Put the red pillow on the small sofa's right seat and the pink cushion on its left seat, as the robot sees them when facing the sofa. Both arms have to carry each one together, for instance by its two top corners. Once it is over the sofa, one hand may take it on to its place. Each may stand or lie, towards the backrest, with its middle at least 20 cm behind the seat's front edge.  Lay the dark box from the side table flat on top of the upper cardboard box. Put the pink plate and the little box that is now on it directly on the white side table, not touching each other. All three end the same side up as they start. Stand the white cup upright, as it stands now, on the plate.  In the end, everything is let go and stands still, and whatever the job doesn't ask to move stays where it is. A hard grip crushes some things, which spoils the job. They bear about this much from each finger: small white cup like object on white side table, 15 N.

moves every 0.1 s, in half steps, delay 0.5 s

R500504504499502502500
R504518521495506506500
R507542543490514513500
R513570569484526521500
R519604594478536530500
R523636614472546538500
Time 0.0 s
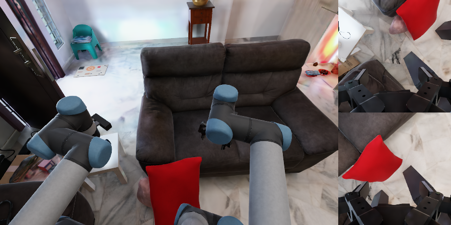C546 R547666357501600499581498441085 L421666347499600501580501441085

R528668627465556543500
R533698631459564547500
R536724628455572550500
R529680596465556539500
R529694587462560540500
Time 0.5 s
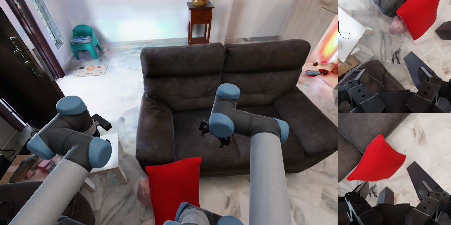C546 R548674365493600493575501434085 L421666347499600501580501441085

R527708576458562540500
R526730569453568545500
R524746559449570545500
R517746545449570545500
R511732529452564542500
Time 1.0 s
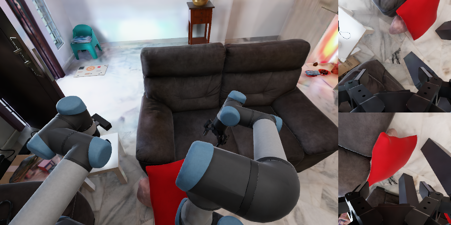C546 R552701384466592481551501414085 L421666347499600501580501441085

R506706516457558538500
R501670507465548530500
R497624501472534523500
R496580498483522514500
R497546497490512508500
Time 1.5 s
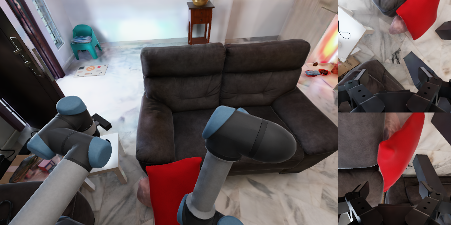C546 R556735394440577477520487403085 L421666347499600501580501441085

R499524497494506504500
R499512497
R499506497
R499504497
hold
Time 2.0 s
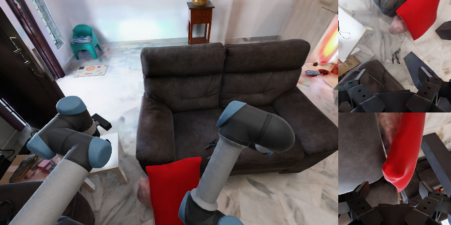C546 R557758396425563481501472404085 L421666347499600501580501441085

hold
hold
hold
hold
L501502503
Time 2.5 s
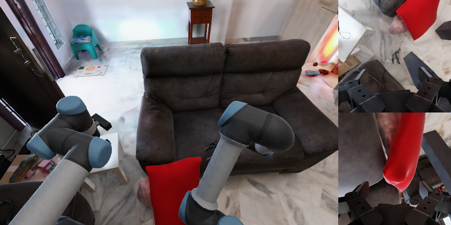C546 R556761395424562481500470405085 L421666347499600501580501441085

L508510510499502497500
L515522524500504496500
L528540541500506491500
L538558557499508487500
L548576570499510482500
L557594583501512478500
L562610591501514474500
L566628598502516472500
L568642598503518469500
L568656597504520467500
L566666591507520466500
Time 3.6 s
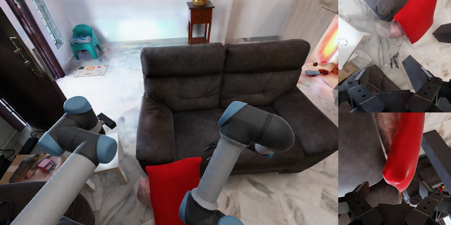C546 R556761395424562481500470405085 L425672354504600501578497438085

L562674581507522464500
L558680570511524461500
L554682555514524460500
L548680539514524460500
L542676523516524459500
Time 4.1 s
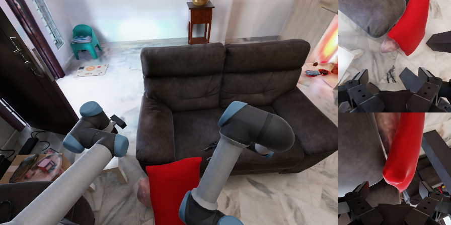C546 R556761395424562481500470405085 L436691369519598501571487431085

L535670505518524460500
L531660490520524461500
L525648474522524462500
L522634462523524464500
L519620449523522464500
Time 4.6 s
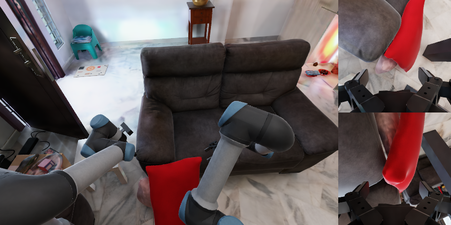C546 R556761395424562481500470405085 L445718379538592503559478422085

L514604440524522467500
L513590433523520469500
L510574430522518470500
L508560429521516472500
L506548433520514476500
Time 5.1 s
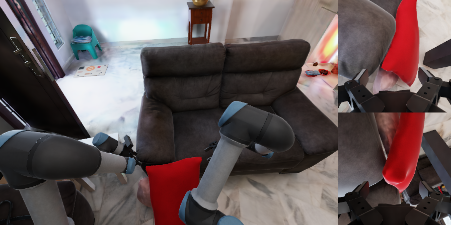C546 R556761395424562481500470405085 L449741378557582506544476413085

L505536436518512480500
L505528445516510483500
L503520455513508486500
L502514466509506489500
L501508478505504494500
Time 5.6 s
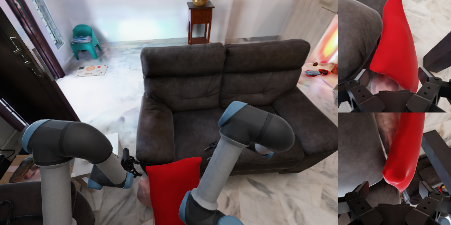C546 R556761395424562481500470405085 L452755369570571509531481407085

L499504487
L500502491
L500502496
hold
hold
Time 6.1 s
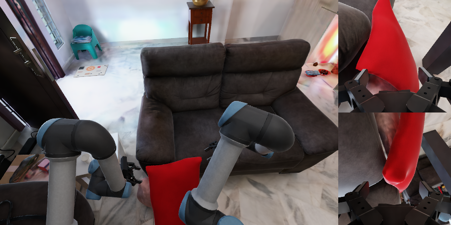C546 R556761395424562481500470405085 L452759362576564510524486404085

hold
hold
hold
R492508499499502502495
R484516497499502502495
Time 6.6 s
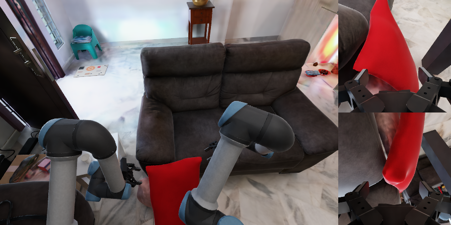C546 R556761395424562481500470405085 L452759360577563510524487404085

R475524493499502502495
R467530490
R464534488499502502500
R462536487
R462536487
R460536486
R459536488
R457536487
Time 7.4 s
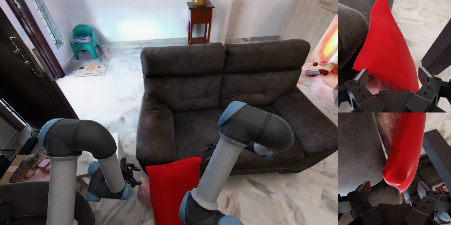C546 R554763395423561481499470405080 L452759360577563510524487404085

R457536487
R457536487
R467528490
R477520492499502502460
R485514493499502502460
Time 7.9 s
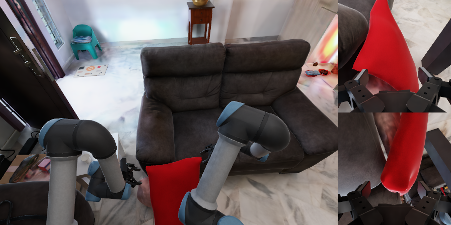C546 R549767394423561482499470405080 L452759360577563510524487404085

R491510496499502502460
R494506495
R495506496497500501460
R495504496497500501460
R496504494497500501460
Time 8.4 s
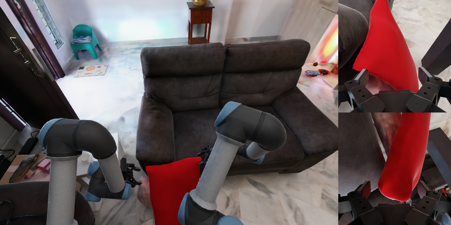C546 R544771393423561482499470405080 L452759360577563510524487404085

R496504494497500501460
R498504495497500501460
R498504495
R498506495
R498506495
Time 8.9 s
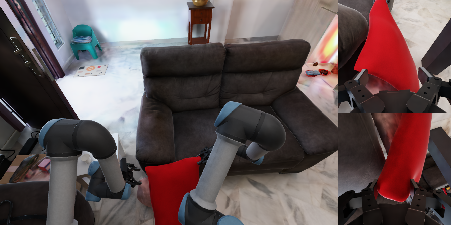C546 R543771393423561483498471404051 L452759360577563510524487404085

R498504495
R498498484500500500490
R501492474504500502490
R503488464506500501490
R506482457508500501490
R505480454508500501490
R506480452508500501490
R506482457506500501490
R507482455508498501490 L504502500500500500495
R507482455508498501490 L510506502500500500495
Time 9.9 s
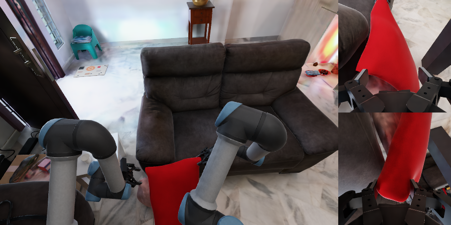C546 R543771391422561484498472404051 L452759360577563510524487404085

R506482452508498501490 L516508503500500500495
R507482450508498501490 L520512505
R505482450509498500490 L523514504
R506482448509500500490 L523516504
R506484452508500501490 L521514503
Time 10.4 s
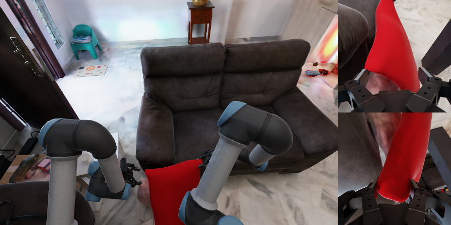C546 R544767385422561487498476403051 L452759360577563510524487404085

R504488462 L525518503
R503494475 L527522503
R501498483 L530524502
R499500488 L528526502
R498502490 L528524502
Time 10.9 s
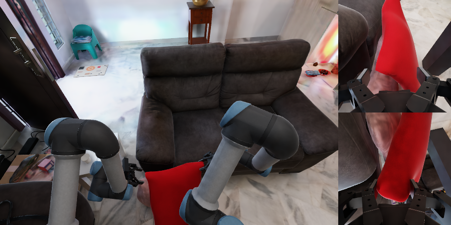C546 R545764379421561490498481402051 L455760361577563510524487404080

R498502490 L526524501
R499502493 L522520501
R499502493 L520518500
R499502493 L518518499
R499502493 L518516499
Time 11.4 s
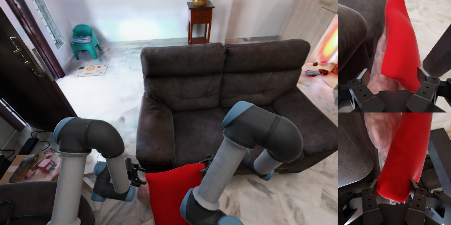C546 R546763376421561492498484401051 L459763362577563510524487404080

R499502493 L515516500
R499502493 L515514500
R499502493 L513514499
R499502493 L512512499
R497502492 L512512499
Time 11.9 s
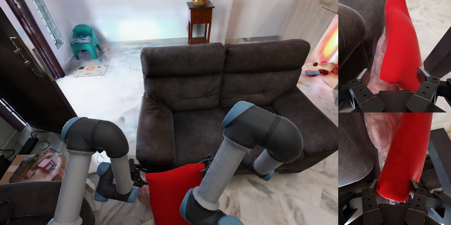C546 R546763376421561492498484401051 L462766362577563510524487404080

R497502492 L510512498
R499502493 L510510498
R499502493 L507510499
R497502492 L507510499
R497502492 L507508499
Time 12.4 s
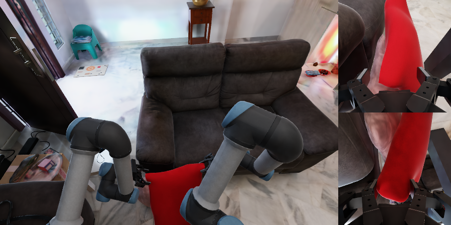C546 R546763376421561492498484401051 L464767363577563510524487404080

R497502492 L507508499
R497502492 L507508499
R497502492 L507508499
R497502492 L508510497
R497502492 L508510497
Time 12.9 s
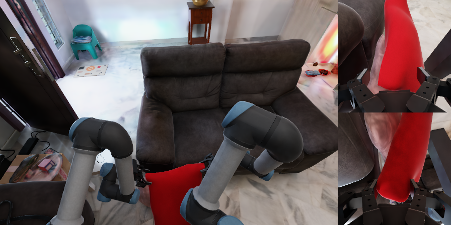C546 R546763376421561492498484401051 L465768363577563510524487404080

R497502492 L508510497
R497502492 L507508499
R497502492 L505506498502502501460
R497502492 L503506497502502501460
R497502492 L502504496500500500460
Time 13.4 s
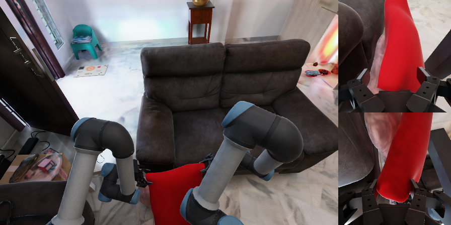C546 R546763376421561492498484401051 L466769363577563510524487404080

R497502492 L501504498
R497502492 L501504498500500500460
R497502492 L501502498500500500460
R497502492 L501502498500500500460
R497502492 L501502498500500500460
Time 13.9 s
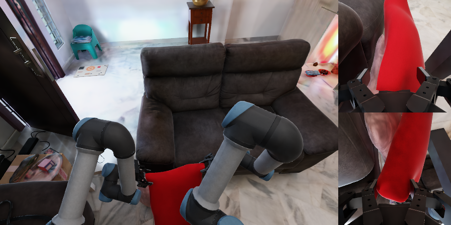C546 R546763376421561492498484401051 L467770363577563510523487404072

R497502492 L501502498500500500460
R497502492 L501502498500500500460
R497502492
R497502492
R497502492
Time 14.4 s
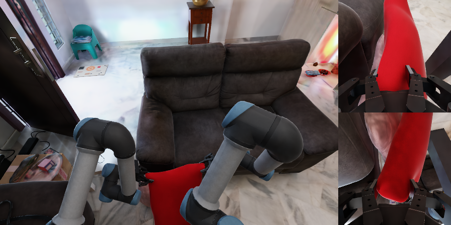C546 R546763376421561492498484401051 L467770363577563511524488404040

R497502492
R497502492
R497502492
R497502492
R496502494
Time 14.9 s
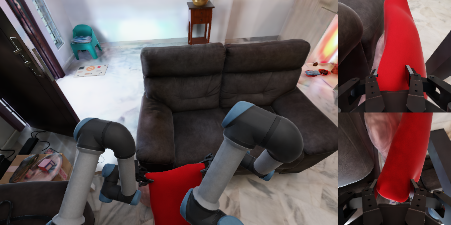C546 R546763376421561492498484401051 L467770363577563511524488404040

R496502494
R496502494
R495502491
R497502492
R503494497498500499490 L503498499
R513486501501500498490 L504492502501500498490
R512486503 L504492502
R520468505502500496490 L514482504502500496490
R528454506502500495490 L524476506501500494490
R543430511504500491490 L540458509502500490490
R555408514506500487490 L553446513504500486490
R571382519507500484490 L571428519507500484490
R582362524509500480490 L583416524508498482490
R573376524510500483490 L573424522509498484490
R561398521509500484490 L561436521508498486490
R547420517508500488490 L547450517507498490490
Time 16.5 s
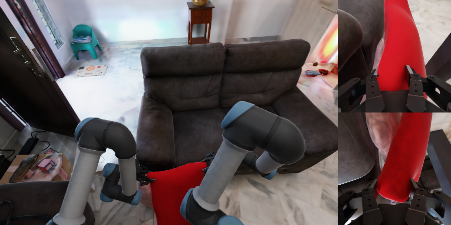C546 R549758376422563492498485401051 L470767364579560512523488403039

R539438515507500490490 L537460515506498492490
R533446515506500492490 L531466514506498492490
R531450514508498493490 L529468513507498494490
R531452514507498494490 L529470513507498494490
R529454513507498494490 L527470514507498494490
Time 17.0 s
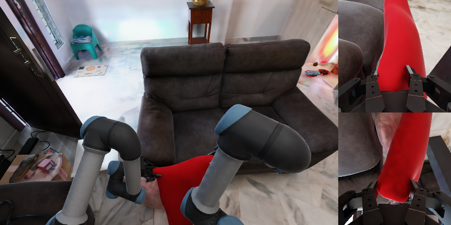C546 R559741379428569494497489401051 L481757366583553514523490403039

R528456515507500494490 L527472514507498494490
R528456515507500494490 L526472516507498494490
R530456516507500494490 L526472516507498494490
R530456516508500493490 L528470517507498494490
R530454516508500493490 L528470517507498494490
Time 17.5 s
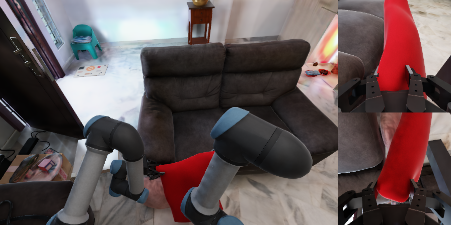C546 R563733381431572496497492400051 L486753368585550516523492403039

R530454516508500493490 L528470517507498494490
R530454516508498493490 L528470517507498494490
R528456515507498494490 L528472517507498494490
R528456515507500494490 L527472519507498494490
R528454515507500494490 L527472519507500494490
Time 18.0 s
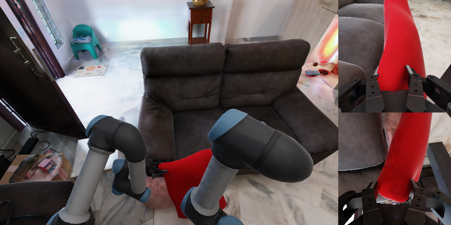C546 R566727382432574498498495400051 L490749370586547518524494403039

R528454515508500493490 L527472519507500494490
R528454515508500493490 L526470520507500494490
R528454515508500493490 L528470521508500493490
R528454515508500493490 L528470521510498493490
R530452516508500493490 L529470519510498493490
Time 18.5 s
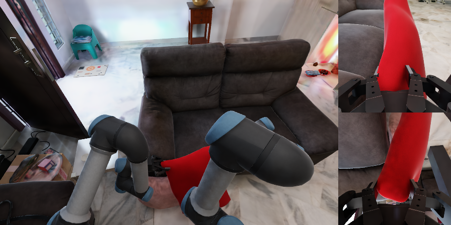C546 R570721384435576500499498400051 L494745372587544521524497403039

R528454515508500493490 L527470519509498495490
R528454515508500493490 L527470519507500494490
R527454512507500494490 L527470519507500494490
R527452512507500494490 L526470520507500494490
R527452512508500493490 L526470520507500494490
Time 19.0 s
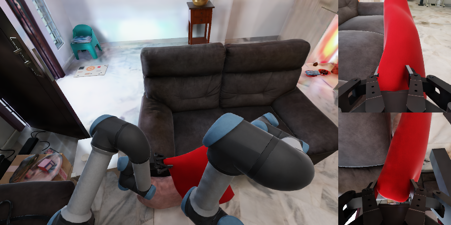C546 R573714386437578502499502400051 L498742375589540522524500403039

R527452512508502493490 L528470521508500493490
R527452512508502493490 L529470519506500492490
R527450512508502493490 L529470519506500492490
R526452512508502493490 L527470519505500494490
R541420516510502487490 L547452532509502489490
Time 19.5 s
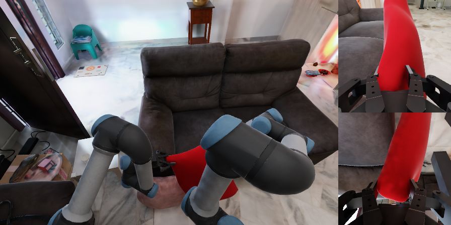C546 R577708388439579505499505400051 L503738378590537524525502403039

R555388520513504482490 L566434543512502483490
R566358523514504478490 L587416555514504478490
R574336527516506474490 L600404560514506473490
R559368520512506479490 L580422547512504479490
R560362518511506476490 L586418548511506476490
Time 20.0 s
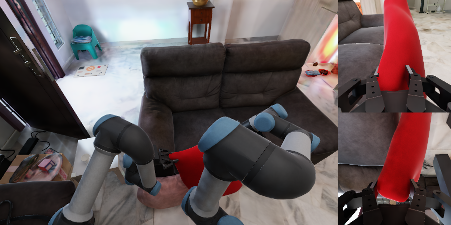C546 R580702390442581508499509400051 L507734380591533525524505403039

R560356518512508474490 L590416549511506476490
R563340520511508470490 L601406554511508472490
R567326521512510468490 L612400559511508470490
R553362515509508475490 L587420546509506475490
R550358516508508473490 L591418546507506475490
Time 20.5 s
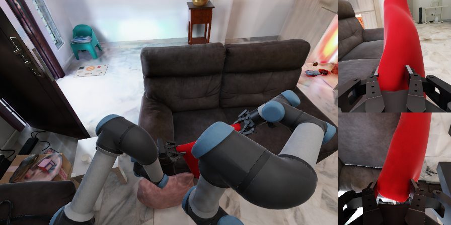C546 R588683393451586514498515401051 L519724388594522524523508403039

R552354517509508471490 L597416548508508473490
R554338522510508467490 L610406558510508469490
R556326527512508464490 L622398566511508466490
R543362522511506472490 L594420553510506474490
R539362524512506473490 L596418561512504473490
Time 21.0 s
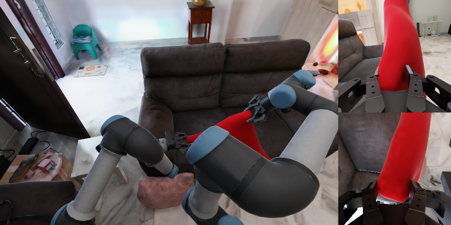C546 R597661396464591520497521402051 L534711396597507522521511403038

R538362528517504472490 L595416567514502473490
R537364534522502475490 L591410585520500474490
R535366540529500476490 L586404600527498475490
R528394535528498482490 L565420590527498484490
R520422529525496487490 L542436578525496489490
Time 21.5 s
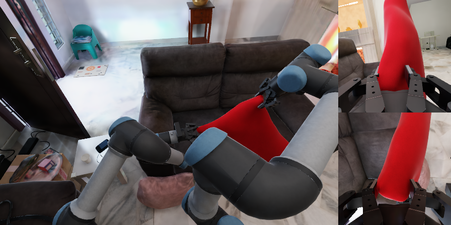C546 R605639400479594526497526404051 L549698404598491518519513403038

R513446519522496495490 L522450563522496495490
R509462515521496498490 L509460552519496497490
R506470511520496500490 L501464547518496499490
R504474511520496500490 L497468545517496501490
R504476511520496500490 L497468545517496501490
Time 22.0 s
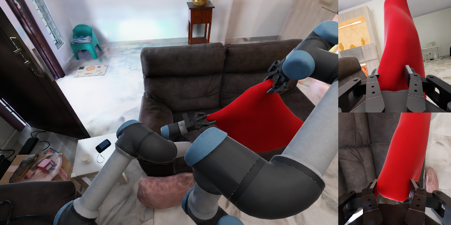C546 R610621405491593537501537407051 L562685416596477516521521404038

R503480508517496501490 L496474538514496502490
R503484508516496503490 L494474537514496502490
R502486505516496503490 L491472535515496505490
R500488504518496504490 L486470535517496506490
R500488504517496506490 L484470536517496506490
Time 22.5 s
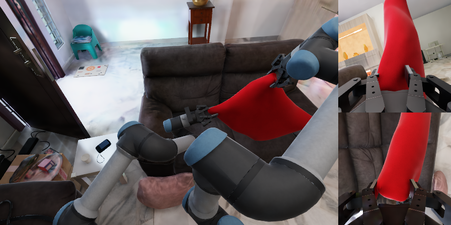C546 R611615407491588546503546411050 L565679424595474515523530408038

R498490504519496506490 L483468538519496506490
R499490502519496506490 L483468538519496506490
R499490502519496506490 L484468536517496506490
R499490502519496506490 L483466534516496507490
R499490502519498506490 L481466533516496507490
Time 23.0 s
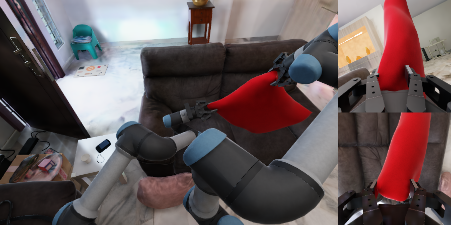C546 R612613408489584553504554416050 L564675429595474515525538411038

R499490502519498506490 L482464531516496507490
R498490499519498506490 L479460532518496508490
R498488499519498506490 L479458532518496508490
R498488499519496506490 L478456530518498508490
R498488499517496506490 L478456530516498507490
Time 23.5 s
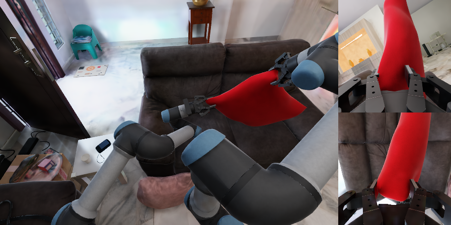C546 R612612409485579560504561421050 L562670434596475515525547415038

R498490499515498505490 L480462524515498507490
R498490499514498504490 L482464520513498506490
R498490499514498504490 L483464519513498506490
R500490500511498505490 L484466517511498505490
R500490500511498505490 L485466518511498505490
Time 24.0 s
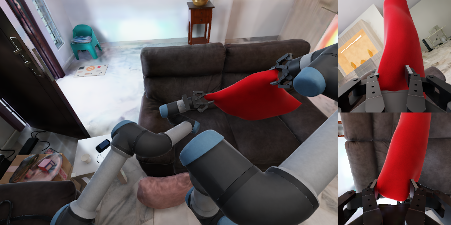C546 R612612409482572567503568427050 L560666439596478514525555420038

R500490500511500505490 L486466516511498505490
R498492499511500505490 L486468516509498504490
R498492499510500502490 L487470514509500504490
R498492499510500502490 L488472512507500503490
R498492499508500501490 L489474510507500503490
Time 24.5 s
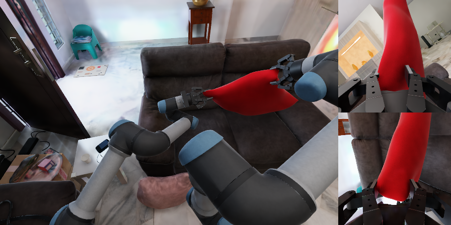C546 R612611409479567571501573431050 L558662442597480514523561424038

R498492499508498501490 L489474510508500501490
R498492499506498501490 L490476508508500501490
R498492499505498502490 L490478508506498501490
R500496500 L490480507
R500498500504500502490 L490484507504500502490
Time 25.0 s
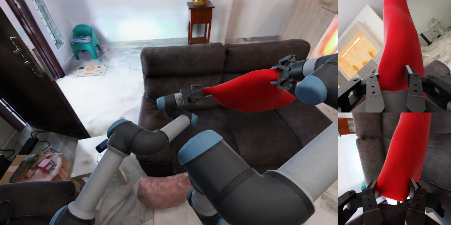C546 R612610409478564574500576435050 L557659444597482514522564427038

L490484507
L490484507504500502490
R500500500502500501490 L490484507
L490486507504500502490
R500500500504500502490 L490486507
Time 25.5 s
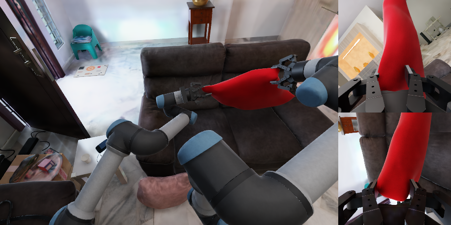C546 R612610409476561576500578437050 L556656445597482513522567429038

L490484507504498502490
L490486507
L490484507504498502490
R500498500502500501490 L490484507
L490484507504500502490
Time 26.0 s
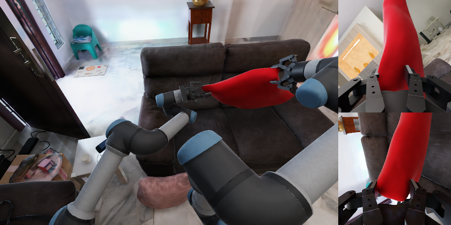C546 R612609409476559577499579439050 L556655445598482513522568430038

L491486505
L491486505504500502540
L494490504502500501540
L494490504502498501540
L494492504502498501540
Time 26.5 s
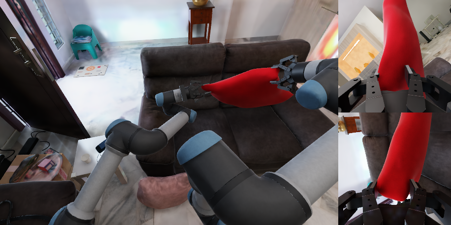C546 R612609409476558578499580440050 L555654446598483513521569431038

L495492502502498501539
L497496503500500500525
L497498501500500500511
L500500500498500499507
hold
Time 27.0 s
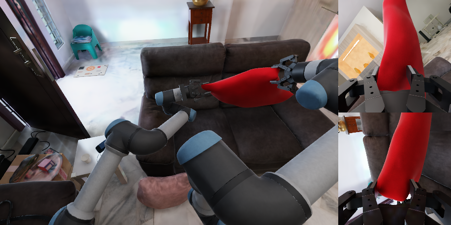C546 R612609409475558578498580440050 L555653446598483513521570432053

hold
hold
hold
hold
hold
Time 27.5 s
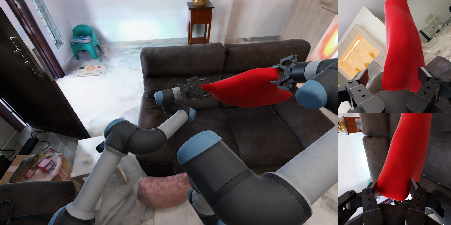C546 R612609409475558578498580440050 L554652447598483513521570432085

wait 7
R502512501504502502490 L491504500
R501524503505504502490 L481506498501500503500
R501536503508506501490 L473506497
R501544503510506502490 L465504495
R501548503510508502490 L460502495500500504500
R501544503510508502490 L462500496
R501544503510508502490 L460502495
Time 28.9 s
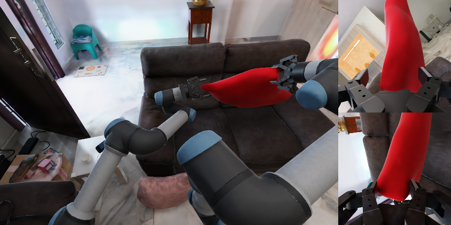C546 R612609409476558578498580440050 L554653446598483513521570432085

R504546502511510500490 L456506496497498503500
R504548502513510501490 L454508495
R504548502513510501490 L452512494495496502500
R504538502510508502490 L460508495
R504538502511508500490 L459510495496496500500
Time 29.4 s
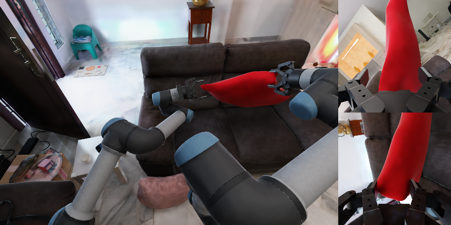C546 R612615409478554581496583444050 L550654446598485513520570431085

R504540500511510500490 L458512496494494499500
R504544500511510500490 L456514496491494500500
R504544500511510500490 L456516496491494500500
R504546500511510500490 L453518497491494500500
R504546500511510500490 L453518497491494500500
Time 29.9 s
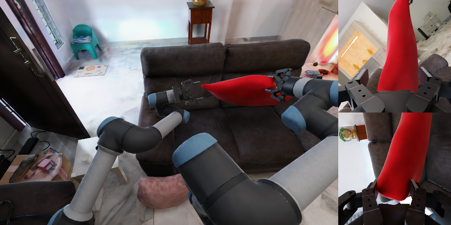C546 R613622410481549585493586449050 L545656445598487514520569430085

R504548500511512500490 L451520496490494502500
R506548501511512500490 L454518495490492502500
R506548501512512499490 L454520495490492502500
R506548501512510499490 L454520495490492502500
R506548501510510498490 L452520494491494500500
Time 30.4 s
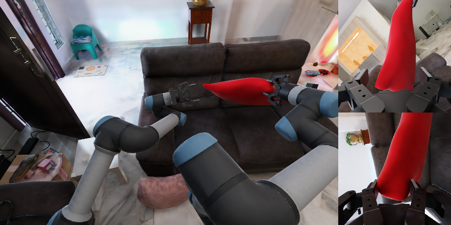C546 R613628410486544589491589455050 L539660444598488517521566428085

R506546501510510498490 L454520495491494500500
R506548501510510498490 L455522493491494500500
R506548501510512498490 L455522493491494500500
R505548502510512498490 L455522493490494502500
R504548502508512497490 L457522494490494502500
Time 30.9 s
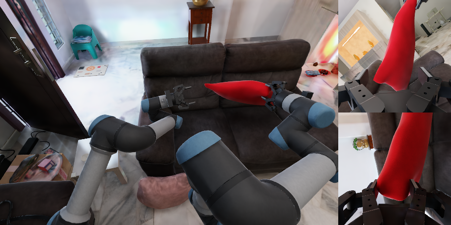C546 R614634411491538592489591461050 L533664442597490521523562425085

R504548502508510497490 L457524494490494502500
R504548502508510497490 L458524492490494502500
R504550502509510495490 L458526492491494500500
R504548502511510496490 L458524492491494500500
R505550502511512496490 L460526491491494500500
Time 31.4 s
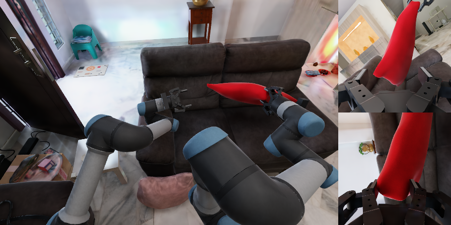C546 R615640411497533594489594466050 L528668441597492524524559423085

R505550502511512496490 L460526491490494502500
R505550502509512495490 L461528489490494502500
R504550502509512495490 L461526489492494503500
R503550503509510495490 L461528489492496503500
R503550503509510495490 L462528487492496503500
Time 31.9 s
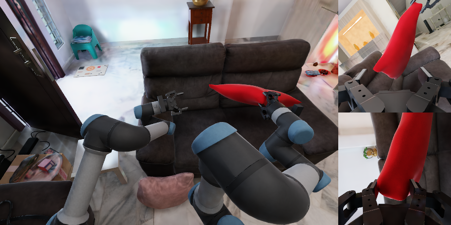C546 R616647411503529596490595472050 L522672440596494527526555420085

R504552506509510495490 L464530488492496503500
R504552506510510493490 L465530486490496502500
R504552506511512494490 L465530486491496500500
R504552506511512494490 L465530484491496500500
R504552506511512494490 L465530484490496502500
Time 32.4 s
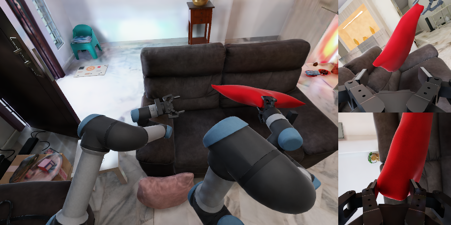C546 R616653412509524597491597477050 L517677438596497530527551418085

R503552508511510494490 L468532483492496503500
R502544505509508495490 L473526488493496501500
R501544507509508495490 L473526486493496501500
R503544508509508495490 L473526486493496501500
R503546508509510495490 L472528483492496503500
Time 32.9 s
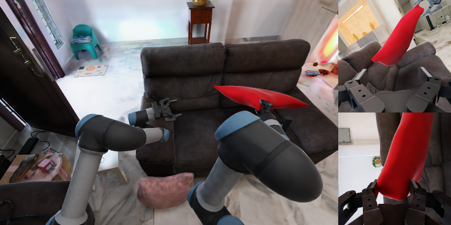C546 R617661413515518597493598483050 L513683435595500531528547416085

R502550510509510495490 L471530482492496503500
R504548511509510495490 L471532482492496503500
R504548511510510493490 L471532481492496503500
R504548511510508493490 L473532481492496503500
R503548512510508493490 L474532480492496503500
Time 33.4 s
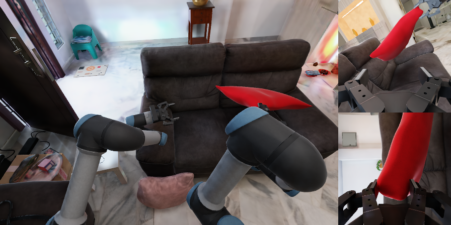C546 R618667414520512597496599488050 L509688433595502533528544415085

R503548512510508493490 L474532480492496503500
R503548512510508493490 L475534478492496503500
R505548513510508493490 L475534478492496503500
R504538511509508495490 L479524484494498504500
R504538511509508495490 L480524482494498504500
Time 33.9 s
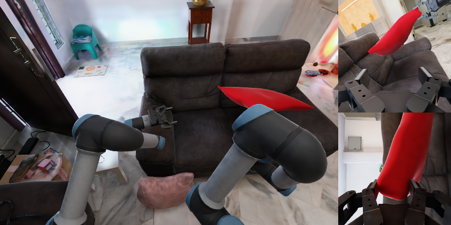C546 R618674416524507597498600493050 L506694430594506534529540413085

R503538512509508495490 L480524482494498504500
R503542512509508495490 L479528479494498504500
R502544514509508495490 L478530477494496504500
R502546514509508495490 L478532475494496504500
R502548514510508493490 L478532475492496503500
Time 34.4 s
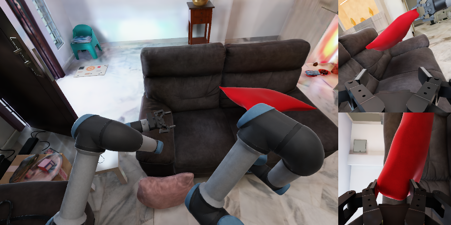C546 R619681418528501596502600498050 L503699426593509535529537412085

R502548514510508493490 L477532474492496503500
R502546514510506493490 L478530475492496503500
R502546514508506493490 L478530475491498505500
R502546514508506493490 L479530473491498505500
R502546514508508493490 L479530473493498506500
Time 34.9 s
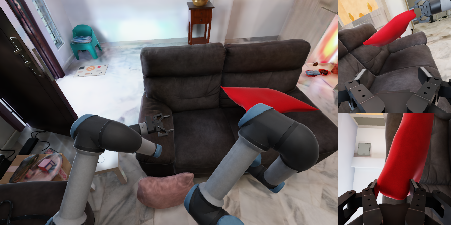C546 R619687420532496595504600502050 L501704423593512535529534411085

R502546514508508493490 L480530471493496506500
R504546515508508493490 L480530471493496506500
R504548515508508493490 L480530471491496505500
R504548515508508493490 L481530469491496505500
R502548514508508493490 L481530469491498505500
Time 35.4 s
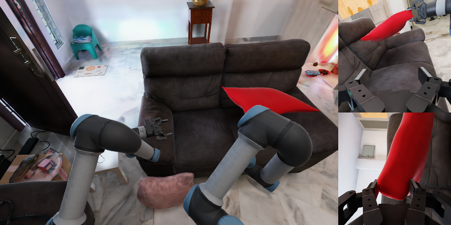C546 R619693422535491593508599507050 L498709418592516536530531410085

R502548514509508491490 L482528468493498506500
R502548516509508491490 L482528468493498506500
R502548516507506490490 L482526468493498506500
R502548514507506490490 L482526468493496506500
R502548514507506490490 L482526468491496505500
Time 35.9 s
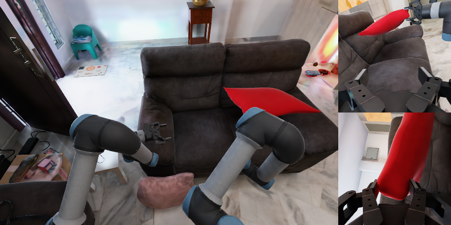C546 R620700425538486592512599510050 L496715414591521536530528409085

R502548514507508490490 L483526466491496505500
R502548514507508490490 L483526466491498505500
R502548514507508490490 L483526464493498506500
R502538510505506494490 L488520473495498502500
R500538509505504494490 L488518473494498504500
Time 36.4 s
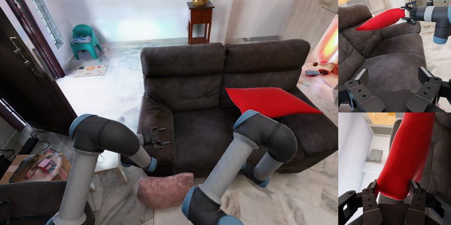C546 R620707428540480590518597514050 L494720409590525536530524408085

R500538509504504495490 L486518472494498504500
R499542508504504495490 L485522469493498506500
R499546508503506493490 L484524467493498506500
R499548508503506493490 L483524464493498506500
R500550509503506493490 L483524464493496506500
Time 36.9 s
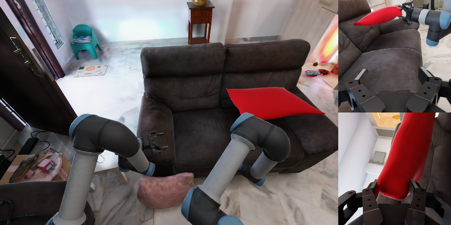C546 R621714430542475587523596516050 L491724403589529536531521407085

R501550507503504493490 L483524464493496506500
R501550507504504495490 L483524464491496505500
R498550504 L482524463491496505500
R497550501500502500490 L482524463491498505500
R496552500 L482524463491498505500
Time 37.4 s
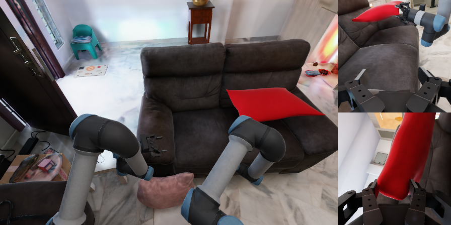C546 R621720432543472586526595518050 L489728399587533536531518407085

R495552498497502503490 L480524462490498507500
R495552498 L480524462490496507500
R495552496 L480526462490496507500
R495554496497502503490 L479524464490496507500
R495554496496502505490 L479524464493496506500
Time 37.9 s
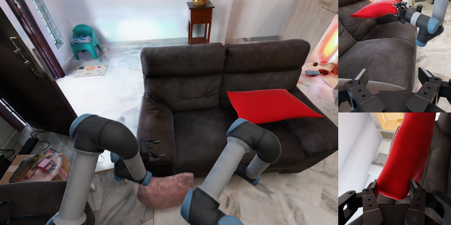C546 R621727433543470585528594519050 L486732393586537536533515407085

R495554496496500505490 L479524464493496506500
R495554496496500505490 L477524463493496506500
R495554496496500505490 L477526463490498507500
R495554496498500505490 L476526465490498507500
R495554496498500505490 L476528465490498507500
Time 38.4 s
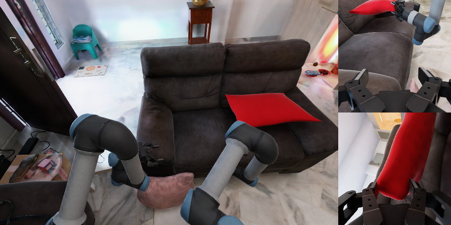C546 R620734433544472585527595517050 L483736387584542535534511406085

R495554496498500505490 L474528466490496507500
R495554496496500505490 L472528465490496507500
R495554498496500505490 L472528465490496507500
R495554496490502508535 L471528467490496507500
R495554496484502510535 L470530469490496507500
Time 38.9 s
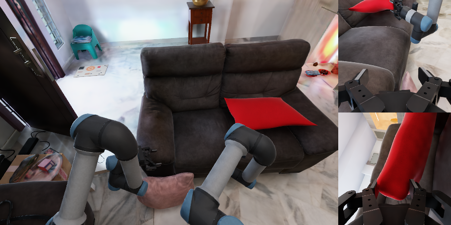C546 R620742433545474586525596515050 L480739382582546535535509407085

R496556494481502513536 L470530469491494505500
R496554494478500514536 L469530471491494505500
R497556492476500515532 L468530473491494505500
R497554492474500514516 L468530473491496505500
R497552492474500514500 L468530474491496505500
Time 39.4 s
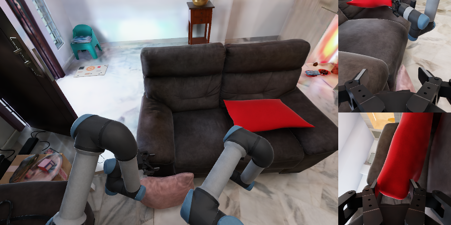C546 R619748433545477586524596514050 L477743376580550533536505407085

R499548493475500513500 L468530474491496505500
R494538484481500509500 L467532476491496505500
R490528474488502508500 L466534478491496505500
R485520465492502503500 L465534480491496505500
R483514460 L464536482491496505500
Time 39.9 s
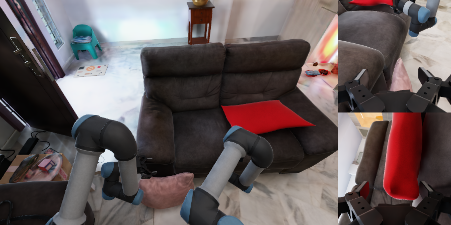C546 R618756432546489588517598503085 L473747372578554533538502407085

R480514456 L464536482491496505500
R479514453 L466536483491496505500
R478516453 L467536481491496505500
R482514461 L473528486492496503500
R479512464494498504500 L473530488492498503500
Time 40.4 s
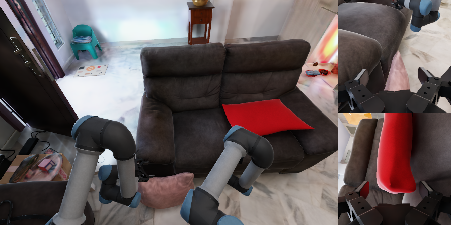C546 R617761430546499589513599495085 L468752368576557532539499408085

R476512465490494507500 L472532489492498503500
R471510463485492509500 L470534489492498503500
R469508462482490510500 L467538490492496503500
R468504464483490508500 L467538490494496504500
R466504463481490509500 L468538492494496504500
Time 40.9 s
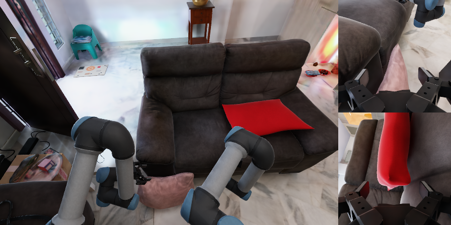C546 R614762424547499589513599494085 L464757366574560531541497409085

R465504465481490509500 L468540494494498504500
R465506465479490508500 L469540497492498503500
R464506464478488510500 L468542499493498501500
R468506468481490509500 L470538498493498501500
R466506467481490509500 L470538499495498502500
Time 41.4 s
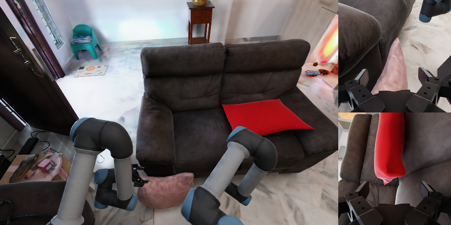C546 R609763419542507590510599488085 L459762364572563529542494409085

R466508469481490509500 L471538500495498502500
R464510468481488509500 L471540502
R464512468481488509500 L471542502495498502500
R466512469481488509500 L471540502
R465514471481490509500 L470540504496498500500
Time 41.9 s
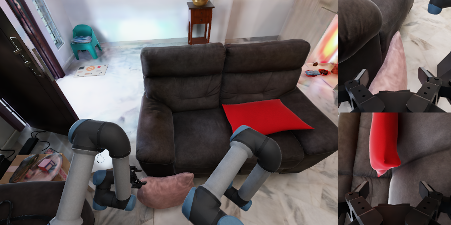C546 R604764414537518591507597479085 L455767363571565528543492410085

R465516471481490509500 L472540505496498500500
R462516472481490509500 L472540505496498500500
R462518472481490509500 L471542507495498502500
R462518472481488509500 L471542507495498502500
R462520472481488509500 L471542507495498502500
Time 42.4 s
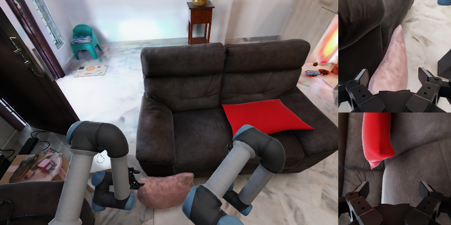C546 R599765410530528591505595470085 L451773364570566527543490410085

R462522472480488511500 L471542507496498500500
R461524474480490511500 L471544507496498500500
R461524474481490509500 L470544508
R461524474481490509500 L472544509496498500500
R468520479483492508500 L477536507
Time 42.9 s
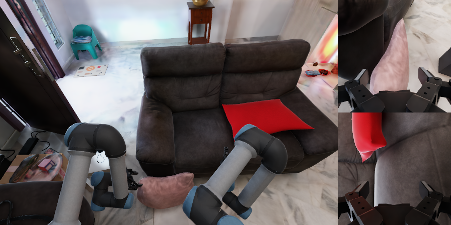C546 R593768406523538590503592461085 L447779364569567526544489411085

R466520478483492508500 L477536507
R466522478483492508500 L477536507496498500500
R466522478483490508500 L476536509
R466522478483490508500 L476536509
R465522480484490506500 L476536509496498500500
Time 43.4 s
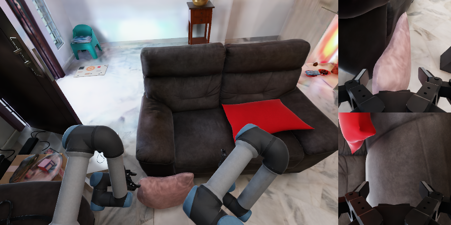C546 R587771402516547587501588452085 L443785365569568525545487411085

R467520481486492507500 L477534507
R472516483489494506500 L480528506
R474516484489494506500 L482526505
R478514486489494504500 L484524506
R478514486489494504500 L484522506496500498500
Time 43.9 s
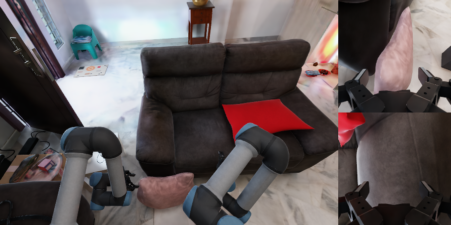C546 R583774399510555583501584445085 L440790367568569524545486412085

R480512486489494504500 L487522505
R482510487491496505500 L487520505
R483510490491496505500 L488518503
R483508490494496504500 L489516504
R484508491494496504500 L489514504
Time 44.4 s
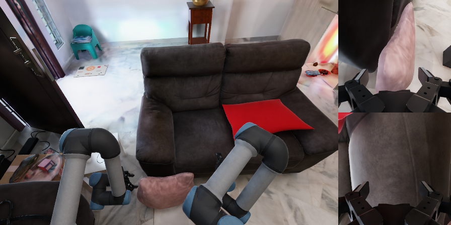C546 R579777397506560580501580440085 L437794368568569524546485412085

R486508492495498502500 L489514504
R489508491495498502500 L492512503
R489506491495498502500 L492512503
R491506491495498502500 L492510503497498501500
R491506491495498502500 L493510501
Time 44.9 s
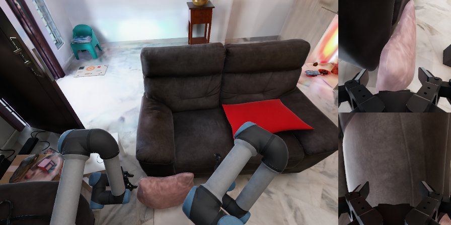C546 R576778396503563578501578437085 L436797368568569522545484412085

R490506493495498502500 L493510501
R490506493 L493510501
R490504493 L492510503
R493504492495498502500 L492510503
R493504492 L492510503
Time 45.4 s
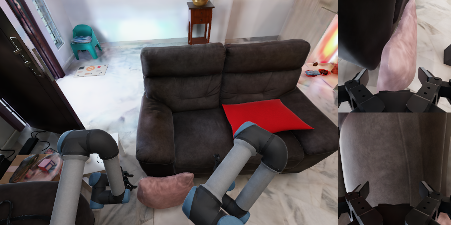C546 R575779395501564577501577436085 L435799369568570522545484412085

R493506492495498502500 L492510503
R493506492 L493510501
R490506493495498502500 L493510501
R492504494 L493508501
R494502495 L493506501
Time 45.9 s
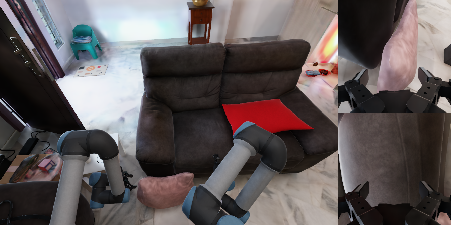C546 R574780395500566576501576434085 L434800369568570522546483413085

R495502496 L496504500
R498500495 L496504500
R497500497 L497502501
hold
hold
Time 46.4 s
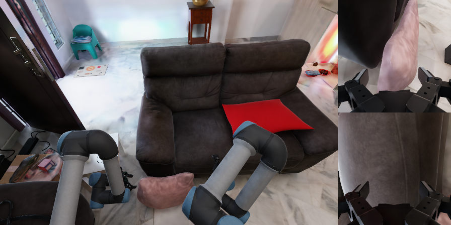C546 R573781394499567574502574433085 L434801369568570522546483413085

hold
hold
hold
hold
hold
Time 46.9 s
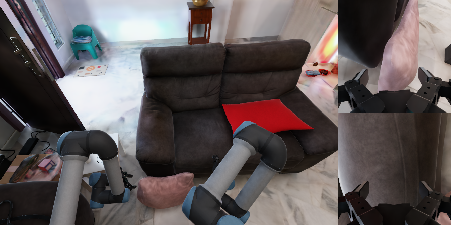C546 R572781394498568574501574432085 L433801369568570522546483413085

R496504498499500502500
R484518493491496505500
R464534484482490510500
R439554470469484515500
R413570454459476519500
R393580436450470524500
R377582418443466525500
R369578401440462526500
R368568390442462527500
R376556389445464524500
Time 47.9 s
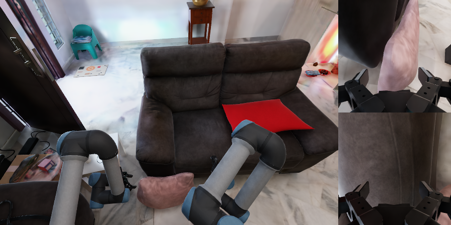C546 R569784392493572569501569428085 L433801369568570522546483413085

R395542398453468521500
R420528420464476517500
R448516446477484512500
R469508466486490507500
R484504482494494504500
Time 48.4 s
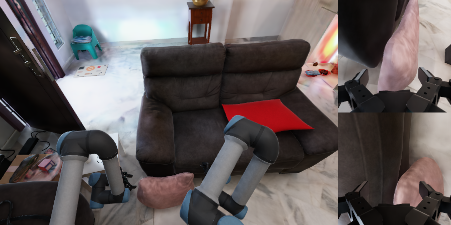C546 R551796380473586543508546412085 L433801369568570522546483413085

R493502490
R496502494
R497500497
hold
hold
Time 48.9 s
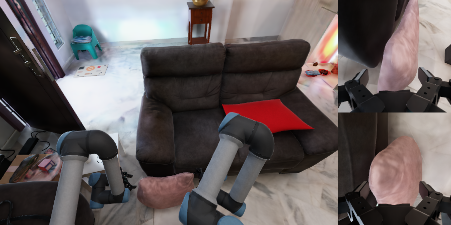C546 R539800369462589524515531406085 L433801369568570522546483413085

hold
hold
hold
L505510502500500500488
L513518506498502499488
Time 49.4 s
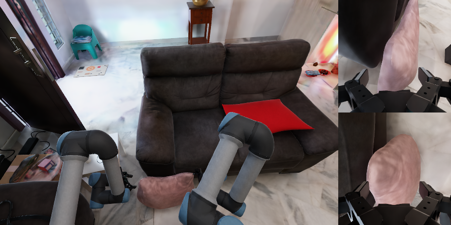C546 R539800368462589523516531406085 L433801369568570522546483413085

L521528507498502499488
L525534509
L528538511
L528540511
L525534509
L525534509
L527534508
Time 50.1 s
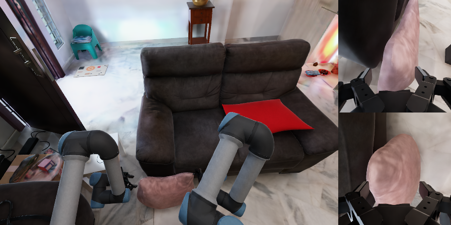C546 R539800368461589523516531406085 L434803370568570522545483413073

L529536509
L531536510
L533538510
L533538510
L527532508
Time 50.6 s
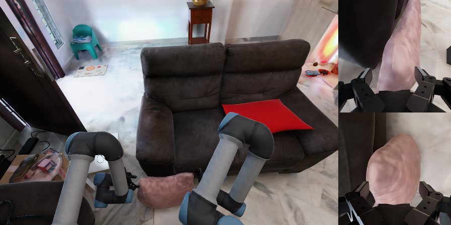C546 R539800368461589523516531406085 L438808371568570521545482412073

L520524505498500499460
L513516501498500499460
L506510501498500499460
L504506500
L503504499500500500460
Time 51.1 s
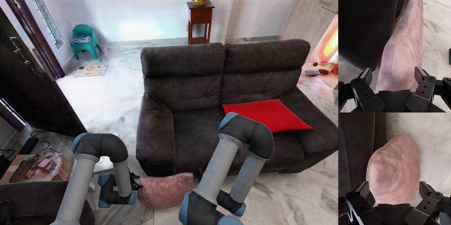C546 R539800368461589523516531406085 L443813373568570521545482412073

L501504498500500500460
L501504498500500500460
L501504498500500500460
L501504498
L501504498
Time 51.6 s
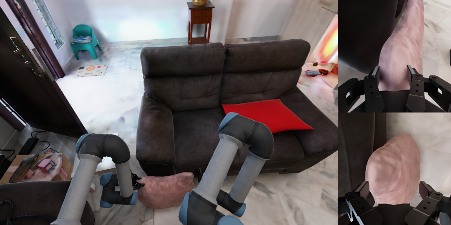C546 R539800368461589523516531406085 L445815374568570521545482413044

L501504498
L501504498
L501502487502500501490
L504498477506500501490
L503496469508500501490
L505496465511500500490
L505496465511500500490
L505496465511500500490
L503496469508500501490
L502498470508500501490
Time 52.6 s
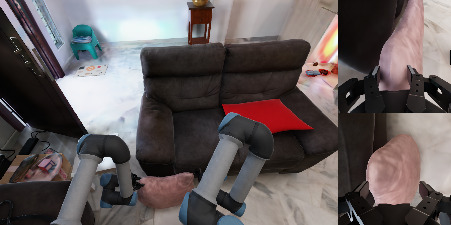C546 R539800368461589523516531406085 L445814373568569522545484412044

L503498473508500501490
L503500475506500501490
L502500477505500502490
L502502477
L501502478504500502490
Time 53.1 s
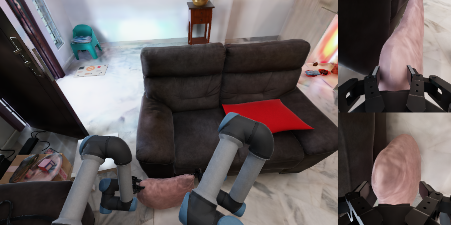C546 R539800368461589523516531406085 L446813368568568526545489411044

L502502481
L502502481504500502490
L501502483
L501502483504500502490
L500504485
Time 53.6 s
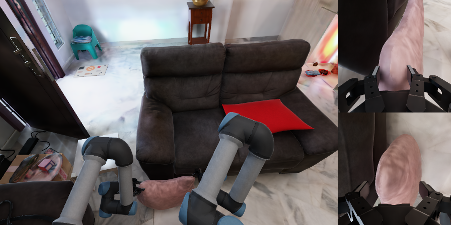C546 R539800368461589523516531406085 L446812365568568529545493411044

L501504487
L501504487
L501504487502500501490
L501502487
L501502487
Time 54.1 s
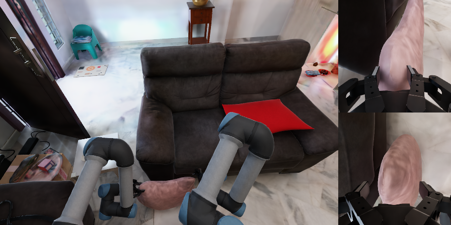C546 R539800368461589523516531406085 L446812363567567531545495411044

L501504487502500501490
L501504487
L501504487
L499504487502500501490
L500504489
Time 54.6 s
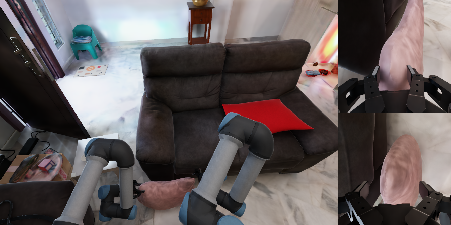C546 R539800368461589523516531406085 L447812362567567532545497411044

L500504491
L499504493
L501504494
L500504496
L500504496
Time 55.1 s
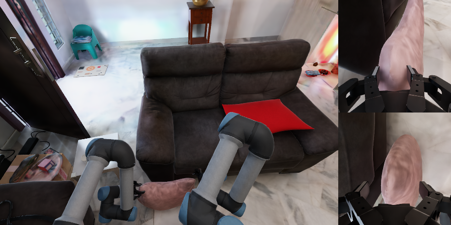C546 R539800368461589523516531406085 L447811361567567533545498411044

L500504496
L500504496
L500504496
R495510502500500500495 L500504496
R489522506500500500495 L500506496
R485530509498502499495 L500506496
R480538511 L500506496
R480540511 L500504496
R478540510 L500504496
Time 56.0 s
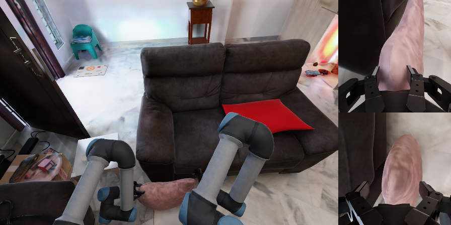C546 R539801368461589523516531406085 L447811360567567533545499411044

R479538508 L500504496
R484530506 L500504496
R486528507 L500504496
R489526506 L500504496
R489526506 L500504496
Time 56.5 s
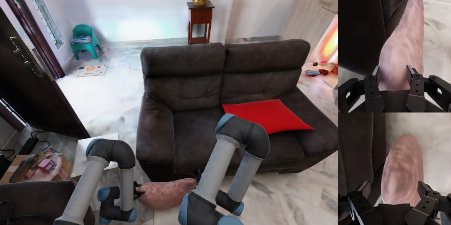C546 R537805369462590522516530406080 L447811360567567533545499411044

R489524506 L500504496
R489524506 L500504496
R489522504 L500504496
R491520505 L500504496
R491518505 L500504496
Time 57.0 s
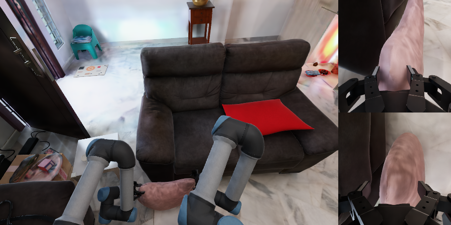C546 R534809371462590522515530406080 L447811360567567533545499411044

R492516503 L500504496
R492514503 L500504496
R493514501 L500506496
R495512502 L500506496
R495512502 L500506496
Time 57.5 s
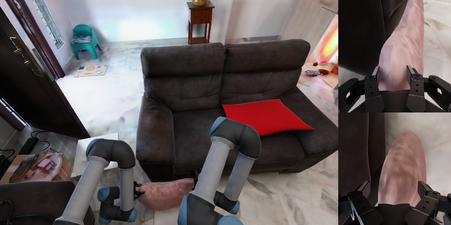C546 R533813371462590522515530406080 L447811360567567533545499411044

R495510502 L500504496
R495510502 L500504496
R495510502 L500504496
R495508502 L500504496
R496508500 L500504496
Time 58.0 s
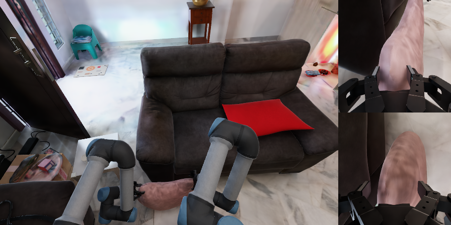C546 R532815372462590522515530406080 L447811360567567533545499411044

R496508500 L500504496
R497508501 L500504496
R497508501 L500504496
R497510503 L500506496
R495510502 L500506496
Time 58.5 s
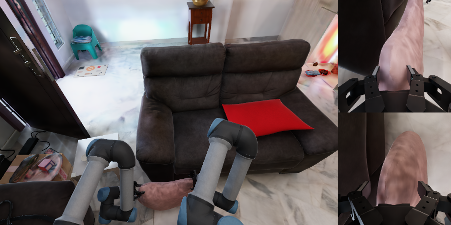C546 R531816372462590522515530406080 L447811360567567533545499411044

R496508500 L500506496
R496506500501500498460 L500504496
R498504499501500498460 L500504496
R498502499501500498460 L500504496
L500504496
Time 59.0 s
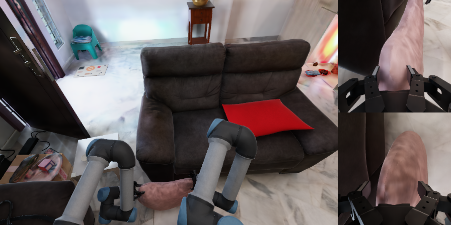C546 R531817373462590522515530406080 L447811360567567533545499411044

R498500499500500500460 L500504496
R498500499500500500460 L499504497
R498500499499500502460 L499504497
R498500499499500502460 L499504497
R498500499499500502460 L501504498
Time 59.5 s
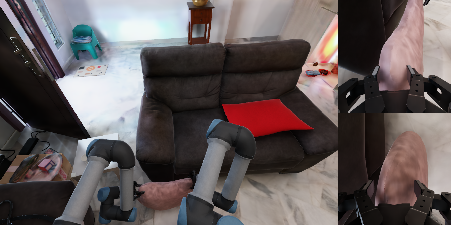C546 R531818373463590523516530406061 L447811360567567533545499411043

L501504498
L501504498
L501504498
L501504498
hold
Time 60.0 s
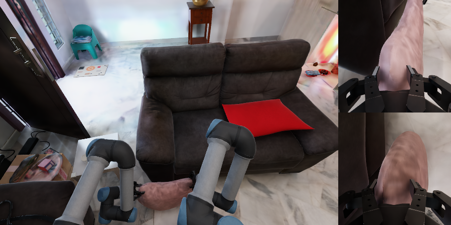C546 R531818373463590523516530406051 L447812360567567533545499411043

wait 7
R509496500 L505496498
R518490499 L509490500
R533478500496500498490 L524478500496500498490
R548466500495500498490 L539468500494500499490
R570448501493502497490 L562454504490500498490
R589432503491502496490 L579440505490500498490
R609410505489502495490 L601418510488500497490
R625394506487502494490 L615402512486500496490
R629382510485502493490 L621390515485500495490
R630374513485502493490 L620384517485500495490
R600400512489500495490 L590410514488500497490
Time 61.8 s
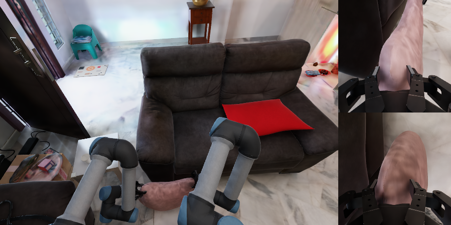C546 R535815372463590520516528405050 L451808360567567531545497411043

R594398516491500496490 L585408516488500497490
R590396519491500496490 L581406519488500497490
R593386527489500495490 L585396525489498495490
R597376533489500495490 L590386530489498495490
R603368540490498493490 L594382534489498495490
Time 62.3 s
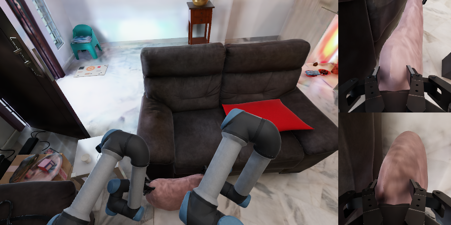C546 R552800373465593514515520403050 L468794361569568526544489411043

R606364543488498492490 L597378537487498494490
R613360551488498492490 L606378543487496494490
R589390540492498494490 L581406534489498495490
R594388545492498494490 L587404537489496495490
R602386550491498491490 L595404543490498493490
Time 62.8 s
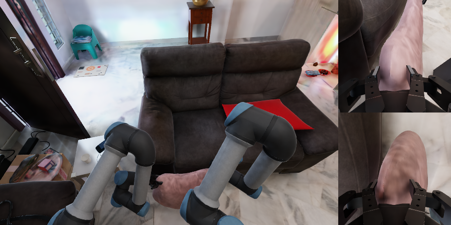C546 R565785376466594508516514402050 L481780365570568522544483412043

R614376558489498491490 L609396551488496492490
R594400549493498492490 L588416544492498494490
R601394554491498491490 L593412551490498493490
R604388560491498491490 L597408557490498493490
R612376572491500491490 L604398571490498493490
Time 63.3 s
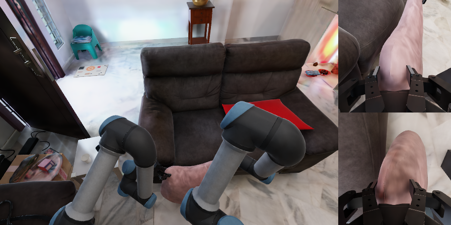C546 R579767382469595502517507402050 L495764370572567518544476414043

R589398560493500492490 L584416557492498494490
R591392565493500492490 L584408566492500494490
R584382575494502493490 L577398577492500494490
R585368589494502493490 L577384592492502494490
R566392572496502494490 L558404576494500495490
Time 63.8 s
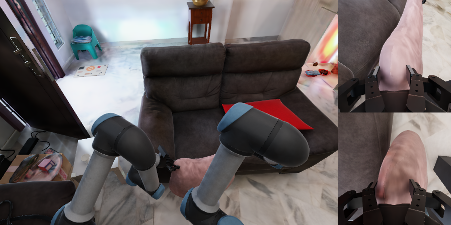C546 R594752390472596496519501402050 L509751377574566515544470416042

R553384581496502494490 L546392589495502496490
R544380588 L535384597
R529370601499504497490 L521370615497502497490
R520396582 L511392593
R511392588 L500386601498502499490
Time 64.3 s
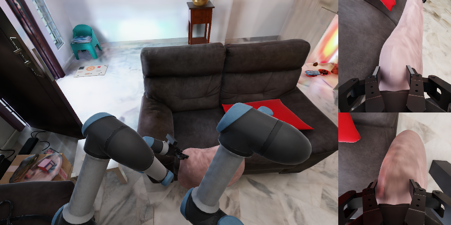C546 R607736401475596492519496402050 L522737388575564512543465417042

R497390593500504500490 L488382609500504500490
R488382604502506501490 L478370622
R487406582 L477394599
R478406589503506503490 L468390606504504502490
R471406594503506503490 L461388612505504502490
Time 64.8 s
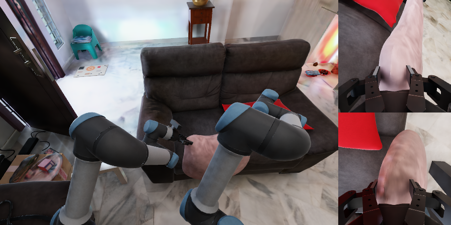C546 R612718414477597490517494402049 L528722402576564510542463417042

R471420584505504504490 L462404599505504502490
R474434572503504503490 L466418586505504502490
R479450556 L472436566
R482462545504502502490 L475448555
R485468539 L479456547
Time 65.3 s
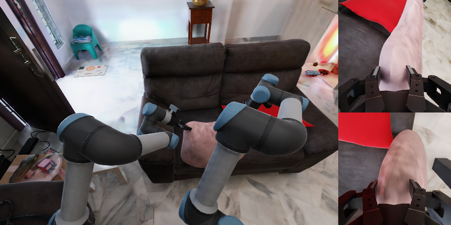C546 R611704428476597491515495401049 L526706417576564508540463416042

R486472535 L478462543502500501490
R486474535504502502490 L478464543
R487474534 L478466543502502501490
R488480526 L483472534
R488480527 L482476536
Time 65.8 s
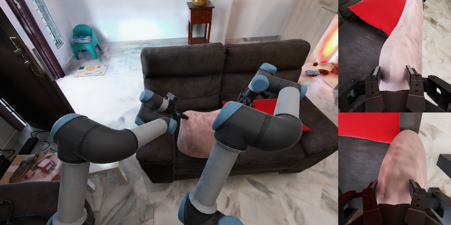C546 R607694438474596493513496401049 L522695429575565508539465415042

R489482530504502502490 L484476536502500501490
R488482532 L482476540504500502490
R486482535 L481476542
R484482536503502503490 L480476544
R484482536 L479476546504502502490
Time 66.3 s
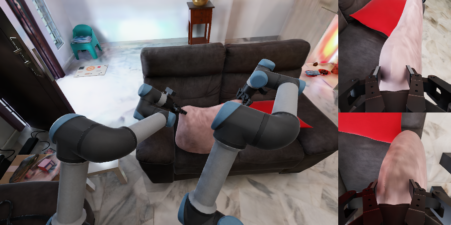C546 R605691443473596494513498401049 L519691435575566508539466414041

R484482536 L478476545
R484482536503502503490 L477474547
R487484529 L482480536
R487488529 L483482538504502502490
R488492532504502502490 L485486539
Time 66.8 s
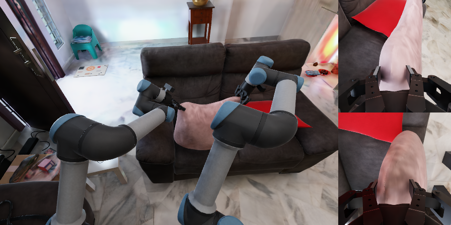C546 R603689447473596496512499401049 L517688440574566508539468414041

R486494535 L483486543
R487496538503502503490 L483486547503502503490
R486496540 L482486549
R486496542503502503490 L481486551
R486496542505502504490 L481488551504502502490
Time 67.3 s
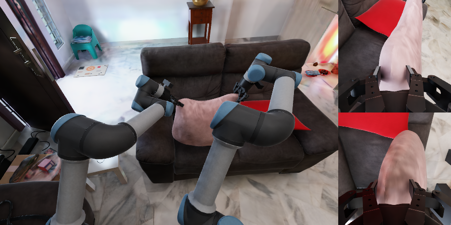C546 R601686452471596497511500401049 L515685446574567508538469413041

R485496537 L481488546
R487502538 L483494547504500502490
R489506539503502503490 L486498546504500502490
R491512540503502503490 L489504550504500502490
R492516542503504503490 L489506550503502503490
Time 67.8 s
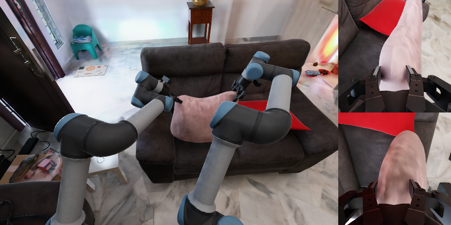C546 R599686458470595498510501401049 L513683452573568508537471412041

R492516542503504503490 L490508552
R492518542505504504490 L490510552503502503490
R493516541 L490510551
R494514537 L492508542504500502490
R496514533 L494510539
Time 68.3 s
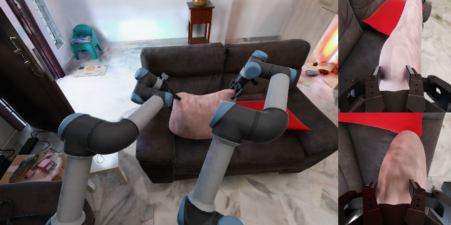C546 R597687464469595500509503400049 L512683459572568509537473411041

R497516531 L493512534504500502490
R498518528504500502490 L494512532
R497518525 L495514531
R498516523 L496512529504502502490
R499516522504502502490 L497512527
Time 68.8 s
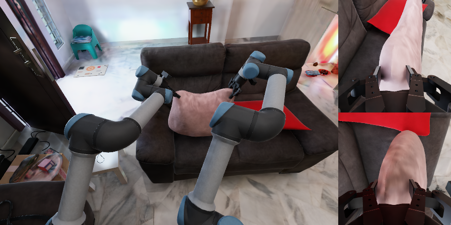C546 R597690470467594502507505400049 L511685466571569509536474410041

R500514520 L496510524
R499512517 L496508523
R500510515 L497508521
R500510515 L496506518
R498508514 L497506516
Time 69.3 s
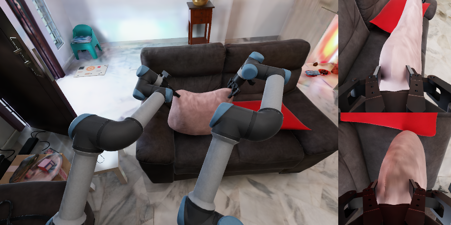C546 R597692474467594503507506400049 L511687470571570510536476410041

R499508513 L498504514
R499506513 L496504514
R498506510 L496502514
R498504510 L497502512502500501490
R499504508501500503490 L497502512
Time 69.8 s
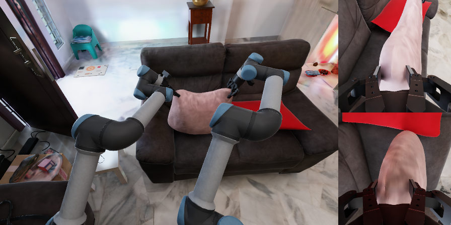C546 R597695476466594504506507400049 L511689473571570510536477409041

R499504508 L495502511
R499504508 L495502511
R499504506 L496502509
R499504506 L498502510
R499504506 L498502510
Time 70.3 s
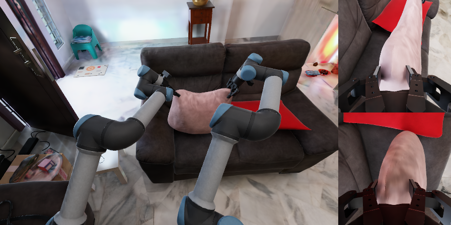C546 R597696478467594505506507400049 L511690475570570510536477409041

R499504506 L498502510
R499504506 L498502510
R498504505 L496502509
R498502505 L496500509
R496502505502500501537 L495500506
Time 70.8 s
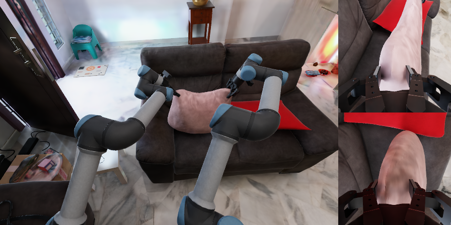C546 R597697479466594505506507400048 L511690476570570510536478409041

R497500503502500501537 L495498506
R497500503502500501537 L496498505
R497498501502500501537 L496498505
R497496501502500501534 L496498505
R498496499502500501518 L497498503
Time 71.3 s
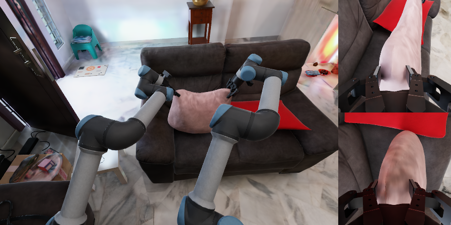C546 R597698480466594505506508400048 L511691477570571510535478409041

R500494500 L497498503
R501494498 L497498501
R503494499
R503496499
hold
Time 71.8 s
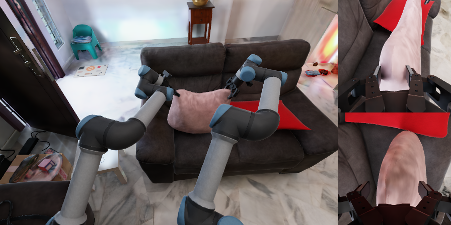C546 R597698480465594506506508401083 L511691477570570510536478409040

hold
hold
hold
hold
hold
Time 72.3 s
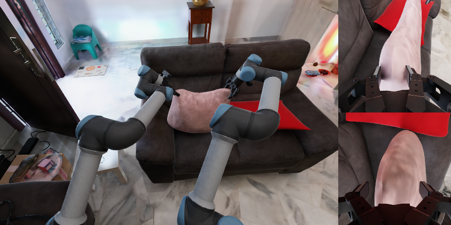C546 R596698480465594506506509401085 L511691477570570510536478409040

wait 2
R503490499
R507480499
R512468497
R515462496 L500498500
R515460496
R518460495 L499498502
R518462495 L501498503
R515466496
R515472487 L500502509497500501490
R514478478 L502506514
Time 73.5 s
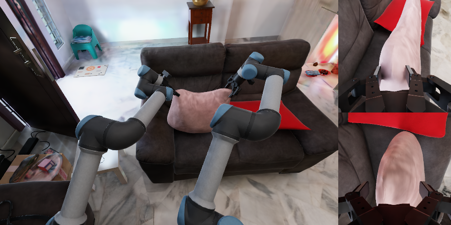C546 R598693480465594506506509401085 L511691477570570510536478409040

R513482471 L502510521493500501490
R512480464 L502512525491500500490
R511478461 L503514528490500502490
R512478459 L503514528490500502490
R513476457 L503516528490500502490
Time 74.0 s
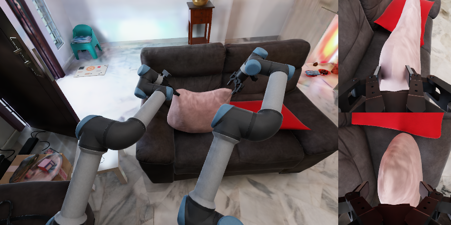C546 R600687479465594507506509401085 L511690478570570510536478409040

R512478459 L501516527491500500490
R508482468 L499514522493500501540
R505488480 L498512514496500500540
R503494488 L498510510497500501540
R501498494 L498510505498500499540
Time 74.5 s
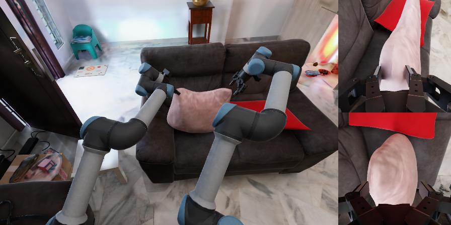C546 R602684473465594506506509401085 L512691481570571507536474410040

L497510503498500499537
L497512503498500499522
L497512501498500499508
L499508502500500500505
L500506500
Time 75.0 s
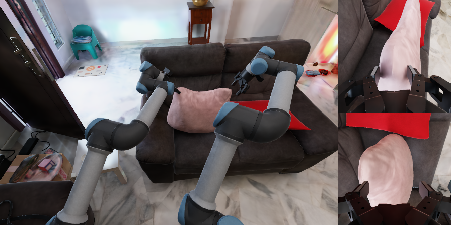C546 R604681469465594506506509401085 L512691484569572505536471411055

hold
hold
hold
hold
L500496500
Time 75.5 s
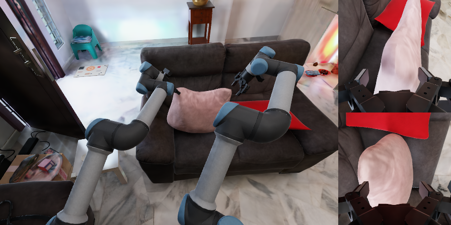C546 R604681469465594506506509401085 L512693484570571505536471411084

L500494500
R504470467 L474462495
R507440431 L445432491
R509414397 L427400472
R512398372 L418378452
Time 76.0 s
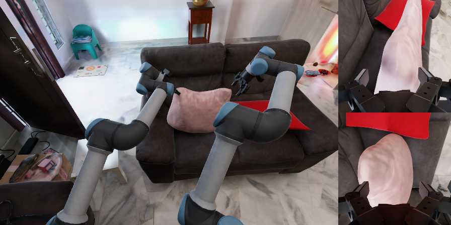C546 R604681469465594506506509401085 L512694484570572505536471411084

R511392358 L417366436
R512390352 L420360424
R508416385 L440390438
R505444421 L459424455
R503470455 L475456473
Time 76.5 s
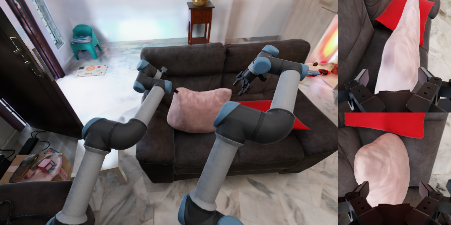C546 R604675462465594506506509401085 L507687483570572505536471411084

R502486477 L487478485
R500496489 L494490493
hold
R500504504 L503504503
R499506508 L504508506
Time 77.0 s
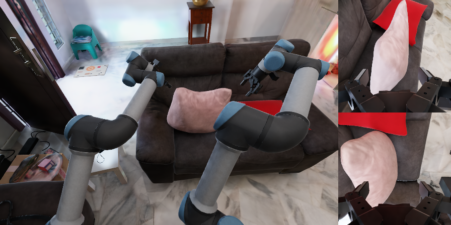C546 R606661444465594506506509401085 L497670474570572505536472411084

R500506509 L504508506
R500506509 L504508506
R499506506 L505508504
R499504506 L503508503
L502506501
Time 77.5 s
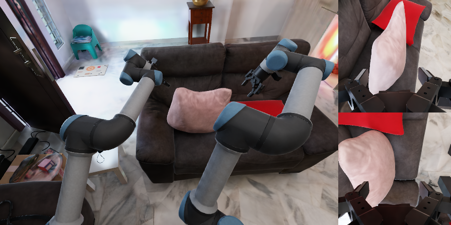C546 R606659441465594506506509401085 L495667472570572505536471411084

hold
hold
hold
hold
L481522507500498504500
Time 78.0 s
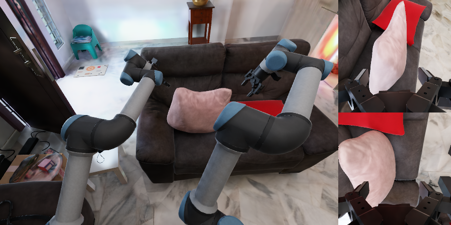C546 R606660442465594506506509401085 L495667473570571505536471411084

L423582529501492513500
L333672554500484529500
L341662551499484526500
L251744557498476539500
L298694540498482530500
L343648528498486523500
L263714516495480535500
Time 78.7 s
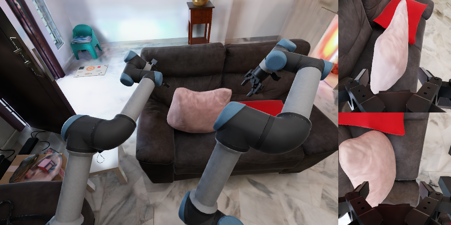C546 R606660442465594506506509401085 L493671474568573506537472412084

L308672508497484527500
L343640504498486523500
L250714480494482537500
L297672479493484530500
L332640479494488524500
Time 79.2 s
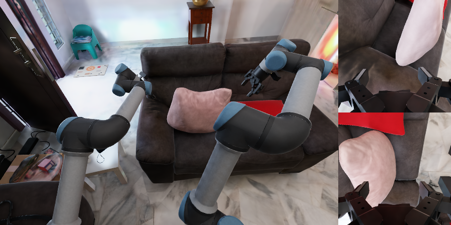C546 R606660442465594506506509401085 L464700481555583511550478416084

L247708443491482535500
L295666449491486529500
L334634456494490524500
L260690409487484534500
L309650423489488528500
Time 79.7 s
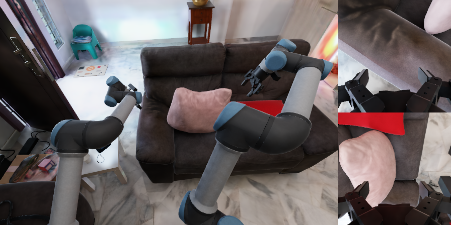C546 R606660442465594506506509401085 L434727481540591513559485421084

L345620435490490522500
L291662390484488530500
L334626410487490523500
L282666365483488532500
L330628390487490525500
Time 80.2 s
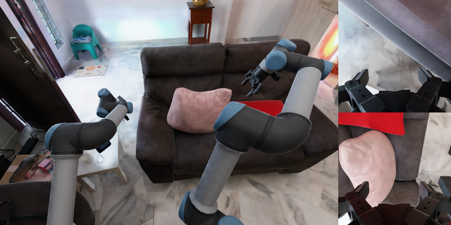C546 R606660442465594506506509401085 L405751474526596512566491426084

L321634371484490526500
L352610385486492522500
L391580411489494515500
L429552439493496510500
L458528466496498505500
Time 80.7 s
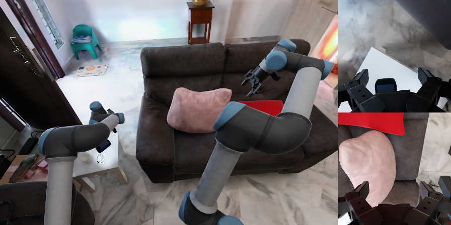C546 R606660442465594506506509401085 L377773460511599506571497430084

L478514481
L487508490
L492504494
L494504495
L496502498
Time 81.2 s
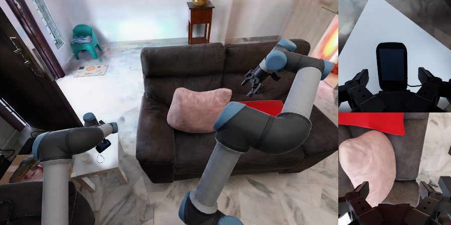C546 R606660442465594506506509401085 L358787445501600500574500433084

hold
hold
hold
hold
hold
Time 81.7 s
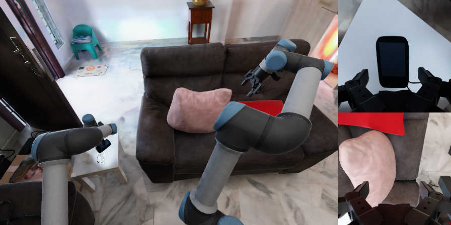C546 R606660442465594506506509401085 L356789444500600500574500433084

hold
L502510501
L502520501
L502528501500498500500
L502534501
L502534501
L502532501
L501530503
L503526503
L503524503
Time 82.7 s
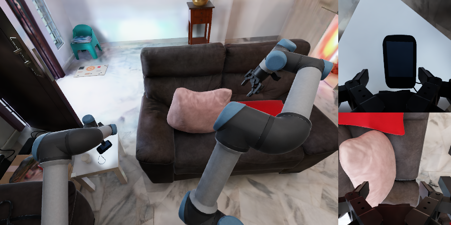C546 R606660442465594506506509401085 L356791443500600499575499433084

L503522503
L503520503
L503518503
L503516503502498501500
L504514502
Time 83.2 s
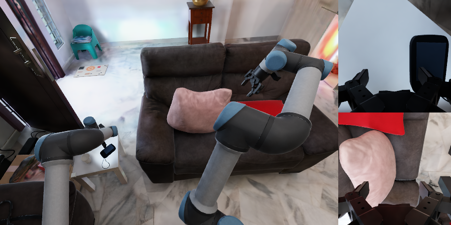C546 R606660442465594506506509401085 L356796443500600499575499434084

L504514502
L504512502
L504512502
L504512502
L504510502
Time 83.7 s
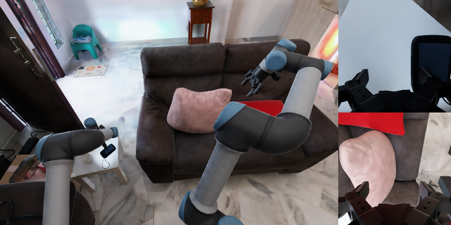C546 R606660442465594506506509401085 L356799443500600499575499434084

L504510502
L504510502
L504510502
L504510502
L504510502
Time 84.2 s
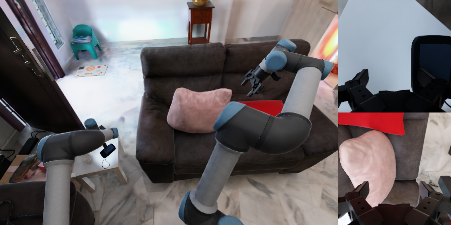C546 R606660442465594506506509401085 L356800443500600500576500435084

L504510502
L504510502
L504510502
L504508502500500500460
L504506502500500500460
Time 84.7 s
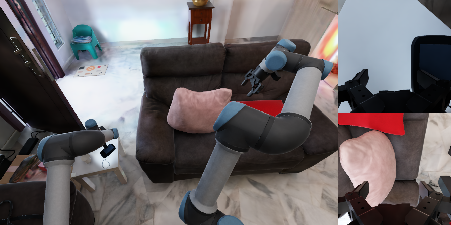C546 R606660442465594506506509401085 L356801443500600500576500435084

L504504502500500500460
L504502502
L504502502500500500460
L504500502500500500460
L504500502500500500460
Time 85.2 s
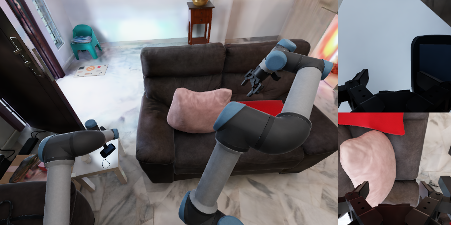C546 R606660442465594506506509401085 L356803443500600500576500435084

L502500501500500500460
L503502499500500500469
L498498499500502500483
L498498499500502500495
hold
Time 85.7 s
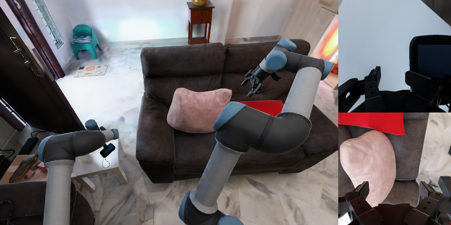C546 R606660442465594506506509401085 L356803443500600500576500435038

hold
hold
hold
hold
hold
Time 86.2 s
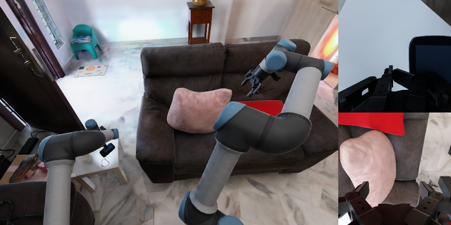C546 R606660442465594506506509401085 L355803444500600500576500435003

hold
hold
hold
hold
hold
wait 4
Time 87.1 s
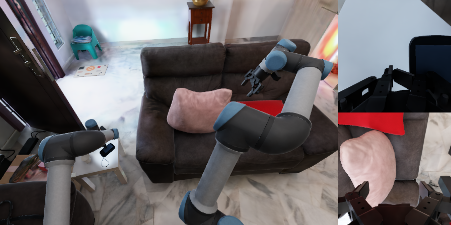C546 R606660442465594506506509401085 L355803444500600500575500434003

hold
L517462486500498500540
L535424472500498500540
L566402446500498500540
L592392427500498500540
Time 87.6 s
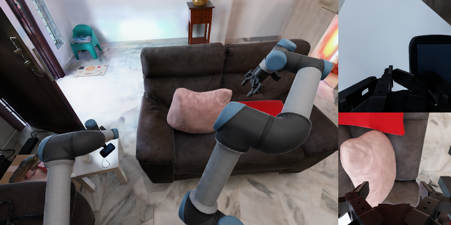C546 R606660442465594506506509401085 L355803444500600500575500434003

L581416438500498500540
L560444455500500500540
L538468473500500500540
L521484488500500500540
L512492497500500500529
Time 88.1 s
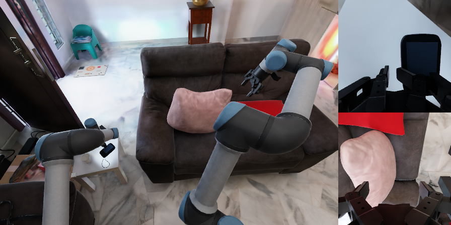C546 R606660442465594506506509401085 L358796440500600500576500435024

L508496501500500500515
L507498503
L505500504
hold
hold
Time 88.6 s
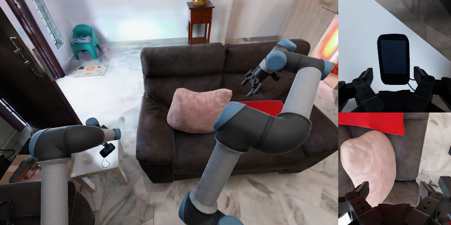C546 R606660442465594506506509401085 L366787433500600499577500436076

hold
hold
hold
hold
L499504497
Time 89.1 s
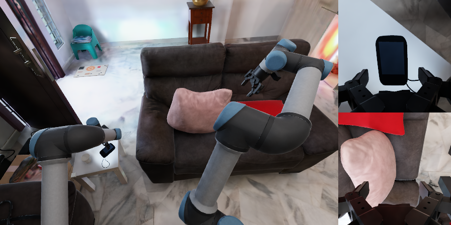C546 R606660442465594506506509401085 L367787433500600499577500436085

L499504497
L499504497
L499502497
hold
hold
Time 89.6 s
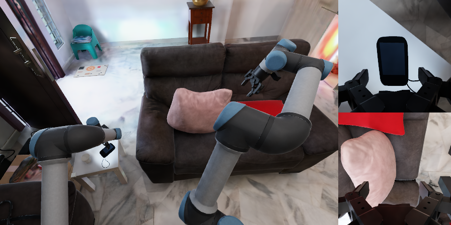C546 R606660442465594506506509401085 L367787434500600499577500436085

hold
L498512499
L498524499
L498534499
L497538501503498499500
L497540501
L497538503
L497534503
L497526503
L498522504
L499520502
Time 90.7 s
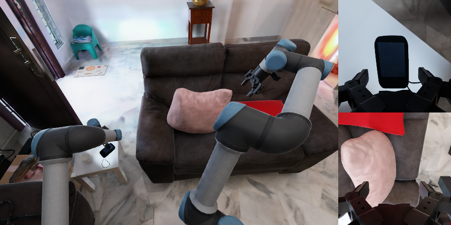C546 R606660442465594506506509401085 L367790433500600499577499436085

L499520502
L499520502
L498518504
L498518504
L498516504
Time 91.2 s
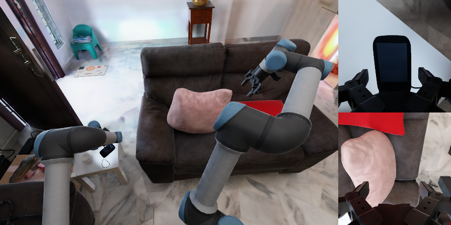C546 R606660442465594506506509401085 L367795433500600500577499436085

L498514504
L498512504
L499510502
L499510502
L499508502
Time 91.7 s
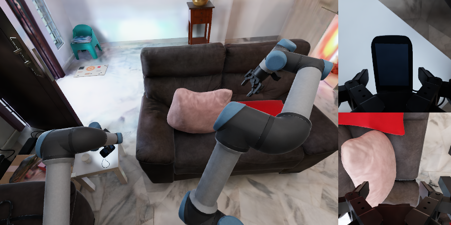C546 R606660442465594506506509401085 L367798433500600500577499436085

L498508504
L498508504
L498506504
L500506504
L501506503
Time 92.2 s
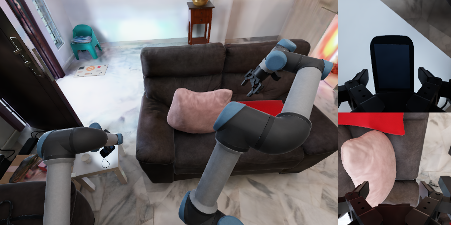C546 R606660442465594506506509401085 L367801433500600500577499436085

L501506503
L499506502
L501506503
L500506504
L500506504
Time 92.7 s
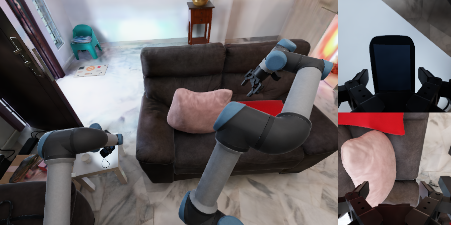C546 R606660442465594506506509401085 L367802433500600500577499436085

L500504504502498501460
L500502504502498501460
L501500503502498501460
hold
L499498502500498500460
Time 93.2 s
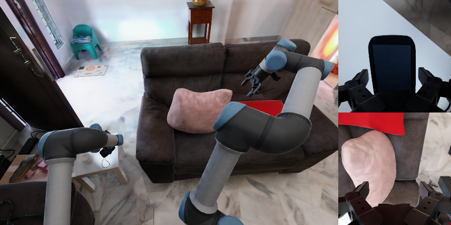C546 R606660442465594506506509401085 L367803433500600500577499436085

L499500502500500500460
L500500500500500500460
L500500500500500500460
hold
hold
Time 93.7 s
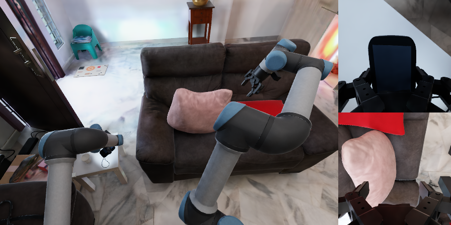C546 R606660442465594506506509401085 L367803433500600500577500437068

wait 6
L493454506500502500490
L486408511500506500490
L455382532500518500490
L424368551500530500490
L396370570500540500490
L410400558500534500490
L400404567500538500490
L416430554502530501490
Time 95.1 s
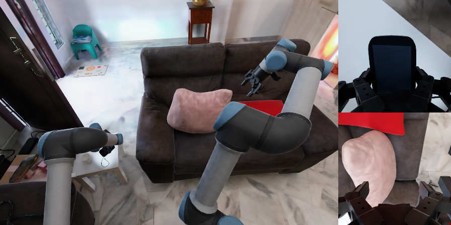C546 R606660442465594506506509401085 L366800434500600500577500436068

L426452548502526501490
L436472539500522500490
L446488533500520500490
L450496528500518500490
L453500527500516500490
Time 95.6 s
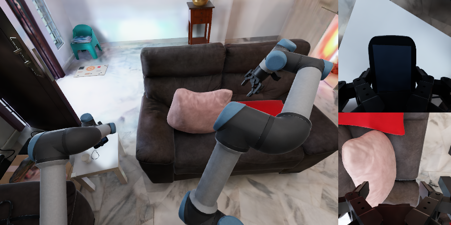C546 R606660442465594506506509401085 L354784442500600499565499424068

L455502526500516500490
L459502523500514500490
L462510522500514500490
L465518519500512500490
L468526518500512500490
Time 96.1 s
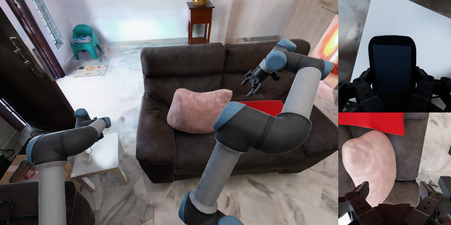C546 R606660442465594506506509401085 L345779448500600500555500417068

L468532518500510500490
L468534518500510500490
L468536518500510500490
L468536518500512500490
L468536516500512500490
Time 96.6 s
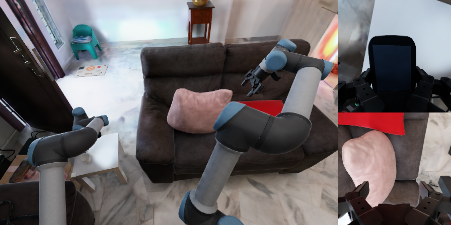C546 R606660442465594506506509401085 L340780452500600500549500413068

L474538514500510500490
L478542510500508500490
L483544508
L484546506
L487546505
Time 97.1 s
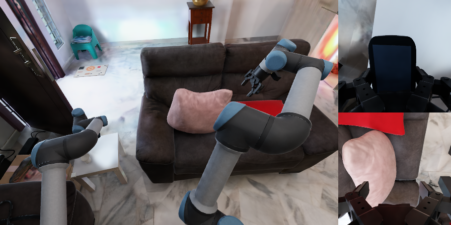C546 R606660442465594506506509401085 L335785455500600500543500410068

L487548505500504500490
L487548505
L488546503
L490544502
L493540501
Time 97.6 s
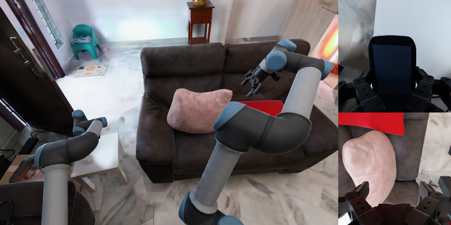C546 R606660442465594506506509401085 L333792457500600500540500408068

L493530501500500500516
L496520500500500500516
L496510500500500500516
L496504500500500500516
L496502500500500500513
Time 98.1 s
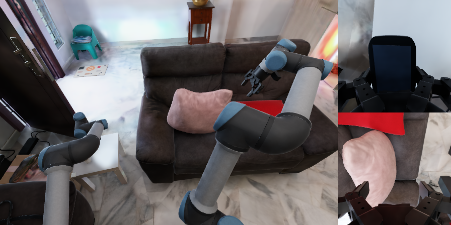C546 R606660442465594506506509401085 L331799458500600500538500408068

L496500500
hold
hold
hold
hold
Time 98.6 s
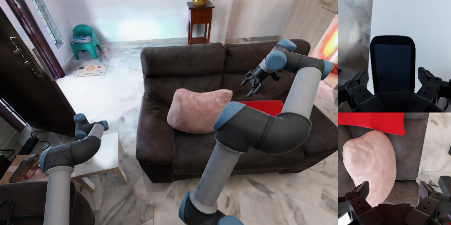C546 R606660442465594506506509401085 L331802458500600500538500408084

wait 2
L500456500
L500410500
L500366500
L502334501
L502318501
L502356501
L502352501
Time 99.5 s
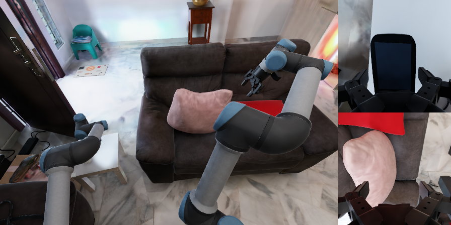C546 R606660442465594506506509401085 L330801458500600500538500408085

L501348503
L499332502
L499364502
L500400500
L502438501
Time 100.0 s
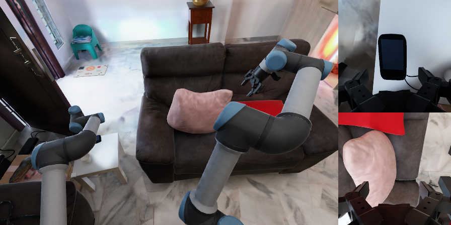C546 R606660442465594506506509401085 L330780458500600500538499408085

L502464501
L502478501
L501484503
L501488503
L501494503
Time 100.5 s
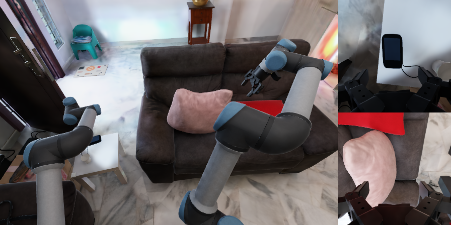C546 R606660442465594506506509401085 L330761458500600499538499408085

L502498501
L502500501
hold
hold
hold
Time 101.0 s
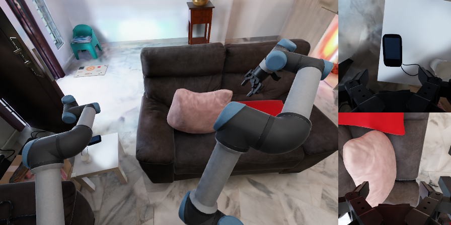C546 R606660442465594506506509401085 L330757458500600500538500408085

L469502477500490500500
L393502410500466500500
L299500313500432500500
L312500323500438500500
L352498356500450500500
L318498291500432500500
L362498335500446500500
L320498252500424500500
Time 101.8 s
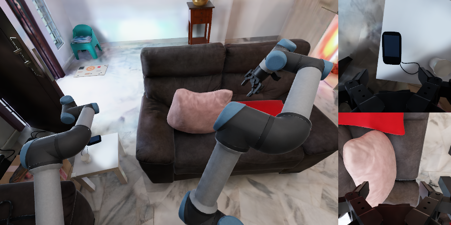C546 R606660442465594506506509401085 L326757454500600500543500410085

L362498300500440500500
L354498259500430500500
L396498317500448500500
L413498333500452500500
L442498386500468500500
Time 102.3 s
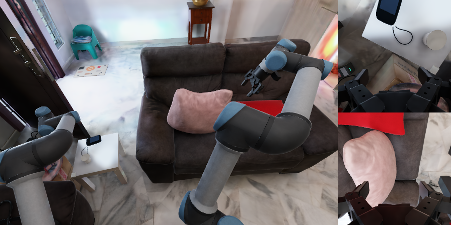C546 R606660442465594506506509401085 L300757427500600500569500428085

L463500426500478500500
L480500458500488500500
L488500477500494500500
L492500488
L494500493
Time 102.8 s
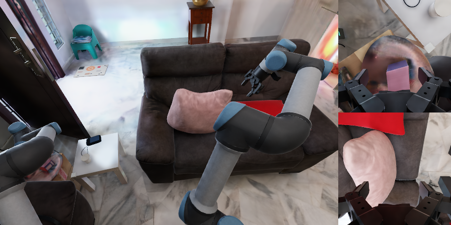C546 R606660442465594506506509401085 L281757397500600500588500453085

L495500496
hold
hold
hold
hold
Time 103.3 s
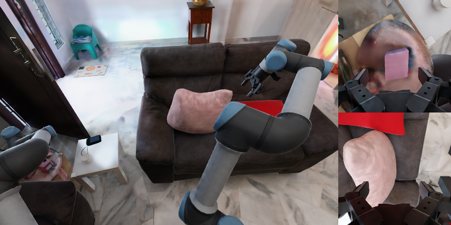C546 R606660442465594506506509401085 L278757390500600500591500459085

hold
L504510500500502500491
L507522499500502500491
L510534498500504500491
L512544497
L515552496500506500500
L515554496
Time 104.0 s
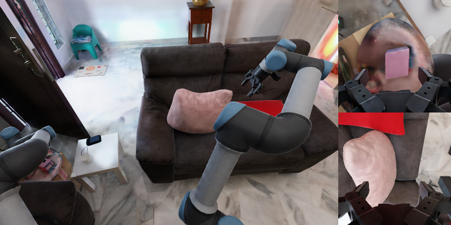C546 R606660442465594506506509401085 L277757390500600500591500459085

L514556498
L512558499
L511558500
L509560500
L509554500
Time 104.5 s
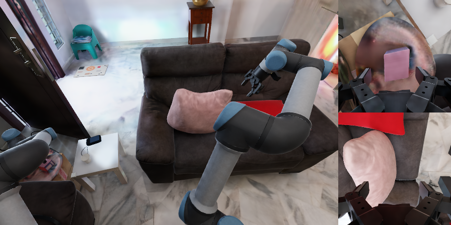C546 R606660442465594506506509401085 L278760389500600500591500458076

L509546500
L509540500
L509530500498502499460
L508522501498502499460
L508518501498502499460
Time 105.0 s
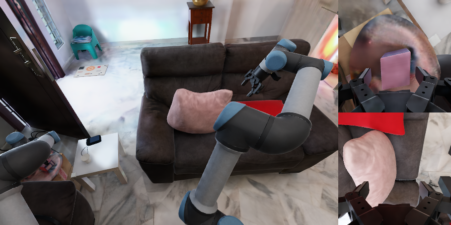C546 R606660442465594506506509401085 L278767389499600501590501457076

L508514501
L506512501498502499460
L506512501498502499460
L509508500498502499460
L509508500498502499460
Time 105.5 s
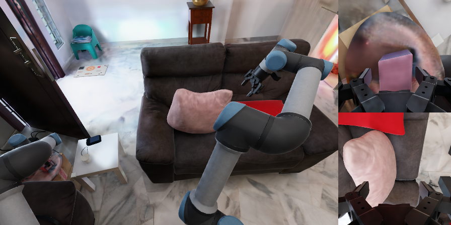C546 R606660442465594506506509401085 L279771389499600501590501457068

L509508500498502499460
L509508500
L507508499
L506508501
L506508501
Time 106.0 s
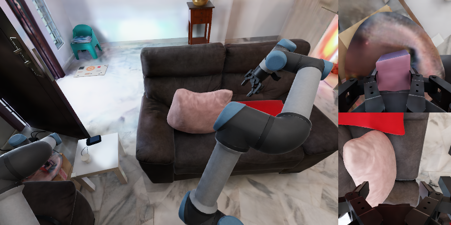C546 R606660442465594506506509401085 L279771389499600501590501457044

L506472501
L506438501
L508404501
L508380501
L508402501
L506430501
L506460501
L506480501
L505490502
L505496502
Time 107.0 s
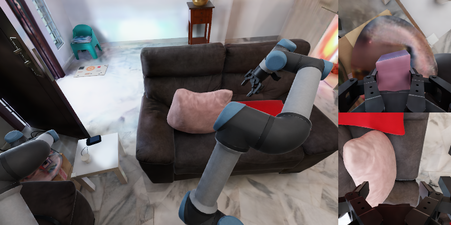C546 R606660442465594506506509401085 L279762389499600500590501456044

L505498502
L504500502
hold
hold
hold
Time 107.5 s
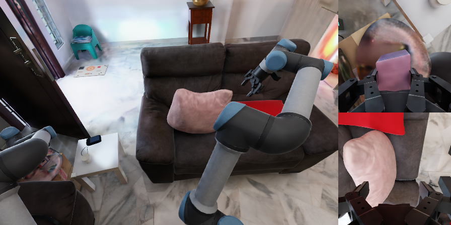C546 R606660442465594506506509401085 L279755389499600500590500456044

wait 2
L515510524500502500490
L564530588500510500490
L638560676500520500490
L630556664500520500490
L704582728500530500490
L664566677500524500490
L739590724500532500490
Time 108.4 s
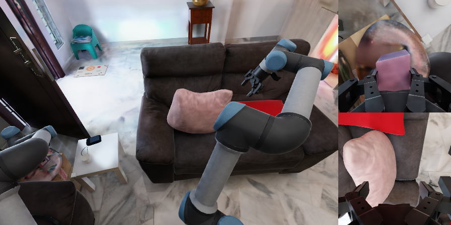C546 R606660442465594506506509401085 L280755390500600500590500455044

L692574672500524500490
L647556626500518500490
L708574651500524500490
L663560615500518500490
L735580645500526500490
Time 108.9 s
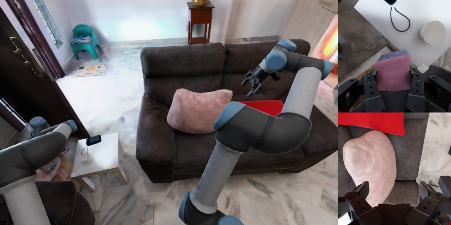C546 R606660442465594506506509401085 L302763416500600500584500445044

L687564611500520500490
L714572614500522500490
L687562591500520500490
L641548566501514498490
L593534542501510498490
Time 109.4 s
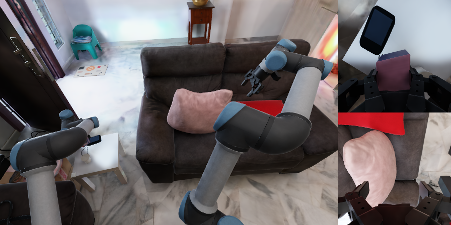C546 R606660442465594506506509401085 L331773439500600499576500435044

L551522523
L526514512
L512510508
L505506504
L503506503
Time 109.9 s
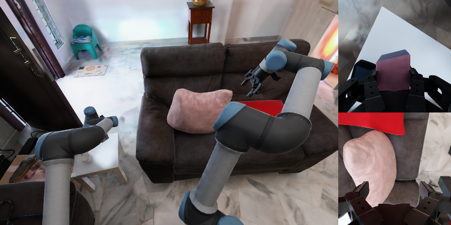C546 R606660442465594506506509401085 L359782455500600499569500427044

hold
hold
hold
hold
hold
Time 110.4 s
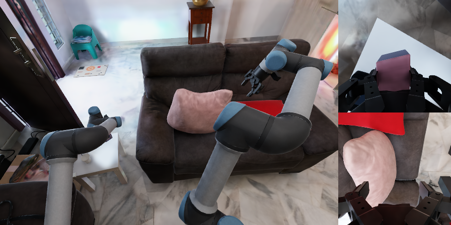C546 R606660442465594506506509401085 L364784457500600500567499426044

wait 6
L498510499
L498522499
L496534498
L496544498499498502490
L496548498
L496550498
L496548498
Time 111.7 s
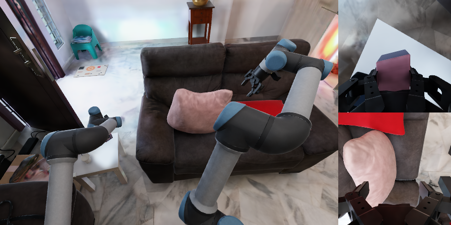C546 R606660442465594506506509401085 L364784457501600500567499426044

L498540499
L498534499
L500524500502500501531
L499516502502500501531
L499510502502500501531
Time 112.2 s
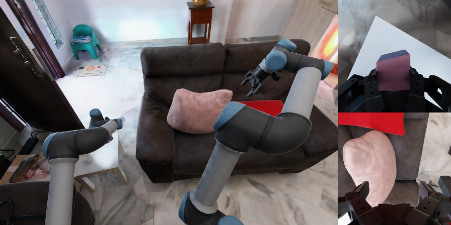C546 R606660442465594506506509401085 L364790457500600499568500427044

L500506500500500500531
L499506497500500500524
L499506497499500502509
L499506497
L501504498
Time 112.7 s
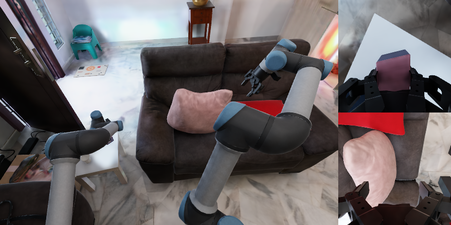C546 R606660442465594506506509401085 L364794457500600500568500427047

hold
hold
hold
hold
hold
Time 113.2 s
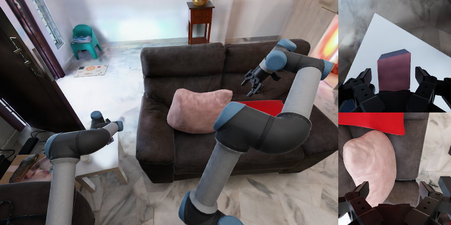C546 R606660442465594506506509401085 L364795457499600500568501427075

L497462501
L496424500
L482390501504500506500
L468364503508498512500
L451354502512498521507
L439350503514496526507
L429348503517496530510
L424348503518496532510
L439382503515496524500
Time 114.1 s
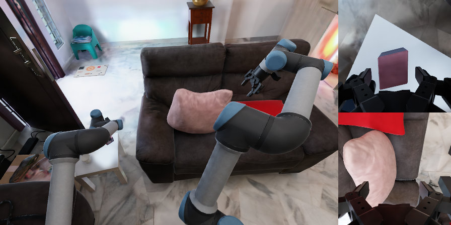C546 R606660442465594506506509401085 L364789457498600500568501427075

L455416502510498518500
L471446500507498510500
L482468501504498506500
L487478501
L490484502
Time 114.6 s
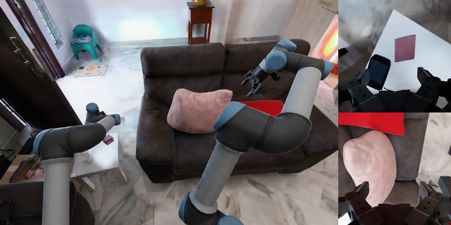C546 R606660442465594506506509401085 L356768457485599507568515428083

L493488501
L496492500
L497496501
hold
hold
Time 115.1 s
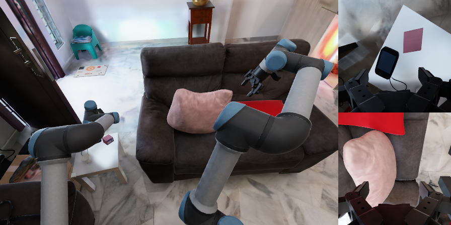C546 R606660442465594506506509401085 L352761457479597509567521429085

hold
hold
L498506499
L490516498503500508500
L477528492508500517500
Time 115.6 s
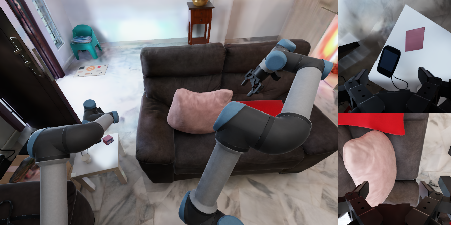C546 R606660442465594506506509401085 L351759457478597510567522430085

L462544483512498527500
L449554473516496538500
L441558460520494548500
L436554447522490554500
L436546434525488557500
L440534423525486557500
L446522414526486555500
L456512412524486548500
L466504419519488539500
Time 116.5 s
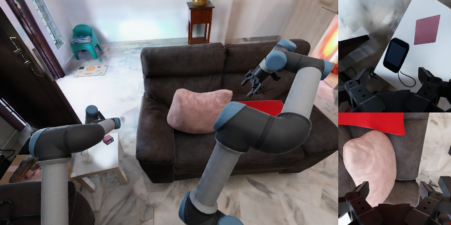C546 R606660442465594506506509401085 L344764455464592517564537433085

L477502435515490531500
L487504455509494519500
L495506472504496511500
L500508485502498505500
L504508491
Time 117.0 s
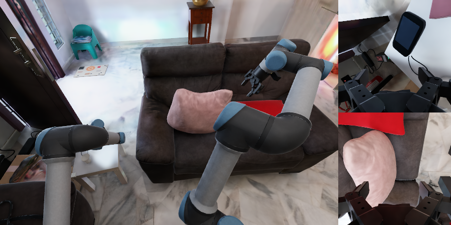C546 R606660442465594506506509401085 L334768444438575524554563444085

L504508495
L506508496
L505508498
L505506498
L503504499
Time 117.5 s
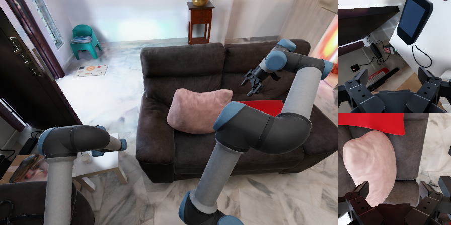C546 R606660442465594506506509401085 L331767438430567526549571450085

hold
hold
hold
hold
L495500498501498503500
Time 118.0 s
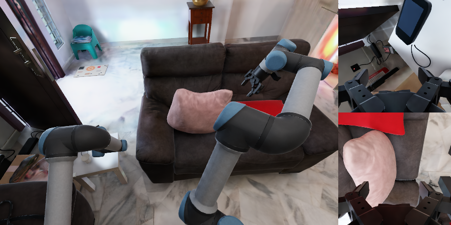C546 R606660442465594506506509401085 L332768437430566526549571450085

L481504485506496507500
L463508466513490515500
L442514439520484524500
L424516406527476532500
L410516374533470539500
L407514342538464543500
L408512314539460544500
L417510294539456544500
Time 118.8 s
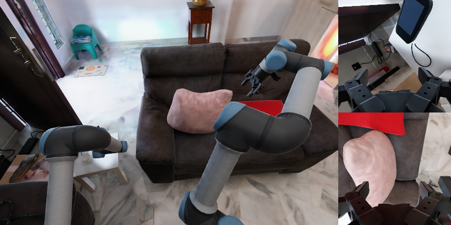C546 R606660442465594506506509401085 L331769436428564526548574452085

L430506286538456541500
L444504293536460538500
L460502317530464531500
L473502356522474523500
L483502402513482515500
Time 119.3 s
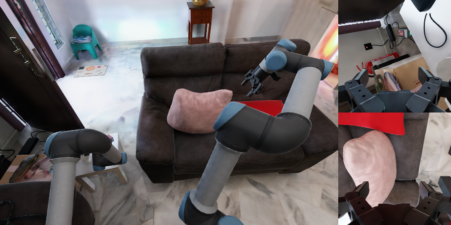C546 R606660442465594506506509401085 L318771417413544523537589473085

L490500440507490508500
L492500468505494504500
L495500482
L496500489
L496500494
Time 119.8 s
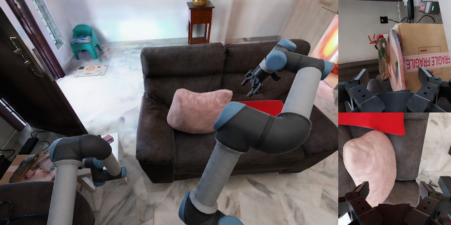C546 R606660442465594506506509401085 L311772389403524511523597495085

L495500496
hold
hold
hold
hold
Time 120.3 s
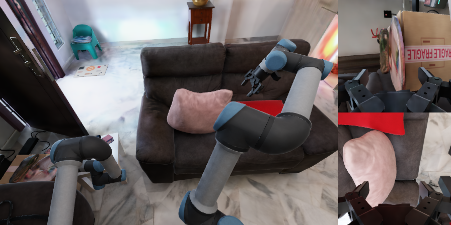C546 R606660442465594506506509401085 L310772384403521509521598498085

hold
hold
L494510504500500500467
L485518504498500499467
L479526504498500499467
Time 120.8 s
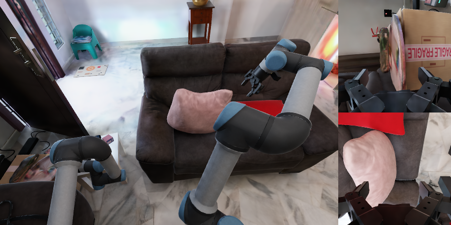C546 R606660442465594506506509401085 L309772383402521508520598498085

L474532504
L470536504500500500481
L472534505500500500495
L467530505500500500493
L463524503500500500493
L459520503501500498494
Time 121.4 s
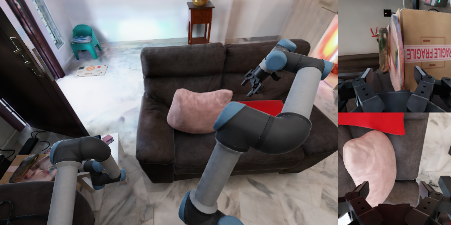C546 R606660442465594506506509401085 L308774384402521508521598498063

L456518504
L454518504
L462514502
L468510503
L479506502500502500460
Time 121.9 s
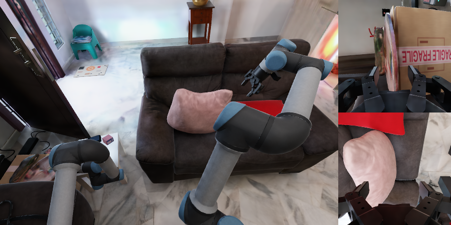C546 R606660442465594506506509401085 L303778385402521508521598498048

L488504501500502500460
L495502502500502500460
hold
L500500500500500500470
L500500500500500500484
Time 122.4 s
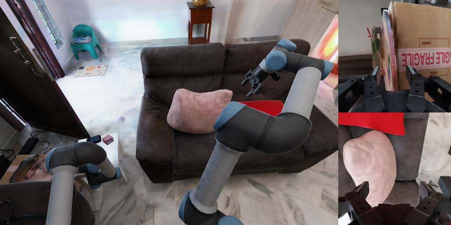C546 R606660442465594506506509401085 L297780385403521508521598498045

L500502500500500500487
L500502500500500500487
L500502500500500500487
hold
hold
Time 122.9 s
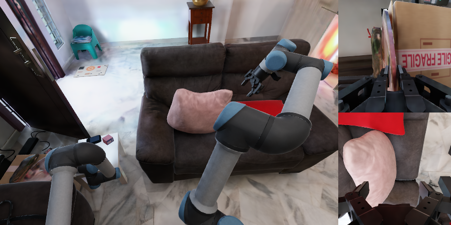C546 R606660442465594506506509401085 L296781385403521508521598498014

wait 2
L500460500498500504490
L500420500499500506490
L500380500500500509490
L500352500501500512490
L500378500500500509490
L501410503501500507490
L501444503
L503468503
L503480503
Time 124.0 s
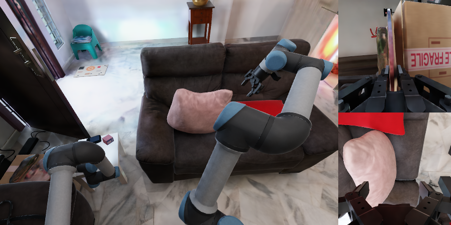C546 R606660442465594506506509401085 L296774385402519508519598498012

L503486503
L503490503
L503494503
L501496503
hold
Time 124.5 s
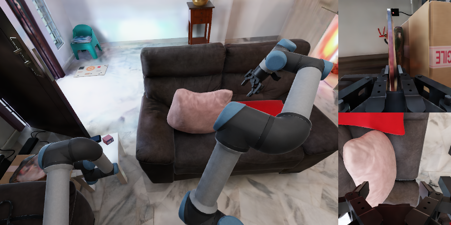C546 R606660442465594506506509401085 L296762385402516508516599498012

hold
hold
hold
hold
hold
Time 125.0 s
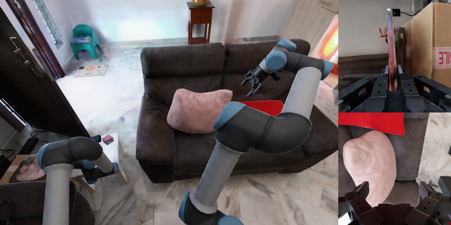C546 R606660442465594506506509401085 L296760385402516508516599498012

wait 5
L514508508498506499490
L551522534493524497490
L608538566486550496490
L679552598478580495490
L750556617471606500490
L714544594478590501490
L752534587476602509490
L778520570478608514490
L725512551483586514490
L739502535485590518490
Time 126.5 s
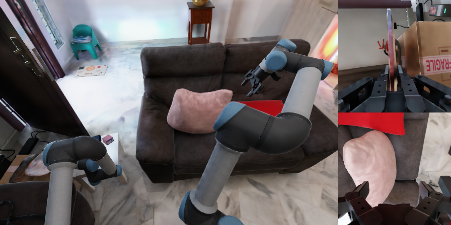C546 R606660442465594506506509401085 L307764392405518525516598491012

L722494519489582519490
L689490508492570518490
L635490502496550514490
L585492497498532510490
L546496496499516506490
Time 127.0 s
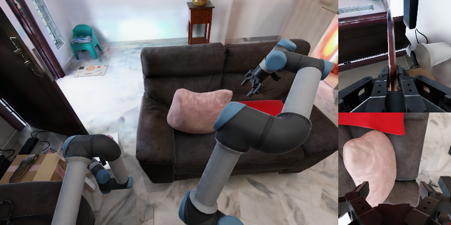C546 R606660442465594506506509401085 L344769406429521567503596473012

L523498497499508502490
L512500497
L507500499
L503500497
hold
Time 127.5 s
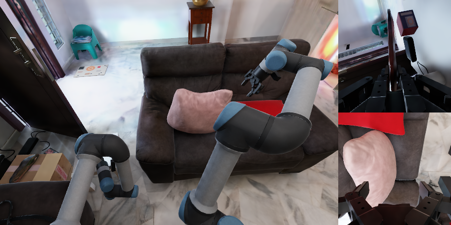C546 R606660442465594506506509401085 L368768408452519586486595471012

hold
hold
hold
hold
L504508495503502497490
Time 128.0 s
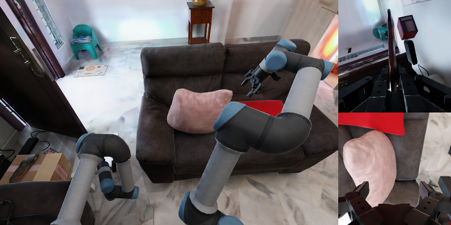C546 R606660442465594506506509401085 L371768408454519587485595471012

L511516490504506495490
L518524484508508493490
L522530479509510491490
L524532476509512489490
L524532476510512487490
L520524480507510490490
L520524480507510490490
L518526480507510490490
L519528478509510489490
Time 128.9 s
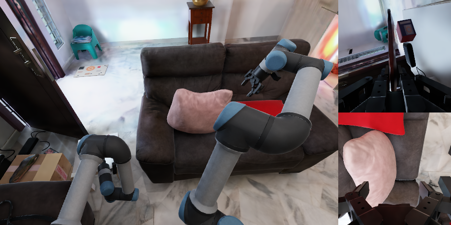C546 R606660442465594506506509401085 L373771406457518589487596474012

L520532476509510489490
L522532475510512487490
L522534475510512487490
L520536476509510489490
L517538477509510491490
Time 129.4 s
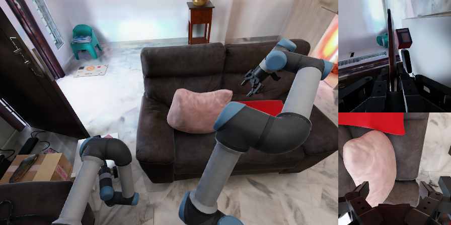C546 R606660442465594506506509401085 L376775402464517592491597479012

L514540478507508490490
L512542479506508492490
L511544481506508492490
L509544480506506492490
L508542482506506492490
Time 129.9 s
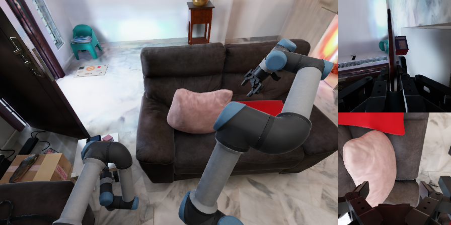C546 R606660442465594506506509401085 L380780399471514594496599484012

L505544485505504494490
L500544489504504495490
L497546492
L494548493
L492548494
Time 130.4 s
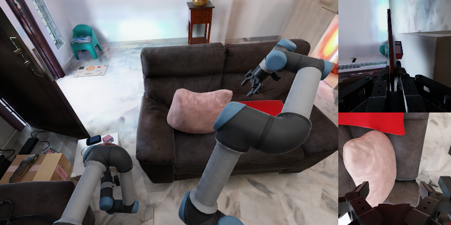C546 R606660442465594506506509401085 L382786396475513596500599487012

L492550494
L492550494
L493540497
L495532498
L495526498
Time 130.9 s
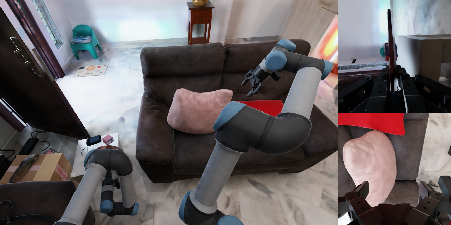C546 R606660442465594506506509401085 L383793394478511597502599489012

L496518500500498500526
L496512500500498500526
L496508500500498500526
L497506501500500500526
L497504501499500502516
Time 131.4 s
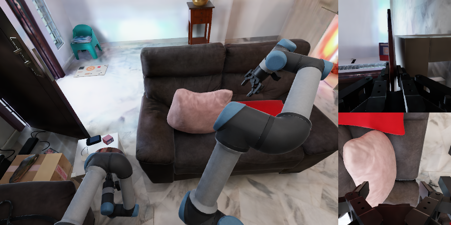C546 R606660442465594506506509401085 L382799393478511597502599489012

hold
hold
hold
hold
hold
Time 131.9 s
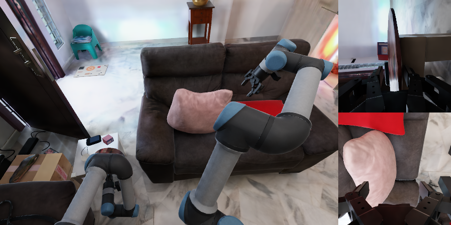C546 R606660442465594506506509401085 L382801393478511597502599490037

hold
hold
hold
L503496488501500498505
L506492476501500498505
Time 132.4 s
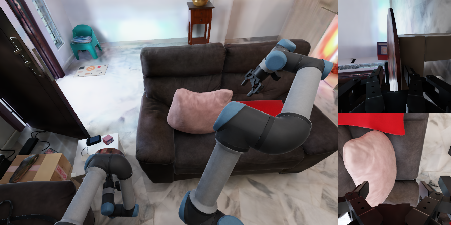C546 R606660442465594506506509401085 L382801393478511597502599489038

L508488467501500498505
L512488459500500500505
L512486455
L512486453
L512488459
L511452461500500500528
L511414466500500500528
L510380474495500498540
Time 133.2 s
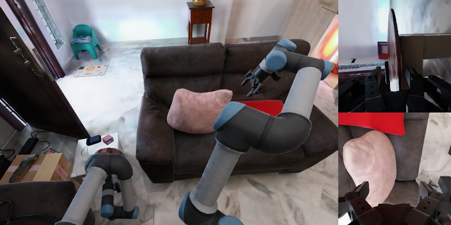C546 R606660442465594506506509401085 L382800390477511597502599489043

L507354484488500497540
L504342500476500494528
L501336513468500492515
L497334521461500489500
L495334526457500489500
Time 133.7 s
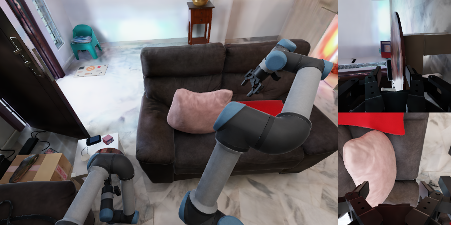C546 R606660442465594506506509401085 L384795384477511597502599489050

L494334528453500488500
L492336527453500488500
L494374517463500490500
L496414509475500493500
L497450501486500496500
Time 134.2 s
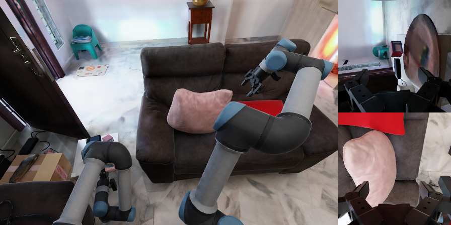C546 R606660442465594506506509401085 L384772384478524594505597476085

L500474500494500499500
L500486500
L500492500
L500496500
hold
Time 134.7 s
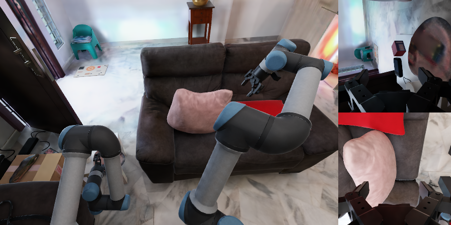C546 R606660442465594506506509401085 L383752388480545587510589456085

hold
hold
hold
L501504503
L499510506498498499500
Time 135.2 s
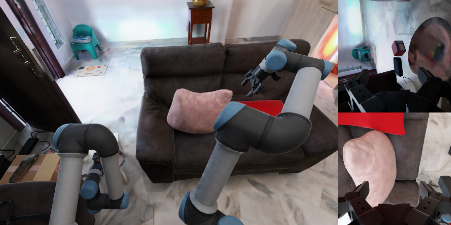C546 R606660442465594506506509401085 L383749388480547586510588454085

L494520513495498498500
L491534520491496496500
L485548528485494493500
L477558536482494492500
L471568544478492490500
L464576550476490489500
L457584555473488488500
L451588559471488487500
L446590561467486485500
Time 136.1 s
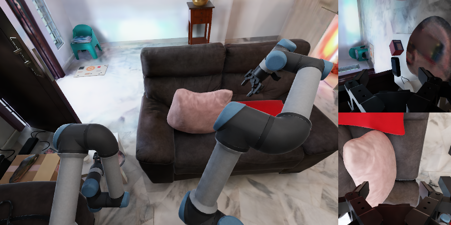C546 R606660442465594506506509401085 L382753390479550584511587452085

L441590563465484484500
L434590563464482484500
L429586560462482483500
L425580559461480480500
L421572554459478479500
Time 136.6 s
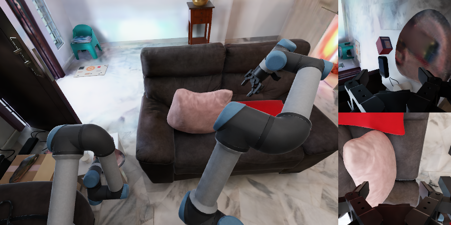C546 R606660442465594506506509401085 L377765398478561576518579441085

L419562549460478477500
L415552543458476477500
L416542537460476477500
L415532528461474476500
L416520521461474476500
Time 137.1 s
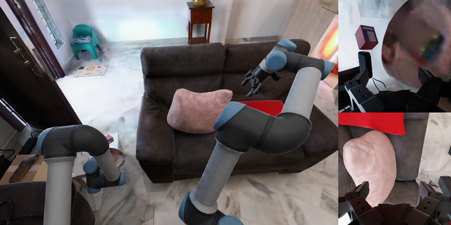C546 R606660442465594506506509401085 L368779407478577560530564430085

L417510513462474476500
L420498508462474476500
L422490502464476477500
L425480495466476478500
L432474491468478479500
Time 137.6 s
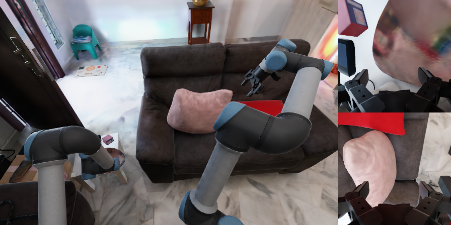C546 R606660442465594506506509401085 L356788413482590540545544422085

L436468486471478481500
L443464485473480481500
L448464483477480483500
L455464484480482486500
L463466485483486488500
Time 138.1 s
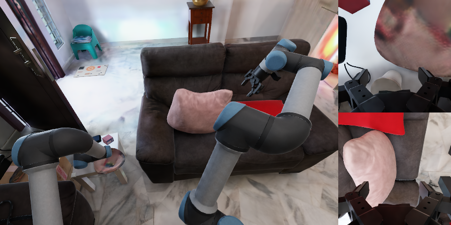C546 R606660442465594506506509401085 L344789415489597519559522422085

L471470487487488490500
L478476490490492493500
L485482493494494495500
L488486497497496497500
L492490499
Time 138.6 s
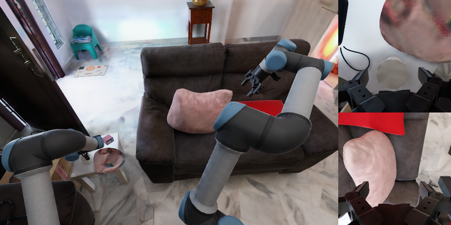C546 R606660442465594506506509401085 L336785412496600505568506427085

L494490499
L496492500
L496492498
L498494499
L498494499
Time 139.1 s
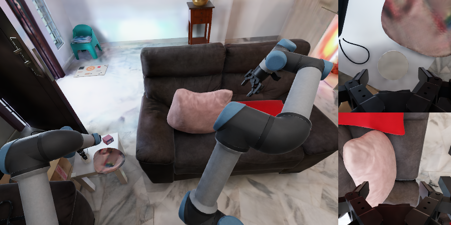C546 R606660442465594506506509401085 L334783411500600500570500429085

hold
hold
hold
hold
hold
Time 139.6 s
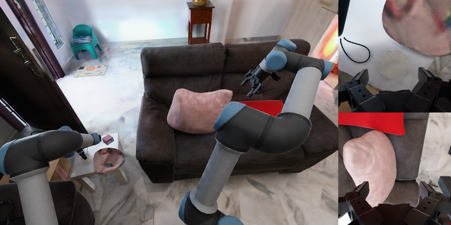C546 R606660442465594506506509401085 L333782411500600500571500429085

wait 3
L502514501
L502526501
L504538502
L504546502
L504548502
L505546502
L505542502
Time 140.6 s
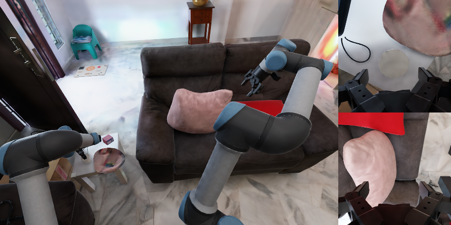C546 R606660442465594506506509401085 L333781411500600500571500430085

L505532504
L505530504499500502489
L503528503499500502489
L503528503499500502489
L503528503
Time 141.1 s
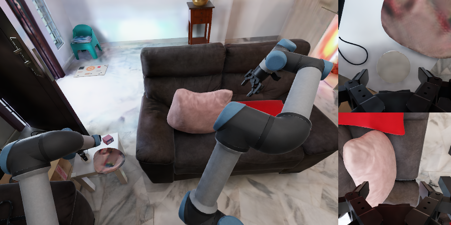C546 R606660442465594506506509401085 L333787411500600500571500430085

L503528503
L503526503
L503524503
L501522503
L501520503
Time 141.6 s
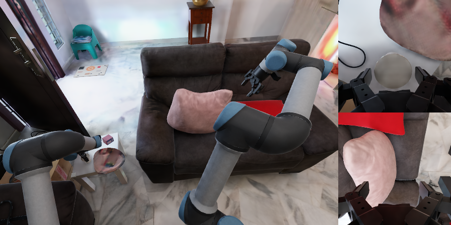C546 R606660442465594506506509401085 L333791411500600500571500430074

L501518503
L501518503
L501516503
L501516503
L501514503
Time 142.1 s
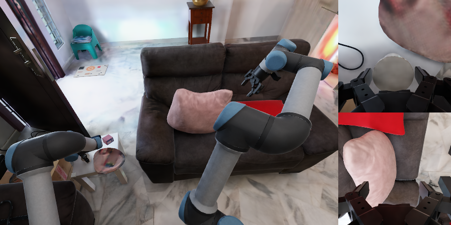C546 R606660442465594506506509401085 L333794411500600499571500430074

L501514503
L501514503
L501514503
L501512503
L501510503
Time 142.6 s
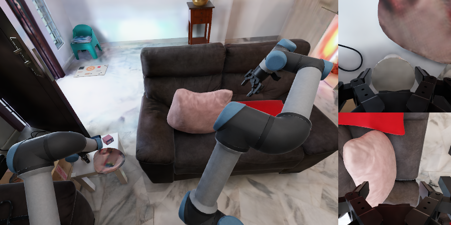C546 R606660442465594506506509401085 L333796411500600499571500430074

L501510503
L501512503
L501512503
L501510503
L501508503500502500480
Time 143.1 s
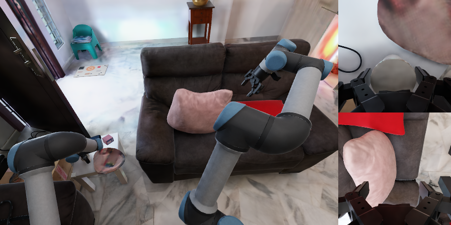C546 R606660442465594506506509401085 L333797411500600499571500430074

L502504501500502500480
L502504501500500500480
hold
L502502501500500500494
hold
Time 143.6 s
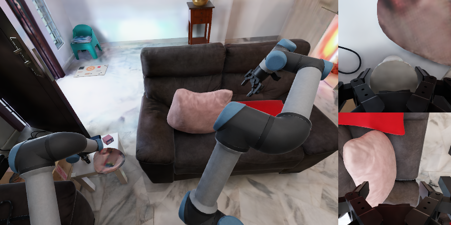C546 R606660442465594506506509401085 L333799411500600499571500430074

hold
hold
hold
hold
hold
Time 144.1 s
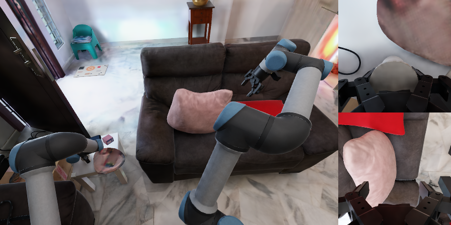C546 R606660442465594506506509401085 L334799411500600499571500430054

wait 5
L527464503
L554428507
L592402511
L621388513
L643386514
L614412510
L622414511
L597444509
L582466508
L566488505
L555502505
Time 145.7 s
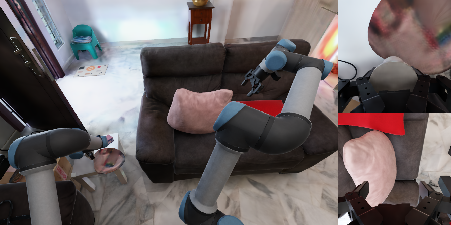C546 R606660442465594506506509401085 L347787413500600499571500429054

L549510504
L546512505
L546516505
L536514503
L528522502
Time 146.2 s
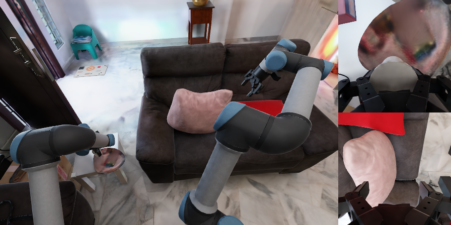C546 R606660442465594506506509401085 L362780414500600499571500429054

L522530501
L518536499
L518542499
L517544501
L517546501
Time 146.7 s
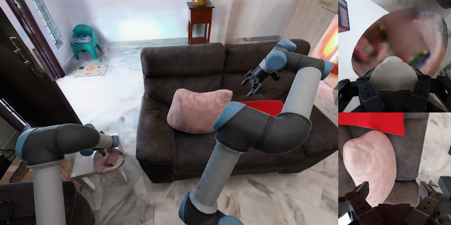C546 R606660442465594506506509401085 L368782415500600500571500429054

L517546501
L516546503
L513544501
L508540501
L504530502501500498531
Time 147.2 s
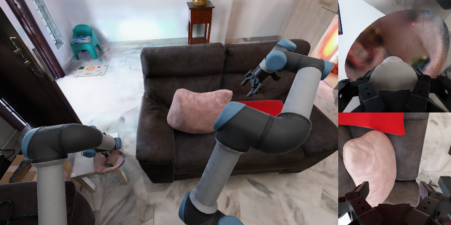C546 R606660442465594506506509401085 L371787415500600499571500429054

L502520501501500498531
L502510501501500498531
L499504502501500498531
L499502502500500500517
hold
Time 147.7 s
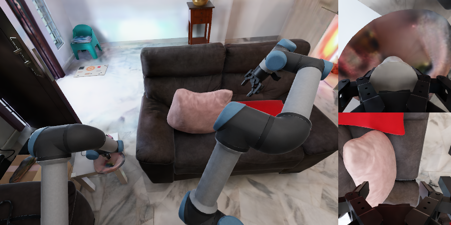C546 R606660442465594506506509401085 L373794415500600499571500429054

hold
hold
hold
hold
hold
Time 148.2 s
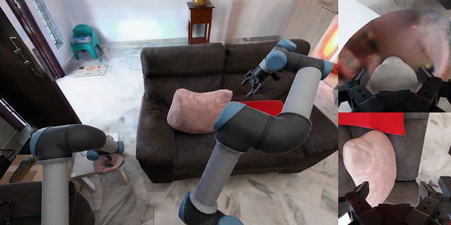C546 R606660442465594506506509401085 L374796415500600499571500429085

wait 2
L499454497
L499410497
L498366499
L500336500
L500366500
L500404500
L500442500
L500468500
L500484500
hold
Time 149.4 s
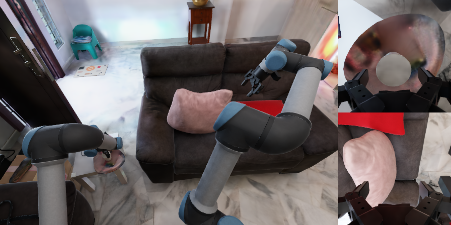C546 R606660442465594506506509401085 L373783416500600499571499429085

L500506500
L500510500
L500510500
L500510500
L500510500
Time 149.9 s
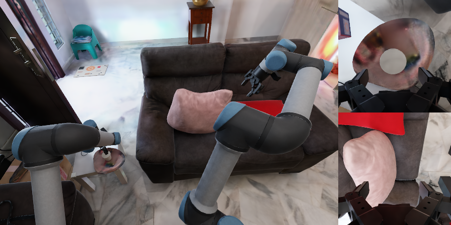C546 R606660442465594506506509401085 L373773415500600499571500429085

L500508500
L500504500
hold
hold
hold
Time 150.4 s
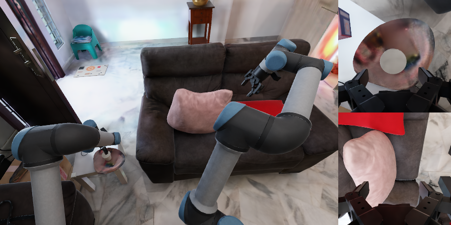C546 R606660442465594506506509401085 L373773416500600500571500429085

hold
L497500507
L486504527500504500500
L470512552500510500500
L450520583500516500500
L427528609500522500500
L406536631500526500500
L389542643500530500500
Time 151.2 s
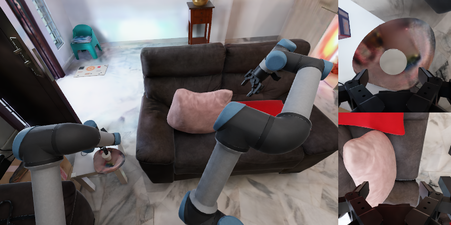C546 R606660442465594506506509401085 L373774416500600499571500429085

L376546644500534500500
L368548638500536500500
L363548625500536500500
L366546608498536499500
L372542589498534499500
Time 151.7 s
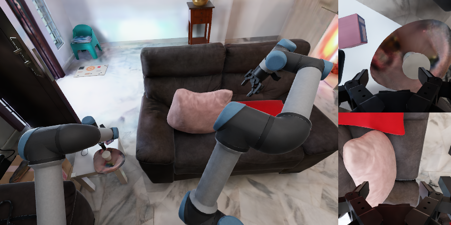C546 R606660442465594506506509401085 L365777429500600500565500424085

L387538570498530499500
L405532549498524499500
L431524531500518500500
L457516518500512500500
L476510509500508500500
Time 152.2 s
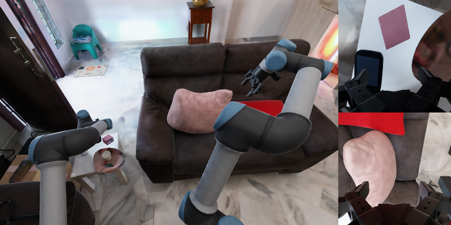C546 R606660442465594506506509401085 L345783450500600500550500413085

L488508503
L496506500
L499504497
L499504497
hold
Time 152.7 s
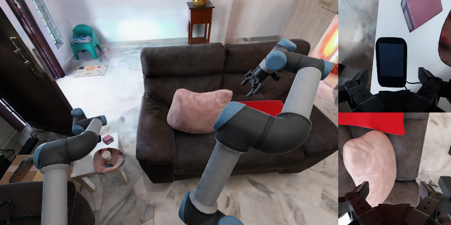C546 R606660442465594506506509401085 L332787458500600500539500408085

hold
hold
hold
hold
hold
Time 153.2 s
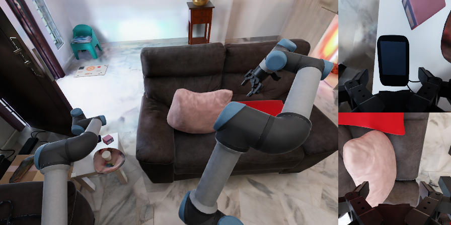C546 R606660442465594506506509401085 L331788458500600500538500407085

L502510501
L502522501
L502530501
L504534502
L504534502
L503532503
L503530503
L505526504
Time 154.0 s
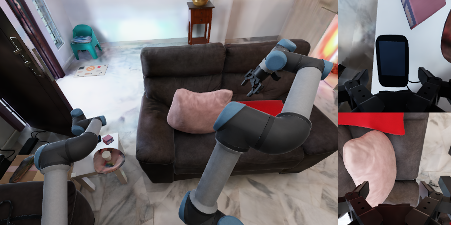C546 R606660442465594506506509401085 L331789458500600500538500407085

L505524504
L503520503
L503520503
L505518504
L504516506
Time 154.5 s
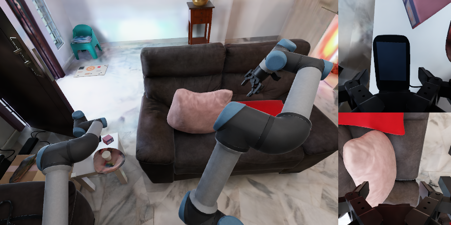C546 R606660442465594506506509401085 L331795457500600500538500407085

L504514506
L504514506
L505512504
L505510504
L505510504
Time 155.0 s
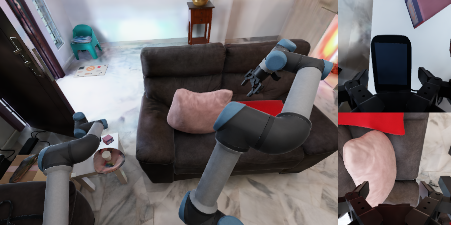C546 R606660442465594506506509401085 L331798457500600500538500407085

L505508504
L504508506
L504508506
L504508506
L505508504
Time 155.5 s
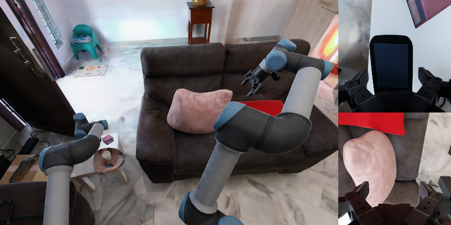C546 R606660442465594506506509401085 L331800457500600500538500407085

L505506504
L505506504
L505506504
L505508504
L504506506
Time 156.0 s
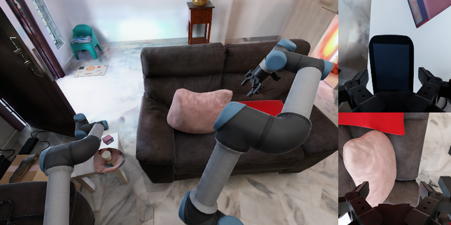C546 R606660442465594506506509401085 L331801457500600500538500407085

L504504506500500500460
L504502506500500500460
L505500504500500500460
L503500503
L504500502500500500460
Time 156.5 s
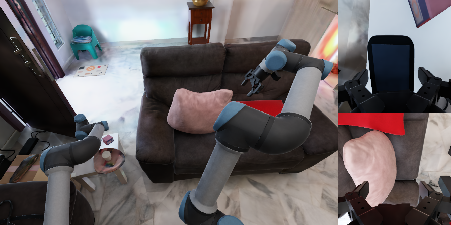C546 R606660442465594506506509401085 L331803457500600500538500407085

L504500502500500500460
L504500502500500500460
L504500502500502500460
hold
hold
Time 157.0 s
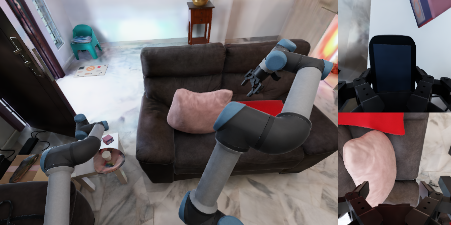C546 R606660442465594506506509401085 L331803457500600500538500407068

hold
hold
hold
hold
hold
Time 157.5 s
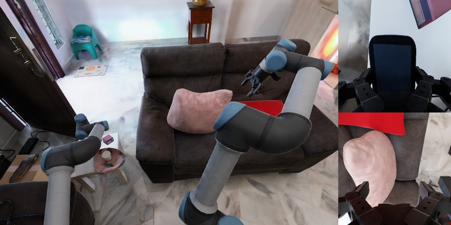C546 R606660442465594506506509401085 L331803458500600500538500407068

hold
L480468480500490500490
L461436460500482500490
L435412435500472500490
L412394419502464501490
L398386406502460501490
L417410425502466501490
L413408421502466501490
L410406418502464501490
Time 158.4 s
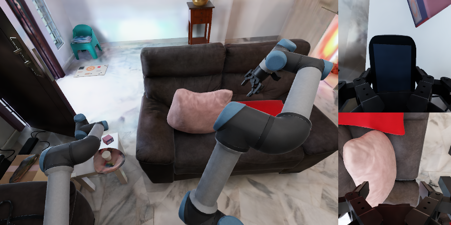C546 R606660442465594506506509401085 L330801456500600499540499408068

L401398409502460501490
L394392400502456501490
L415412420502466501490
L414410418502464501490
L410410413502464501490
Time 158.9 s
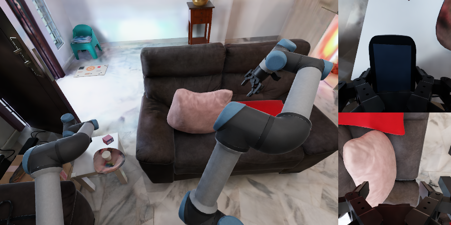C546 R606660442465594506506509401085 L318788443500600499555499417068

L400402405502460501490
L411418416502464501490
L425438429502470501490
L440456442502476501490
L449470453500480500490
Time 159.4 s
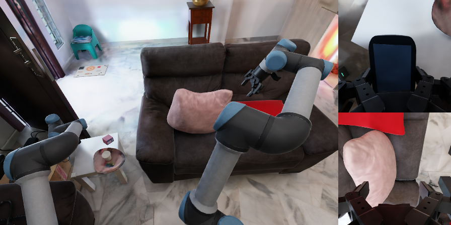C546 R606660442465594506506509401085 L305775430500600499570499429068

L455478458500482500490
L456480461500482500490
L458482461502484501490
L464482468502486501490
L466488469502486501490
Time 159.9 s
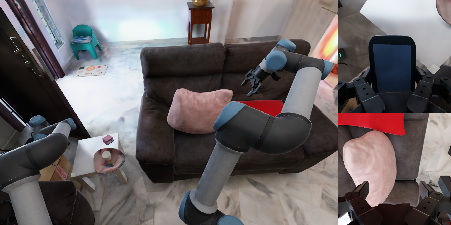C546 R606660442465594506506509401085 L293765419500600499581500441068

L465494471502486501490
L463500470502486501490
L462504468502486501490
L462508468502486501490
L463512466502486501490
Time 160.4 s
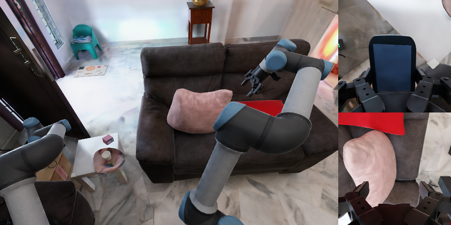C546 R606660442465594506506509401085 L288764413500600499585499448068

L463516466502486501490
L466514467500486500490
L466516467500486500490
L466518467500486500490
L466520467500486500490
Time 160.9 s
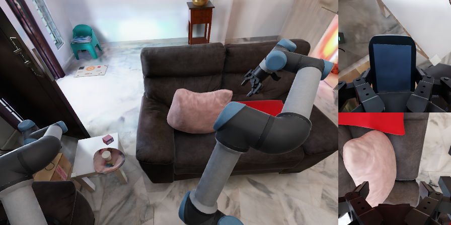C546 R606660442465594506506509401085 L283765409500600499589499453068

L464520468502486501490
L464520468502486501490
L462520468502486501490
L462520468502486501490
L465518471500488500490
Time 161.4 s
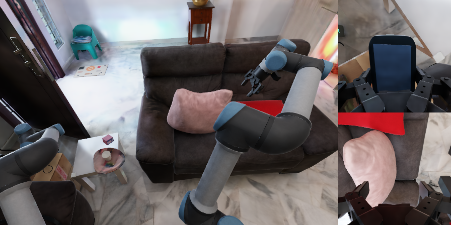C546 R606660442465594506506509401085 L279767404500600499591499459068

L468520473500488500490
L468524473500488500490
L470526473500488500490
L468530473502488501490
L468530473502488501490
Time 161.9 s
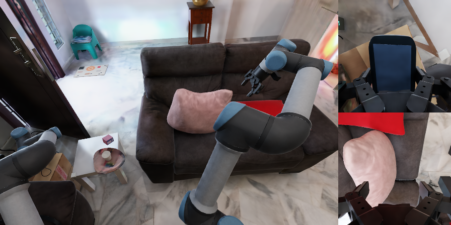C546 R606660442465594506506509401085 L275771400501600500594499465068

L468532473502488501490
L468532473502488501490
L474530480502490501490
L480528486502492501490
L486518492500496500517
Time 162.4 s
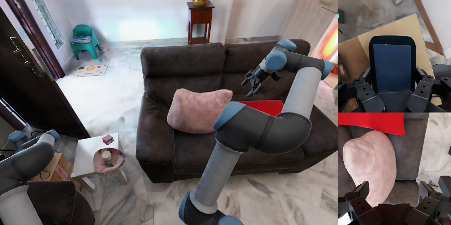C546 R606660442465594506506509401085 L271775396501600499596499471068

L489512495500496500517
L493504497500498500517
L493502497499498502517
L495500498501498503513
L495498498
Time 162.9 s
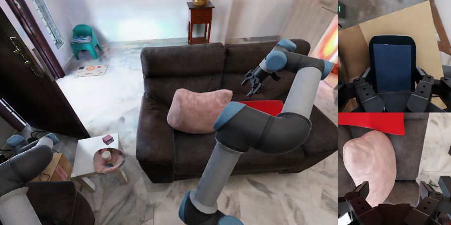C546 R606660442465594506506509401085 L268780393501600500597499475068

L495498498
L496498498
L496498498
hold
hold
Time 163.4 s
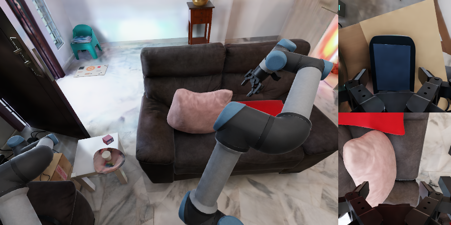C546 R606660442465594506506509401085 L267781393501600500597499476085

hold
L500450500
L500404500
L500360500
L500332500
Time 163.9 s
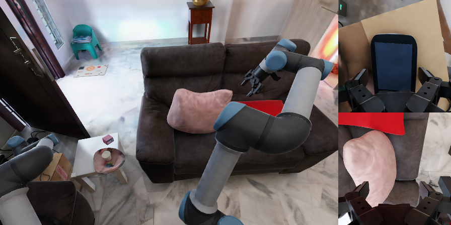C546 R606660442465594506506509401085 L267781392500600500597500477084

L503316499
L503356499
L503354499
L503396499
L500426500
L500454500
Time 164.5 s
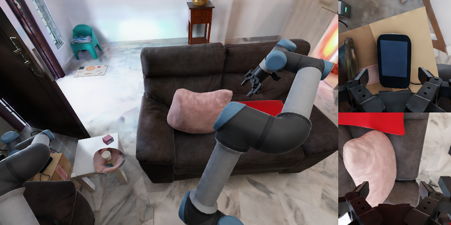C546 R606660442465594506506509401085 L266767392500600500597500477084

L499474502
L499486502
L499490502
L499494502
hold
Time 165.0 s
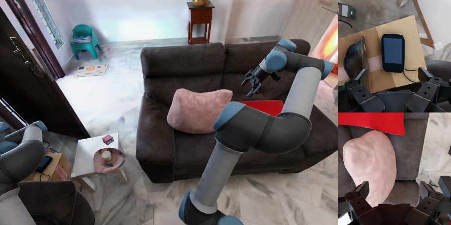C546 R606660442465594506506509401085 L266748392500600500597500477084

hold
hold
hold
hold
hold
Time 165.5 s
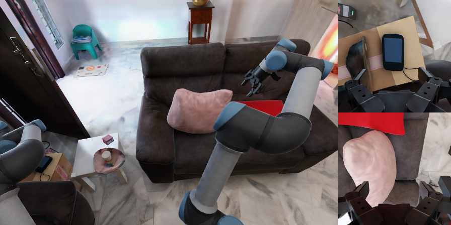C546 R606660442465594506506509401085 L266746392500600500597500477084

hold
hold
hold
hold
hold
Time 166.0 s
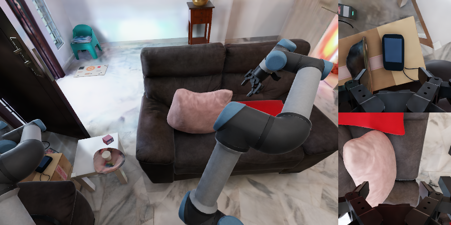C546 R606660442465594506506509401085 L266746392500600500597500476084

hold
hold
hold
hold
hold
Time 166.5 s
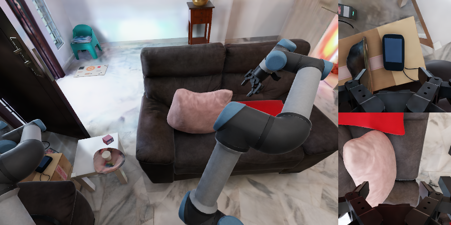C546 R606660442465594506506509401085 L266746392500600500597500476084

done
